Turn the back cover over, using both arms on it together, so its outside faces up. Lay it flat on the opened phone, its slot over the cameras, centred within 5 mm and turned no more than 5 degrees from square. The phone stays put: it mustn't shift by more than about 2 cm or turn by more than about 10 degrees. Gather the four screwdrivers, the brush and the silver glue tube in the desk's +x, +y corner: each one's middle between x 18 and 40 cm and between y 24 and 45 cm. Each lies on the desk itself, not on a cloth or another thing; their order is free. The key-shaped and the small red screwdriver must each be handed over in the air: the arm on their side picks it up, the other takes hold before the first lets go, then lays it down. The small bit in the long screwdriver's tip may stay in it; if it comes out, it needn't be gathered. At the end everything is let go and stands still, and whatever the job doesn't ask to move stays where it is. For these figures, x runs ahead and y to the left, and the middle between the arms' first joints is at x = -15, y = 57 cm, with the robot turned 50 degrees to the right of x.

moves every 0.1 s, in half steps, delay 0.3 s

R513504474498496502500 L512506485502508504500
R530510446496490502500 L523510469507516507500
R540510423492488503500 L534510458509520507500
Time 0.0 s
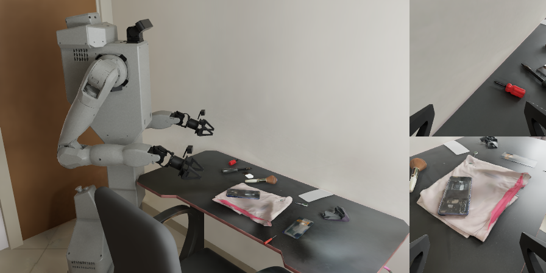C520 R496695640591540489488500401089e340679664 L513686765593534489489500401089e354679777

R532502440492494501500 L526498477506512501500
R529502453494492503491 L524502477504512504493
R533510450496488504491 L525510469507516507493
R538514425494488505495 L530516459507522509500
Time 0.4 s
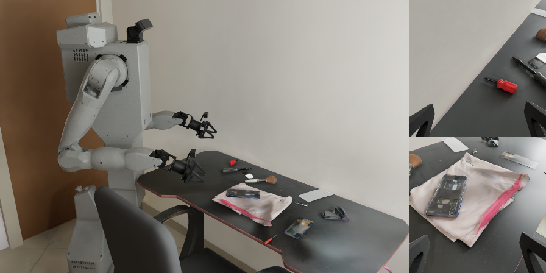C520 R501696631591541493493497400089e344680656 L516689759590539482479502402089e359681781

R531502434492496501500 L526498479506512501500
R530500446494492501496 L526498481506512501500
R535506450496488502500 L525508471507516507500
R538514425494488505500 L528518457507522509500
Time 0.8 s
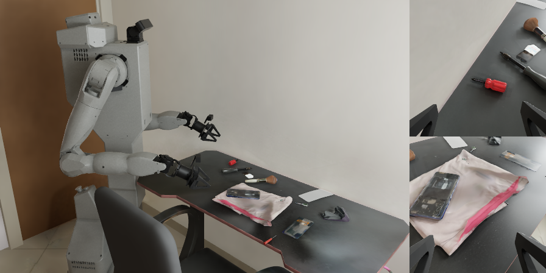C520 R506699622590543498500495400080e350682645 L520692752585545473468504405082e368683786

R529500435492496501500 L528498481506512501500
R532496444494494501495 L528498483506510501493
R534504446496490502495 L527508471507516507493
R538514427494488505500 L530516459507520509495
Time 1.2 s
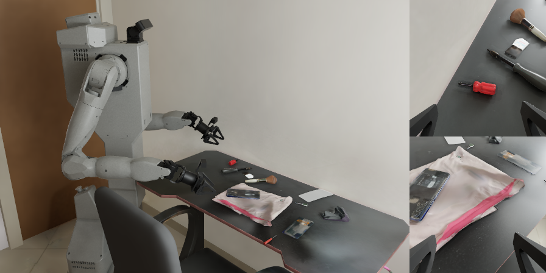C520 R510701615589545504507494400076e355681636 L523695746580550466458505409082e375684791

R529498437494494501500 L528496481506512501500
R532492440494494501495 L528496483506512501500
R536500440496490500495 L525508471507516507500
R538512427494488505500 L530516461509520509500
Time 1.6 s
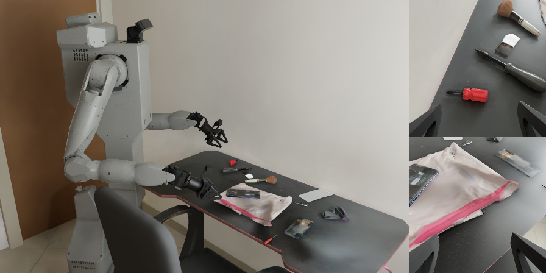C520 R516703605588547509514492401071e362680626 L527698740573555460448506415075e386685795

R529498437494494501500 L528498479504512502500
R532492440494494501495 L530496483506512501493
R534500442496490500495 L527508473507516505493
R538514425494488505500 L530516463509520509500
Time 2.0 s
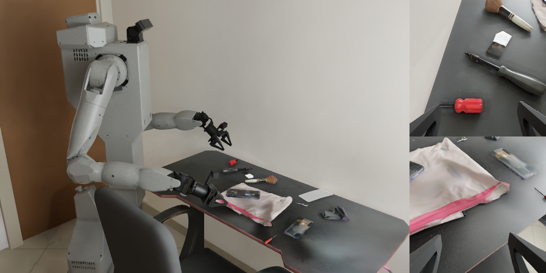C520 R521705595586548514521490403066e369678616 L532700735566560455439507421075e396684799

R529496437494494501500 L530496481504510504500
R531488436494496501495 L530496483506510501500
R536494438494490501495 L529504473507516505500e566482515
R536512426494488505500 L528518461507522509500e580478516
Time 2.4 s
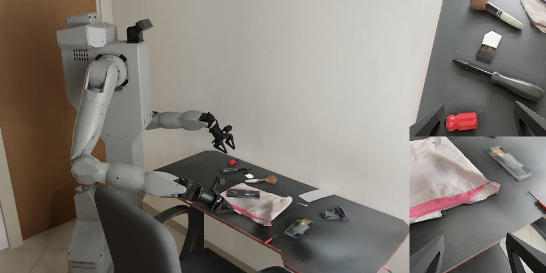C520 R527707584584550519529487405061e377674607 L537702728557565450430507429068e409683802

R529494437494496501500 L532496480504512502500
R533484434494496501496 L537492486506510501492
R536494438494490501495 L531502473507514505492
R538510422494490505500 L530516459507520509495
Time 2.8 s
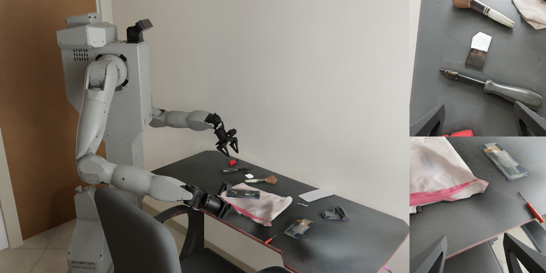C520 R532709575582552523535486408056e386670600 L540705722548570447422506438068e421680804

R529490437496496500500 L530498479504512502500
R532482438496496500495 L532494482504510502500
R532488444494492501495 L526500477504512504500
R526506439494494503500 L521510474505514506500
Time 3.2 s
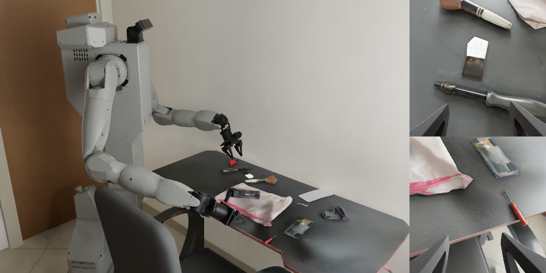C520 R538711565579554527542484410051e397665596 L545707717539575446416505446059e432677803

R528488447496496498500 L524498477504510502500
R523486455 L522496482502508500500
R515490470 L515496488
R512498481498498500500 L507504487500504500500
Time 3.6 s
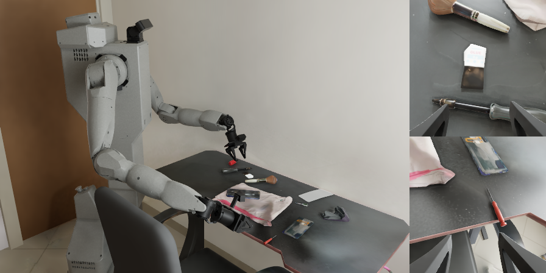C520 R542711556577556530547482413046e407661593 L549709713531578446412503453059e441673802

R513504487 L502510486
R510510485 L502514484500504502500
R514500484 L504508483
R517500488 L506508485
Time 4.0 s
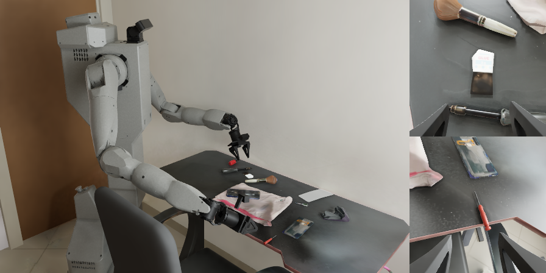C520 R546710553577555531548481414046e412659592 L552707713531578446411504455059e445671801

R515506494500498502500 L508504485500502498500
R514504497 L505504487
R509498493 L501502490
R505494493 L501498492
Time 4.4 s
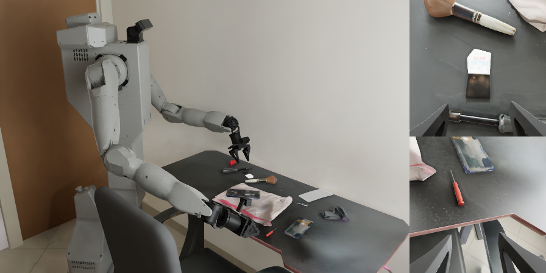C520 R547713550577557531548481415046e417657592 L552711711528579446410503457059e446672799

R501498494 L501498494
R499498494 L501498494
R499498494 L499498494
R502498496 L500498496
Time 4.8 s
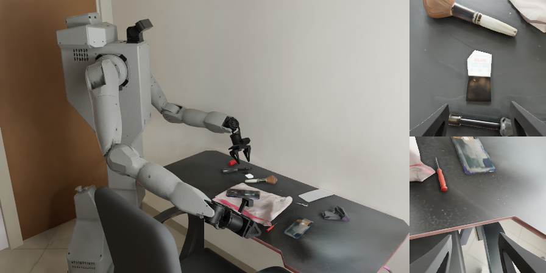C520 R549713550576557531549481415046e419656593 L553712710528579446410503457059e447672799

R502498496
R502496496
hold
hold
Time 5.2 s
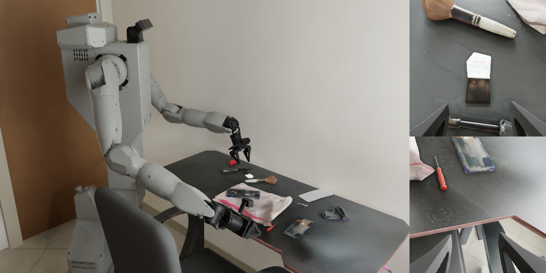C520 R548713550576557531549481415046e420656593 L553712709528579446410503457059e447672798

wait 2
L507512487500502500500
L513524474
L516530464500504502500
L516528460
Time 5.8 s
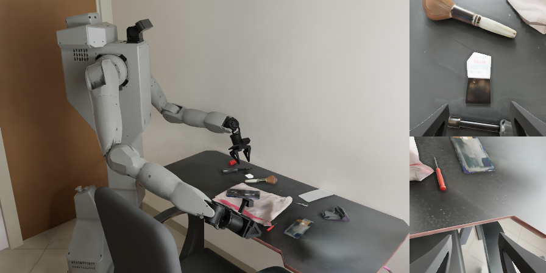C520 R549713550576557531549481415046e420656593 L553712709528579446410503457059e447672797

L520526462
L520526464
L512526477
L503524490
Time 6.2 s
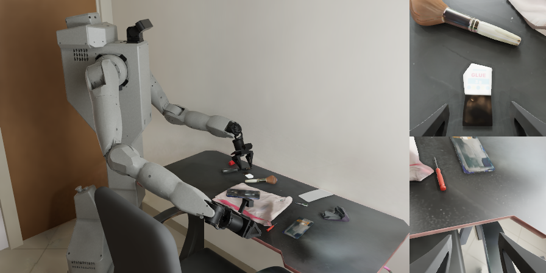C520 R549713550576557531549481415046e420656593 L556718703527579445409503459059e450672792

L500520500
L498520502
L498518502
L498516502
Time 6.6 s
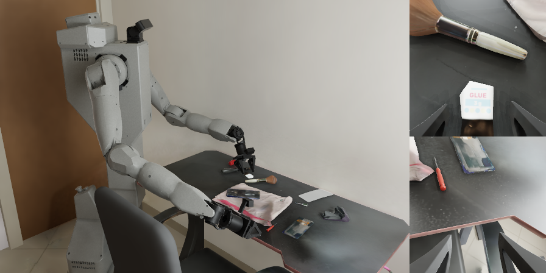C520 R549713550576557531549481415046e420656593 L558722698527579445409503460059e452672786

L500514504
L498514502
L498514500
L496514498
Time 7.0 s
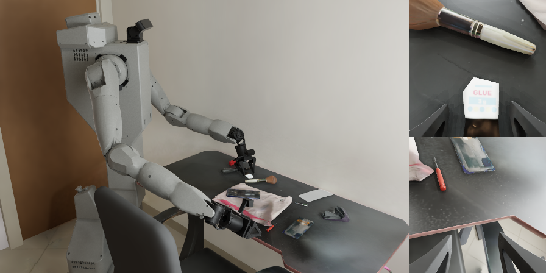C520 R549713550576557531549481415046e420656593 L559724699527579445409503459059e452672786

L496512500500502500469
L496512500500502500469
L496512502502500502481
L494510501502500504494
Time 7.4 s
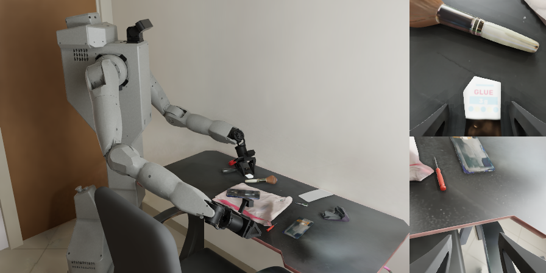C520 R549713550576557531549481415046e420656593 L559725699527579445409503460053e452672786

L492510501502500504494
L492510501500500502494
L492484501500500502504
L494458501
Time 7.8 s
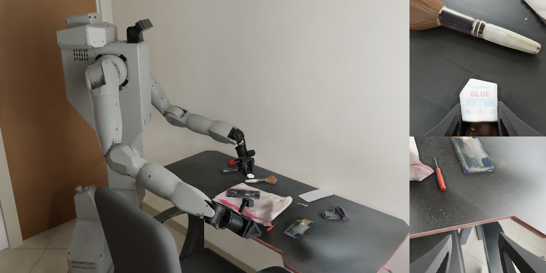C520 R549713550576557531549481415046e420656593 L560725699528578445408504460035e452672786

L496434500
L506418501
L513440507
L515466506
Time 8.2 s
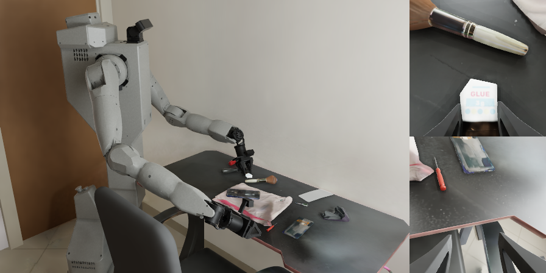C520 R549713550576557531549481415046e420656593 L556723698525580445408502460035e452672786

L509486505
L504492504
L504492504
L504494502
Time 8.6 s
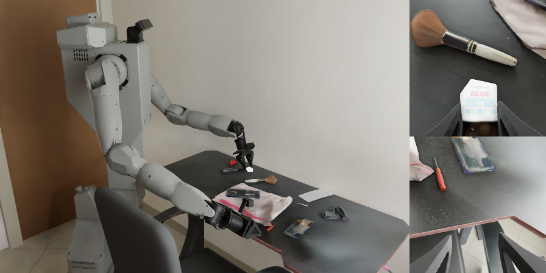C520 R549713550576557531549481415046e420656593 L558714697526579445408503461035e453670788

L504494502
L504494500
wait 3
R503500510 L482500524500496500500
R504498518502498500500 L465498548500492500500
R505498524502496502500 L455502565502490500500
R507496527 L449516570502490502500
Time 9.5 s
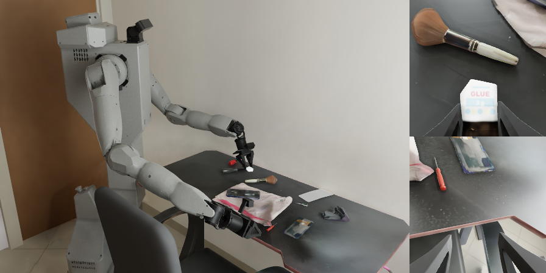C520 R549713550576557531549481415046e420656593 L558714698526579445408503460035e453670788

R507498529504496502500 L449512564502490502500
R507500529504496502500 L452504559500490500500
R505502528 L452504559500492500500
R507502527504498502500 L452504561500490500500
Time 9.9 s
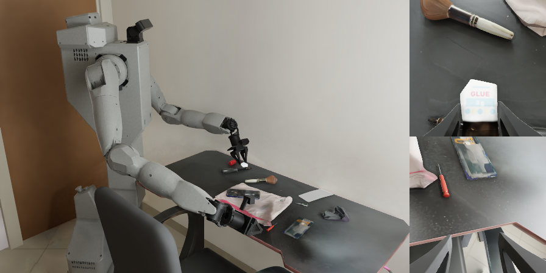C520 R550711553576557533550482416046e420656593 L550713710530579447411503454035e443673798

R507498529504496502500 L452508561502490502500
R505500530504496504500 L450508560502490502500
R505500530 L448506560502492502500
R507498527502496502500 L450504560502492500500
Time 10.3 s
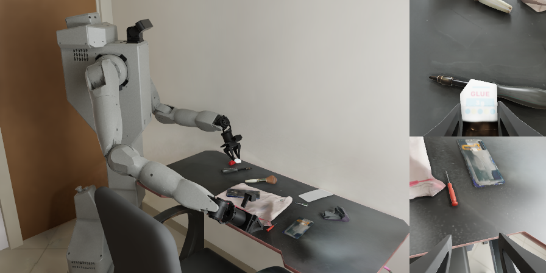C520 R551711557574557535552484416046e420657594 L542712721534578448415503448035e432675807

R507500527 L450506562502490500500
R507502527504496502500 L450506560500490502500
R507502525 L448508556500492502500
R509502523 L450508560502490502500
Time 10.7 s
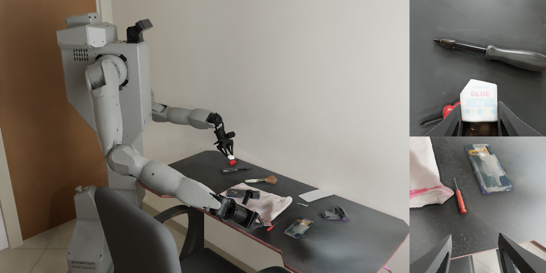C520 R552710561572558538554486417046e420657594 L534711733538579451418504443035e420675815

R508502519502498502500 L450506562502490500500
R508502517 L450504558500492502500
R510504515 L448506556500492502500
R509506511 L450506558500490500500
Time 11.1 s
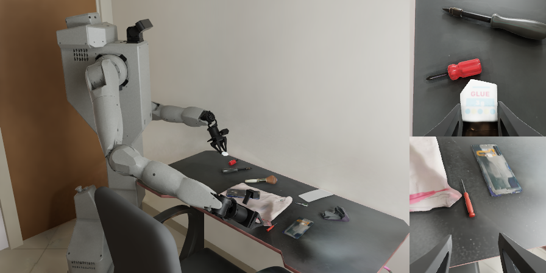C520 R553711565571558540556488418046e421658595 L526711745541579454422504437035e408674821

R507510511 L450506556502490500500
R507510509 L447518552500492502500e437478531
R507510509 L451526552500492502500e441476528
R507510507 L468548536
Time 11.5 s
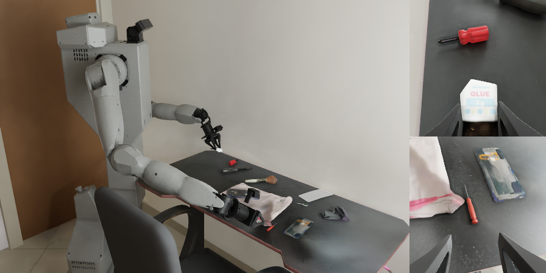C520 R554711567571558541556489418046e422658596 L518711757544578457427504432035e396671827

R505508506 L484566516
R502506504 L494558499
R502502504 L500542500
R502502504 L502526500
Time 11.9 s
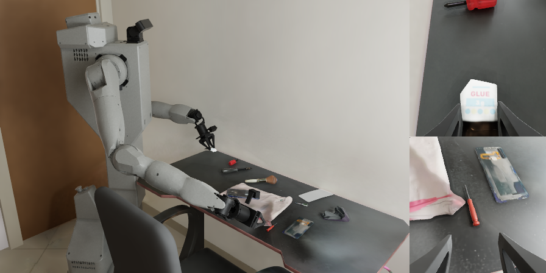C520 R555712568571558541556489418046e423658597 L511714766546579459430504428035e386668831

R502502504 L504518500
R500502504 L502512498500500500520
L500506498500500500520
L502502498500500500514
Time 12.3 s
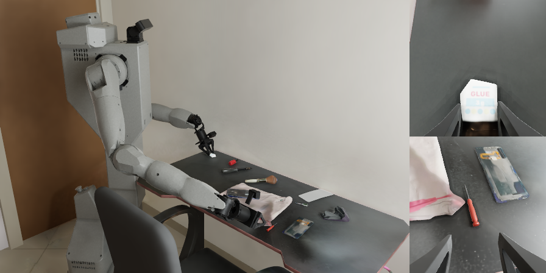C520 R555713568571558541556489418046e424658597 L510723766545579459430503429035e385669830

hold
hold
hold
hold
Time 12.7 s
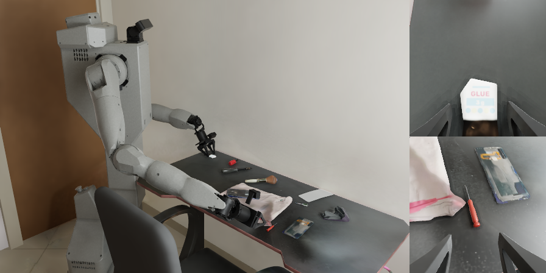C520 R556713568571558541556489418046e424658597 L510725766545579459430503429054e385669829

L498480498
L500460500
L500458498
L502464500e506486521
L498472502e507484523
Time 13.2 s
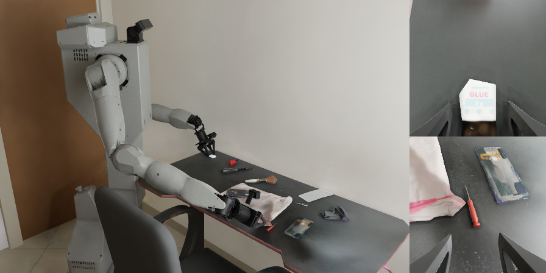C520 R556713568571558541556489418046e424658597 L510725766545579459430503429054e385669829

L501474508
L500476502
L500480500
L500482500
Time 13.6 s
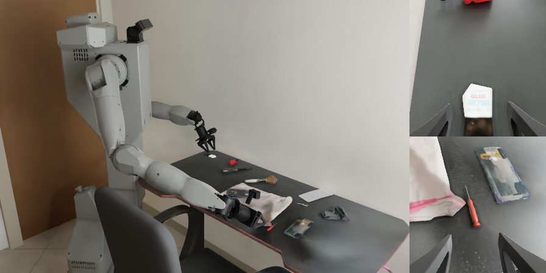C520 R556713568571558541556489418046e424658597 L510717765545579459430502429054e386667832

L500482502
L500480502e508486519
L500484502e510484521
L503492506
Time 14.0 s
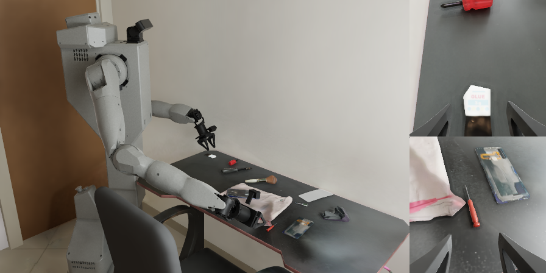C520 R556713568571558541556489418046e424658597 L510714765545579459430503429054e387667833

hold
hold
hold
hold
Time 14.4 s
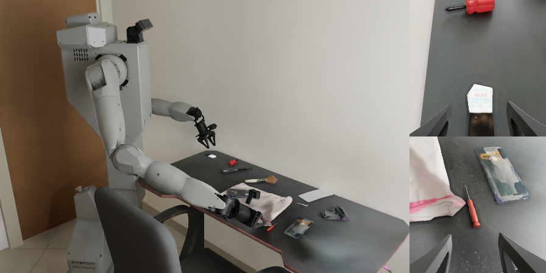C520 R556713568571558541556489418046e424658597 L510711766545579459430503429054e388665835

hold
L503498488496486500500
L507496475492472503500
L507494453486466503500
L508492443484466504500
L514490440486462503500
L517484434488466503500e537512488
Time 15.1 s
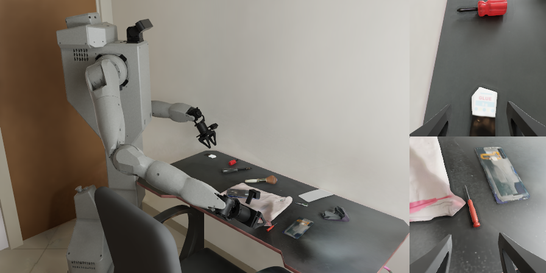C520 R556713568571558541556489418046e424658597 L512711764549579464439502421054e386669829

L525480435490466503500
L533478432490462501500
L524482443490476499500
L514486428488480501500
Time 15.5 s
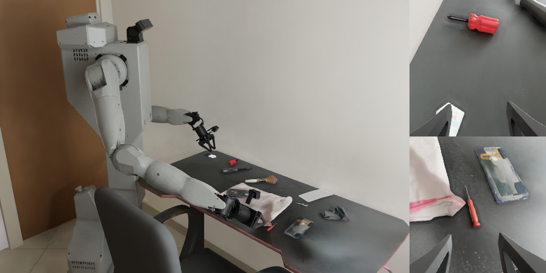C520 R556713568571558541556489418046e424658597 L512711753554578470459493409054e386676818

L517488432490476503500e522530423
L518490440492480503500e526522441
L528482439492480499500
L525484437492478501500
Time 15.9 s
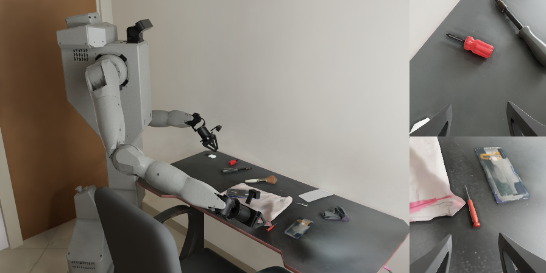C520 R556713568571558541556489418046e424658597 L517708743559577477477489403054e390682805

L523488433492478501500
L520488425490480501500e521516411
L519488436492484501500e522510427
L519488452494488501500
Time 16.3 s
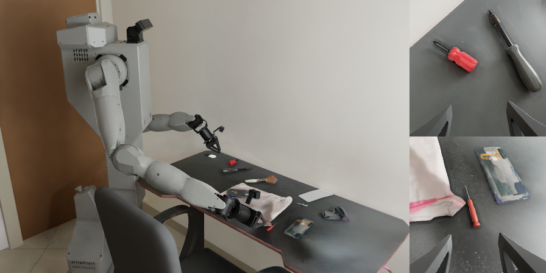C520 R556713568571558541556489418046e424658597 L521706733561577484491486401054e394686791

L517492474498486500500
L511496473496490500500
L508496479496494500500
L509502489
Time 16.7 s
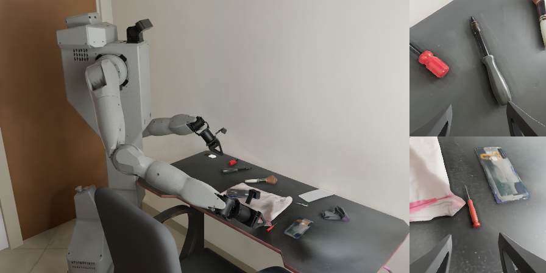C520 R556713568571558541556489418046e424658597 L524704721562577486500482402054e396688777

L509508493500496500500
L509512493e499500476
L509512493e497500472
L507510487496498500500
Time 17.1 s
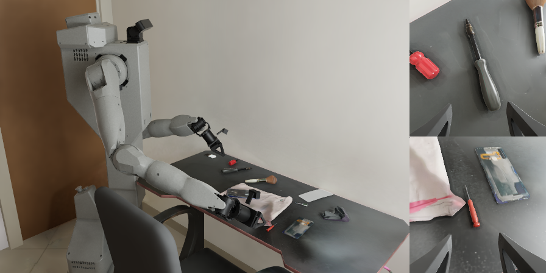C520 R556713568571558541556489418046e424658597 L525704717563577487505480402054e397689771

L507512493
L506508499
L504504502
hold
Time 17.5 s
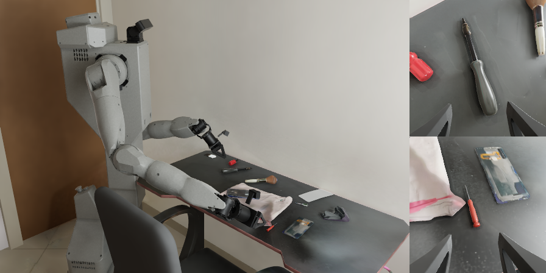C520 R556713568571558541556489418046e424658597 L527705715563577488506480402054e397689767

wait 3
L516516496500492500500
L529530489500486500500
L536540482500484502500
L536536482500484500500
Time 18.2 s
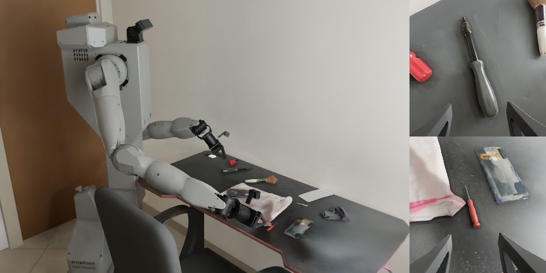C520 R556713568571558541556489418046e424658597 L528707715563577489507480402054e398689766

L536536482500484500500
L534538482500484500500e520492446
L521532488500492502500e510494459
L505528489
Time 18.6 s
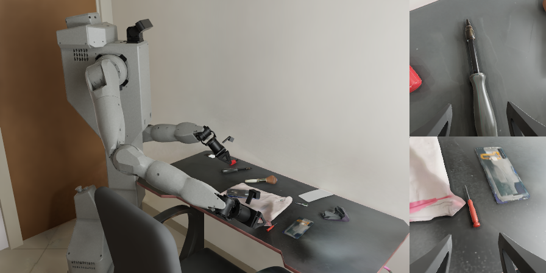C520 R556713568571558541556489418046e424658597 L535714713564577496518480404054e402688760

L499520492
L498520502
L500518504
L500514502
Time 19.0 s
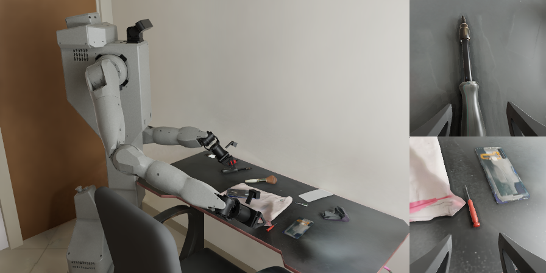C520 R556713568571558541556489418046e424658597 L538720710564577499523479405054e404687753

L500512502
L500510502
L500506500500500500460e495500494
L498504500500500500460e495500492
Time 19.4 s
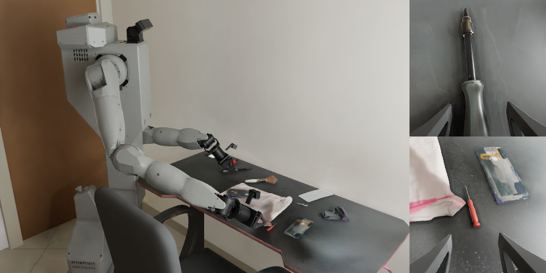C520 R556713568571558541556489418046e424658597 L538723711563577499524480405054e404688754

L498502500500500500471
L498502500500500500487
L498500498500500500487
L500500498500500500487
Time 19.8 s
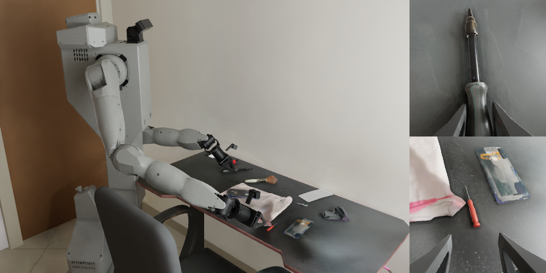C520 R556713568571558541556489418046e424658597 L539724711564577499523480405026e404688754

L498476498
L498448500
L502428500
Re504498500 L504448496e506498495
L506446495
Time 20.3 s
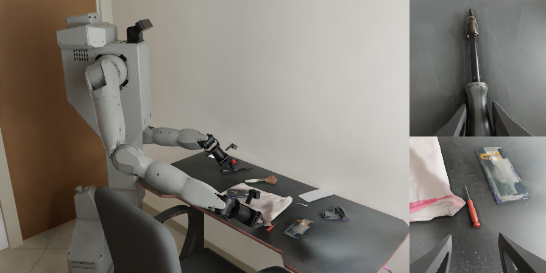C520 R556713568571558541556489418046e424658597 L538722711563578500523481405025e404687753

L504466502
L502480500
L502494498
hold
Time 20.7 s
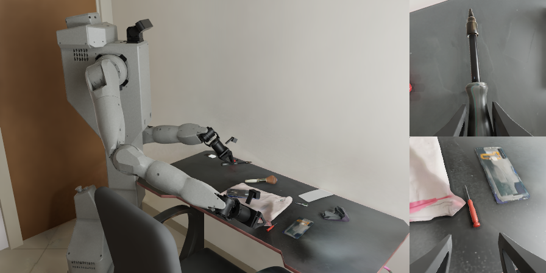C520 R556713568571558541556489418046e424658597 L538713711563578500524481405025e404687751

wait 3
L477496509500516500490
L452496517500532500490
L435500531502538498490
L430516546506536501490
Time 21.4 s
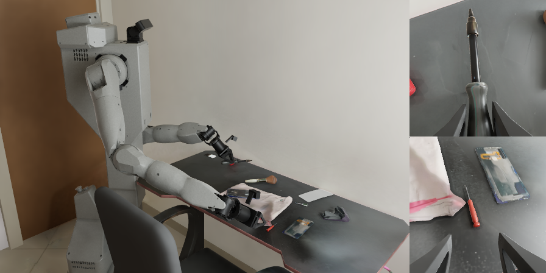C520 R556713568571558541556489418046e424658597 L538711711563577498522480405025e403687753

L432512541506538501490
L433502531502538500490
L435498529502538498490e497478659
L433502535504540500490e511466676
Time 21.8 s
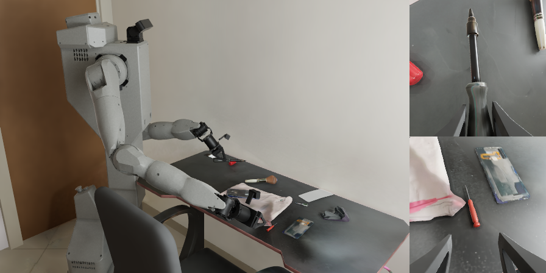C520 R556713568571558541556489418046e424658597 L528710714562577484501479402025e397689767

L430504538504544500490e520450691
L420500543504550500490e528432706
L420510545504550500490e534420706
L418520543504550500490e542408703
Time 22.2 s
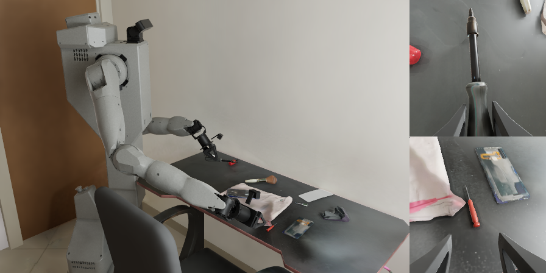C520 R556713568571558541556489418046e424658597 L515711717555577469477478405025e395686791

L434546539504540500490e542414670
L450570536504530500490e541426638
L465574532504520502490e539440604
L481570530504512502490e534456571
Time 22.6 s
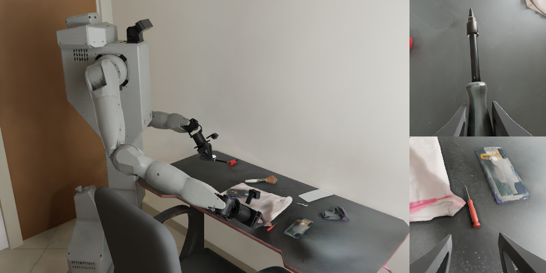C520 R556713568571558541556489418046e424658597 L507711720550577459460478411025e398680812

L501546528506504499490
L514520519
L508506503502500498520
L504504502500500500520e511494507
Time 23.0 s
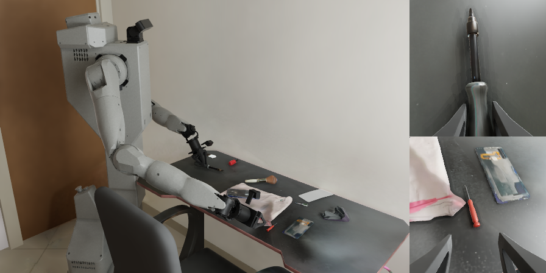C520 R556713568571558541556489418046e424658597 L500723723543578454450478416025e403671827

L500502502500500500516e509494507
L502502504
L503504510
L503504508
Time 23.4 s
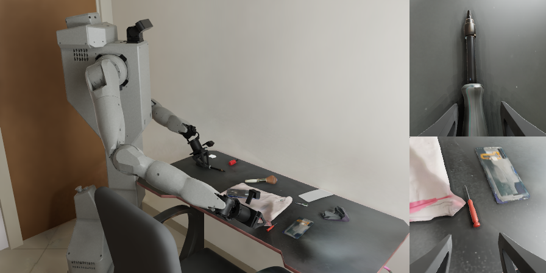C520 R556713568571558541556489418046e424658597 L501723723544577454450479416042e404670828

L503504506
L503478506
L500452502
L500428500
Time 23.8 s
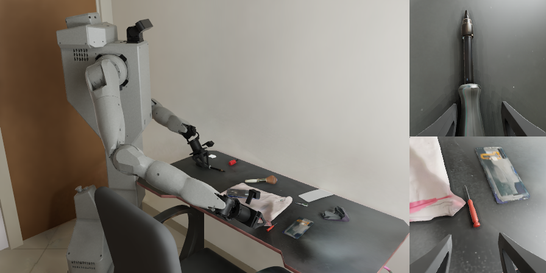C520 R556713568571558541556489418046e424658597 L501723722544577454450479416043e405670828

L497420494e525480524
L497450494e524482522
L502480500
L504498504
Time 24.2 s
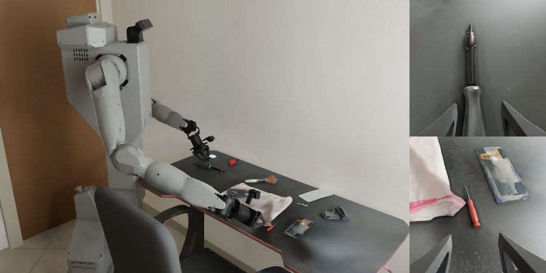C520 R556713568571558541556489418046e424658597 L502715724545577455451479415043e406669830

L496504498
L494504497
L496504496
L498502498
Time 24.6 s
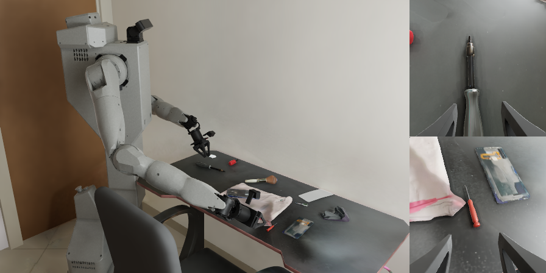C520 R556713568571558541556489418046e424658597 L503709724545577455450480416043e409667833

hold
hold
hold
L524498481502494500500
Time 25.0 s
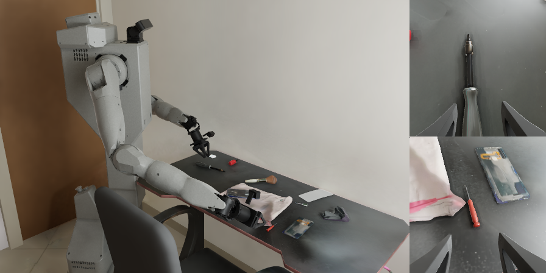C520 R556713568571558541556489418046e424658597 L502710724545577455450480416043e409667833

L549496465504486498500
L559490449502486496500
L560482443502486496500e560524441
L561486447504486496500e566518445
L566486457504486496500
L577482464505484493500
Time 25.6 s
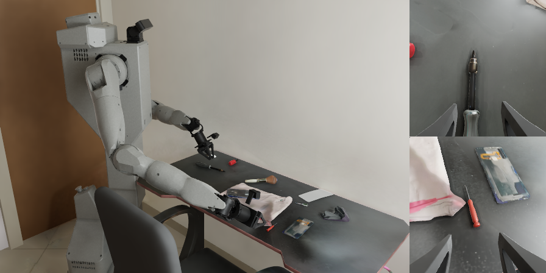C520 R556713568571558541556489418046e424658597 L510710718549578461457483411043e412673822

L565484449502486496500
L559486447502486496500
L557490450504486496500e546512427
L561488449504486496500e548508424
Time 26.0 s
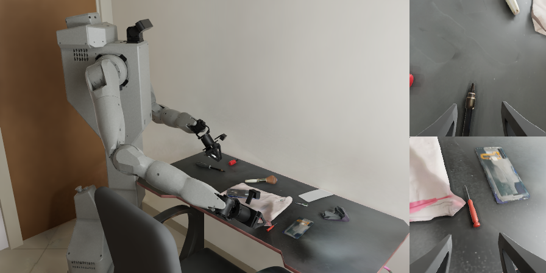C520 R556713568571558541556489418046e424658597 L521709713554578469465488407043e421676813

L561486451504486496500
L563484451502486496500
L563484449504486496500
L559486453504486496500
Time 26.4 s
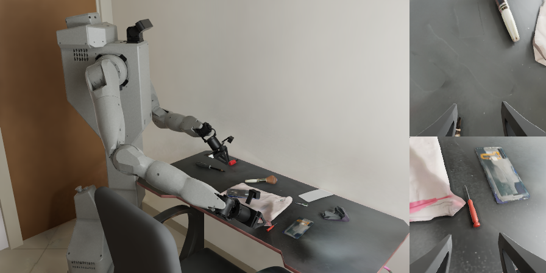C520 R556713568571558541556489418046e424658597 L531709704559578477474492404043e429679798

L561484451504486496500
L561488449504486496500e512504384
L557490450502486498500
L549492447502486498500e506494389
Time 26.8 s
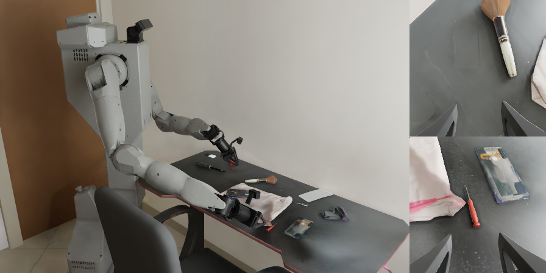C520 R556713568571558541556489418046e424658597 L545707695563576487485496401043e437680781

L541494453502488500500e510490402
L538490460500490498500
L530490465500494498500
L528490479502494498500
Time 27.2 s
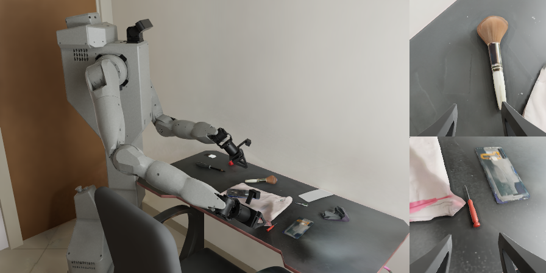C520 R556713568571558541556489418046e424658597 L555707688566575496495500400043e439680763

L523500489
L517504494
L513508495500498500500e500496478
L513506495e497496476
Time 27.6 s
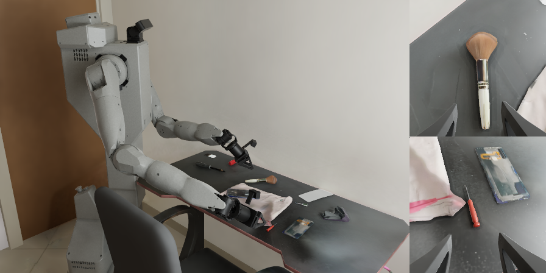C520 R556713568571558541556489418046e424658597 L560705682567575499499500400043e441678752

L511506487
L509508489500500500500
L508506495
L506498497
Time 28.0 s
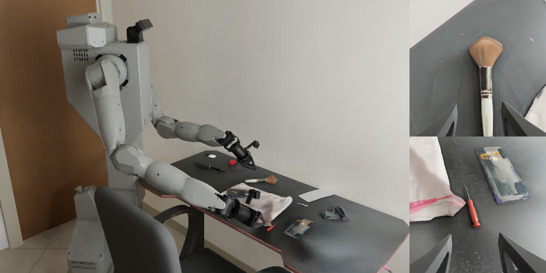C520 R556713568571558541556489418046e424658597 L564708683567574502502501400043e442676748

L504494496
L502496496
L502496496
L502496498
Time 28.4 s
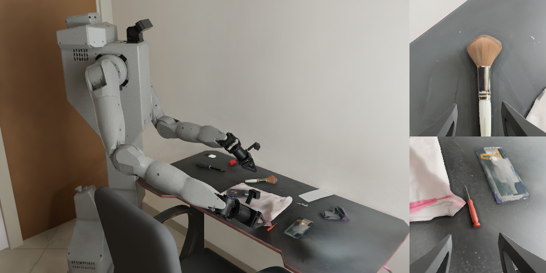C520 R556713568571558541556489418046e424658597 L565709682566575502502501400043e443676747

hold
hold
hold
hold
L516514498
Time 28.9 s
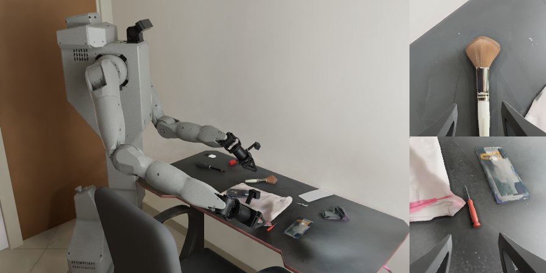C520 R556713568571558541556489418046e424658597 L565709682567575502502501400043e443675747

L532528497
L542536498
L544534499
L542532496
L542532496
L526530497
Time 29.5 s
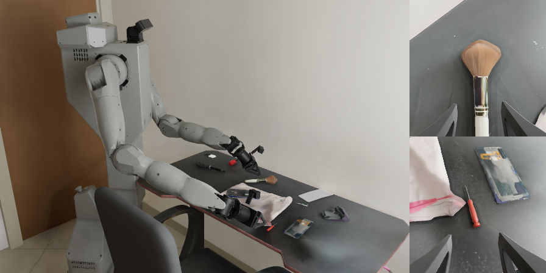C520 R556713568571558541556489418046e424658597 L570714681567575501501501400043e447673746

L510526501
L502520500
L498522498
L498518500
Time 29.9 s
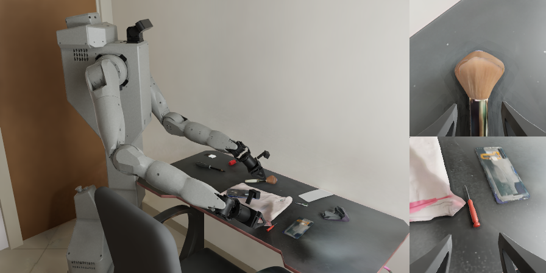C520 R556713568571558541556489418046e424658597 L577720680567574502502501400043e453669743

L498514502
L498512502
L498512500
L498508500500500500466
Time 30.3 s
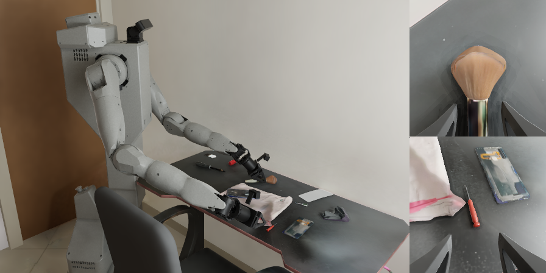C520 R556713568571558541556489418046e424658597 L577723680567574502502501400043e453669743

L498504500500500500466
L498506500500500500478
L500504500500500500491
L498504500500500500491
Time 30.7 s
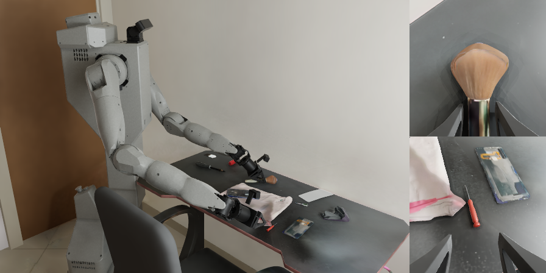C520 R556713568571558541556489418046e424658597 L577725680567574502502501400025e453669743

L498504500500500500491
L500476502
L500448500
L502426500
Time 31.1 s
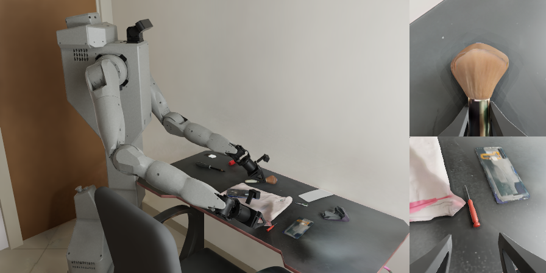C520 R556713568571558541556489418046e424658597 L577725680567574502502501400019e453669743

L504422502
L504450504
L502480504
L500500504
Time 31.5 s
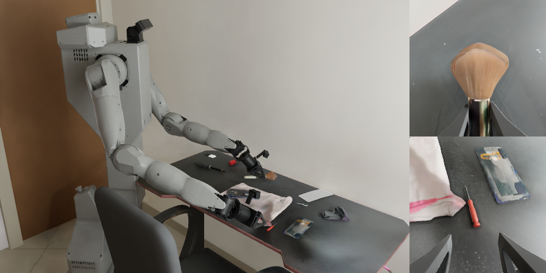C520 R556713568571558541556489418046e424658597 L576716679567574501501501400019e452669743

L500502504
hold
L500500504
hold
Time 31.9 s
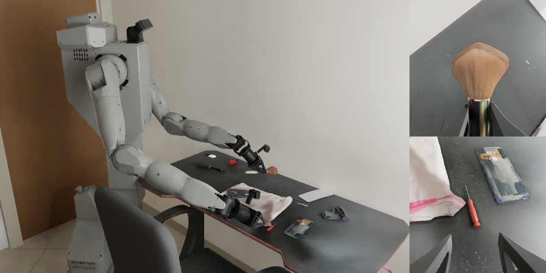C520 R556713568571558541556489418046e424658597 L577711678568574501501500400019e453669743

L478498522500506500490
L456500543500512500490
L444506560500516500490
L463516546502508502490
L460512540502508502490
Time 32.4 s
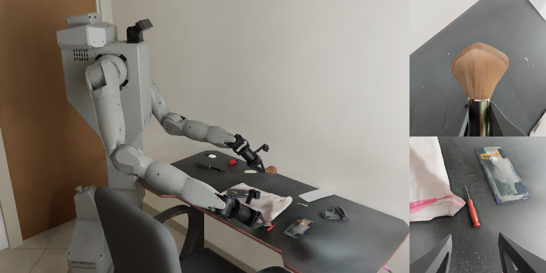C520 R556713568571558541556489418046e424658597 L576710679567574500499500400019e452670744

L452500539500512500490
L444488542498518498490
L466502538502510500490
L465512548504508500490e465516548
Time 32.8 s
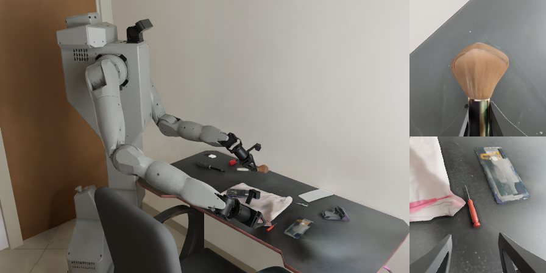C520 R556713568571558541556489418046e424658597 L566712690566575495491501400019e444677759

L453506547502512500490e458516561
L443494546498516498490
L461504534500510500490
L464508544502508500490
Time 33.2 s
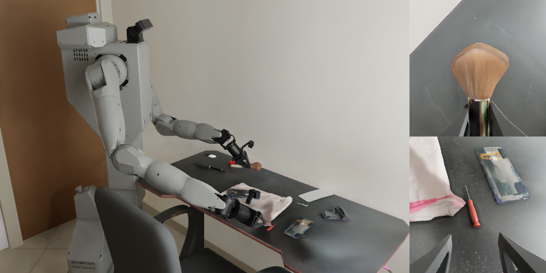C520 R556713568571558541556489418046e424658597 L558711697566574489483501402019e437681770

L453506547502512502490
L443492546500516500490e477490601
L466500540502508500490e495486581
L467506548504510500490
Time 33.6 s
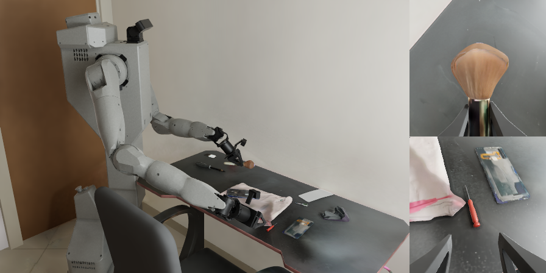C520 R556713568571558541556489418046e424658597 L549712703565574483474500403019e431682782

L457500553502512498490
L443492550500516498490
L460504539502510500490e495472581
L460510540504510500490e501464586
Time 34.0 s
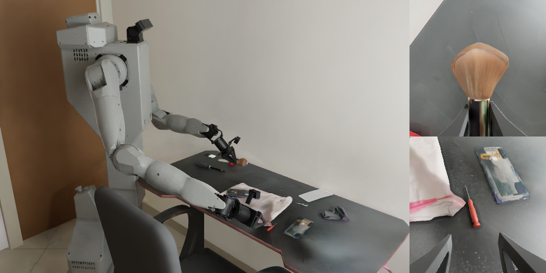C520 R556713568571558541556489418046e424658597 L541711711563575478467500406019e428680797

L459500545502514498490
L456486559500514496490
L471496545502508500490
L464514542504508502490e495458569
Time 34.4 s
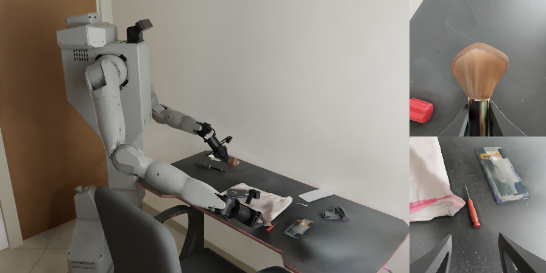C520 R556713568571558541556489418046e424658597 L530713717560575472458499409019e425675813

L454520537500512500490e496450575
L463510528500512498490e499456564
L492532537504502498490
L500556518
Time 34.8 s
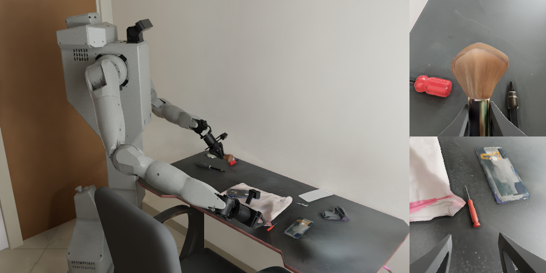C520 R556713568571558541556489418046e424658597 L523712725558575468452499412019e422669825

L496552496
L493542493
L500526496
L500516496
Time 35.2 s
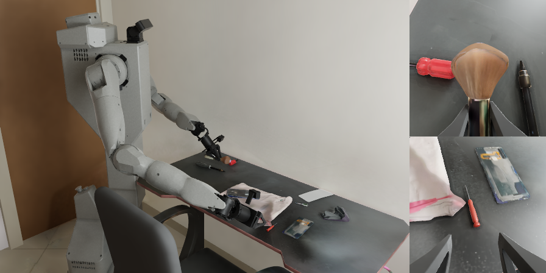C520 R556713568571558541556489418046e424658597 L521719731558574467450501413019e421664833

L500508498500502500520
L502502498500502500520e506496503
L502500498500502500516
hold
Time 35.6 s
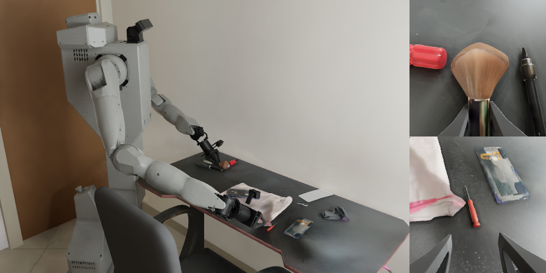C520 R556713568571558541556489418046e424658597 L520724730557575467450500414021e421665831

hold
hold
hold
L500476500
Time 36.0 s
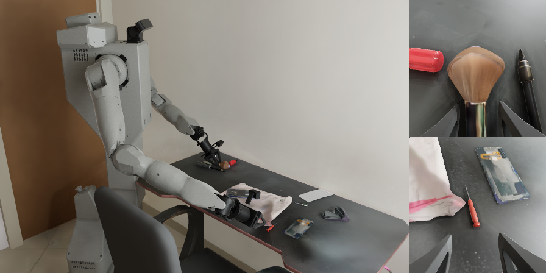C520 R556713568571558541556489418046e424658597 L520724729557575466449500414038e422665831

L500452500
L500428498
L504416502
L502448502
L500482500
L498502504
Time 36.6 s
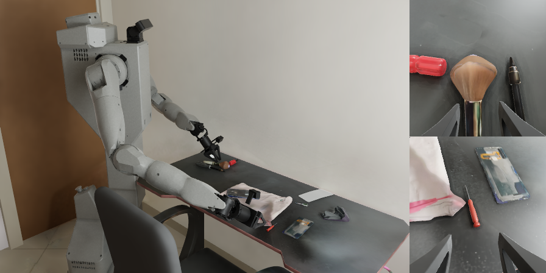C520 R556713568571558541556489418046e424658597 L520716729557575466449499414038e422664833

L496504502
L496504502
hold
hold
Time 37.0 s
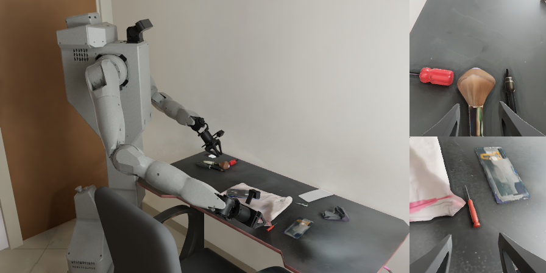C520 R556713568571558541556489418046e424658597 L521710729558574465449500414038e423663833

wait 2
L504498498500500498500e500502498
L509492493497502494500e502502496
L519484486495506490500e504504496
L526476479493508487500e505504491
L535468474492512483500e509506489
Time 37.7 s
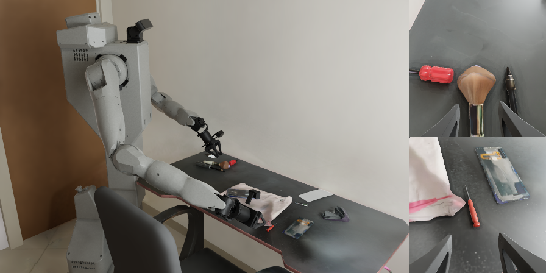C520 R556713568571558541556489418046e424658597 L521710729558574465449500414038e423663834

L541460467490516479500e511506487
L544452461489520477500e514508484
L544448459491522475500e516508482
L542444457493526473500e516510480
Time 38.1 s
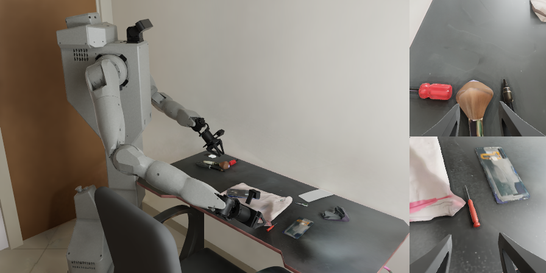C520 R556713568571558541556489418046e424658597 L524707725561567458442502419038e423663833

L535444454495532470500e518510478
L529450455499536470500e518510478
L522456457503538472500e520510478
L516464460509540473500e520510476
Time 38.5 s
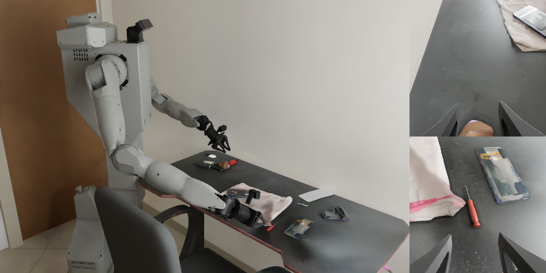C520 R556713568571558541556489418046e424658597 L532697717563554443429509430038e426664830

L510472465515544472500e522508476
L505484473519544474500e521508474
L500498484524544477500e520508476
L499512494530542481500e520508476
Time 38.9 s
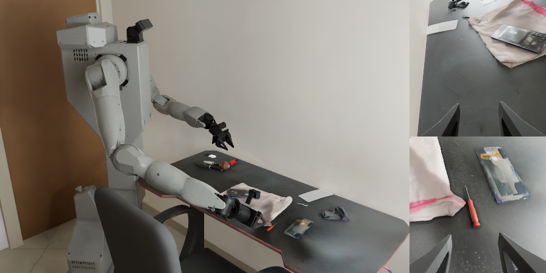C520 R556713568571558541556489418046e424658597 L534691709553546429415527455038e429666826

L499524506537540484500e521508474
L502528518539538486500e521506474
L505534532541534490500e520506476
L509538543546530493500e520504476
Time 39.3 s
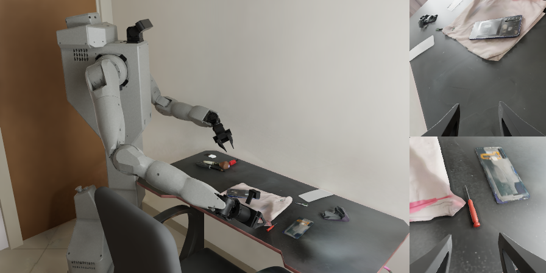C520 R556713568571558541556489418046e424658597 L533692707538552423411544486038e432667823

L510536553546526495500e520504478
L512530557544522497500e518504478
L515526563542518498500e516504480
L515524563540514500500e514502480
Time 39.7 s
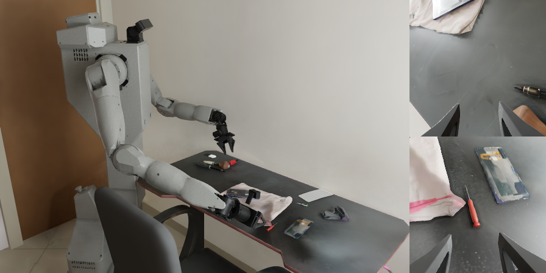C520 R556713568571558541556489418046e424658597 L532701716522575438416547527038e436668818

L514518559536512500500e514502482
L514512553530508501500e512502485
L513504543524506501500e511502487
L509502531518504502500e509500489
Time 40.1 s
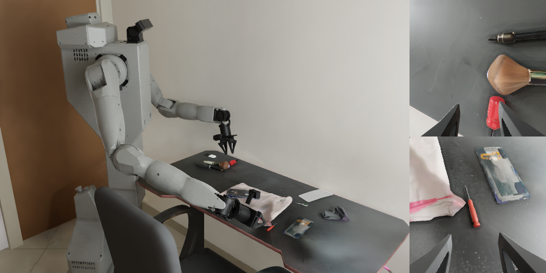C520 R556713568571558541556489418046e424658597 L534708730516591461421535550038e438669815

L508498515510502501500e507500493
L505496506e504500496
L504496502
hold
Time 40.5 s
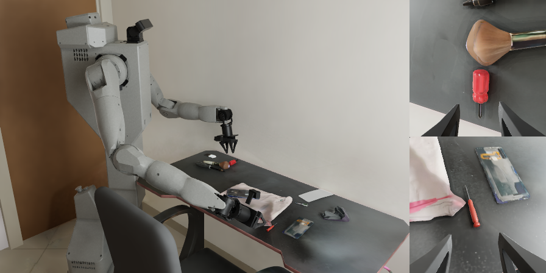C520 R556713568571558541556489418046e424658597 L535709738513596475423526558038e440669813

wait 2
L507520493502502498505
L511542489500502498505
L512554483500502500508
L508558481500502502505
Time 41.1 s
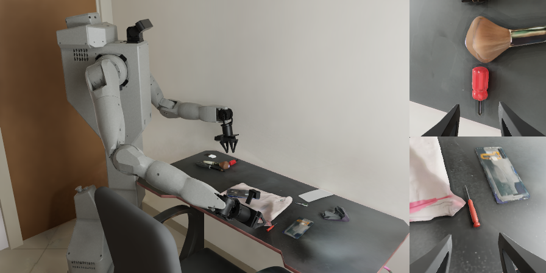C520 R556713568571558541556489418046e424658597 L535709738513596476423525558038e440669813

L506546485
L503532494
L502520500
L502516500
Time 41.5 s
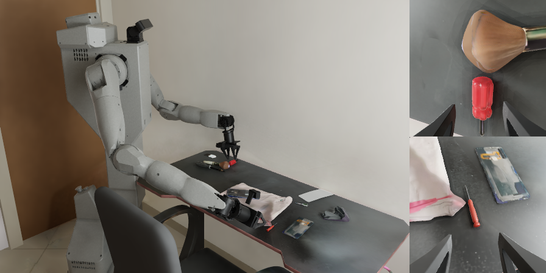C520 R556713568571558541556489418046e424658597 L538720736513596477423525559046e440671809

L500514500
L500512498
L500510496
L500512496
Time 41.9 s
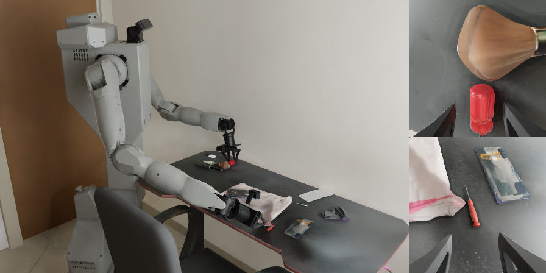C520 R556713568571558541556489418046e424658597 L539723736513596477423525559046e440671808

L498508496500502500465
L498504498500502500465
L500502498500500500478
L500502498500500500490
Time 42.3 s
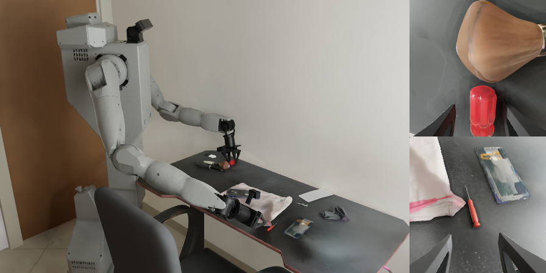C520 R556713568571558541556489418046e424658597 L539725736514596477423525559040e440671807

L500502498500500500490
L500502498500500500490
L500476498
L498450498
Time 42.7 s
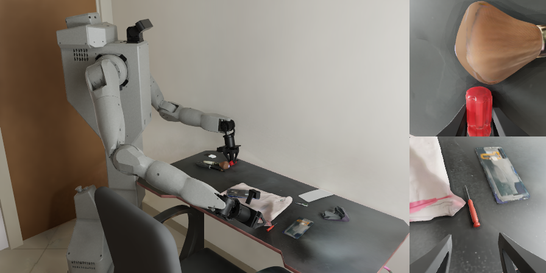C520 R556713568571558541556489418046e424658597 L539725736514596476424525560022e440671807

L500428500
L506420497
L511446507
L507476507
L500494502
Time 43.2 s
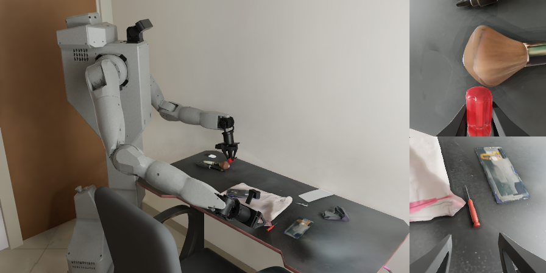C520 R556713568571558541556489418046e424658597 L536720734511596476424524560022e441671807

L496500502
hold
hold
hold
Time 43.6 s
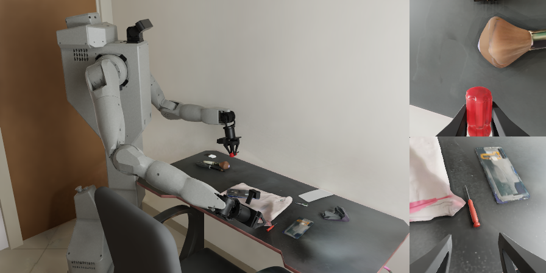C520 R556713568571558541556489418046e424658597 L539712735514596476424526560022e443670809

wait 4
L496500504500486500490
L491500507500472500490
L485500508500464500490
L485500508500464500490
L485500506500466500490
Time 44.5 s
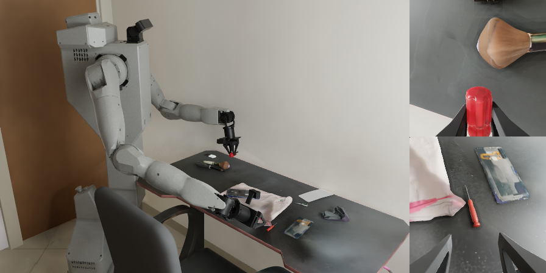C520 R556713568571558541556489418046e424658597 L539712735514596476422525557022e442670809

L486500503498466500490
L486500503498466500490e482506504
L487500505500466500490e485504506
L489498507502466498490
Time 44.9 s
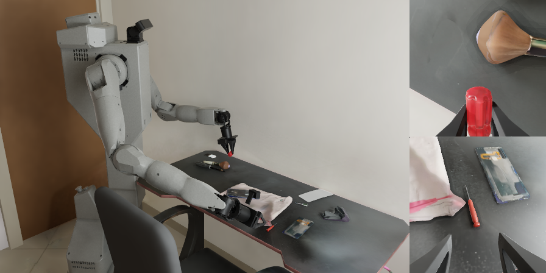C520 R556713568571558541556489418046e424658597 L536712739520596482409525532022e437672809

L489496511502466498490
L487498509500466498490
L485500508498466500490
L484500502498466500490
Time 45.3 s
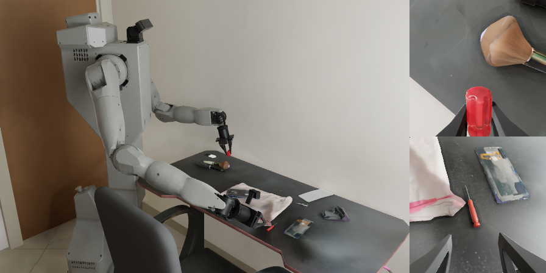C520 R556713568571558541556489418046e424658597 L534712739524596487404525512022e434674809

L486498503500464500490
L490508503500470498490e467530451
L494518503498478498490e457536436
L491548491498488500490
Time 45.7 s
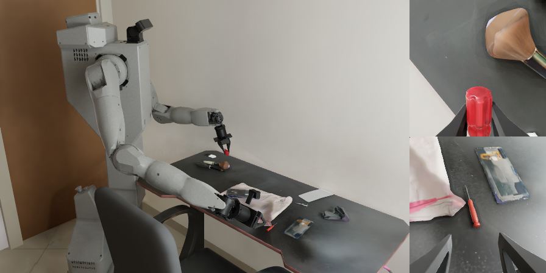C520 R556713568571558541556489418046e424658597 L531712743527596495405525484022e429676807

L484570482
L491562493e461526438
L496542498e463524434
L499526494
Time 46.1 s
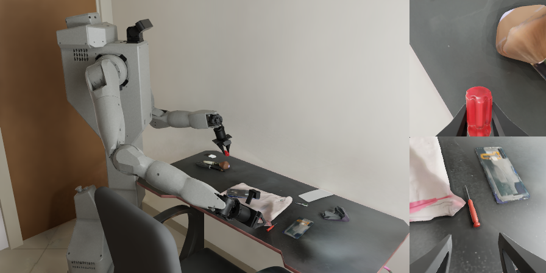C520 R556713568571558541556489418046e424658597 L531714744529596498408528471022e424681800

L494522481
L499510492498500500520e489508469
L504502498500500500520e491506473
L504500498500498500515
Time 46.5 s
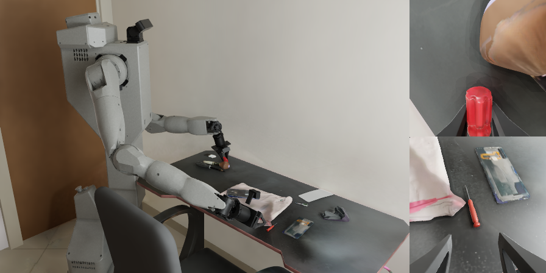C520 R556713568571558541556489418046e424658597 L529724744527596499408526471022e417685790

L497504490
L498504496
hold
hold
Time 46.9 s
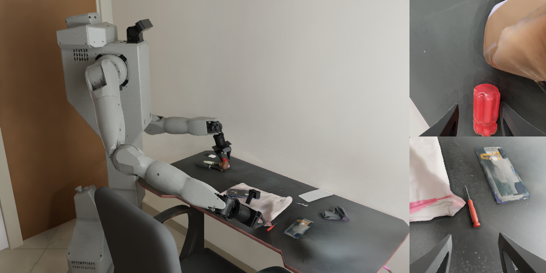C520 R556713568571558541556489418046e424658597 L530724744528596499408526471040e416685787

L500478498
L500452500
L504428500
L511414505e514500484
L513442509e506502477
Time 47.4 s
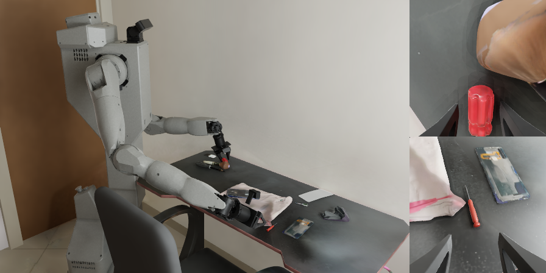C520 R556713568571558541556489418046e424658597 L529725743527596498408525471040e416686786

L508476501
L494502485
L493504495
hold
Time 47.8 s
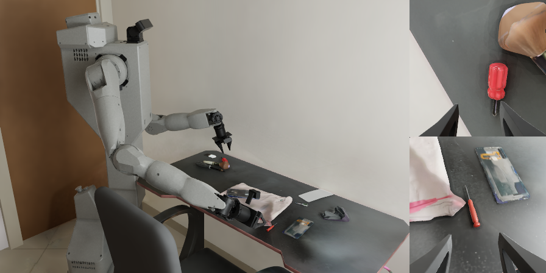C520 R556713568571558541556489418046e424658597 L531710744529596499408527470040e419685786

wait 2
R519514510502500500490
R541526522502500500490
R558532534502498500485
R563524544502498498491
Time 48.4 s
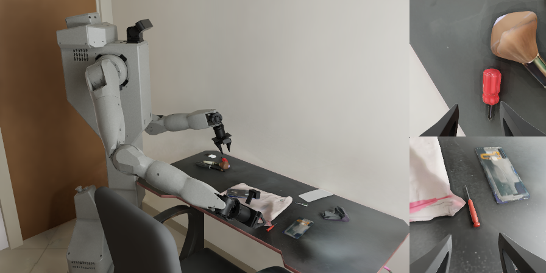C520 R556714568571558541556489418044e425658598 L530711743528596498408526471040e418685785

R545516527502500498495
R519516510
R504518500
R495520494
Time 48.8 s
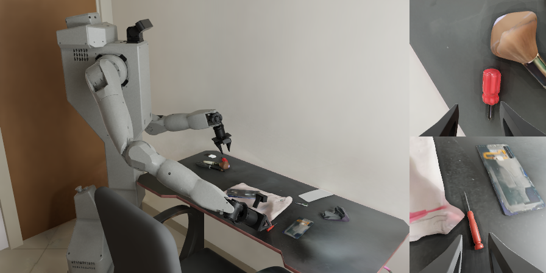C520 R563720573570558542557490418026e435656603 L530711743528596498408526471040e418685785

R498516498
R500514504
R505510506
R505510506
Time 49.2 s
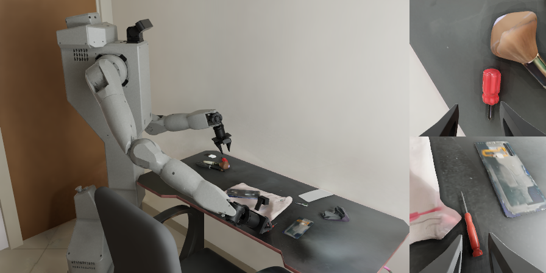C520 R565723573571558541556490418026e440654605 L530711743528596498408526471040e418685785

R503512506
R503516506
R503514508498500500474
R501514508498500502474
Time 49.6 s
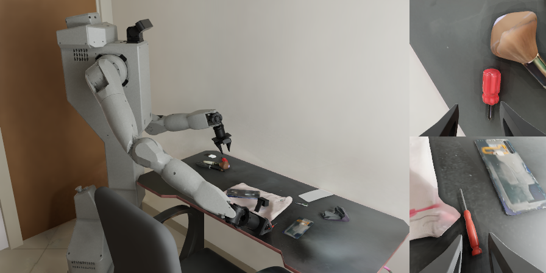C520 R565724573571557542556490418026e442653606 L530711743528596498408526471040e418685785

R499508510500500502487
R497508508500498502492
R494510505500500502492
R496508504500498502492
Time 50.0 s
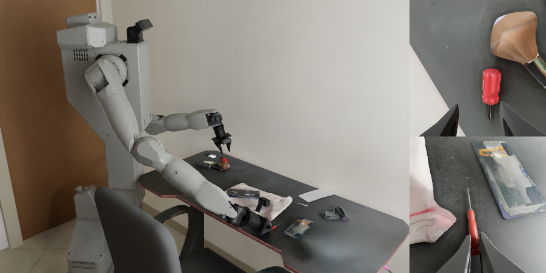C520 R567724572572556541556488418009e443652606 L530711743528596498408526471040e418685785

R496482504
R496454504
R496434500
R496424484
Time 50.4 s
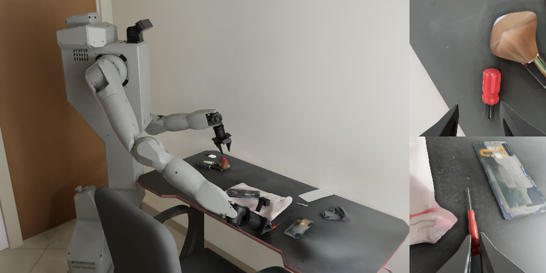C520 R567724573571557541556489418009e442653606 L530711743528596498408526471040e418685785

R498446480
R501472488
R501492492
R504492498
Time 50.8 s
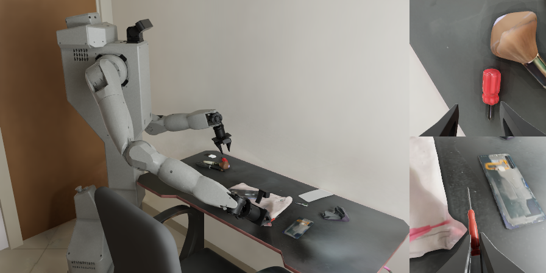C520 R566715575569559542557490419009e436656603 L530711743528596498408526471040e418685785

R504492498
R504492498
R502494498
R502496498
hold
R516482520500502500492
R531468541500504502492
R536462550
R533482565500510504492
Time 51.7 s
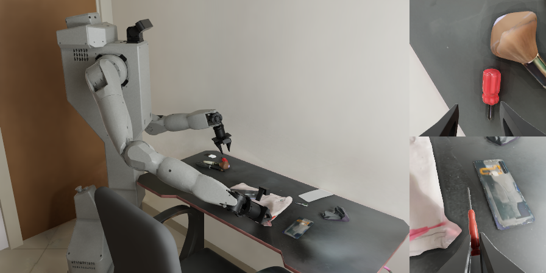C520 R566713574570558541557490418009e434656602 L530711743528596498408526471040e418685785

R534498569501518510492
R530502571501516508492
R526512574501516510492
R526514572501520512492
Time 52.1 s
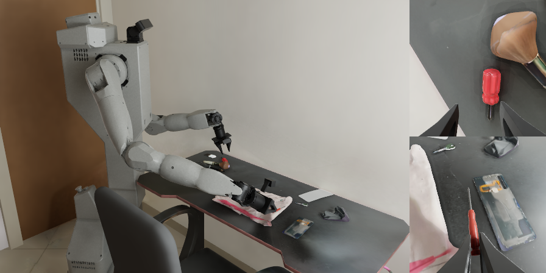C520 R571707580571559537552491415009e434657604 L530711743528596498408526471040e418685785

R525508568501518512492
R530502575501518510492
R532504573501520512492
R530504569501518510492
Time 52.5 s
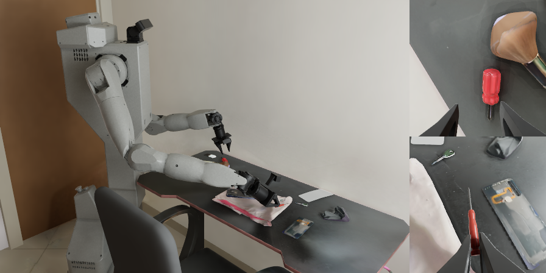C520 R577708592571565527540494409009e435662611 L530711743528596498408526471040e418685785

R532500573503518510492
R536494573501522510492
R533494567501520508492
R532496571503514508492
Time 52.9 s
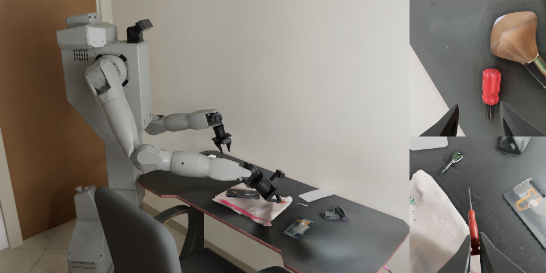C520 R582712606568572517526498403009e439665622 L530711743528596498408526471040e418685785

R527500561503514508492
R525498546501514506492
R520498540501510506492
R514500533501508506492
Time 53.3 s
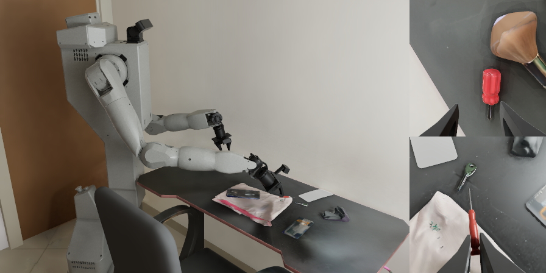C520 R587711618565576508513499401009e445666634 L530711743528596498408526471040e418685785

R514502519500506504492
R517504510
R517506506
R515504504500504500492
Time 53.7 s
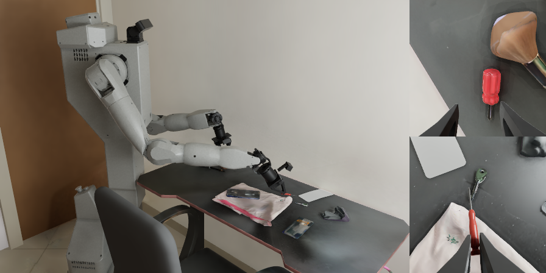C520 R591711624562578503506500400009e450664641 L530711743528596498408526471040e418685785

R515504506
R515506510
R511504509
R506500503
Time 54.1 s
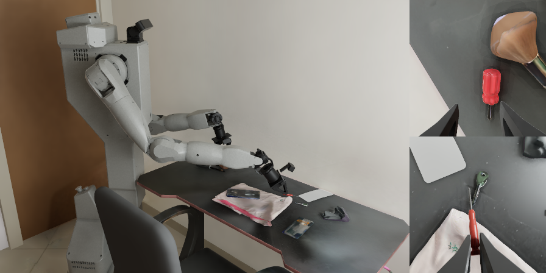C520 R593713625561579502504500400009e453663643 L530711743528596498408526471040e418685785

R502498502
hold
hold
R514504499499500506492
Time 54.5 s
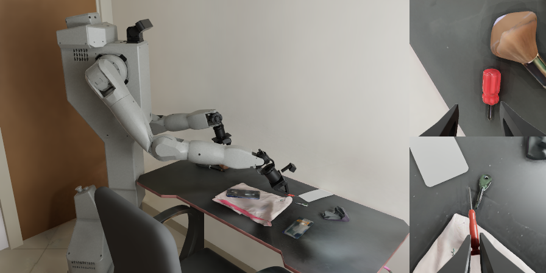C520 R594714626561579502503500400009e455660644 L530711743528596498408526471040e418685785

R525506493499500510492
R526496495499500506492
R526490497500500504492
R522502500501500506492
R514512500501500508492
R514506500499500508492
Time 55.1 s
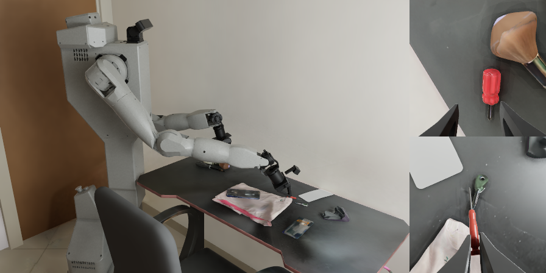C520 R598715625558582501503500400009e461655645 L530711743528596498408526471040e418685785

R512506501499500508492
R510500503
R508498503500498502492
R504504502500498504492
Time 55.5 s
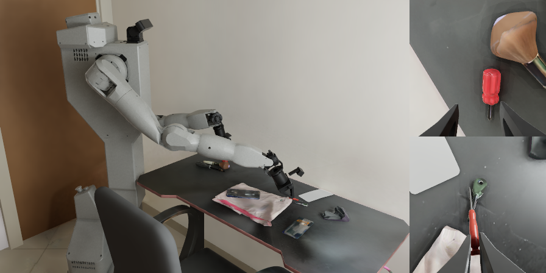C520 R600717624553584501502500400009e467649645 L530711743528596498408526471040e418685785

R498512500
R500506502
R502502504
R500504504e506490503
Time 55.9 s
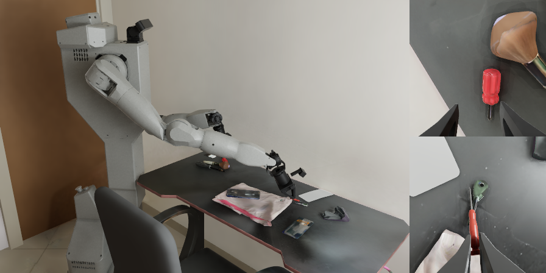C520 R601718624551586501503500400009e471643646 L530711743528596498408526471040e418685785

hold
hold
hold
hold
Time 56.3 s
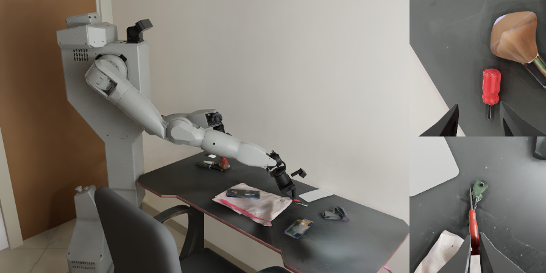C520 R601719624550586501503500400009e472642646 L530711743528596498408526471040e418685785

hold
R496502498
R491502495
R488504485
R486506479
R485508469
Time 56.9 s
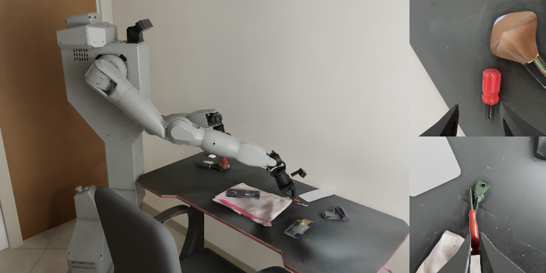C520 R601719625550586502503500400009e472642646 L530711743528596498408526471040e418685785

R484506465
R489500471
R489502473
R490504479
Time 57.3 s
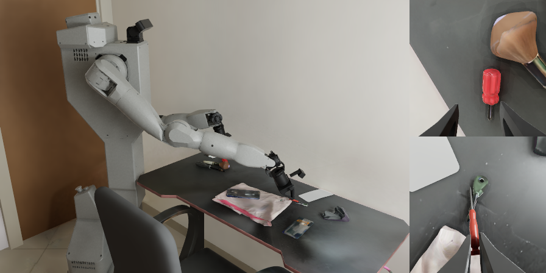C520 R600719623550586503504501400009e470645645 L530711743528596498408526471040e418685785

R490502479
R490502479
R492502479
R494502481
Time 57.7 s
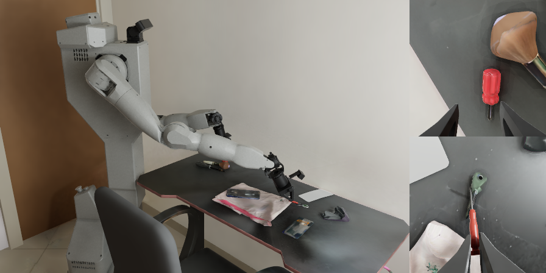C520 R598719620550586502504501400009e468646643 L530711743528596498408526471040e418685785

R497500486
R497502490
R497502492
R497500492
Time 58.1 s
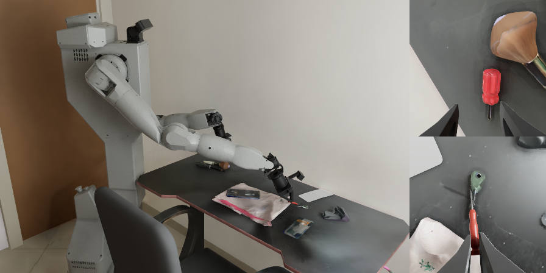C520 R598719618551586502503501400009e467647642 L530711743528596498408526471040e418685785

R497500492
R497502494
hold
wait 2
R505498506
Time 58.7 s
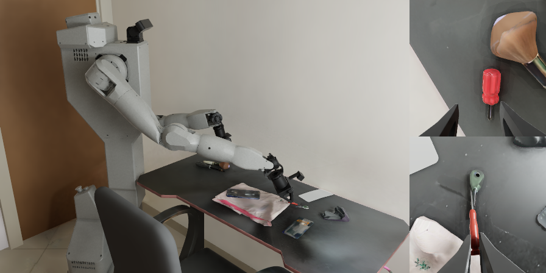C520 R597719617550586502503500400009e467647642 L530711743528596498408526471040e418685785

R511494511
R521492510
R525498507
R519500508
R509500507
R502498500
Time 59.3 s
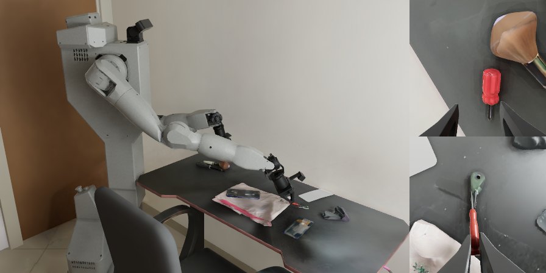C520 R599720617551586502503500400009e469644642 L530711743528596498408526471040e418685785

R495504492e500500496
R495504494
R495502494
R497498490
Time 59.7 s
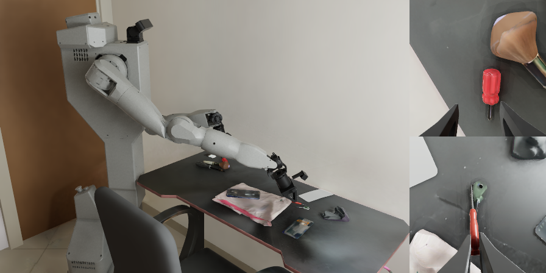C520 R601719617551586502503500400009e473639643 L530711743528596498408526471040e418685785

R497498488
R495498487
R495498488
R497498490
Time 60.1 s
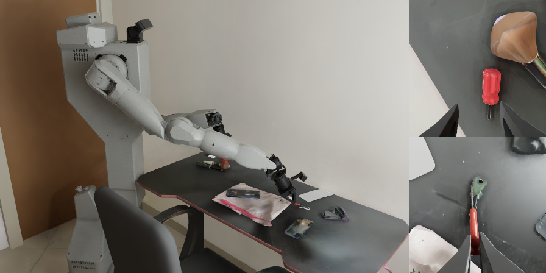C520 R600720616550586502504500400009e472640642 L530711743528596498408526471040e418685785

R497500490
R500498496
hold
hold
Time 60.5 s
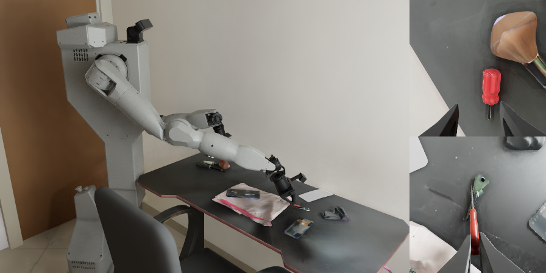C520 R599720614550586502503500400009e471642641 L530711743528596498408526471040e418685785

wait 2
R507494505500506500492
R511492511500512498492
R515494512500516496492
R519500526501514494492
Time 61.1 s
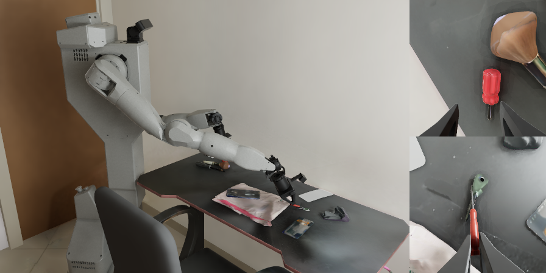C520 R598720613550587501503500400009e471642641 L530711743528596498408526471040e418685785

R514502521502506496492
R505506513
R500500498
R492500485
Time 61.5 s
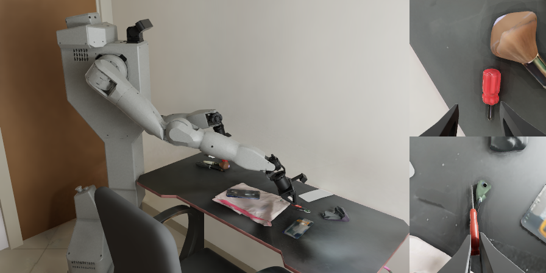C520 R600719612552585495493498400009e472642643 L530711743528596498408526471040e418685785

R487500477
R485500471
R482508480
R483506488
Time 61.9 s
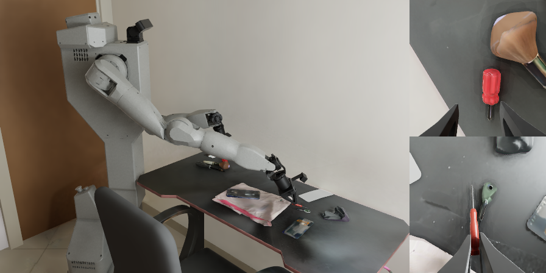C520 R601719613553585496493500400009e472642644 L530711743528596498408526471040e418685785

R483502492
R481502492
R479504490
R479506488
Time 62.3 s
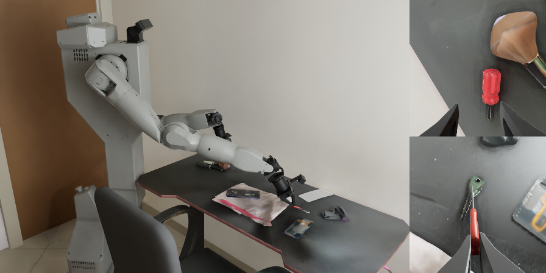C520 R598719610552585496493499400009e468646641 L530711743528596498408526471040e418685785

R479504488
R476502486
R485496492
R493496495
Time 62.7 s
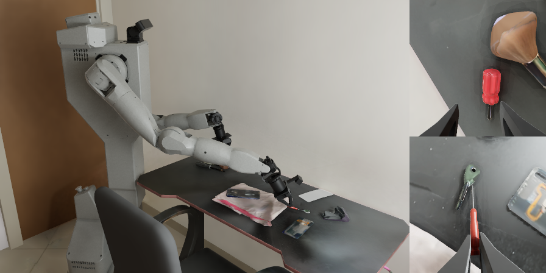C520 R594720608552585496493499400009e463651640 L530711743528596498408526471040e418685785

R498482504501500492492
R499470510500500482492
R490466515499500474492
R476478521497500474492
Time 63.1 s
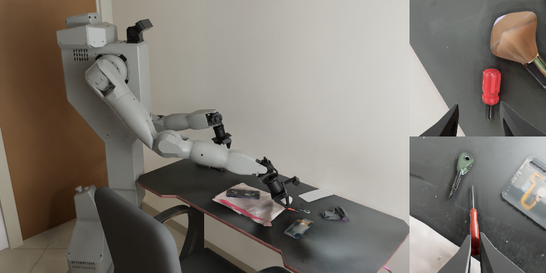C520 R591720607552585495493499400009e460655639 L530711743528596498408526471041e418685785

R478498516499500486492
R490508515
R501502510
R509488507
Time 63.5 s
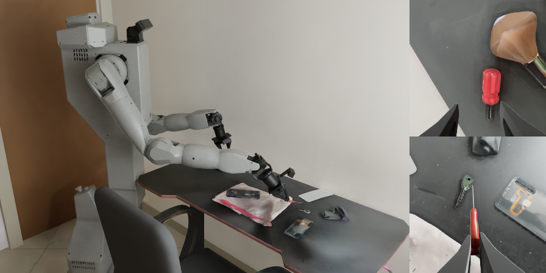C520 R589712608565575494492498400009e450664640 L530711743528596498408526471041e418685785

R507490505
R505496506
R502500504
hold
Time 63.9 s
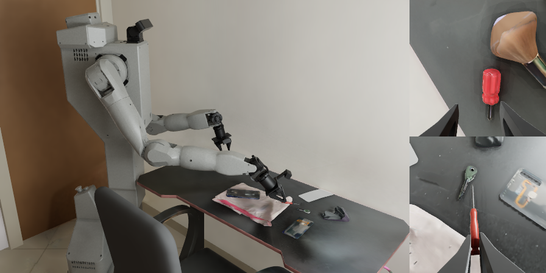C520 R588714609565575494493499400009e448666641 L530711743528596498408526471041e418685785

hold
hold
hold
hold
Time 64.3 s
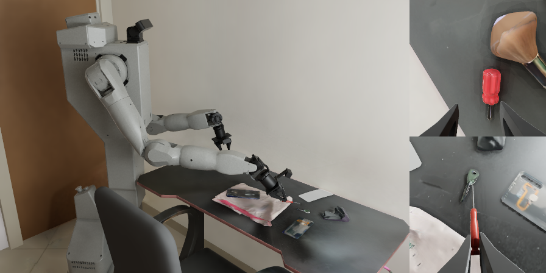C520 R589713610566575495493499400009e448666641 L530711743528596498408526471041e418685785

R519506506500504504492
R538512512503508508492
R549510521503510508492
R551500525503508506492
R542502520503506506492
R536506514503506508492
R525514507501506508492
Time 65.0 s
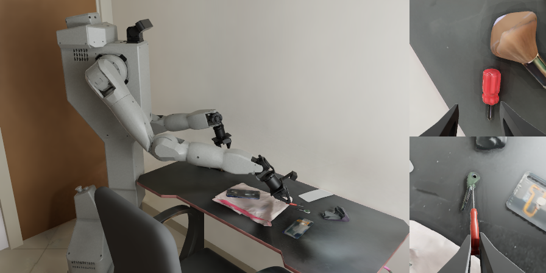C520 R594716611562578491487499401009e457659644 L530711743528596498408526471041e418685785

R519518506503506510492
R511518505503502506492
R504518500
R502512498
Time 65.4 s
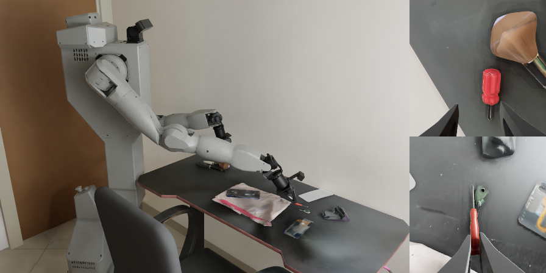C520 R601718613557581489483499401009e467649647 L530711743528596498408526471041e418685785

R494520497
R494516497
R496512496
R493508491
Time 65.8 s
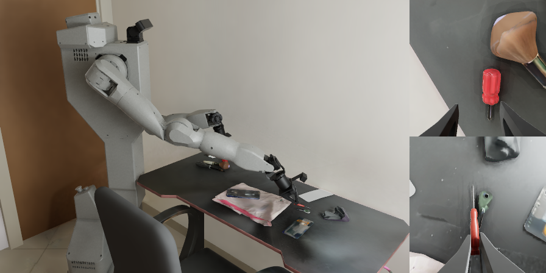C520 R603719614557581489482500402009e472642647 L530711743528596498408526471041e418685785

R488508485
R486506483
R486506477
R486510477
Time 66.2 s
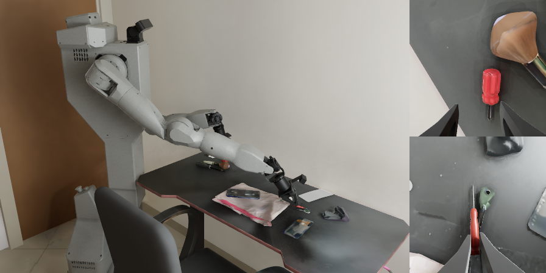C520 R602721614557582490482500402009e472642647 L530711743528596498408526471041e418685785

R486510479
R490504481
R490506483
R488508485
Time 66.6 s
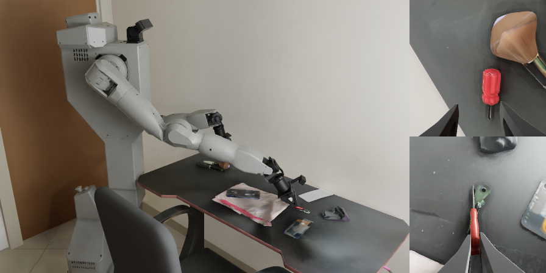C520 R601721612557582490482500402009e471644646 L530711743528596498408526471041e418685785

R491506489
R493506493
R495506494
R495506494
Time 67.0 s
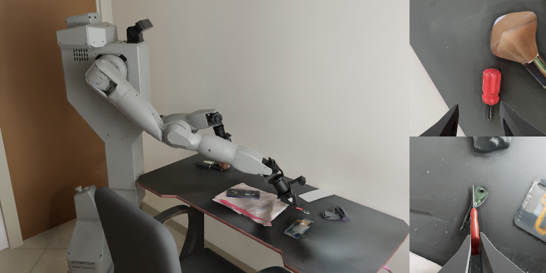C520 R600721610557582490482500402009e470644645 L530711743528596498408526471041e418685785

R495504494
R495504494
R497502494
R498504496
R498502498
hold
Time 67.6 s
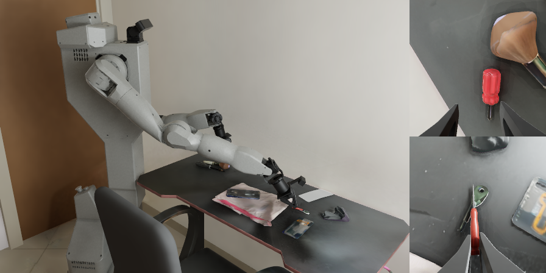C520 R600721609557582490482500402009e470645645 L530711743528596498408526471041e418685785

hold
hold
hold
R494502501
R488502499
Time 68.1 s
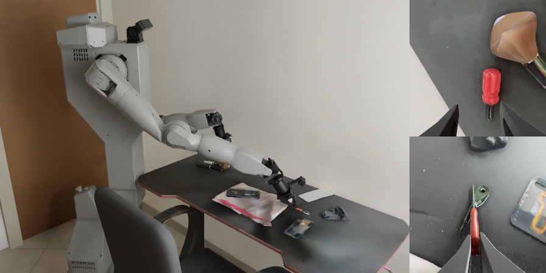C520 R600721609557582490482500402008e470645644 L530711743528596498408526471041e418685785

R484504498
R484506498
R484506498
R482504498
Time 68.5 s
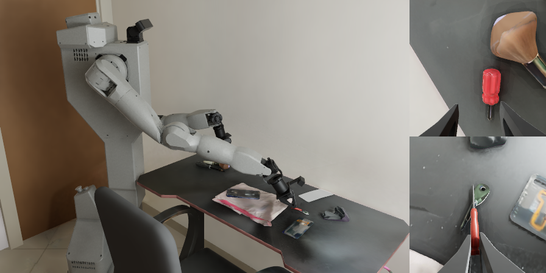C520 R599721609556582490482500402008e468647644 L530711743528596498408526471041e418685785

R480506498
R477508496
R477506494
R475506495
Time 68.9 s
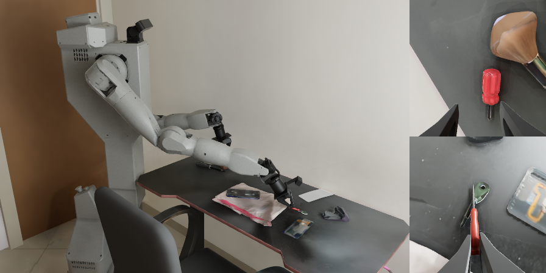C520 R596721609557582490483499401008e464652644 L530711743528596498408526471041e418685785

R483502496
R492496497
R494482501499502494492
R496470500498502484492
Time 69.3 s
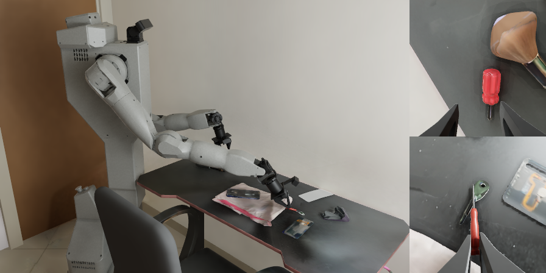C520 R593721608557582489483499401008e459657644 L530711743528596498408526471041e418685785

R486466503498500478492
R479466506497500476492
R483480506498500484492
R490498505501500494492
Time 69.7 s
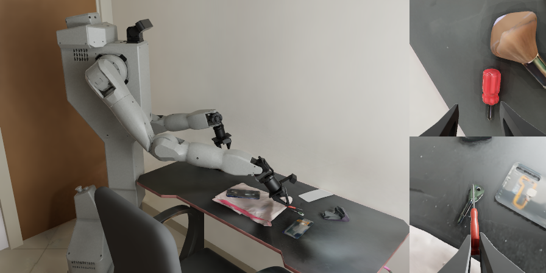C520 R591717607561578488482499402008e455661645 L530711743528596498408526471041e418685785

R501502506
R509490505
R508488503
R506490503
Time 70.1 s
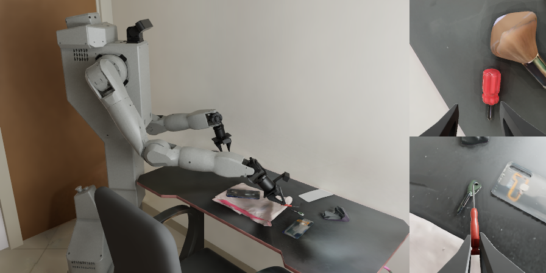C520 R587716607567573487482499402008e447668645 L530711743528596498408526471041e418685785

R504494504
R504496504
R502496502
hold
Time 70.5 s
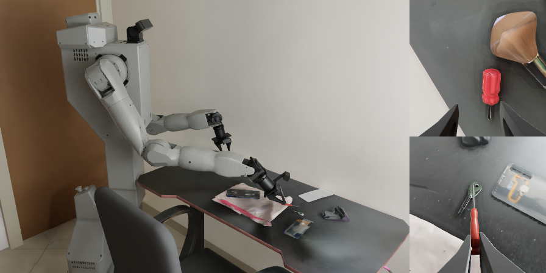C520 R587715607567573487482499402008e447667645 L530711743528596498408526471041e418685785

hold
hold
hold
R480474524507498493492 L495474494484498504500
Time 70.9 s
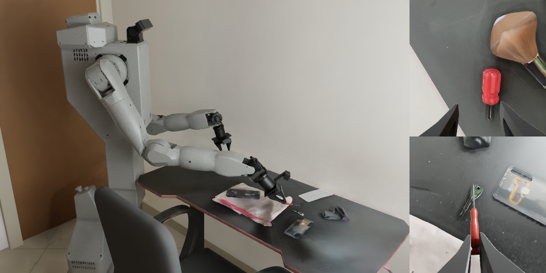C520 R588715608567573487482500402008e447668646 L530711743528596498408526471041e418685785

R463446548513496489492 L491450489470496505500
R451432564517494486492 L493432491464494506493
R443448570519492488492 L490434485464496506493e496506466
R462478542512496495492 L493462487478498504495e497504470
R483498514 L499486490492500499500
R496508498 L495504488
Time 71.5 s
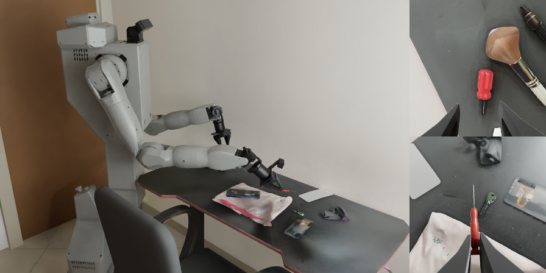C520 R583701616574567496485510402009e440673649 L528702742523595481408515464036e418686784

L498504498
hold
hold
hold
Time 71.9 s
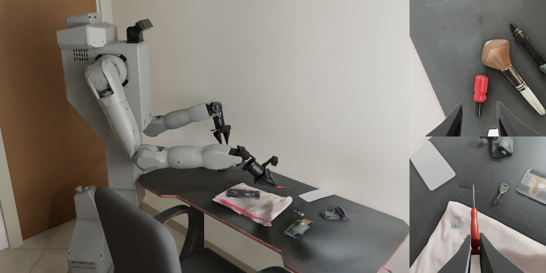C520 R579701620575566500487514402009e435676652 L527698740523594474408512463033e418686780

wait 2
L500500498e502500500
L497502492498502502500e500500500
L496504482494504503500e500500502
L493504473488508503500e500500502
L492504465486510501500e498500502
L490504461484512502500e498500504
L487506451480514504500e498500504
L482506446476514505500e498500504
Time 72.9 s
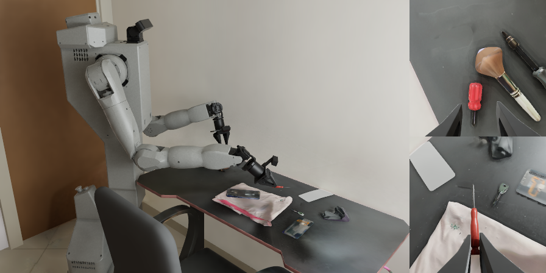C520 R579700620575566499487514402009e435676652 L526699736521592468407509465033e418686780

L482504444474514505500e499500506
L480500442472514505500e499500506
L477498440471514507500e499500506
L475494438469512507500e499500506
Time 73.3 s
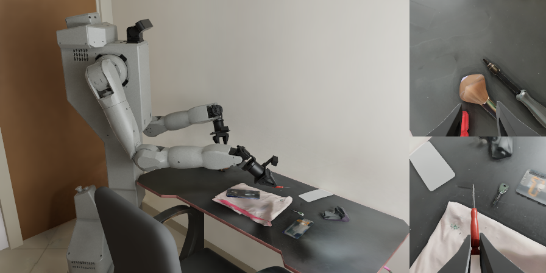C520 R579700620575566499487514402009e435676652 L524699726516587454404503472033e417686780

L475490436467512508500e497500508
L475484438463512508500e497500508
L475480440461510508500e497500508
L476476444461506510500e497500510
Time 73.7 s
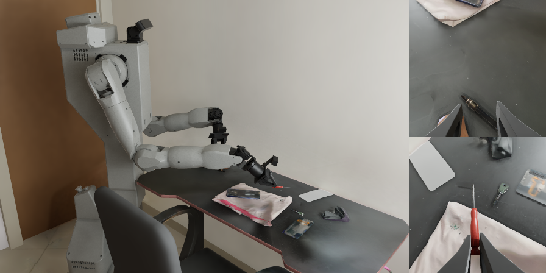C520 R579700620575566499487514402009e435676652 L519698712506573432402493483033e417686781

L476472448459504512500e495500511
L481468454459504514500e497500508
L486464459459500514500e497500508
L490460465458498517500e497500508
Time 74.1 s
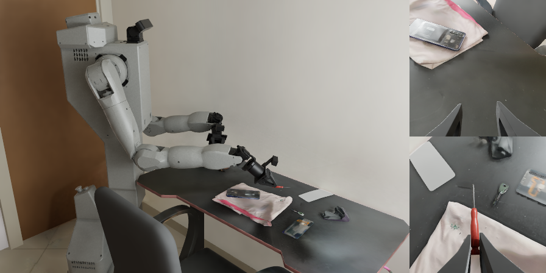C520 R579700620575566499487514402009e435676652 L515693700499554416402484492033e416686782

L493460471458496519500e497500508
L502464480460494518500e497500508
L504464485462494520500e497498510
L511464491464492522500e499498508
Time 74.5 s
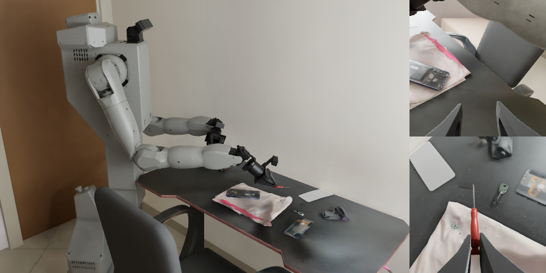C520 R579700620575566499487514402009e435676652 L512683690494520402404471500033e415686783

L516468498466490524500e497500508
L521472504466490524500e497500508
L521478508468490524500e497500508
L523484510472488523500e497500508
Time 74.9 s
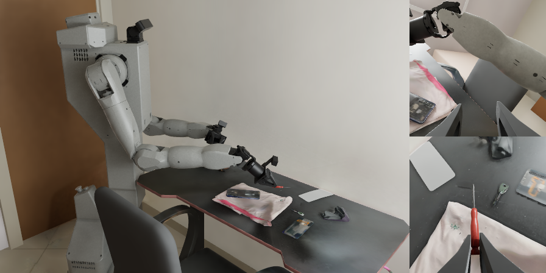C520 R579700620575566499487514402009e435676652 L513675687498495400409459504033e415686784

L525486511474488523500e497500508
L526492513476490523500e499500508
L526498515478490522500e499500506
L524498516482490520500e499500506
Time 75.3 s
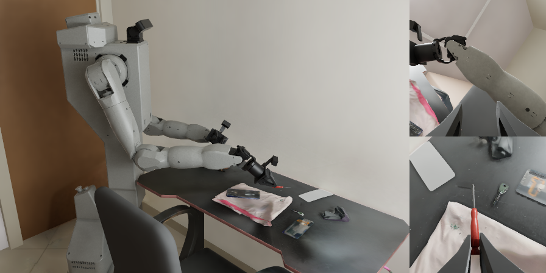C520 R579700620575566499487514402009e435676652 L518669688511470405417444509033e414686785

L522500514486492516500e499500506
L517502512487494513500e501500506
L515504510489496513500e500500504
L511504509493496509500e500500504
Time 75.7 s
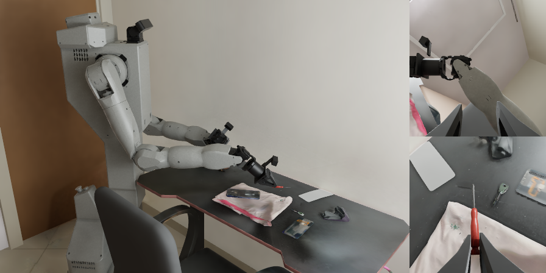C520 R579700620575566499487514402009e435676652 L524667691523458412426434512033e414686786

L507502505e500500504
Le500500504
hold
hold
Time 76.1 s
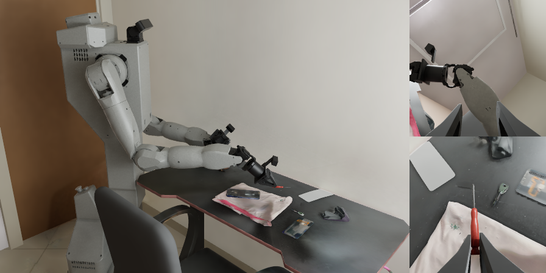C520 R579700620575566499487514402009e435676652 L527668693529454416430430514033e413686787

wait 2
R501500506502498498492e498502498
R502496520505494491492e489506495
R500492540510488485492e477510490
R497486563516482480492e466516484
R486490578520480476492e451520479
R478484591525476471492e441524476
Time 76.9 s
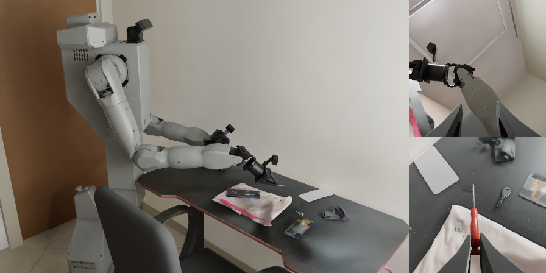C520 R580698623578563503490517402009e434676651 L527668693529455416431429514033e413686787

R465478604531472469492e435524473
R450472612535472466492e426524470
R434468616537472466492e420522466
R418466615541472467492e416520465
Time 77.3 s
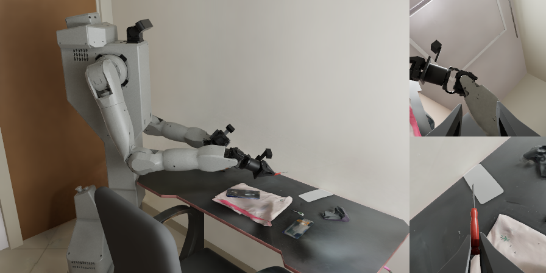C520 R579693640586544525510534406009e426680648 L527668693529455416431429514033e413686787

R405466607543474469492e414516465
R395464594545478471492e412512463
R388466580548480475492e412508463
R386470566548484479492e416504465
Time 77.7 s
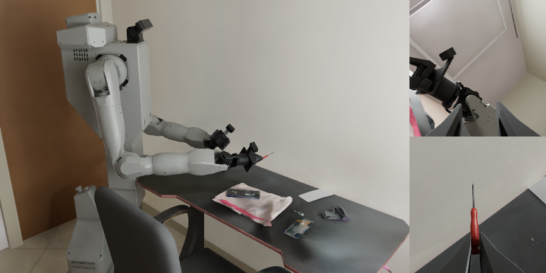C520 R569685662587515548535551421009e413683643 L527668693529455416431429514033e413686787

R389474550546488481492e418500467
R395480537543492485492e424498470
R404486524537496490492e431496473
R417490515534498494492e439494476
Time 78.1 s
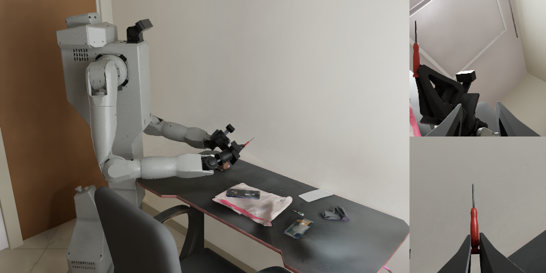C520 R546674681578475558557566451009e396685636 L527668693529455416431429514033e413686787

R432494507528500497492e451494479
R450500503520500498492e464494484
R468500501510500499492e479496488
R486502500e489498495
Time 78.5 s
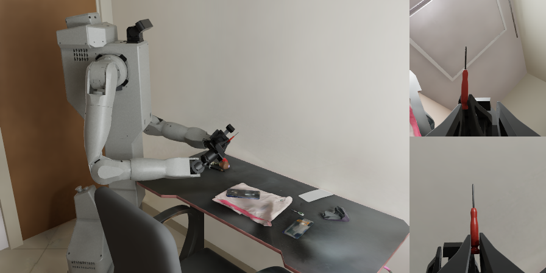C520 R529670686574455550563572471009e384685631 L527668693529455416431429514033e413686787

R496500500
hold
hold
hold
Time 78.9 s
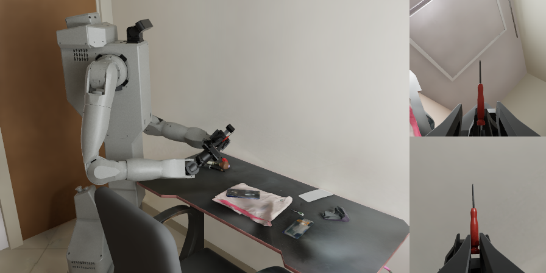C520 R524669686573451547564573476009e380684629 L527668693529455416431429514033e414686787

L503494488
L506486477
L504488479
L504486481
L504488479498500498500
L504488479
L502488484
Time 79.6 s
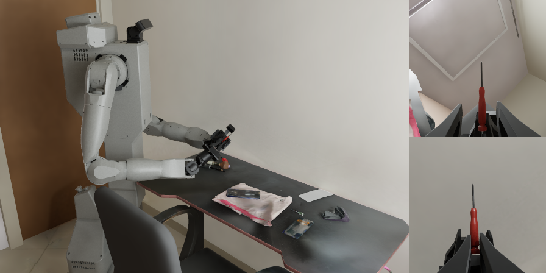C520 R524669686573451547564573476009e380684629 L527667691530455416431429513033e414686786

L505490487
L505492487
L504490483
L502492486
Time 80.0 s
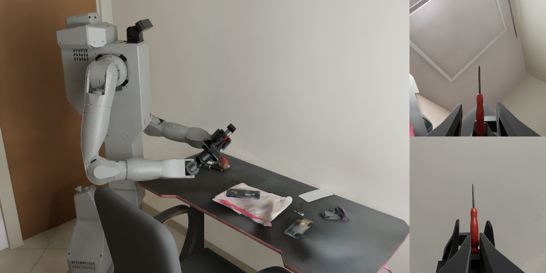C520 R524670686573451547564573476009e380684629 L528666688529454416431429515033e415686784

L503494488
L503498492500500498466
L502500496500500498466
L500498496500500500480
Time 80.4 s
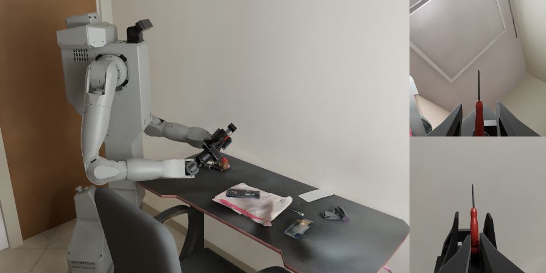C520 R524670686573451547564573476009e380684629 L528664686529454416431430514033e416686783

L500498498500500500493
L500498498500500500493
L502500498500500500493
hold
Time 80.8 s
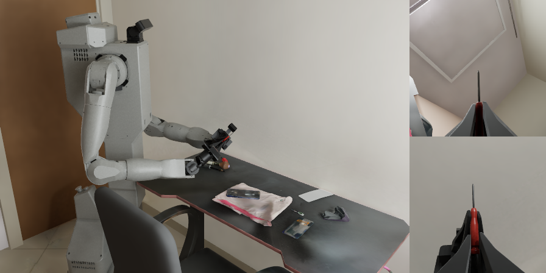C520 R524670686574451547564573476009e380684629 L529664686529454416430430515007e417686782

hold
hold
hold
R500500500500500500526
R498500500500500500526
R500500500500500500522
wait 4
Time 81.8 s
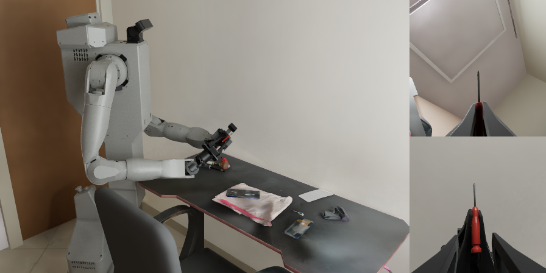C520 R524669686574451547564573476033e380684629 L529664685529454416430430515007e417686782

R487508487
R475516476
R463524456 L499504530506500499493
R461528440 L498510559510500499493
R471518453 L500508554508498499493
R510520461491506511500 L491522549518496498493
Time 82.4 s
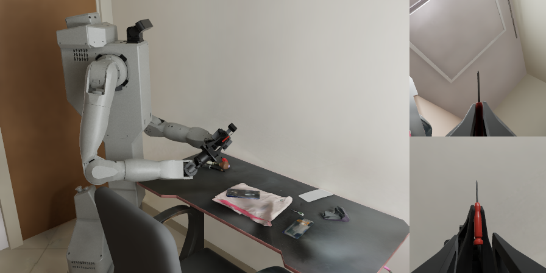C520 R521671684573451547564573477034e377683628 L529664685529454416430430515007e417686783

R540522461484510520500 L472532535526498497493
R537510470485508514500 L466522524520502498493
R542502459483510510500 L471526529522500498493
R550514456482512516500 L472532537528496497493
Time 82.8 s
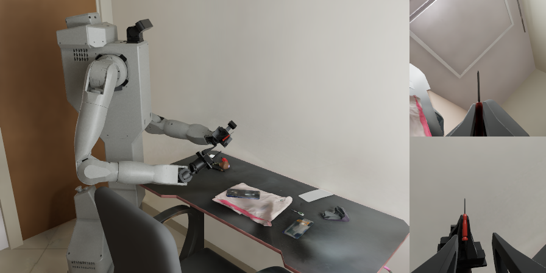C520 R517676676576455547561575474034e372681623 L530666694530460413429430508007e416685790

R539512468485508514500 L475520531522498496493
R540508463485508514500 L473524533522500498493
R550518458482512518500 L474534537528498497493
R541512465485510514500 L475516529520498498493
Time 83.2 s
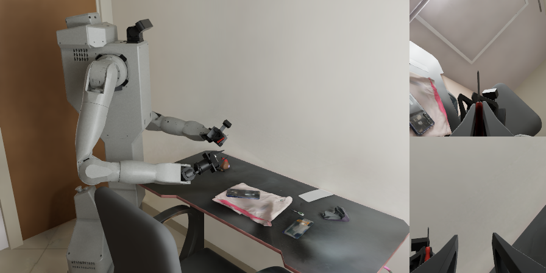C520 R527681669585472545547578460034e376680619 L522671699529476407427431495007e411683801

R542506461485510512500 L476522535522498498493
R548518457480512518500 L472530537528498497493
R540514463484508516500 L473522529520500498493
R542506463485508514505 L473524533522500498493
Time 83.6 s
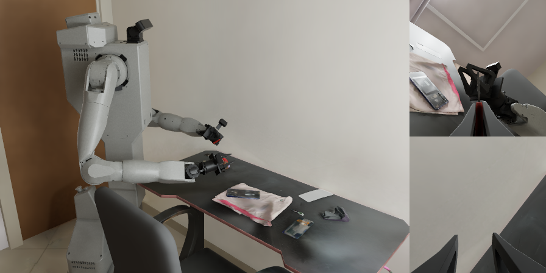C520 R534684663590486542536578449034e380678616 L518676705530490405426434483007e407680810

R550516456482512518505 L474530539528498497493
R540514463485510514500 L475518527520498496493
R543508465485508514500 L473522533522498498493
R550518460482510518500 L472532539528498497493
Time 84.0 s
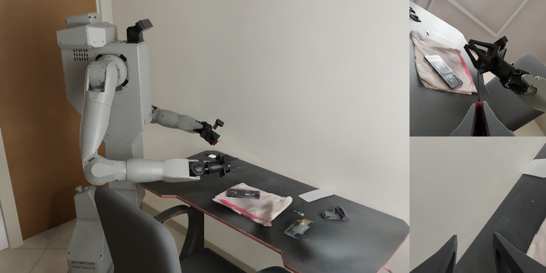C520 R542688655593502536522575438037e385677613 L514682711531505405426439472007e403676818

R541516465486508516500 L471520527520500498493
R546504463485510512500 L473522533522498498493
R550514456480512518500 L474528537528498497493
R541514465486510516500 L473518525520500498493
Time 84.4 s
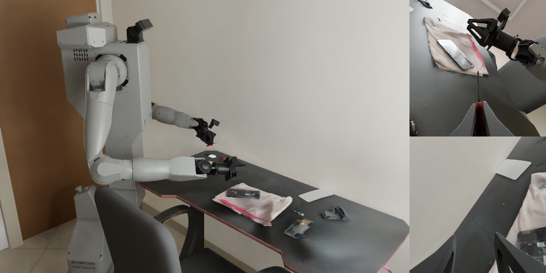C520 R550693649594518529508570429038e392676611 L508687716532520407424446462007e400672826

R545504465487508513500 L473524531522500498493
R550514460482512518500 L472530537528498497493
R541516465484510516500 L473520527520498498493
R547504469487508511500 L471520529520500498493
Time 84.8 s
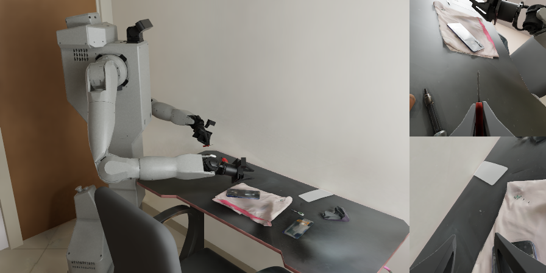C520 R558696641593531520496562421038e401675611 L504691722534533412424455453007e397667833

R552512464484510516500 L472526537528498497493
R541518469486510516500 L475520529522500498493
R547504473487510513505 L473522531522500498493
R552510464484510518505 L472528535526498497493
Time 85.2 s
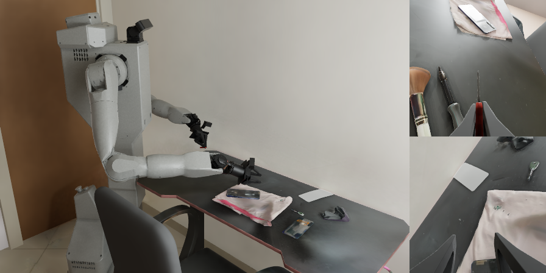C520 R565701634590544509484551415038e409673611 L499697728536546419424464445007e394662839

R543514471486508516500 L475518525520498498493
R547502471487510511500 L469522527520500498493
R552510462482512516500 L470528535528498497493
R541518471486510516500 L475518529522500498493
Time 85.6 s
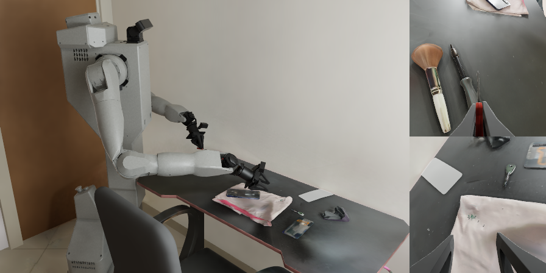C520 R572705627584554498473539412042e419671613 L496701734539557427424475440007e392658843

R548504477487508513500 L471522527520500498493
R554508464484512518500 L467528534526498497493
R543512467488510515500 L471522527520498500493
R539500488495504507500 L474530517514500500493e504480518
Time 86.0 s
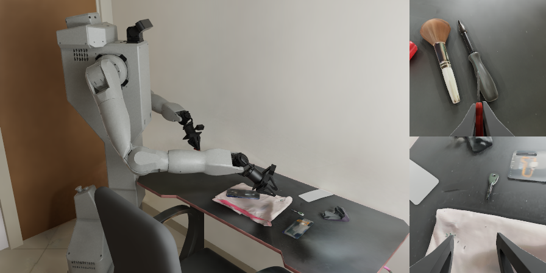C520 R581709620576563486463525411042e432667617 L491706741541568439425487436007e389654847

R533506492496502502500 L480538518516500498493e508484515
R521522488496504504500 L488552515512502499493
R514520499 L501558512
R510506503 L507550507
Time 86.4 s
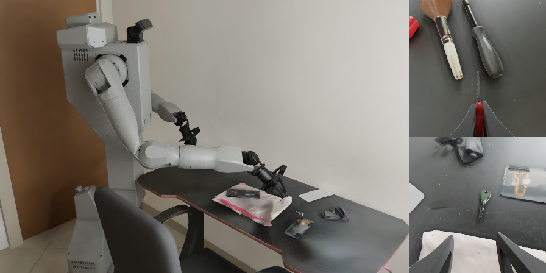C520 R589710614570567477457515411042e442663621 L485712745542575449425496434007e388651850

R506502503 L502536500
R506492501 L499522494
R504492502 L502516496
R502496502 L502508498500500500520
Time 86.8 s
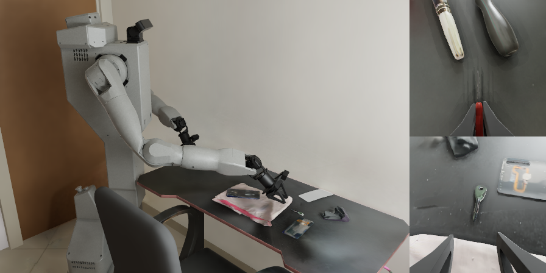C520 R590715613568569475455513412042e445661623 L484722749542577453425501434007e388651850

L500502498500500500520
L500500500500498500517
hold
hold
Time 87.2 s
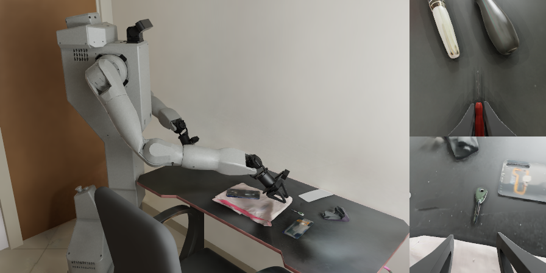C520 R590714613568569475455513412042e446661623 L484725748542577452425500434009e388652849

hold
hold
L500478498
L500460498
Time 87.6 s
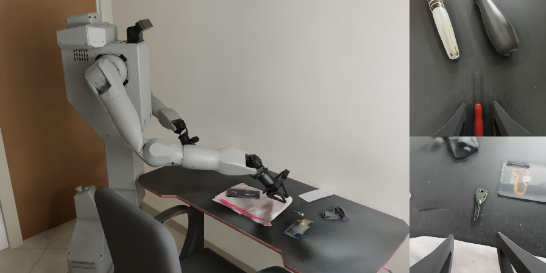C520 R590714613568568475455513412042e446661623 L484725748542577452425500434025e388652849

L502458498
L500466500e512480519
L498474504e514478519
L499476506
L502476502
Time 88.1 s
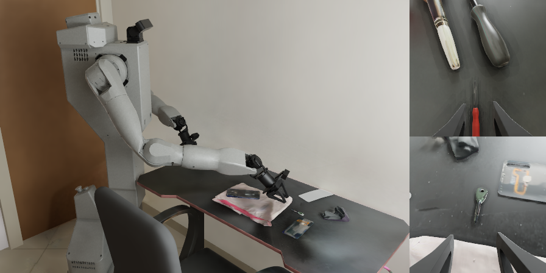C520 R590714613569568475455513412042e446661623 L485719746543576451425500434025e388651849

L500482500
L500482502
L500482502
L500482502
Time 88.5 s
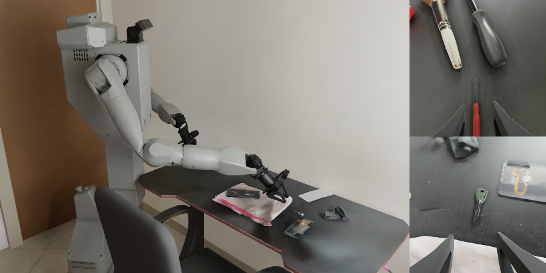C520 R590714613569568475455513412042e446661623 L484716747542577452425500434025e390649852

L498490502e516484514
L498496502e513484513
hold
L504496502
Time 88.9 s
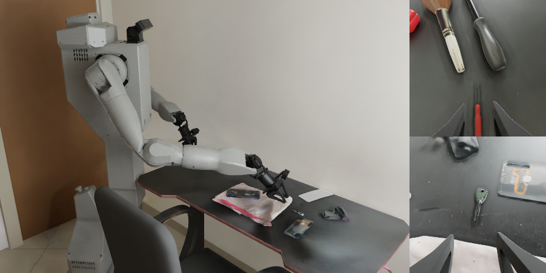C520 R590714613569568475455513412042e446661623 L485712747543577452425500433025e390647853

L502496502
hold
hold
hold
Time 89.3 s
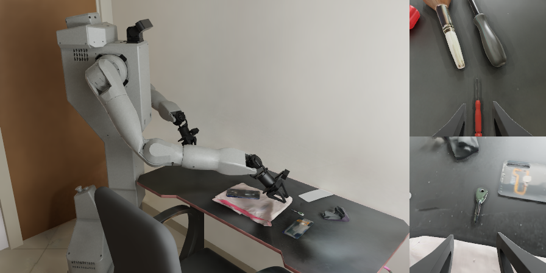C520 R590714613569568475455513412042e446661623 L484712748542577453425500434025e392646854

hold
R512508497
R523514491
R531516491500502500494
R531514491500502500494
R531514493500502500491
R531516493498502500495
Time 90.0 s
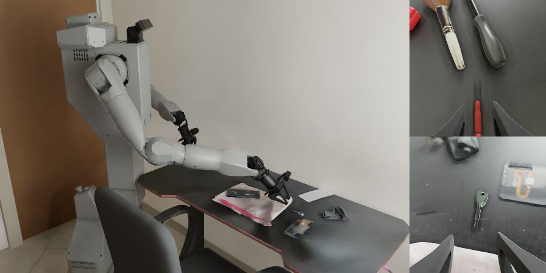C520 R593716612569568475455513412041e449660625 L484712748542577452425500434025e392646854

R531516491498502500492
R532516495500500500495
R520516498
R508516499
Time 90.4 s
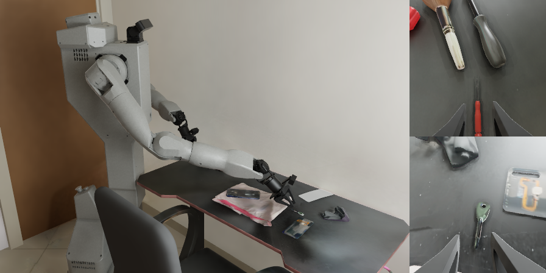C520 R599720610568568474454513412030e456655630 L484712748542577452425500434025e392646854

R500518500
R496522500
R496520500
R498518500
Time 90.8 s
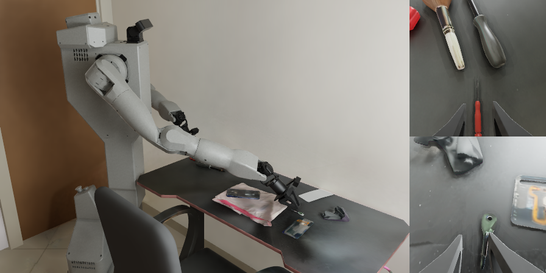C520 R603721609569567474454514412026e463650635 L484712748542577452425500434025e392646854

R500514502
R498514500
R500500500
R500500500500500500500
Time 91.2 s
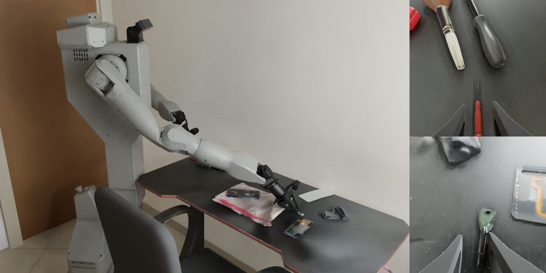C520 R603724610569568474454513412026e464649636 L484712748542577452425500434025e392646854

R503498510
R496508498
R493508495
R496508496
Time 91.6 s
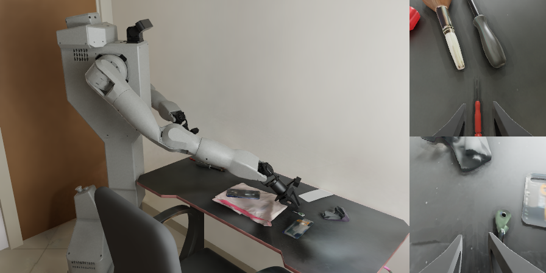C520 R604722612571566475456514412026e464649637 L484712748542577452425500434025e392646854

R495508494
R496506496
hold
hold
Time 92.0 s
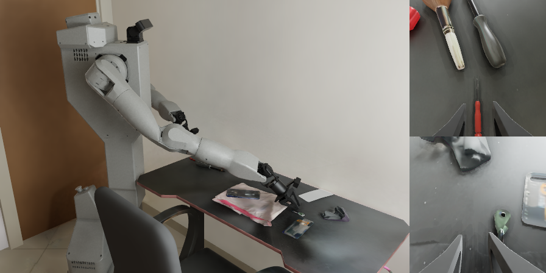C520 R604723611571566475456514412026e464649637 L484712748542577452425500434025e392646854

hold
R498494498
R498486498
R493486493500498500500
R488490479498498502500
R483496472
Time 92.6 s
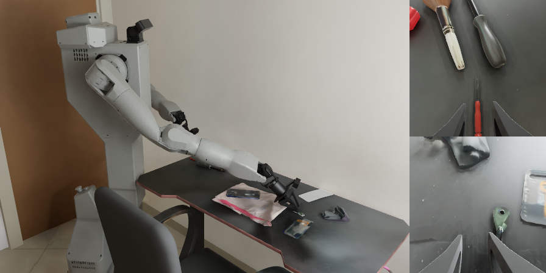C520 R604723612570567475456514412026e464650636 L484712748542577452425500434025e392646854

R485500475498498502500
R488500483
R490498485
R488498485500498502500
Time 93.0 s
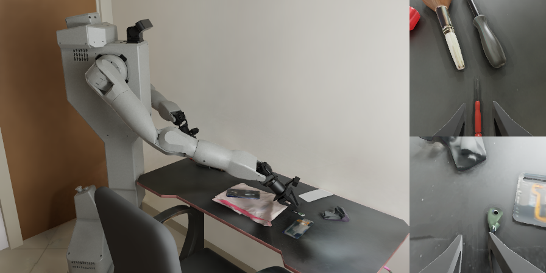C520 R602721610570567476457513411026e461652633 L484712748542577452425500434025e392646854

R493500489
R497500490
R500502496
hold
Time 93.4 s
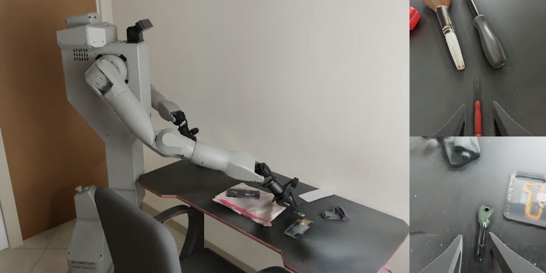C520 R600722608569568477458512410026e458653630 L484712748542577452425500434025e392646854

hold
hold
hold
R502498498
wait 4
R504502500
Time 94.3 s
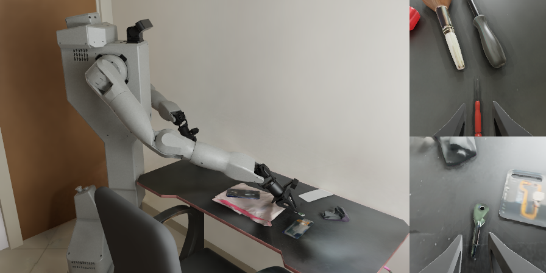C520 R599722607569568477458512410026e458653629 L484712748542577452425500434025e392646854

R506508499500498498500
R506512499
R509506505
R507504507
R507504507
R503508506
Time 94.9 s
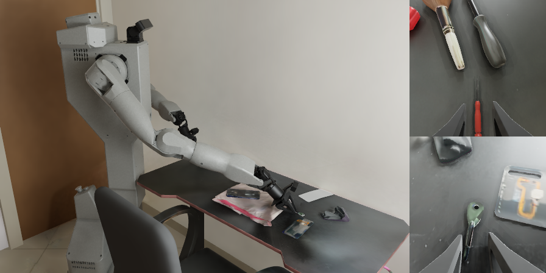C520 R599725605570568477458513410026e459652630 L484712748542577452425500434025e392646854

R500510504
R500512504
R500512504
R498510504
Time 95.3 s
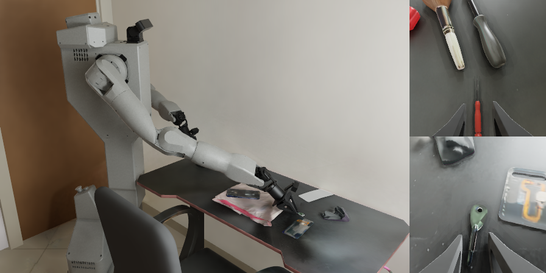C520 R600725606570568477458513410026e461651632 L484712748542577452425500434025e392646854

R500500500
R500500500
hold
hold
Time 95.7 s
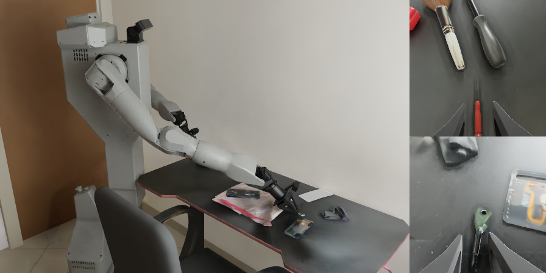C520 R601725606571567478459513410026e462650633 L484712748542577452425500434025e392646854

hold
R498504500
R500504500
R500504502500500498474
R498506500500500500474
R498504500500500500488
hold
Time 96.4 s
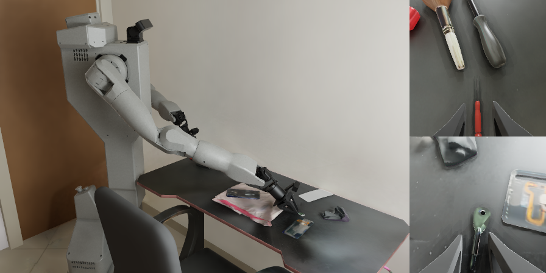C520 R601725606570567478459513410026e462650633 L484712748542577452425500434025e392646854

hold
hold
R498482500
R498464500
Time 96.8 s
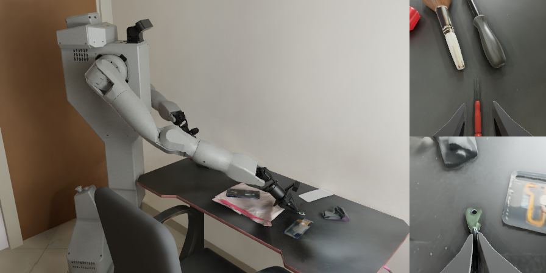C520 R602725606571567478459513410005e462650632 L484712748542577452425500434025e392646854

R500446500
R501434488
R503454488
R503478492
R499496494
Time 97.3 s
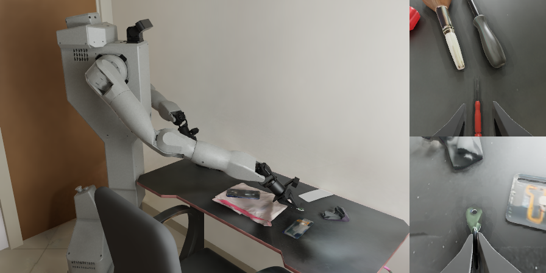C520 R601721608570568478459513409005e459652630 L484712748542577452425500434025e392646854

hold
hold
R502496500
R502496500
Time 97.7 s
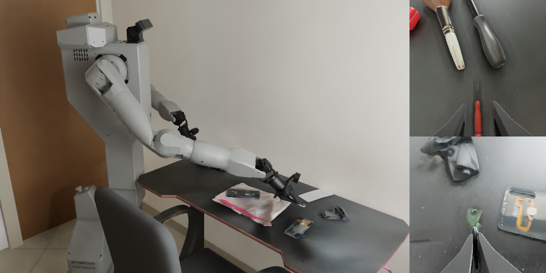C520 R601715606571567478459513410005e457652627 L484712748542577452425500434025e392646854

hold
R489474513506498495496 L512488483486502503500
R477450527511494489496 L527476467474504505500
R476458519507494489496 L530478477478504502500
R459482514509494489496 L534480482482502502500
R451488531517492486496 L527480473476504505500
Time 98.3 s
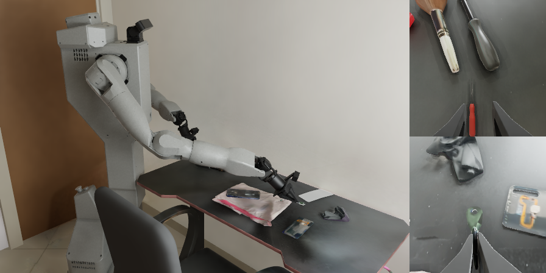C520 R601711609573566481461517410005e455654625 L484711745539575447424494435025e392646854

R454488539517490486496 L527482475478502504500
R452494537515492486496 L531478474478502504500
R450484544518490482496 L531474471474504505500
R458478539516490482496 L529478475476502503500
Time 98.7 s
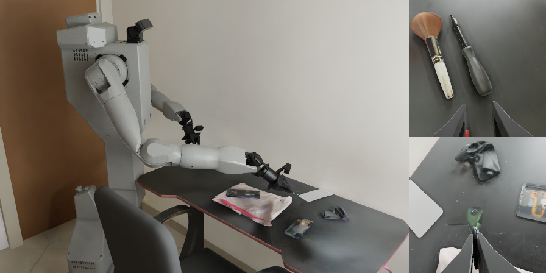C520 R594705616579560491468529410005e443661618 L489706740536567435423482439025e395648852

R453488535514492484496 L532478476478502504500
R450484540516490482496 L531476471475502507500
R456482539516490484496 L529478473478502504500
R454488537515490486496 L529478473476502503505
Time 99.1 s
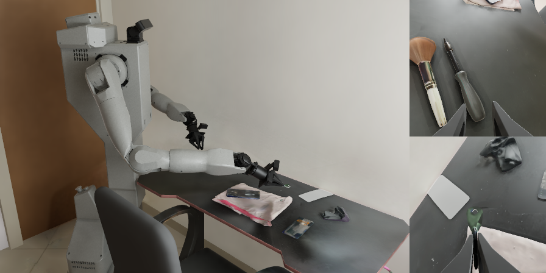C520 R586701624586551503478543412005e431667615 L494702734532556424422469445025e398652849

R452482541518490482496 L529476471472504505505
R458478537516492482496 L529482475478502504500
R454488537515492486496 L529478473478502504500
R451484546518490484496 L529476469474504505500
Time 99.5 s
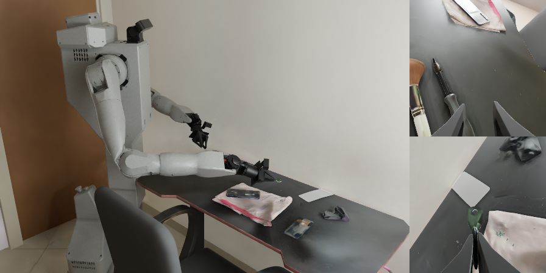C520 R578697633591539515489555417005e421671613 L499697729528544414422458453028e401657844

R458480539516490484496 L525480471476502505500
R456484537514492484496 L527480471476502505500
R452480541518490482496 L529476467475504507500
R458478539516492484496 L527482471478504504500
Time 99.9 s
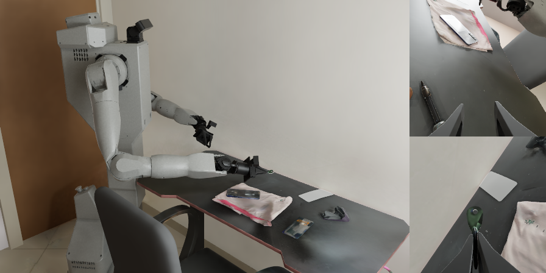C520 R570692642593526525502566425005e411674613 L504692724525530408423448463030e404662838

R456490541515492486496 L529478473476502505500
R455480545518490482496 L529476469472504505500
R458478541518490484496 L525484473478502504500
R457484545517492486496 L527478469478502504500
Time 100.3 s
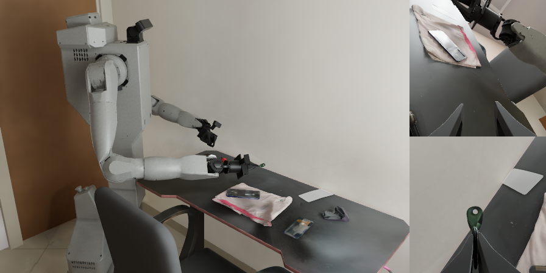C520 R562689649594512533514572433005e403676614 L509688718522515403425440474030e407668831

R453478547518490482496 L527472467473504507500
R458480543518492484496 L527480473477504507500
R458486543519492486496 L527478469476504505500
R455478547520490482496 L527476467474504505500
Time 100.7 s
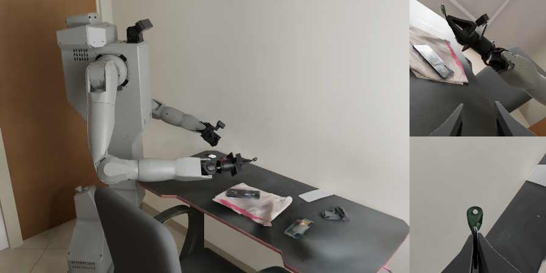C520 R553684657592496540528577443005e396678616 L513683713519499402427433486030e411672824

R460478542516490484496 L527480473478502504500
R458482543517492486496 L527478467476504505505
R455478545518490482496 L527476467472504505505
R457480545516490484496 L529480471479502506500
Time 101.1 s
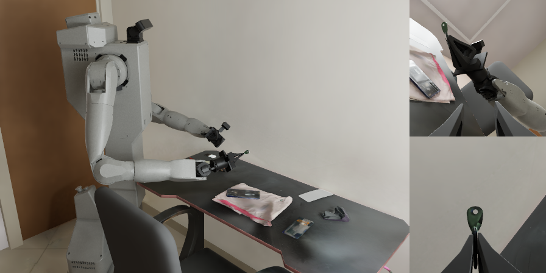C520 R545679666587480545541580456005e391680620 L518679708517483403429429500030e416676815

R459486547517492486496 L525476467476504505500
R459478545518492484496 L523476469476504505500
R460478542518492484496 L527482473479502506500
R477492529511494493496 L514488480488502503500
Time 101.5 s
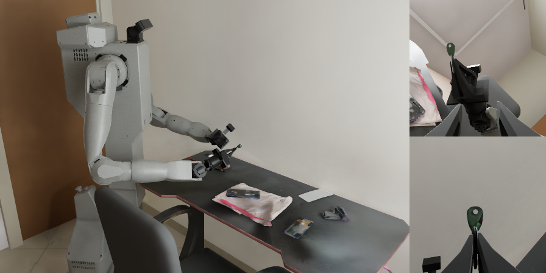C520 R537675674581465547552579468005e387682624 L523674703515468407432428513034e420679805

R482492520507496493496 L506492483494502501500
R482490518507496493496 L504494483
R480490518507496491496 L505494487
R482494520507496493496 L505494489498500500500
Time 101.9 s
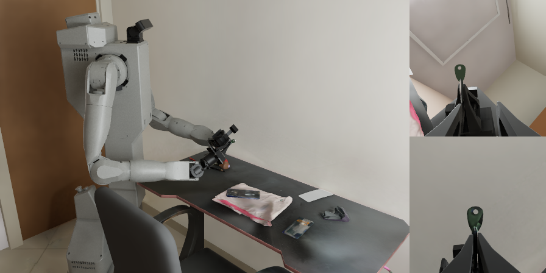C520 R531672681576454547560577478005e384684628 L526671698515457411434429523034e423681798

R486494518506498495496 L503496488
R489494513506498497496 L503496488
R489496511506498495496 L503498490498502502500
R488494515506498495496 L503498492
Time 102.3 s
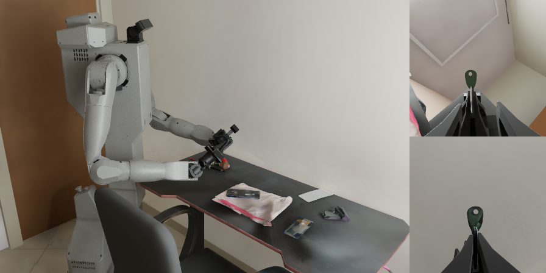C520 R527670684572448547565574483005e383684630 L527670697515456411434429524034e424681796

R490496515506498495496 L503498492
R491498511 L501498492
R496498504 L501500494
hold
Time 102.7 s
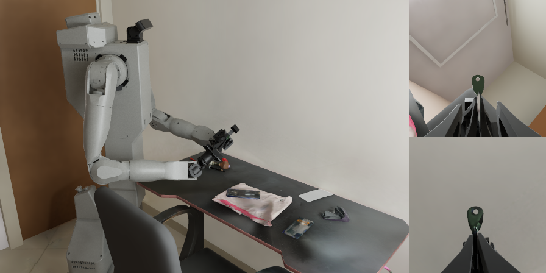C520 R525669685570445546567573486005e383685632 L528669695515456412434429525034e425682795

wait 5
L501492488
L499482474
L498472466500500502500
L498466464
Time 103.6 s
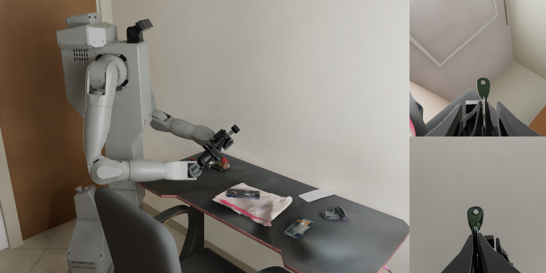C520 R524668687568443546568572488005e383685633 L528669694515456412435429525034e425682794

L499474472
L502484482
L500490486
L501492490
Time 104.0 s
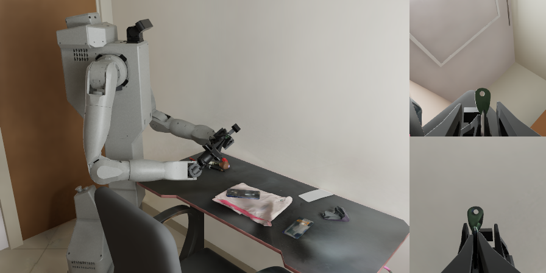C520 R524668687568443546568572488005e383685633 L528665688516457411436427524034e426682791

L501494492
L499496494500500500477
L500498498500500500477
L498498500500500500487
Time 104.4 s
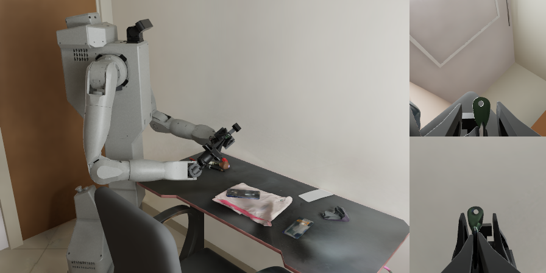C520 R524668687568443546568572488005e383685633 L529664686516456411436427524034e427682789

L498498500500500500494
L498498500500500500494
L500498500500500500494
L500498500500500500504
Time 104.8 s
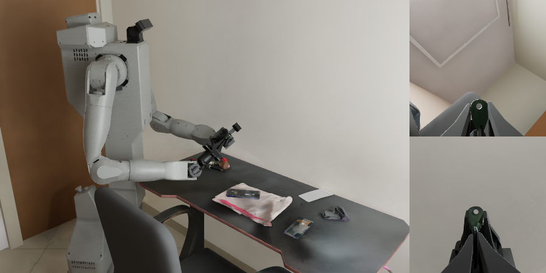C520 R524668686569443545568572487005e383685633 L529663685516457411436427524017e427682789

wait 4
R500502500500500500530
R500502500500500500530
R500500500500500500523
hold
hold
hold
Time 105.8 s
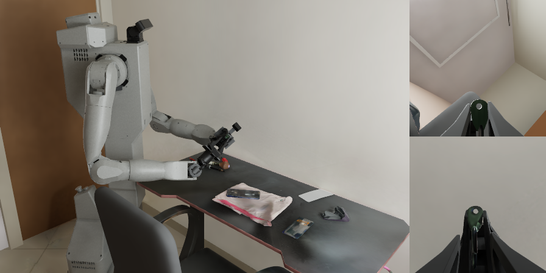C520 R524668686569443545568572488031e383685633 L529663685515457411436427524017e427682789

hold
R489510489
R476518478
R461528460 L505504528504500498500
R456530442 L512508553508500497500
R469522453 L509508549508500497500
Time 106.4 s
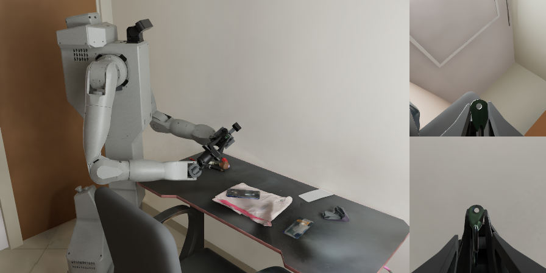C520 R524668686568443545568572488033e382685633 L529663685515457411436427524017e427682789

R505520457489506509500 L501518550516496496500
R535522454480510518500 L482528540523496493500
R536510460483510514500 L477526527522498496500
R537504452481510510496 L479530532522498496500
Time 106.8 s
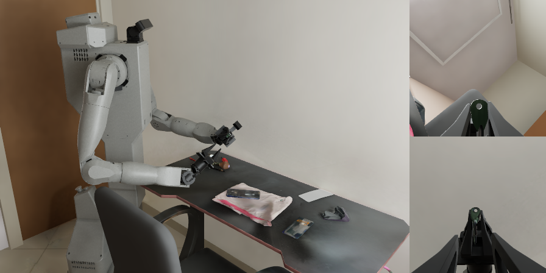C520 R517675677570445545567573486033e375683628 L531664692516460410435427521017e427681794

R543514453477512514500 L480530538525496493500
R534512464483508512500 L481522532519498494500
R536508456483508512500 L482526536522498496500
R545516451480512516500 L482532538526496495500
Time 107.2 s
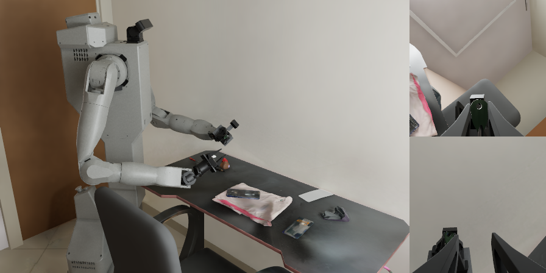C520 R524679670579459546556578472031e376681623 L527668697516473405432427509017e424679803

R538512458481510512500 L481520530519498494500
R539506454481510510495 L482524536521498494500
R545516451478512516495 L482532540525496493500
R536514458483510514500 L482520534520498496500
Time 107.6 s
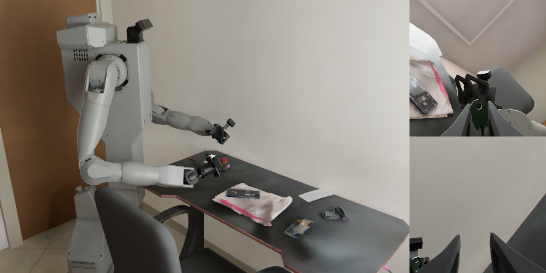C520 R531684662586474544545579459029e379679618 L523673703517487402429429497017e421677812

R537508456483510512500 L482526536522496496500
R545516451479512514500 L482530538525496493500
R537514456481510512500 L481522530520498496500
R539510456481510512495 L482526536522498496500
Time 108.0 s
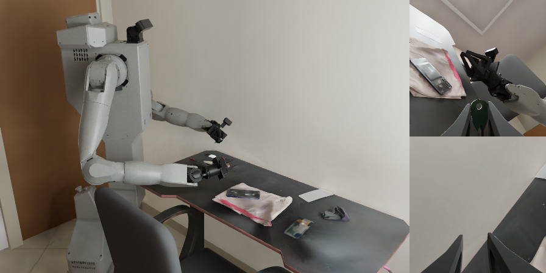C520 R538687654591488540534577446024e383678614 L521678709520500402427433485017e417673820

R543518451478512516495 L482528540525496493500
R538514460483508514500 L479522530520500496500
R542506457483508512500 L482526536522498496500
R545514449480512516500 L480528538525496493500
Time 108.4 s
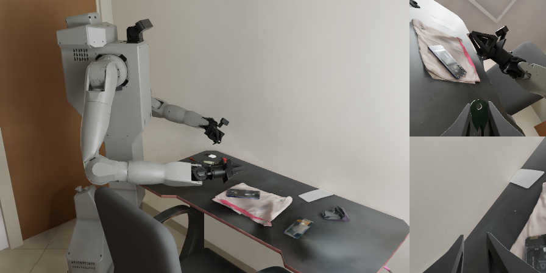C520 R545691646594503533521572434021e387676611 L518683715522514404426439474017e414670827

R538514458481510512500 L481518530519498494500
R540508458481510512495 L480524534520498496500
R545516451480512516495 L482530540526496495500
R538512458483510514500 L483520532520498496500
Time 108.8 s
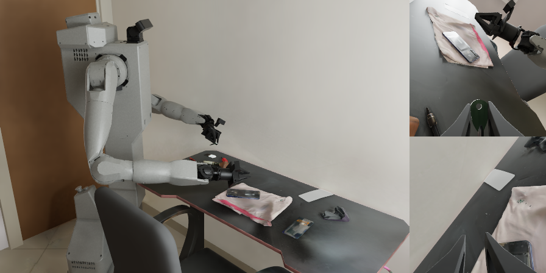C520 R553696638595518525508565424019e394674608 L514687721525527407424446464017e411665834

R541504455483510510500 L480524534522500496500
R545514449478512516500 L482528540525496493500
R538514458483510514500 L481520530519498494500
R544502457483510512495 L479524532520498496500
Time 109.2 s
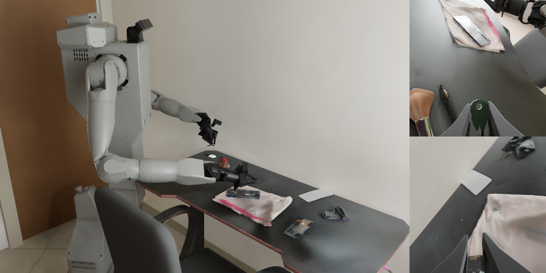C520 R560699630594529516497555417014e401673607 L511692728528540412424454455017e408661840

R547512451479512514495 L480530538526498495500
R540512460483510512500 L483520530522498496500
R544504461485510512500 L482522534522498496500
R547512455480512516500 L480526538523498493500
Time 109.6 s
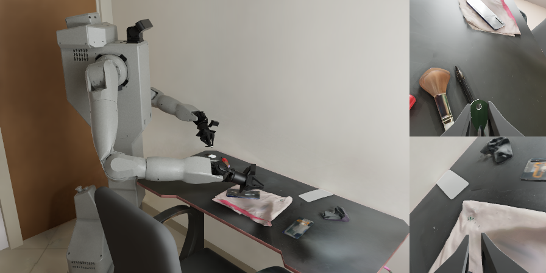C520 R566704621591541504485542411010e409671607 L508697734532551420423464447017e406657844

R540514463483510514500 L479522530520498496500
R545502465485510512500 L480526534522498496500
R547510455479512514500 L478528537526498495500
R540514460483512514500 L481520530520498496500
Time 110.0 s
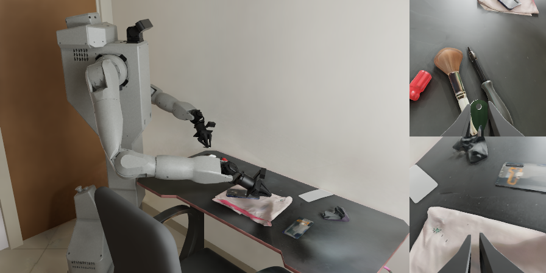C520 R573708613586550492475529408008e418669608 L505701739535560428423474441017e404653848

R544504463485510512500 L479524532520498496500
R548508457481512514500 L478530537524498495500
R540510461483510514500 L479524528520500496500
R538504478491506507500 L482530522516500498500
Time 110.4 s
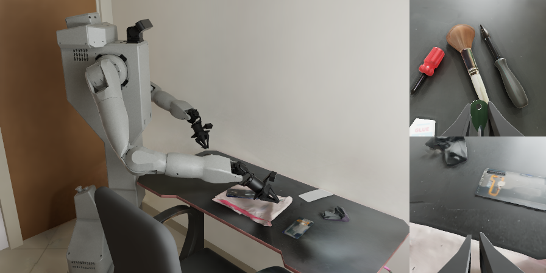C520 R580712604580557480466515407008e429666611 L502706746539569439424486436017e402649852

R535508484494504503500 L488540521514498497500
R523518487 L492554515510498497500
R516512496 L495564509e501510492
R510504497 L498554504e505510491
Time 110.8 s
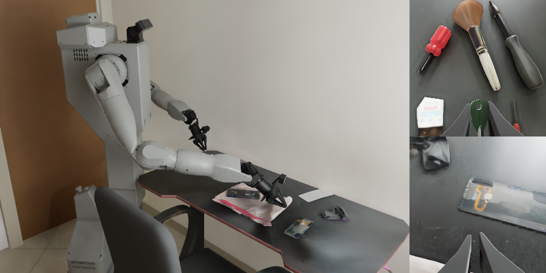C520 R587714597573560468459501409008e440661616 L499712752542575449425498434017e400647853

R506500497 L502536500
R504494500 L510516501
R504494500 L506512499
R504496500 L502510500500502500516
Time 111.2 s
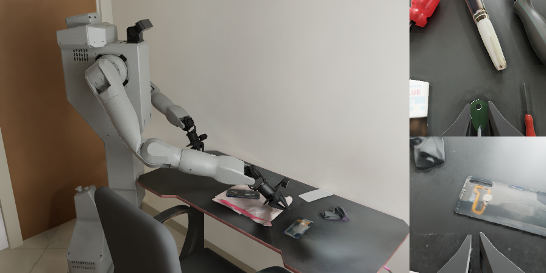C520 R589718596572561467458500409008e444660618 L496723754541578453425499434017e399648853

R504496500 L498506498500502502516
R502496500 L502500500500500500512
hold
hold
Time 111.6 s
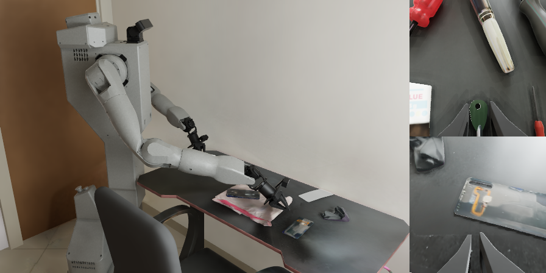C520 R590717596572561467458500409008e444660618 L498725754542577452425500434025e400649852

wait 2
L500480500
L500462500
L500458500
L500464502
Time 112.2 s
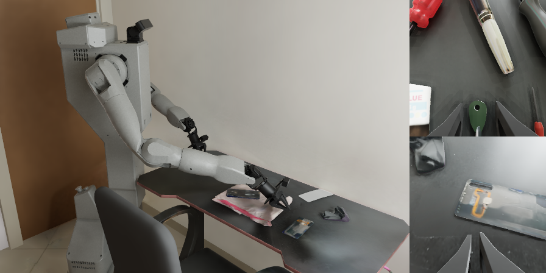C520 R590717596572561467458501409008e445660618 L498725754542577452425500434031e400649852

L496474504
L496478502
L498478500
L500482502
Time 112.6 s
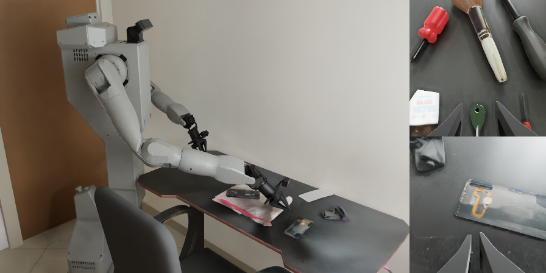C520 R590717596572561467458501409008e445660618 L498718753543576452425500434031e400647853

L498484502
L498482502
L498482500
L500488500e511484511
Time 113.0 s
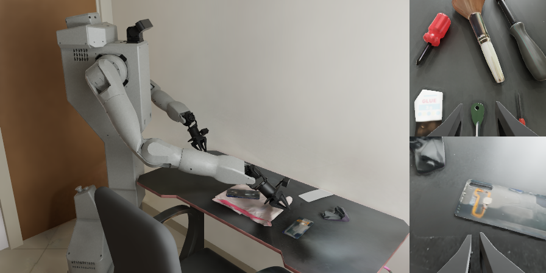C520 R590717596572561467458501409008e445660618 L498714753543576452425500434031e400646854

L500494502e511486509
L500496504
L502494502
L502496500
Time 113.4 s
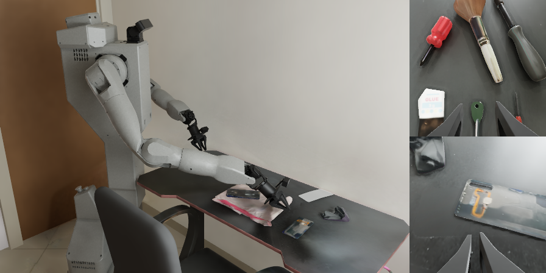C520 R590717596572561467458501409008e445660618 L498713753542577452425500433031e401644855

L500496500
hold
hold
hold
hold
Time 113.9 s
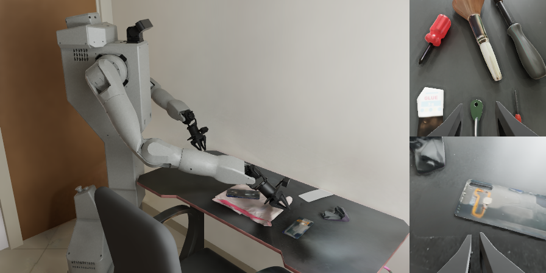C520 R590717596572561467458501409008e445659619 L497712754542577452425500434031e401643856

hold
R514506484500504504500
R529512469503506506500
R539508466502508504500
R541496473502508502500
R536498480502506502500
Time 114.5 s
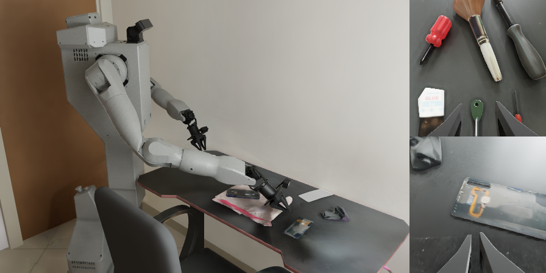C520 R590719593571562466457500410008e447658620 L498712754542577452425500434031e401643856

R531502485502504504500
R519510492
R510514501
R505516506
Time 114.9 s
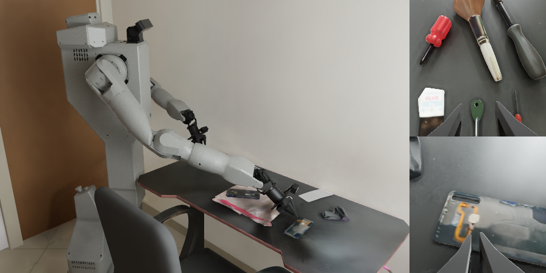C520 R597721587567565464453500412008e458651626 L498712754542577452425500434031e401643856

R503518508
R500518504
R500514504
R496516504
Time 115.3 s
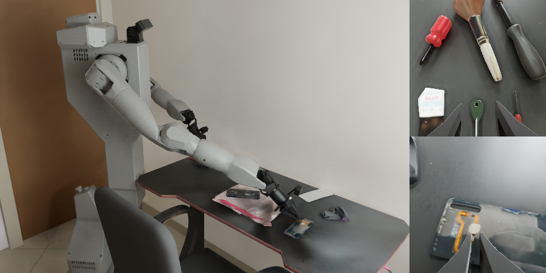C520 R599723586567565464452500412008e465646630 L498712754542577452425500434031e401643856

R497516506
R495518507
R491520507
R487520507500496502500
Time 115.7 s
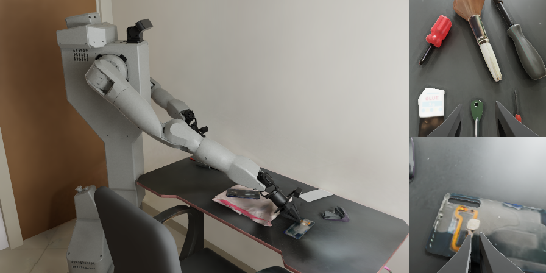C520 R599724586568564463452501412008e468643634 L498712754542577452425500434031e401643856

R484520504500492502500
R477524496500488504500
R474520483501488506500
R472520481501486506500
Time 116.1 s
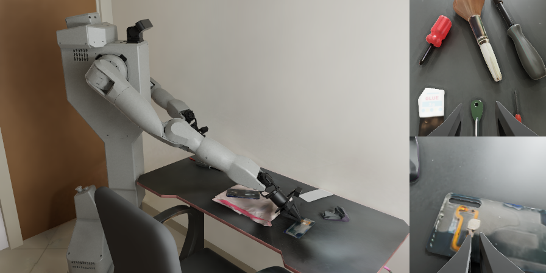C520 R600724587569563463453500412008e469643635 L498712754542577452425500434031e401643856

R470520479498484504500
R465520478498482504500
R461520478498480504500
R455520475499472506500
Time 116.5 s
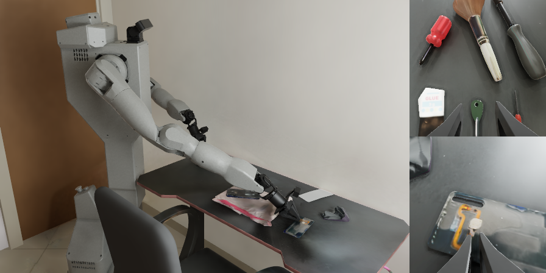C520 R599724588573563473463502407008e462648627 L498712754542577452425500434031e401643856

R451520471497468506500
R446520466497468506500
R446520464496468504500
R448522467496466504500
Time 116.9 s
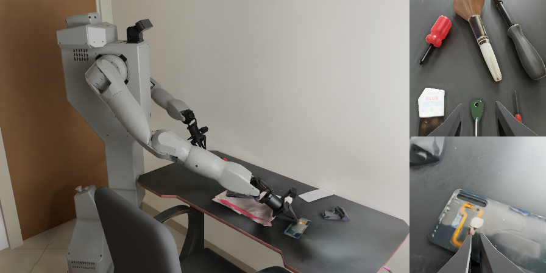C520 R595724587577562487482502402008e455650618 L498712754542577452425500434031e401643856

R448522467496466504500
R448520469497468506500
R448520465497468506500
R452520465495472507500
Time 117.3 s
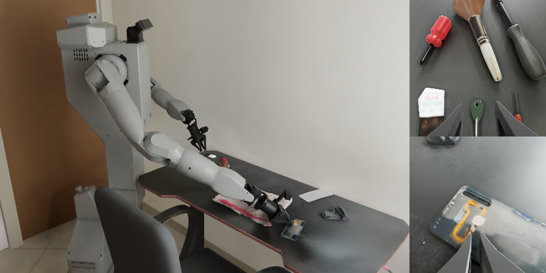C520 R588724584579561507507502400008e449649608 L498712754542577452425500434031e401643856

R456520466495474507500
R463522474495480507500
R469522477497486506500
R476520484497492506500
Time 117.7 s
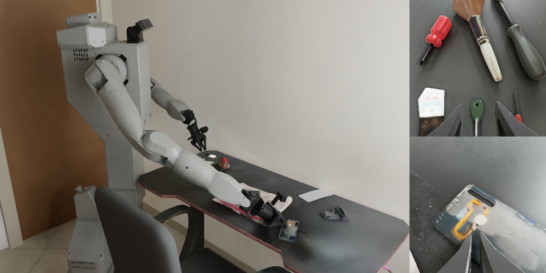C520 R582724582576561523528501404008e448647604 L498712754542577452425500434031e401643856

R481520492497496506500
R486494498496498504500
R486468498
R486456500500508504500
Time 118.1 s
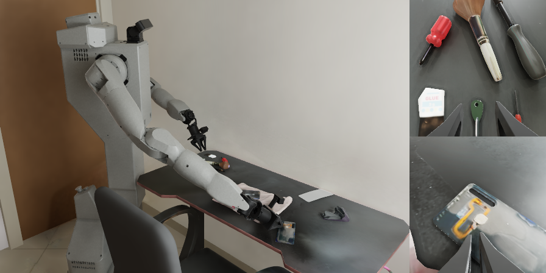C520 R578724577572562531539500408008e450644604 L498712754542577452425500434031e401643856

R493448491500520502500
R494468497500512500500
R492492505
R496506502
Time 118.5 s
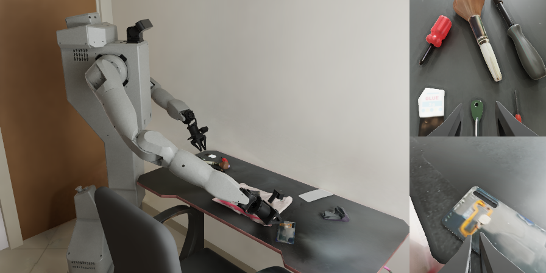C520 R577719578571565527535500406008e443644597 L498712754542577452425500434031e401643856

R496506500
hold
hold
hold
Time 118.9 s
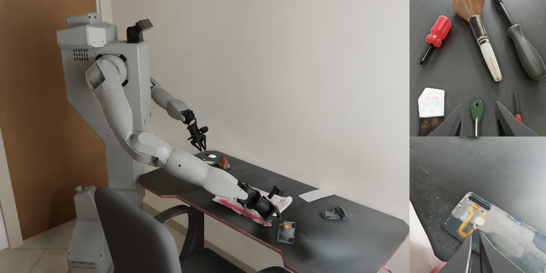C520 R577715578572565525532500405008e438644593 L498712754542577452425500434031e401643856

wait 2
R501498508500516500500
R504496516500530500500
R497498530502534502500
R495500529502534504500
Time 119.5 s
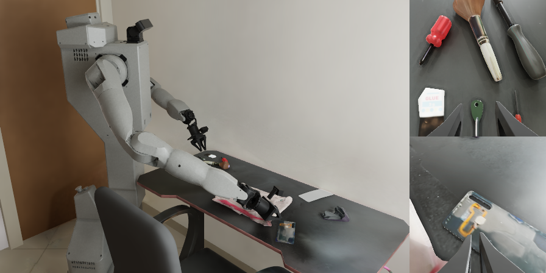C520 R577716578573565523530500405008e438645593 L498712754542577452425500434031e401643856

R497498526500534502500
R501498532502534500500
R502500540504534500500
R500502540504534502500
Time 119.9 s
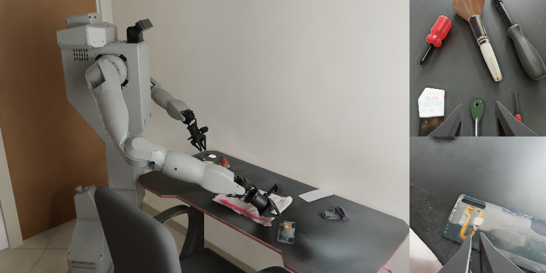C520 R577714579576565503505499400008e432650593 L498712754542577452425500434031e401643856

R500500538502534502500
R504498538502534502500
R506496538502534502500
R506496540504534500500
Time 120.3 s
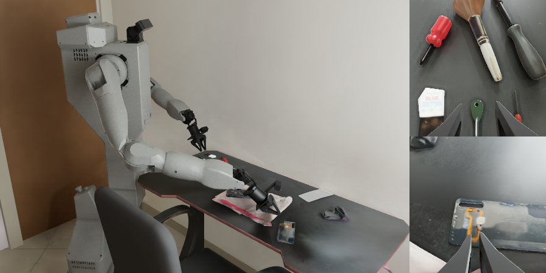C520 R577714583574566483478499402008e431656599 L498712754542577452425500434031e401643856

R504496540504534500500
R504496536504536500500
R506494536504536500500
R508494535504534500500
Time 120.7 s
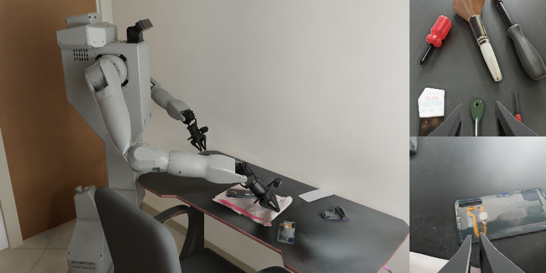C520 R577713587567566467457499410008e433661608 L498712754542577452425500434031e401643856

R508496533502534502500
R511488529502534500500
R513486523502522498500e531504561
R513494513502508498500e519504544
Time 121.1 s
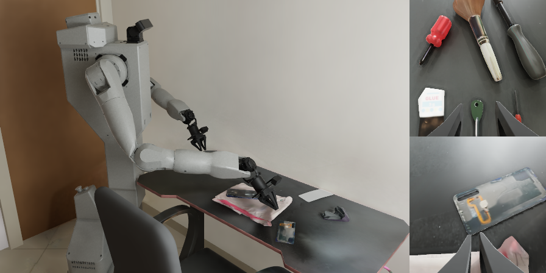C520 R576713592554567449433499426008e438665621 L498712754542577452425500434031e401643856

R508508503
R506518497502504502500
R505514491
R507508493500504500500
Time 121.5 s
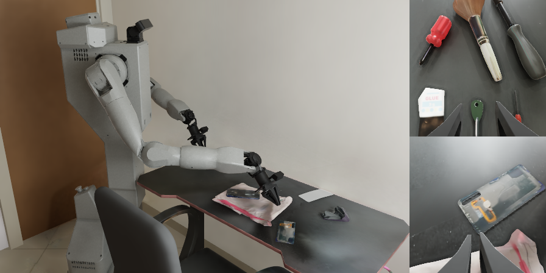C520 R578711595548567443423500436008e444666631 L498712754542577452425500434031e401643856

R510496499e510500521
R510490501e508502519
R505498508
R501502506
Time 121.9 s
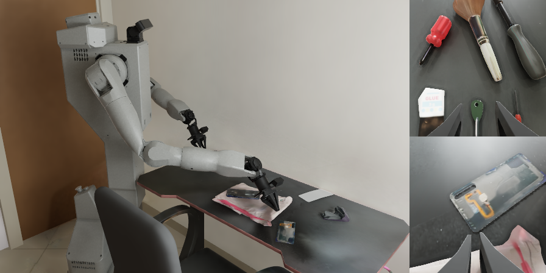C520 R578715593545568442422499438008e446665633 L498712754542577452425500434031e401643856

R500500502
hold
hold
hold
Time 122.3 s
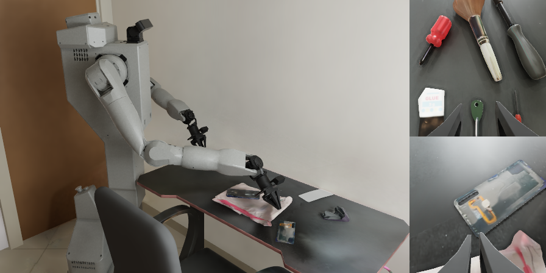C520 R579714593546567442422500438008e447665635 L498712754542577452425500434031e401643856

R509508489500508500500
R518518476502514502500
R524520475504516502500
R528506477504516500500
R526502479502514500500
R522506482502512500500e557450528
R513512489502508500500e541464524
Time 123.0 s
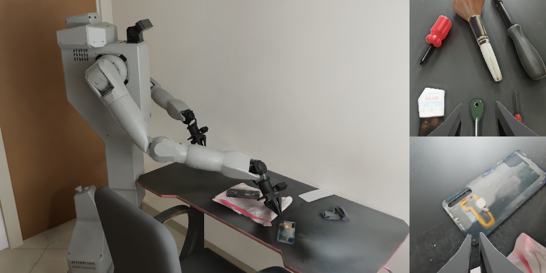C520 R579720590540569440417499444008e452661637 L498712754542577452425500434031e401643856

R506518501
R505518508
R500518504
R500516500
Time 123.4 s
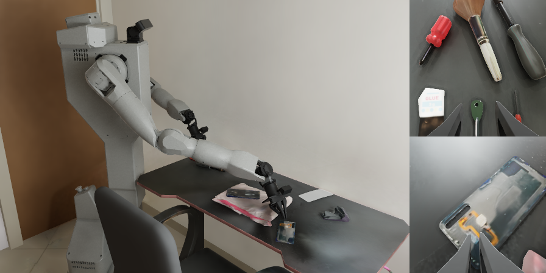C520 R583721585535569437413500451008e462653641 L498712754542577452425500434031e401643856

R500512498
R500514502
R500516502
R498516502
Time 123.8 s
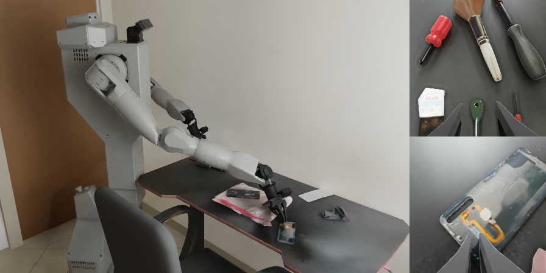C520 R584724586535569437413500451008e465650643 L498712754542577452425500434031e401643856

R496518504
R492518501500496502500
R488518497500492504500
R483518492500490504500
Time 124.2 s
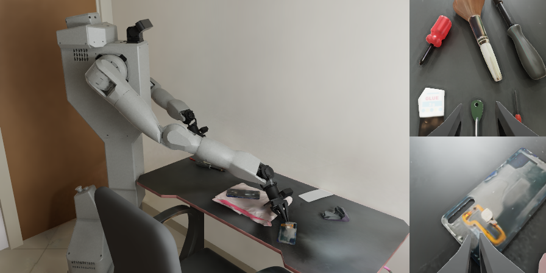C520 R586724585536569437413501451008e467648643 L498712754542577452425500434031e401643856

R478518484500490504500
R473518477500488504500
R473518473500486502500
R471518469500484502500
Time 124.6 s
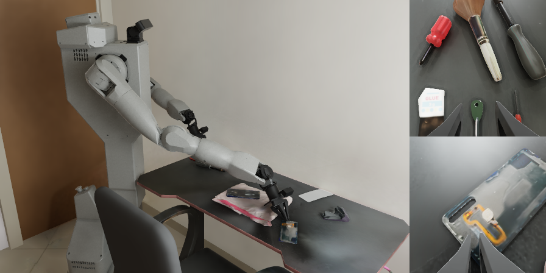C520 R586724587539569439415501447008e465650643 L498712754542577452425500434031e401643856

R468518467498484504500e455534475
R466518465498480504500e452534469
R466520467500478504500
R466518461498472504500
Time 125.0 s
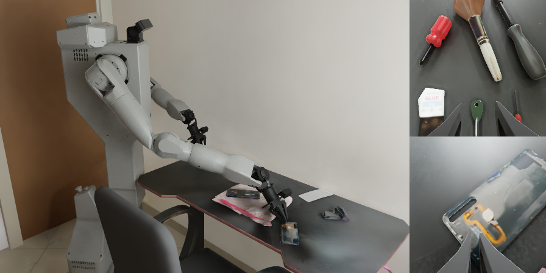C520 R585724584547569445423502436008e457657637 L498712754542577452425500434031e401643856

R458518450497470506500
R454518443497468506500
R451520439497468506500
R453518439497466506500
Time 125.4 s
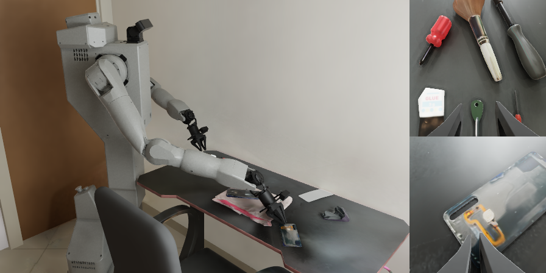C520 R582724581558568455436503423008e448662629 L498712754542577452425500434031e401643856

R453518441497466506500
R451520439495468507500
R453518439495468507500
R453518441495468507500
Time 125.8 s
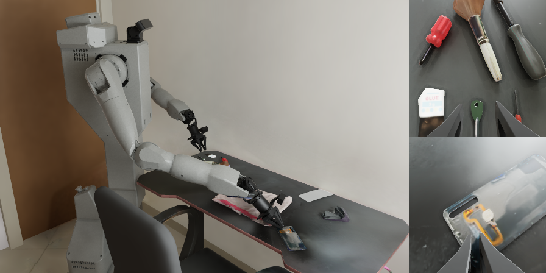C520 R578724574568568472458504409008e439662616 L498712754542577452425500434031e401643856

R453520439495468507500
R457520440495474507500
R460520444495480507500
R467520457495486507500
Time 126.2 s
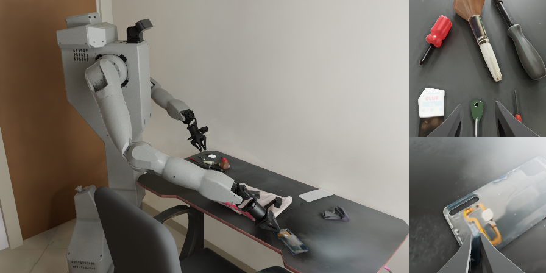C520 R574724567573567490484503401008e434658604 L498712754542577452425500434031e401643856

R474520469497490506500
R480492480497496506500
R482466486497500506500
R485454492496510504500
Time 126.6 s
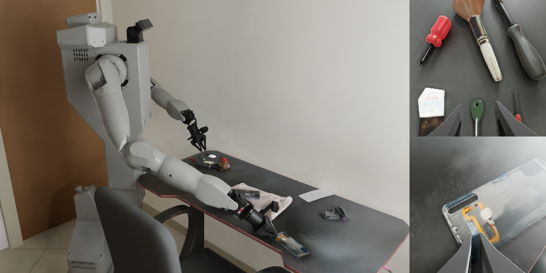C520 R570724560574567500499502400008e432654598 L498712754542577452425500434031e401643856

R495442492498518500500
R500464502500512498500
R499492506
R494508499
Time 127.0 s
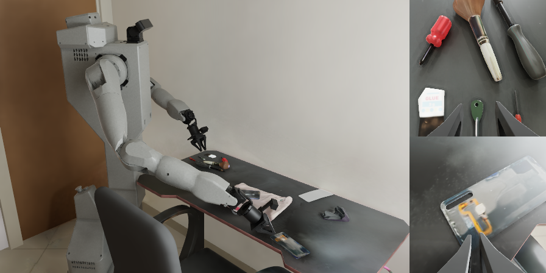C520 R567719558571570496494500400008e429653595 L498712754542577452425500434031e401643856

R496506496
hold
hold
hold
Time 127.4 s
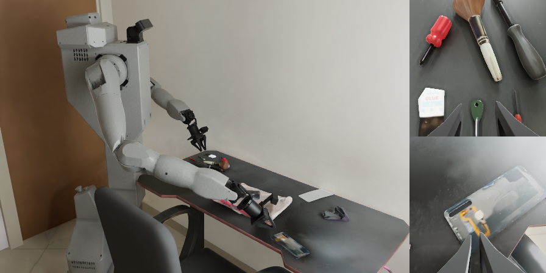C520 R567715559572569494492500400008e427654594 L498712754542577452425500434031e401643856

hold
R501496506500514500511
R503492512500530500511
R505494530504534500518
R507500546506530499512
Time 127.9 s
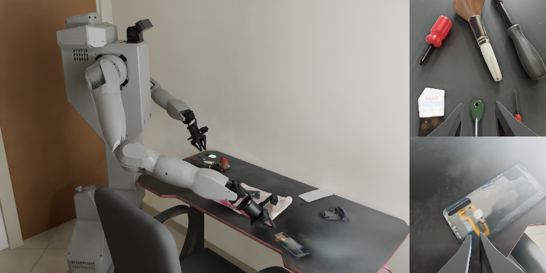C520 R567716559572570494491500400008e427654594 L498712754542577452425500434031e401643856

R506502542504530502518
R506500534504534502513
R507494531504534500519
R510492535504532498513
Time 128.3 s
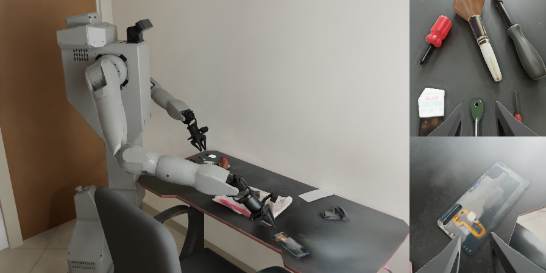C520 R567713559567570474465499406032e427660602 L498712754542577452425500434031e401643856

R510496537504532498518
R510494533504534498513
R512492533504534500519e538506556
R516486533504534498513e544500558
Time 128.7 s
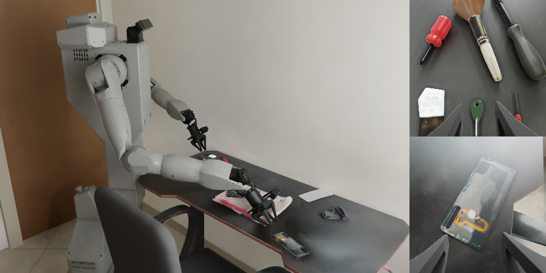C520 R567712562558570458442499419055e431665613 L498712754542577452425500434031e401643856

R517482524504534498518
R513486523504534498512
R512498519502520498510
R513506511502508498500
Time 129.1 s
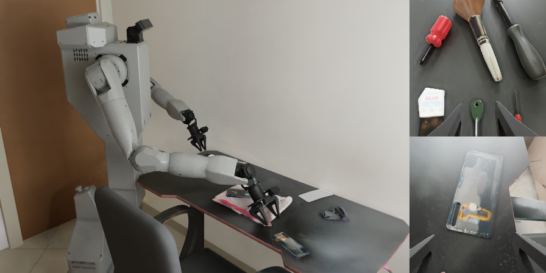C520 R567711566545571446423500436078e438667624 L498712754542577452425500434031e401643856

R510510497e521494526
R505510487500504500500e521492524
R506514501
R514506515
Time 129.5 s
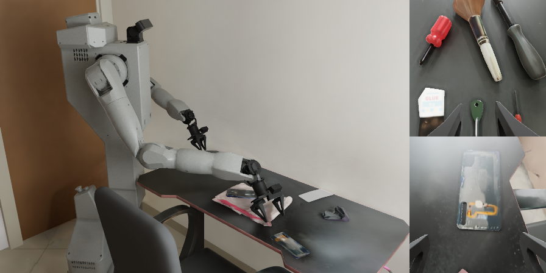C520 R569711569539571441416502446089e444666631 L498712754542577452425500434031e401643856

R509498507
R502496498
R502496498
R502496498
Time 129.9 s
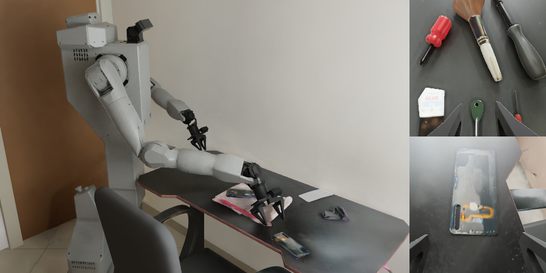C520 R569713567538571441415501448089e447665633 L498712754542577452425500434031e401643856

R502496500
hold
R511508487
R517518474500496500500
R520522466500492502500
R518518458498494502500
R517518454498494500500
R520518460498494500500
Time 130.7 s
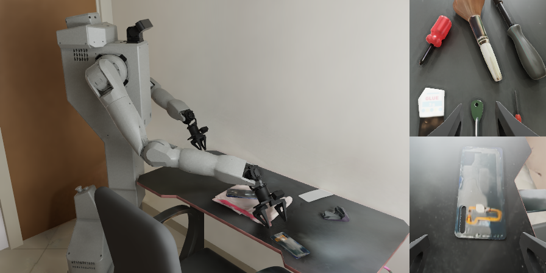C520 R572716566540572443416503445089e449662632 L498712754542577452425500434031e401643856

R511518473
R502518486
R500516498
R496520500
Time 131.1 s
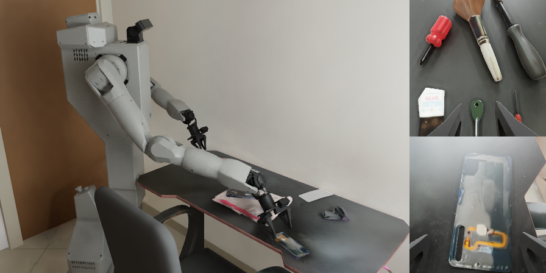C520 R576721559542571444419502442089e454656628 L498712754542577452425500434031e401643856

R498518500
R500514500
R502510502
R502508504
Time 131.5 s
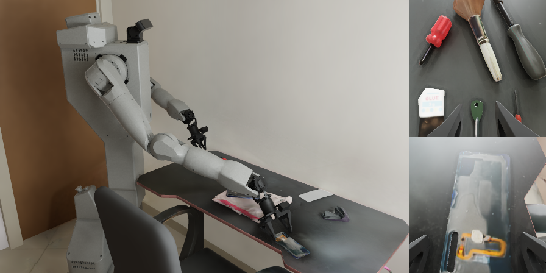C520 R576724558542571444419502442089e457654628 L498712754542577452425500434031e401643856

R500510504
R501514506
R499512506500498502475
R497512506500498502475
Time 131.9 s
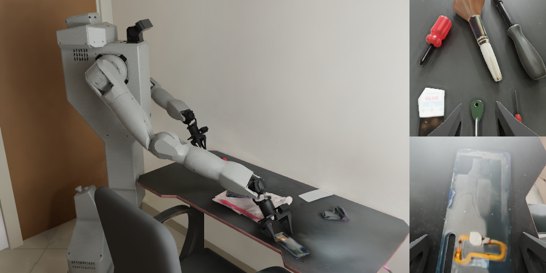C520 R576725557542571443418502442089e458652628 L498712754542577452425500434031e401643856

R498506504500500502486
R496506502500500502494
R496508504500500502494
R497508506500500502494
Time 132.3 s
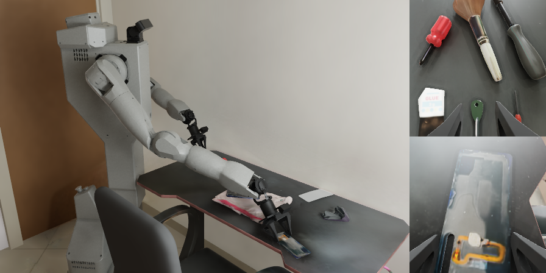C520 R577725557543570443419503442071e459651628 L498712754542577452425500434031e401643856

R498478504500500500504
R498452504
R498434500
R497428494
R499452488
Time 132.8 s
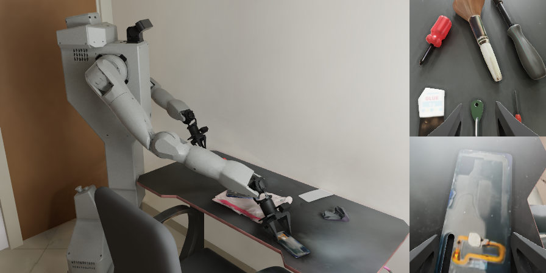C520 R577723558542571443419501441071e458652628 L498712754542577452425500434031e401643856

R499480486
R497498490
R495500492
R497498492
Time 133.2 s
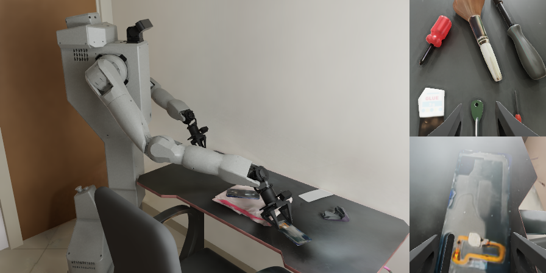C520 R577712559543571444419502441071e454656628 L498712754542577452425500434031e401643856

R497498492
R497496492
R499496494
R498500496
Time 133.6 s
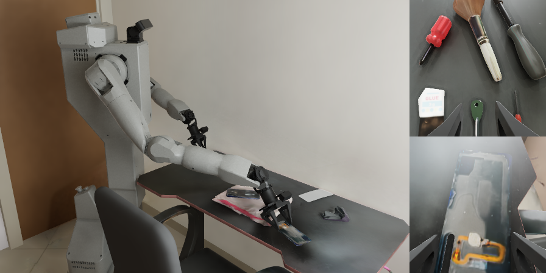C520 R577713559543571444419502441071e454656627 L498712754542577452425500434031e401643856

hold
hold
hold
hold
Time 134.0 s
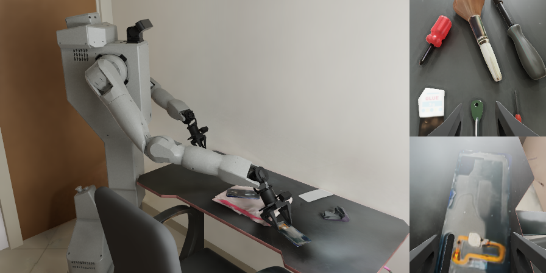C520 R577713558542571443419502441071e454656627 L498712754542577452425500434031e401643856

hold
R493488527507496493500 L510488483490500505505
R484476554512492485500 L521476468481498510505
R477478565512490483500 L528468463479498510500
R469494572512490485500 L532470462479498510506
R472492577514490482500 L526472461477498513506
R476484575514492482500 L526474463479496512500e524520481
R478480573514490482500 L528472463479498510506e528516483
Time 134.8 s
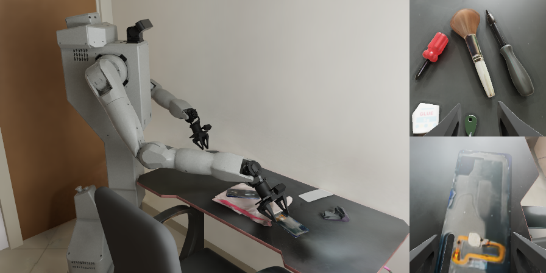C520 R574706565552569450422515439071e444665628 L501707748538574444426488434037e404646854

R478480575514490480500 L530470463477498511505
R479478571512490481500 L529472467479498510500
R475484569514492482500 L526472459477498513506
R474484573514492482500 L526470457477498513506
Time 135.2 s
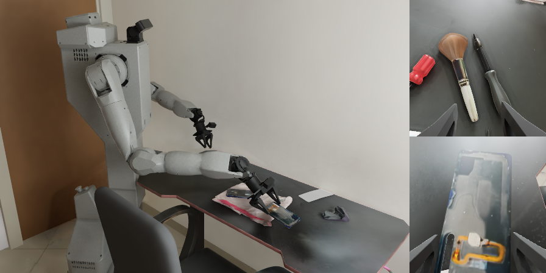C520 R569702579563566460429530437071e432674633 L505702741533567434429471436044e408650850

R477478571514492482500 L528470463477496513500e530514481
R478478573514490482500 L528470461477498513506e535508484
R477478571514490480500 L528470463479498510505
R477478567514492480500 L531472469481498508500
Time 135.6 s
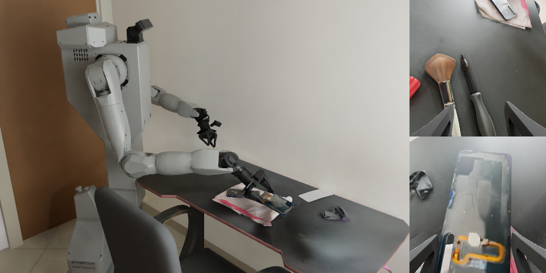C520 R565697591574560470437545436071e422679639 L510697733528559424433455440050e411655845

R475482567514492482500 L526470461477498511506
R475478571514492482500 L524470457475498513506e531516474
R477478569514492482500 L524474459477498513500e534510478
R475478569514492480500 L528470461479500512506
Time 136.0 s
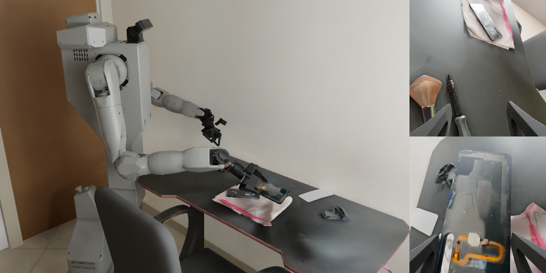C520 R561692604583552480448558437071e414683644 L515691727526549417438443447056e417658841

R475478569514490480500 L532466464479498512505
R475480567514492482500 L528468461479498510500
R475480567514492482500 L522470457477498511506e529512473
R476474573516490480500 L524470457475498513506e532506476
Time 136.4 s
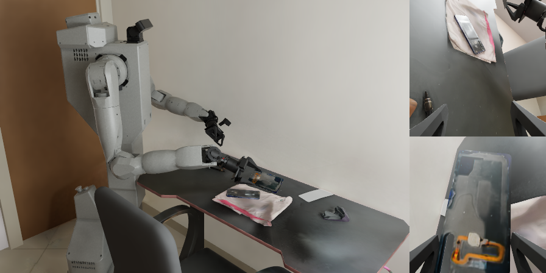C520 R558687615589543488459569440071e407686650 L518687720522540411444431455062e421660837

R478476573514490482500 L528472465479498512500
R477478571514492482500 L533468468479498510506
R475476571516492482500 L528466459477498511505
R475476571514492482500e459504510 L522470457477498513500e527512467
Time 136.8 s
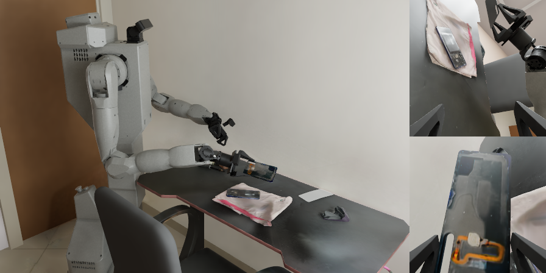C520 R552681628595530499474580446071e398688656 L523680712521526406452419467069e426664830

R475478569514492482500e458502502 L522472457477500513506e529508471
R475476569512490481500 L526470459477500513506
R476476555512492483500 L531470469479496510500
R477476563514492482500 L526468461477498511505
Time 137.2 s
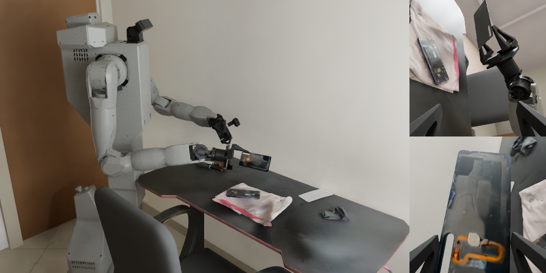C520 R548675642598517506488588454071e391689661 L528674704521512403460411480074e430667823

R476474575516490480500e467500510 L523470455477498513505e524510461
R475476571514490482500e468500499 L526472459477498513500e526506465
R475478565512490485500 L526468461479498510506
R476476553512494483500 L528468465479498510506
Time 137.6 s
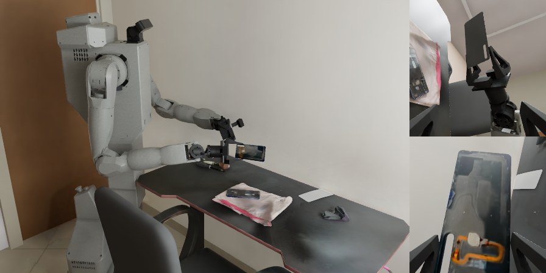C520 R544670654599502513503592462071e384689663 L533668698522499402467406493081e434670817

R478476557512494483500 L522472463479498512500
R487488548509494491500e485500492 L513480472487500507500
R490488535507496491500e490500481 L508490479492500503500e517498488
R489486525505496491500 L508494483e518494496
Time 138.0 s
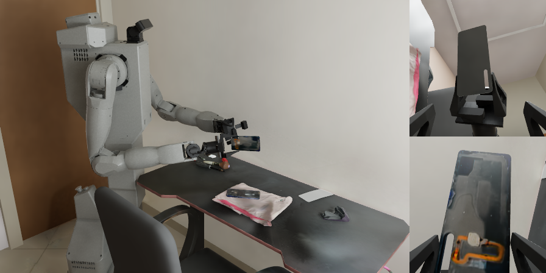C520 R539664665598489518516594470071e379689664 L538663691524488404475403506088e438672810

R488486523505496491500 L511494487
R491490529505496493500 L509494489498500502500
R493492527505496493500e495500490 L507496489
R494494521506498495500e497500486 L503498490
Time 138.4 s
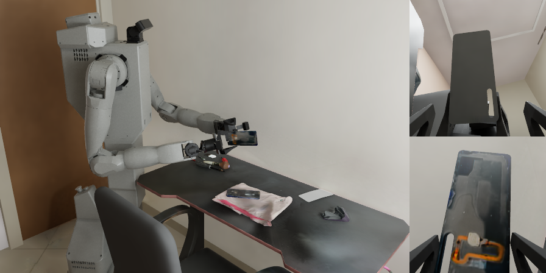C520 R537662672596481520523594475071e377688664 L539660686524483404477403512088e440672805

R494496519502496496500 L503498490
R495496513502498496500 L503498492
R496496515504498496500 L505498491
R496496517 L503498490498500500500
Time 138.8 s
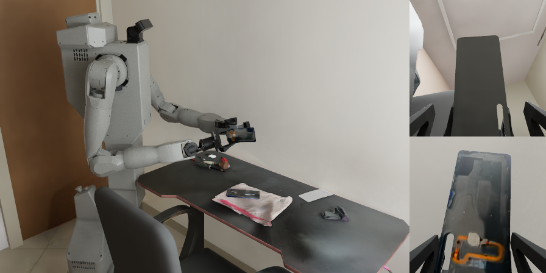C520 R535660677595477521528594480071e376688663 L540660686524482405478403512088e441672804

R497500512e499500492 L501500494e508494503
R499500508e499500492 L500500496e507494505
R499502506
L504500504
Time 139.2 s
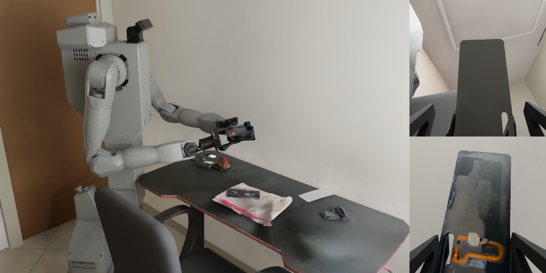C520 R535659678594474522530593481071e375688663 L541659685525482405478403512088e442672803

L502500504
hold
hold
hold
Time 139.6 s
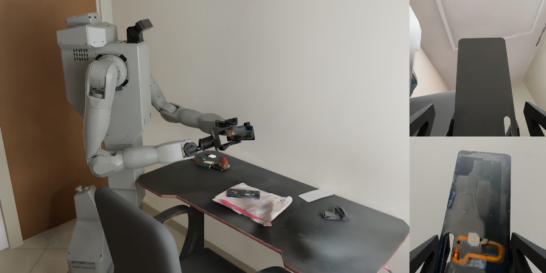C520 R534659679594474522530594481071e375688662 L541659683524481405478403514088e443672803

hold
L503494488
L505488475
L506488479
L503488475498500502500
L501492476
L503492475
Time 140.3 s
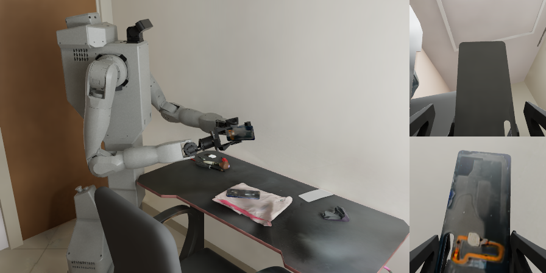C520 R534659679594474522530594481071e375688662 L542658683525482405478403513088e443672803

L502494484
L504494485
L504496485
L504496481
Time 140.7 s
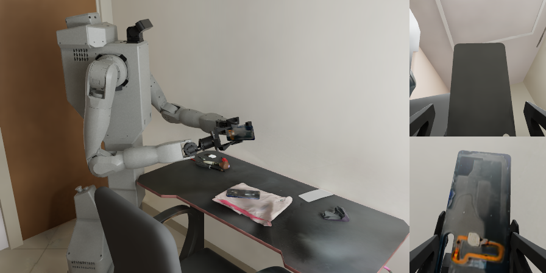C520 R534659679594474522530594481071e375688662 L542657679525482405479403513088e445672800

L500496484
L501498488
L501500490
L501502492500500500474
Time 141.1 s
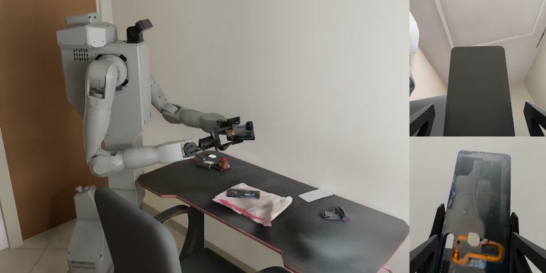C520 R534659679594474522530594481071e375688662 L543656677525481405479403513088e446672798

L499500494500500500474
L499500494500500500485
L500500496
L498500496
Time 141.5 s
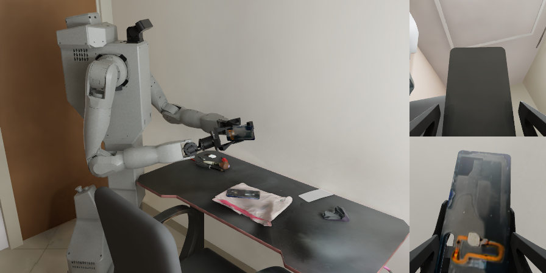C520 R534659679594474522530594481071e375688662 L543656676525481405479403514077e446672797

hold
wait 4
L500500500500500500522
L500502500500500500522
L500500500500500500514
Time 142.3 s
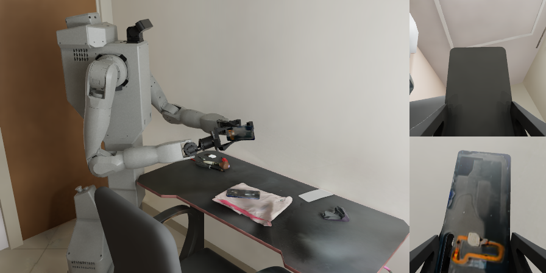C520 R534659679594474522530594481071e375688662 L543656676525481405479403514061e446672797

hold
hold
hold
hold
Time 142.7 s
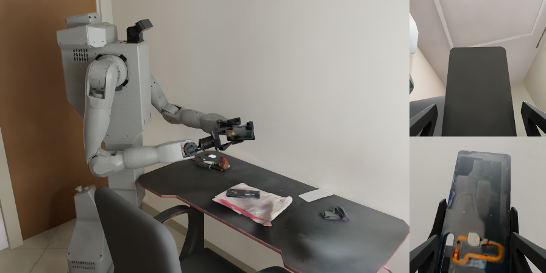C520 R534659679594474522530594481071e375688662 L543656676525481405479403514083e446672797

L497500494
L495500490498502500500
L495500490
L497500494
L500500500500500500479
L502500502500500500479
L502500502500500500489
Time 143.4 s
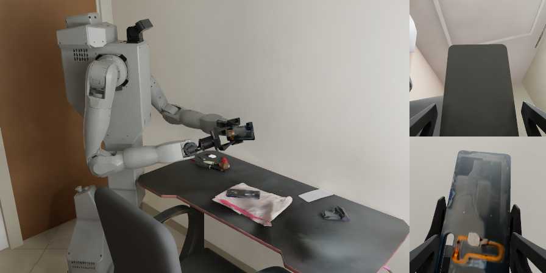C520 R534659679594474522530594481071e375688662 L543656674525480405479403515083e446672796

L500498502500500500493
L502498502500500500493
L500500502500500500493
hold
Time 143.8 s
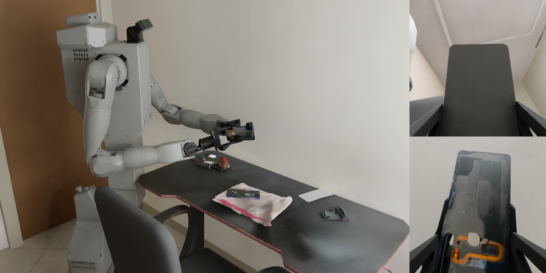C520 R534659679594474522530594481071e375688662 L543656674525481405479403514070e446673796

hold
hold
hold
R500500500500500500520
R502500500500500500520
R500500500500500498514
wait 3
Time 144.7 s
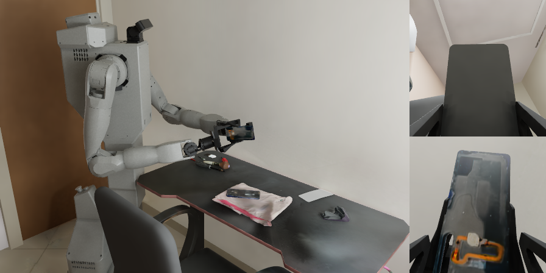C520 R534659679594474522530594481089e375688662 L543656674524481405479403514070e446672796

hold
R483504494
R466508488
R447514472
R437516456
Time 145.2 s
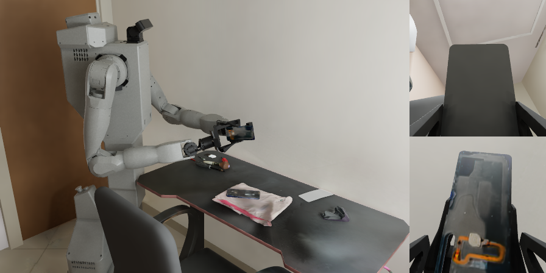C520 R534658679594473522531593482089e374688662 L543656674524481405479403514070e446672796

R454512465
R466512467494500505500 L510508515508498497490
R470508467489500507500 L520518532514496497490
R469500453487502505500 L510534517525492493504
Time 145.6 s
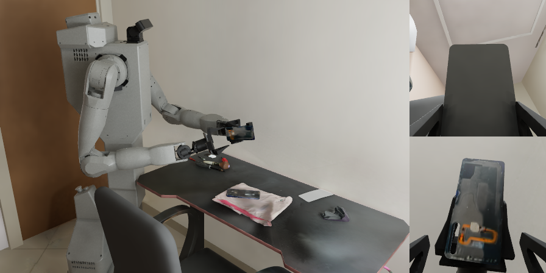C520 R525661673594473521531593481089e366687659 L543656674524481405479403514070e446672796

R466506447485502506500 L496544498535490490500
R465514455485500508500 L482542480535490488500
R465512459487500507500 L473542471535492488490
R467508455487502507500 L475542471535490488490
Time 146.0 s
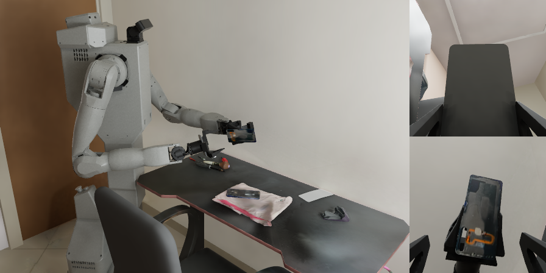C520 R520661666595478522528593475089e360685653 L545661677528492404476403501070e446671799

R467508455485502508500 L479542474535490488504
R465510457485502508500e463478454 L481540474533490488500
R465510455485500506500 L481542474533490490500
R465510455487500505500 L479540476533490490490
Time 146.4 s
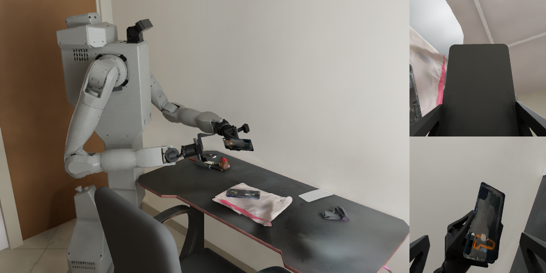C520 R514664657596485523523591466089e353683646 L540671672535514407469408474069e446671801

R467510453487502507500 L479536472535492488490
R467508459487502507500 L479536470535492488504
R465510459485500508500 L481534470533490488500
R467510455485500508500 L481534470533490488500
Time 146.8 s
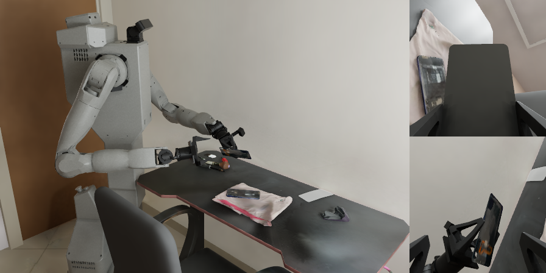C520 R507666648597491523518588457089e346678638 L537682668543534417466421450070e446672799

R467510455485502508500 L478536468533492488490
R467510457487502507500 L478536468533492488490
R465510459487500507500 L483536470533490488504
R465510457487500507500 L483538470533488488500
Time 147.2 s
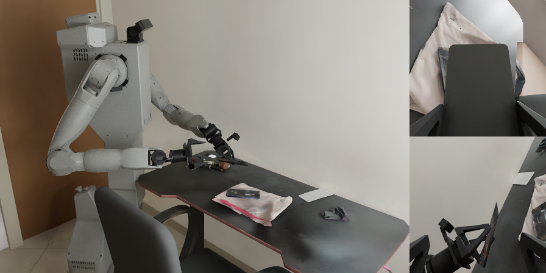C520 R501667639597498523514585449089e340674632 L533691664552551431464439429070e447673794

R465510457485500508500 L481540470533490488500
R477506476490500505500 L478540468533490490500
R489504493 L481540470535490490490e482518424
R498500504 L482538468535490490490e473520416
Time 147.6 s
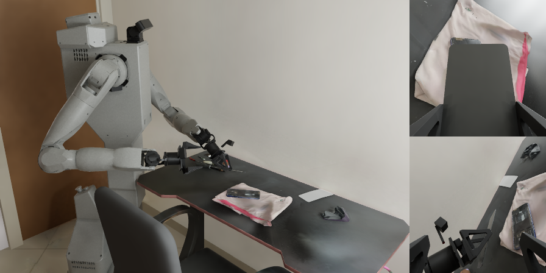C520 R495669630598505521509580441089e334669627 L529700659561561449466462414070e448674785

R500498504 L476538464531490491504
R500498504 L477530474520496496500
L486530479514496499500
L502524486514494499490
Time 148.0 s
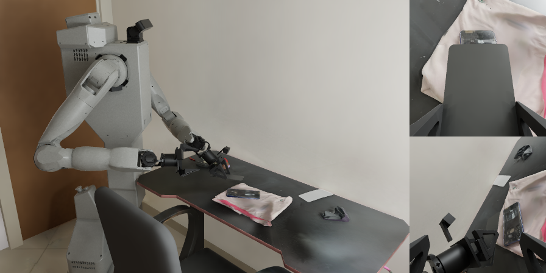C520 R493671628598508521507579439089e331667625 L527707655570565470471487405069e445677772

L512522495512490497490e445516438
L498518484504496502504
L500510482
L511508493e477504470
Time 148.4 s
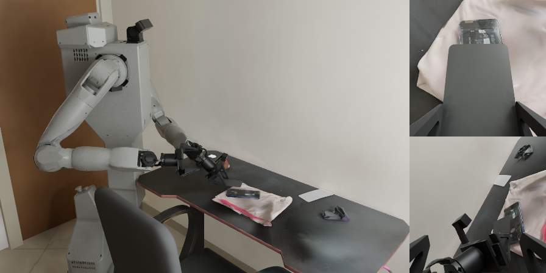C520 R493670628597508521507579439089e331667625 L527713653573566481475500403070e437681760

L518502498502498500500e472504467
L517506504502494500490
L499512488
L501506490498500500504
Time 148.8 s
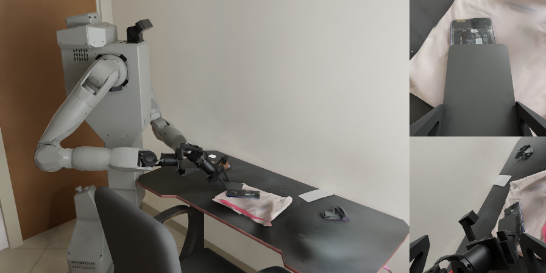C520 R493670628597507521507579439089e331667625 L527714649572567480473500404070e433681754

L506502497e482502480
Le480504482
L496502498
L489504493500500502490
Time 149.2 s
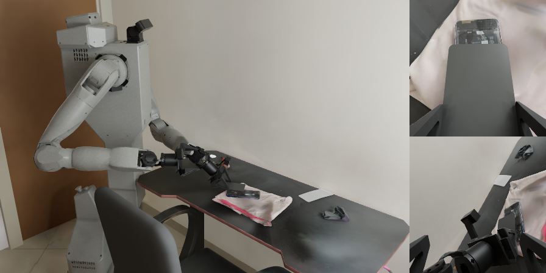C520 R493670628597507521507579439089e331667625 L530715650573566482476501403070e431682751

L496502496
L500500500502500500504
hold
hold
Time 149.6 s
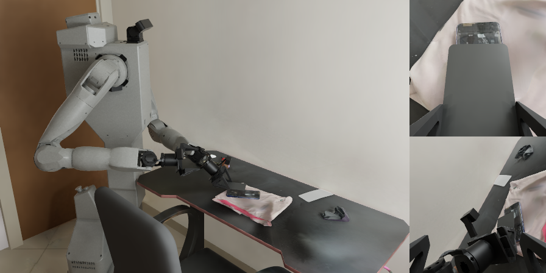C520 R493670628597507521507579439089e331667625 L531715650573566483477500403070e429682749

hold
L524502495500498500500
L545506489500496500490
L558508482500494500490
L562494481498494498504e525478453
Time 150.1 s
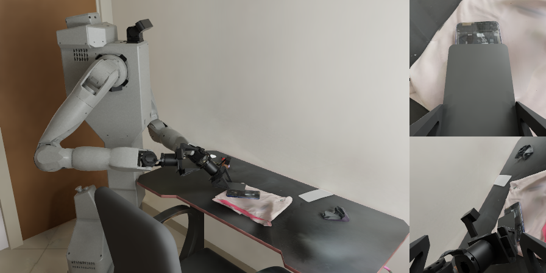C520 R493670628597507521507579439089e331667625 L530716650573567483477501403070e429681748

L540490484e512486464
L527494485
L520504484
L525506491500498500490
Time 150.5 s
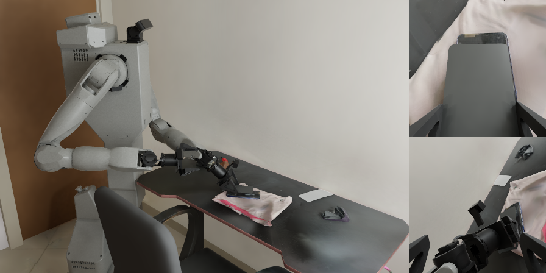C520 R493670628597507521507579439089e331667625 L541717649573567486480501402070e434678742

L523498491
L519494488498498500504
L513494491
L508502497
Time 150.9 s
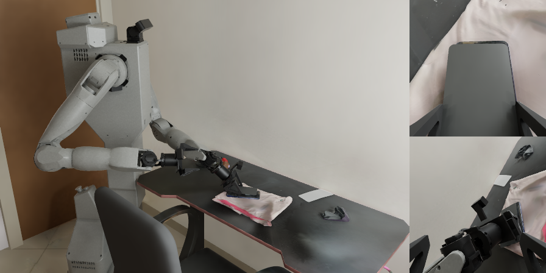C520 R493670628597507521507579439089e331667625 L544719647573567487481502402070e436677738

L502510500
L500512500500500500490
L500510500
L502508498500500500504
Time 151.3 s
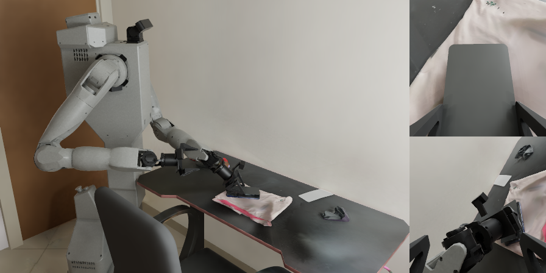C520 R493670628597507521507579439089e331667625 L546719646573567487482501402070e437675737

L502504498
hold
L502496496498502498490
L502496496
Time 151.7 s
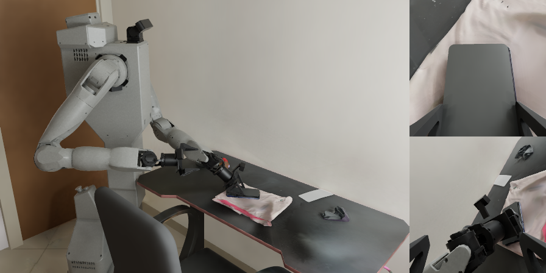C520 R493670628597507521507579439089e331667625 L546721646573567488482501402070e437675737

L502496498500500498504
L500496498
hold
hold
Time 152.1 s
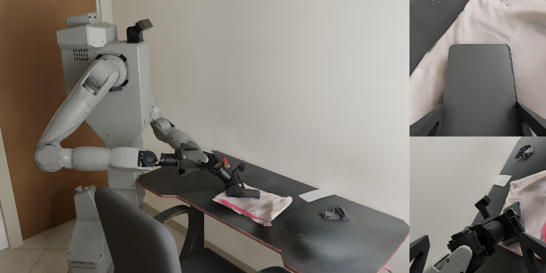C520 R493670628597507521507579439089e331667625 L546722646573567487482501402069e437675736

L500498500500500500490
L500500500500500500504
hold
hold
L500500500500500500520
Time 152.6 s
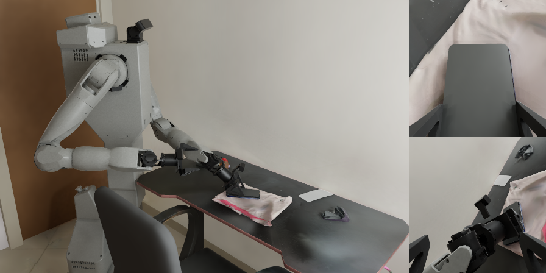C520 R493670628597507521507579439089e331667625 L546721646573567487482501402070e437675736

L500500500500500500520
L500500500500500500515
hold
hold
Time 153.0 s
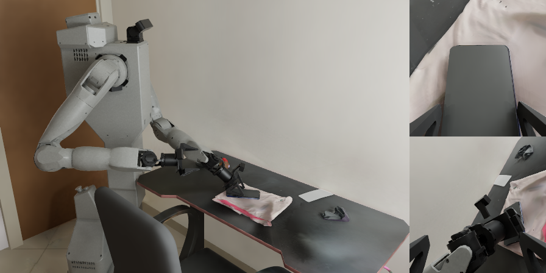C520 R493670628597507521507579439089e331667625 L546721646573567487482501402081e437675736

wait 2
L500480500
L500460500
L502436498
L500430500
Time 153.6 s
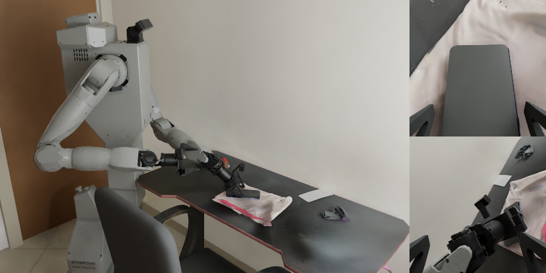C520 R493670628597507521507579439089e331667625 L546721646573567487482501402089e437675736

L500414502
L500404500
L502438500
L500476496
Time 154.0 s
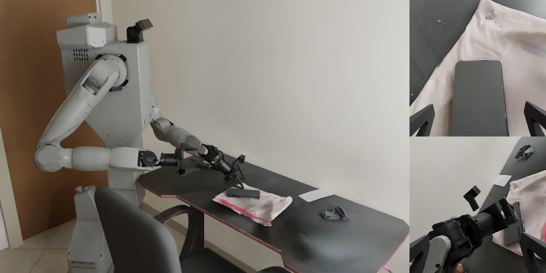C520 R493670628597507521507579439089e331667625 L546709645574566487482502402089e438675736

hold
L496508500
L498508500
L498506500
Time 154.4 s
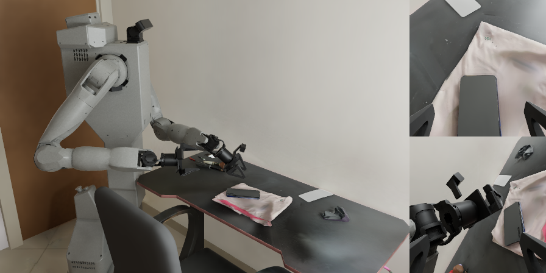C520 R493670628597507521507579439089e331667625 L547697645574565487482501402089e438674736

L498504502
hold
hold
hold
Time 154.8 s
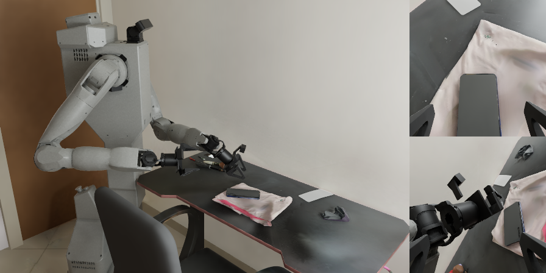C520 R493670628597507521507579439089e331667625 L547697645574566487482501402089e438675736

hold
hold
hold
hold
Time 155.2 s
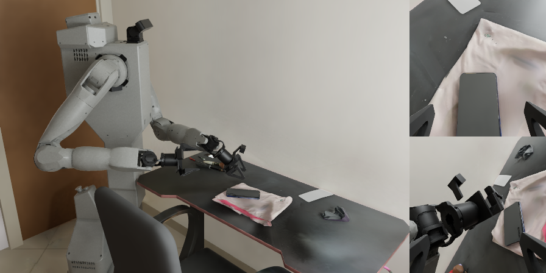C520 R493670628597507521507579439089e331667625 L547698645574566487482501402089e438675736

hold
hold
hold
hold
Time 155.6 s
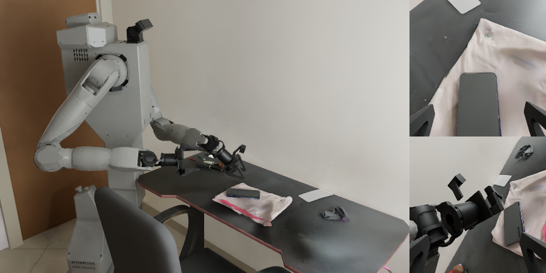C520 R493670628597507521507579439089e331667625 L547698645574566487482501402089e438675736

hold
hold
hold
hold
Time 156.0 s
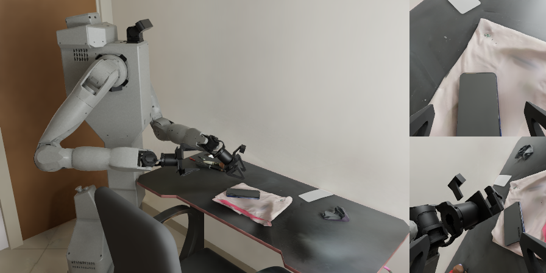C520 R493670628597507521507579439089e331667625 L547698645574566487482501402089e438675736

done
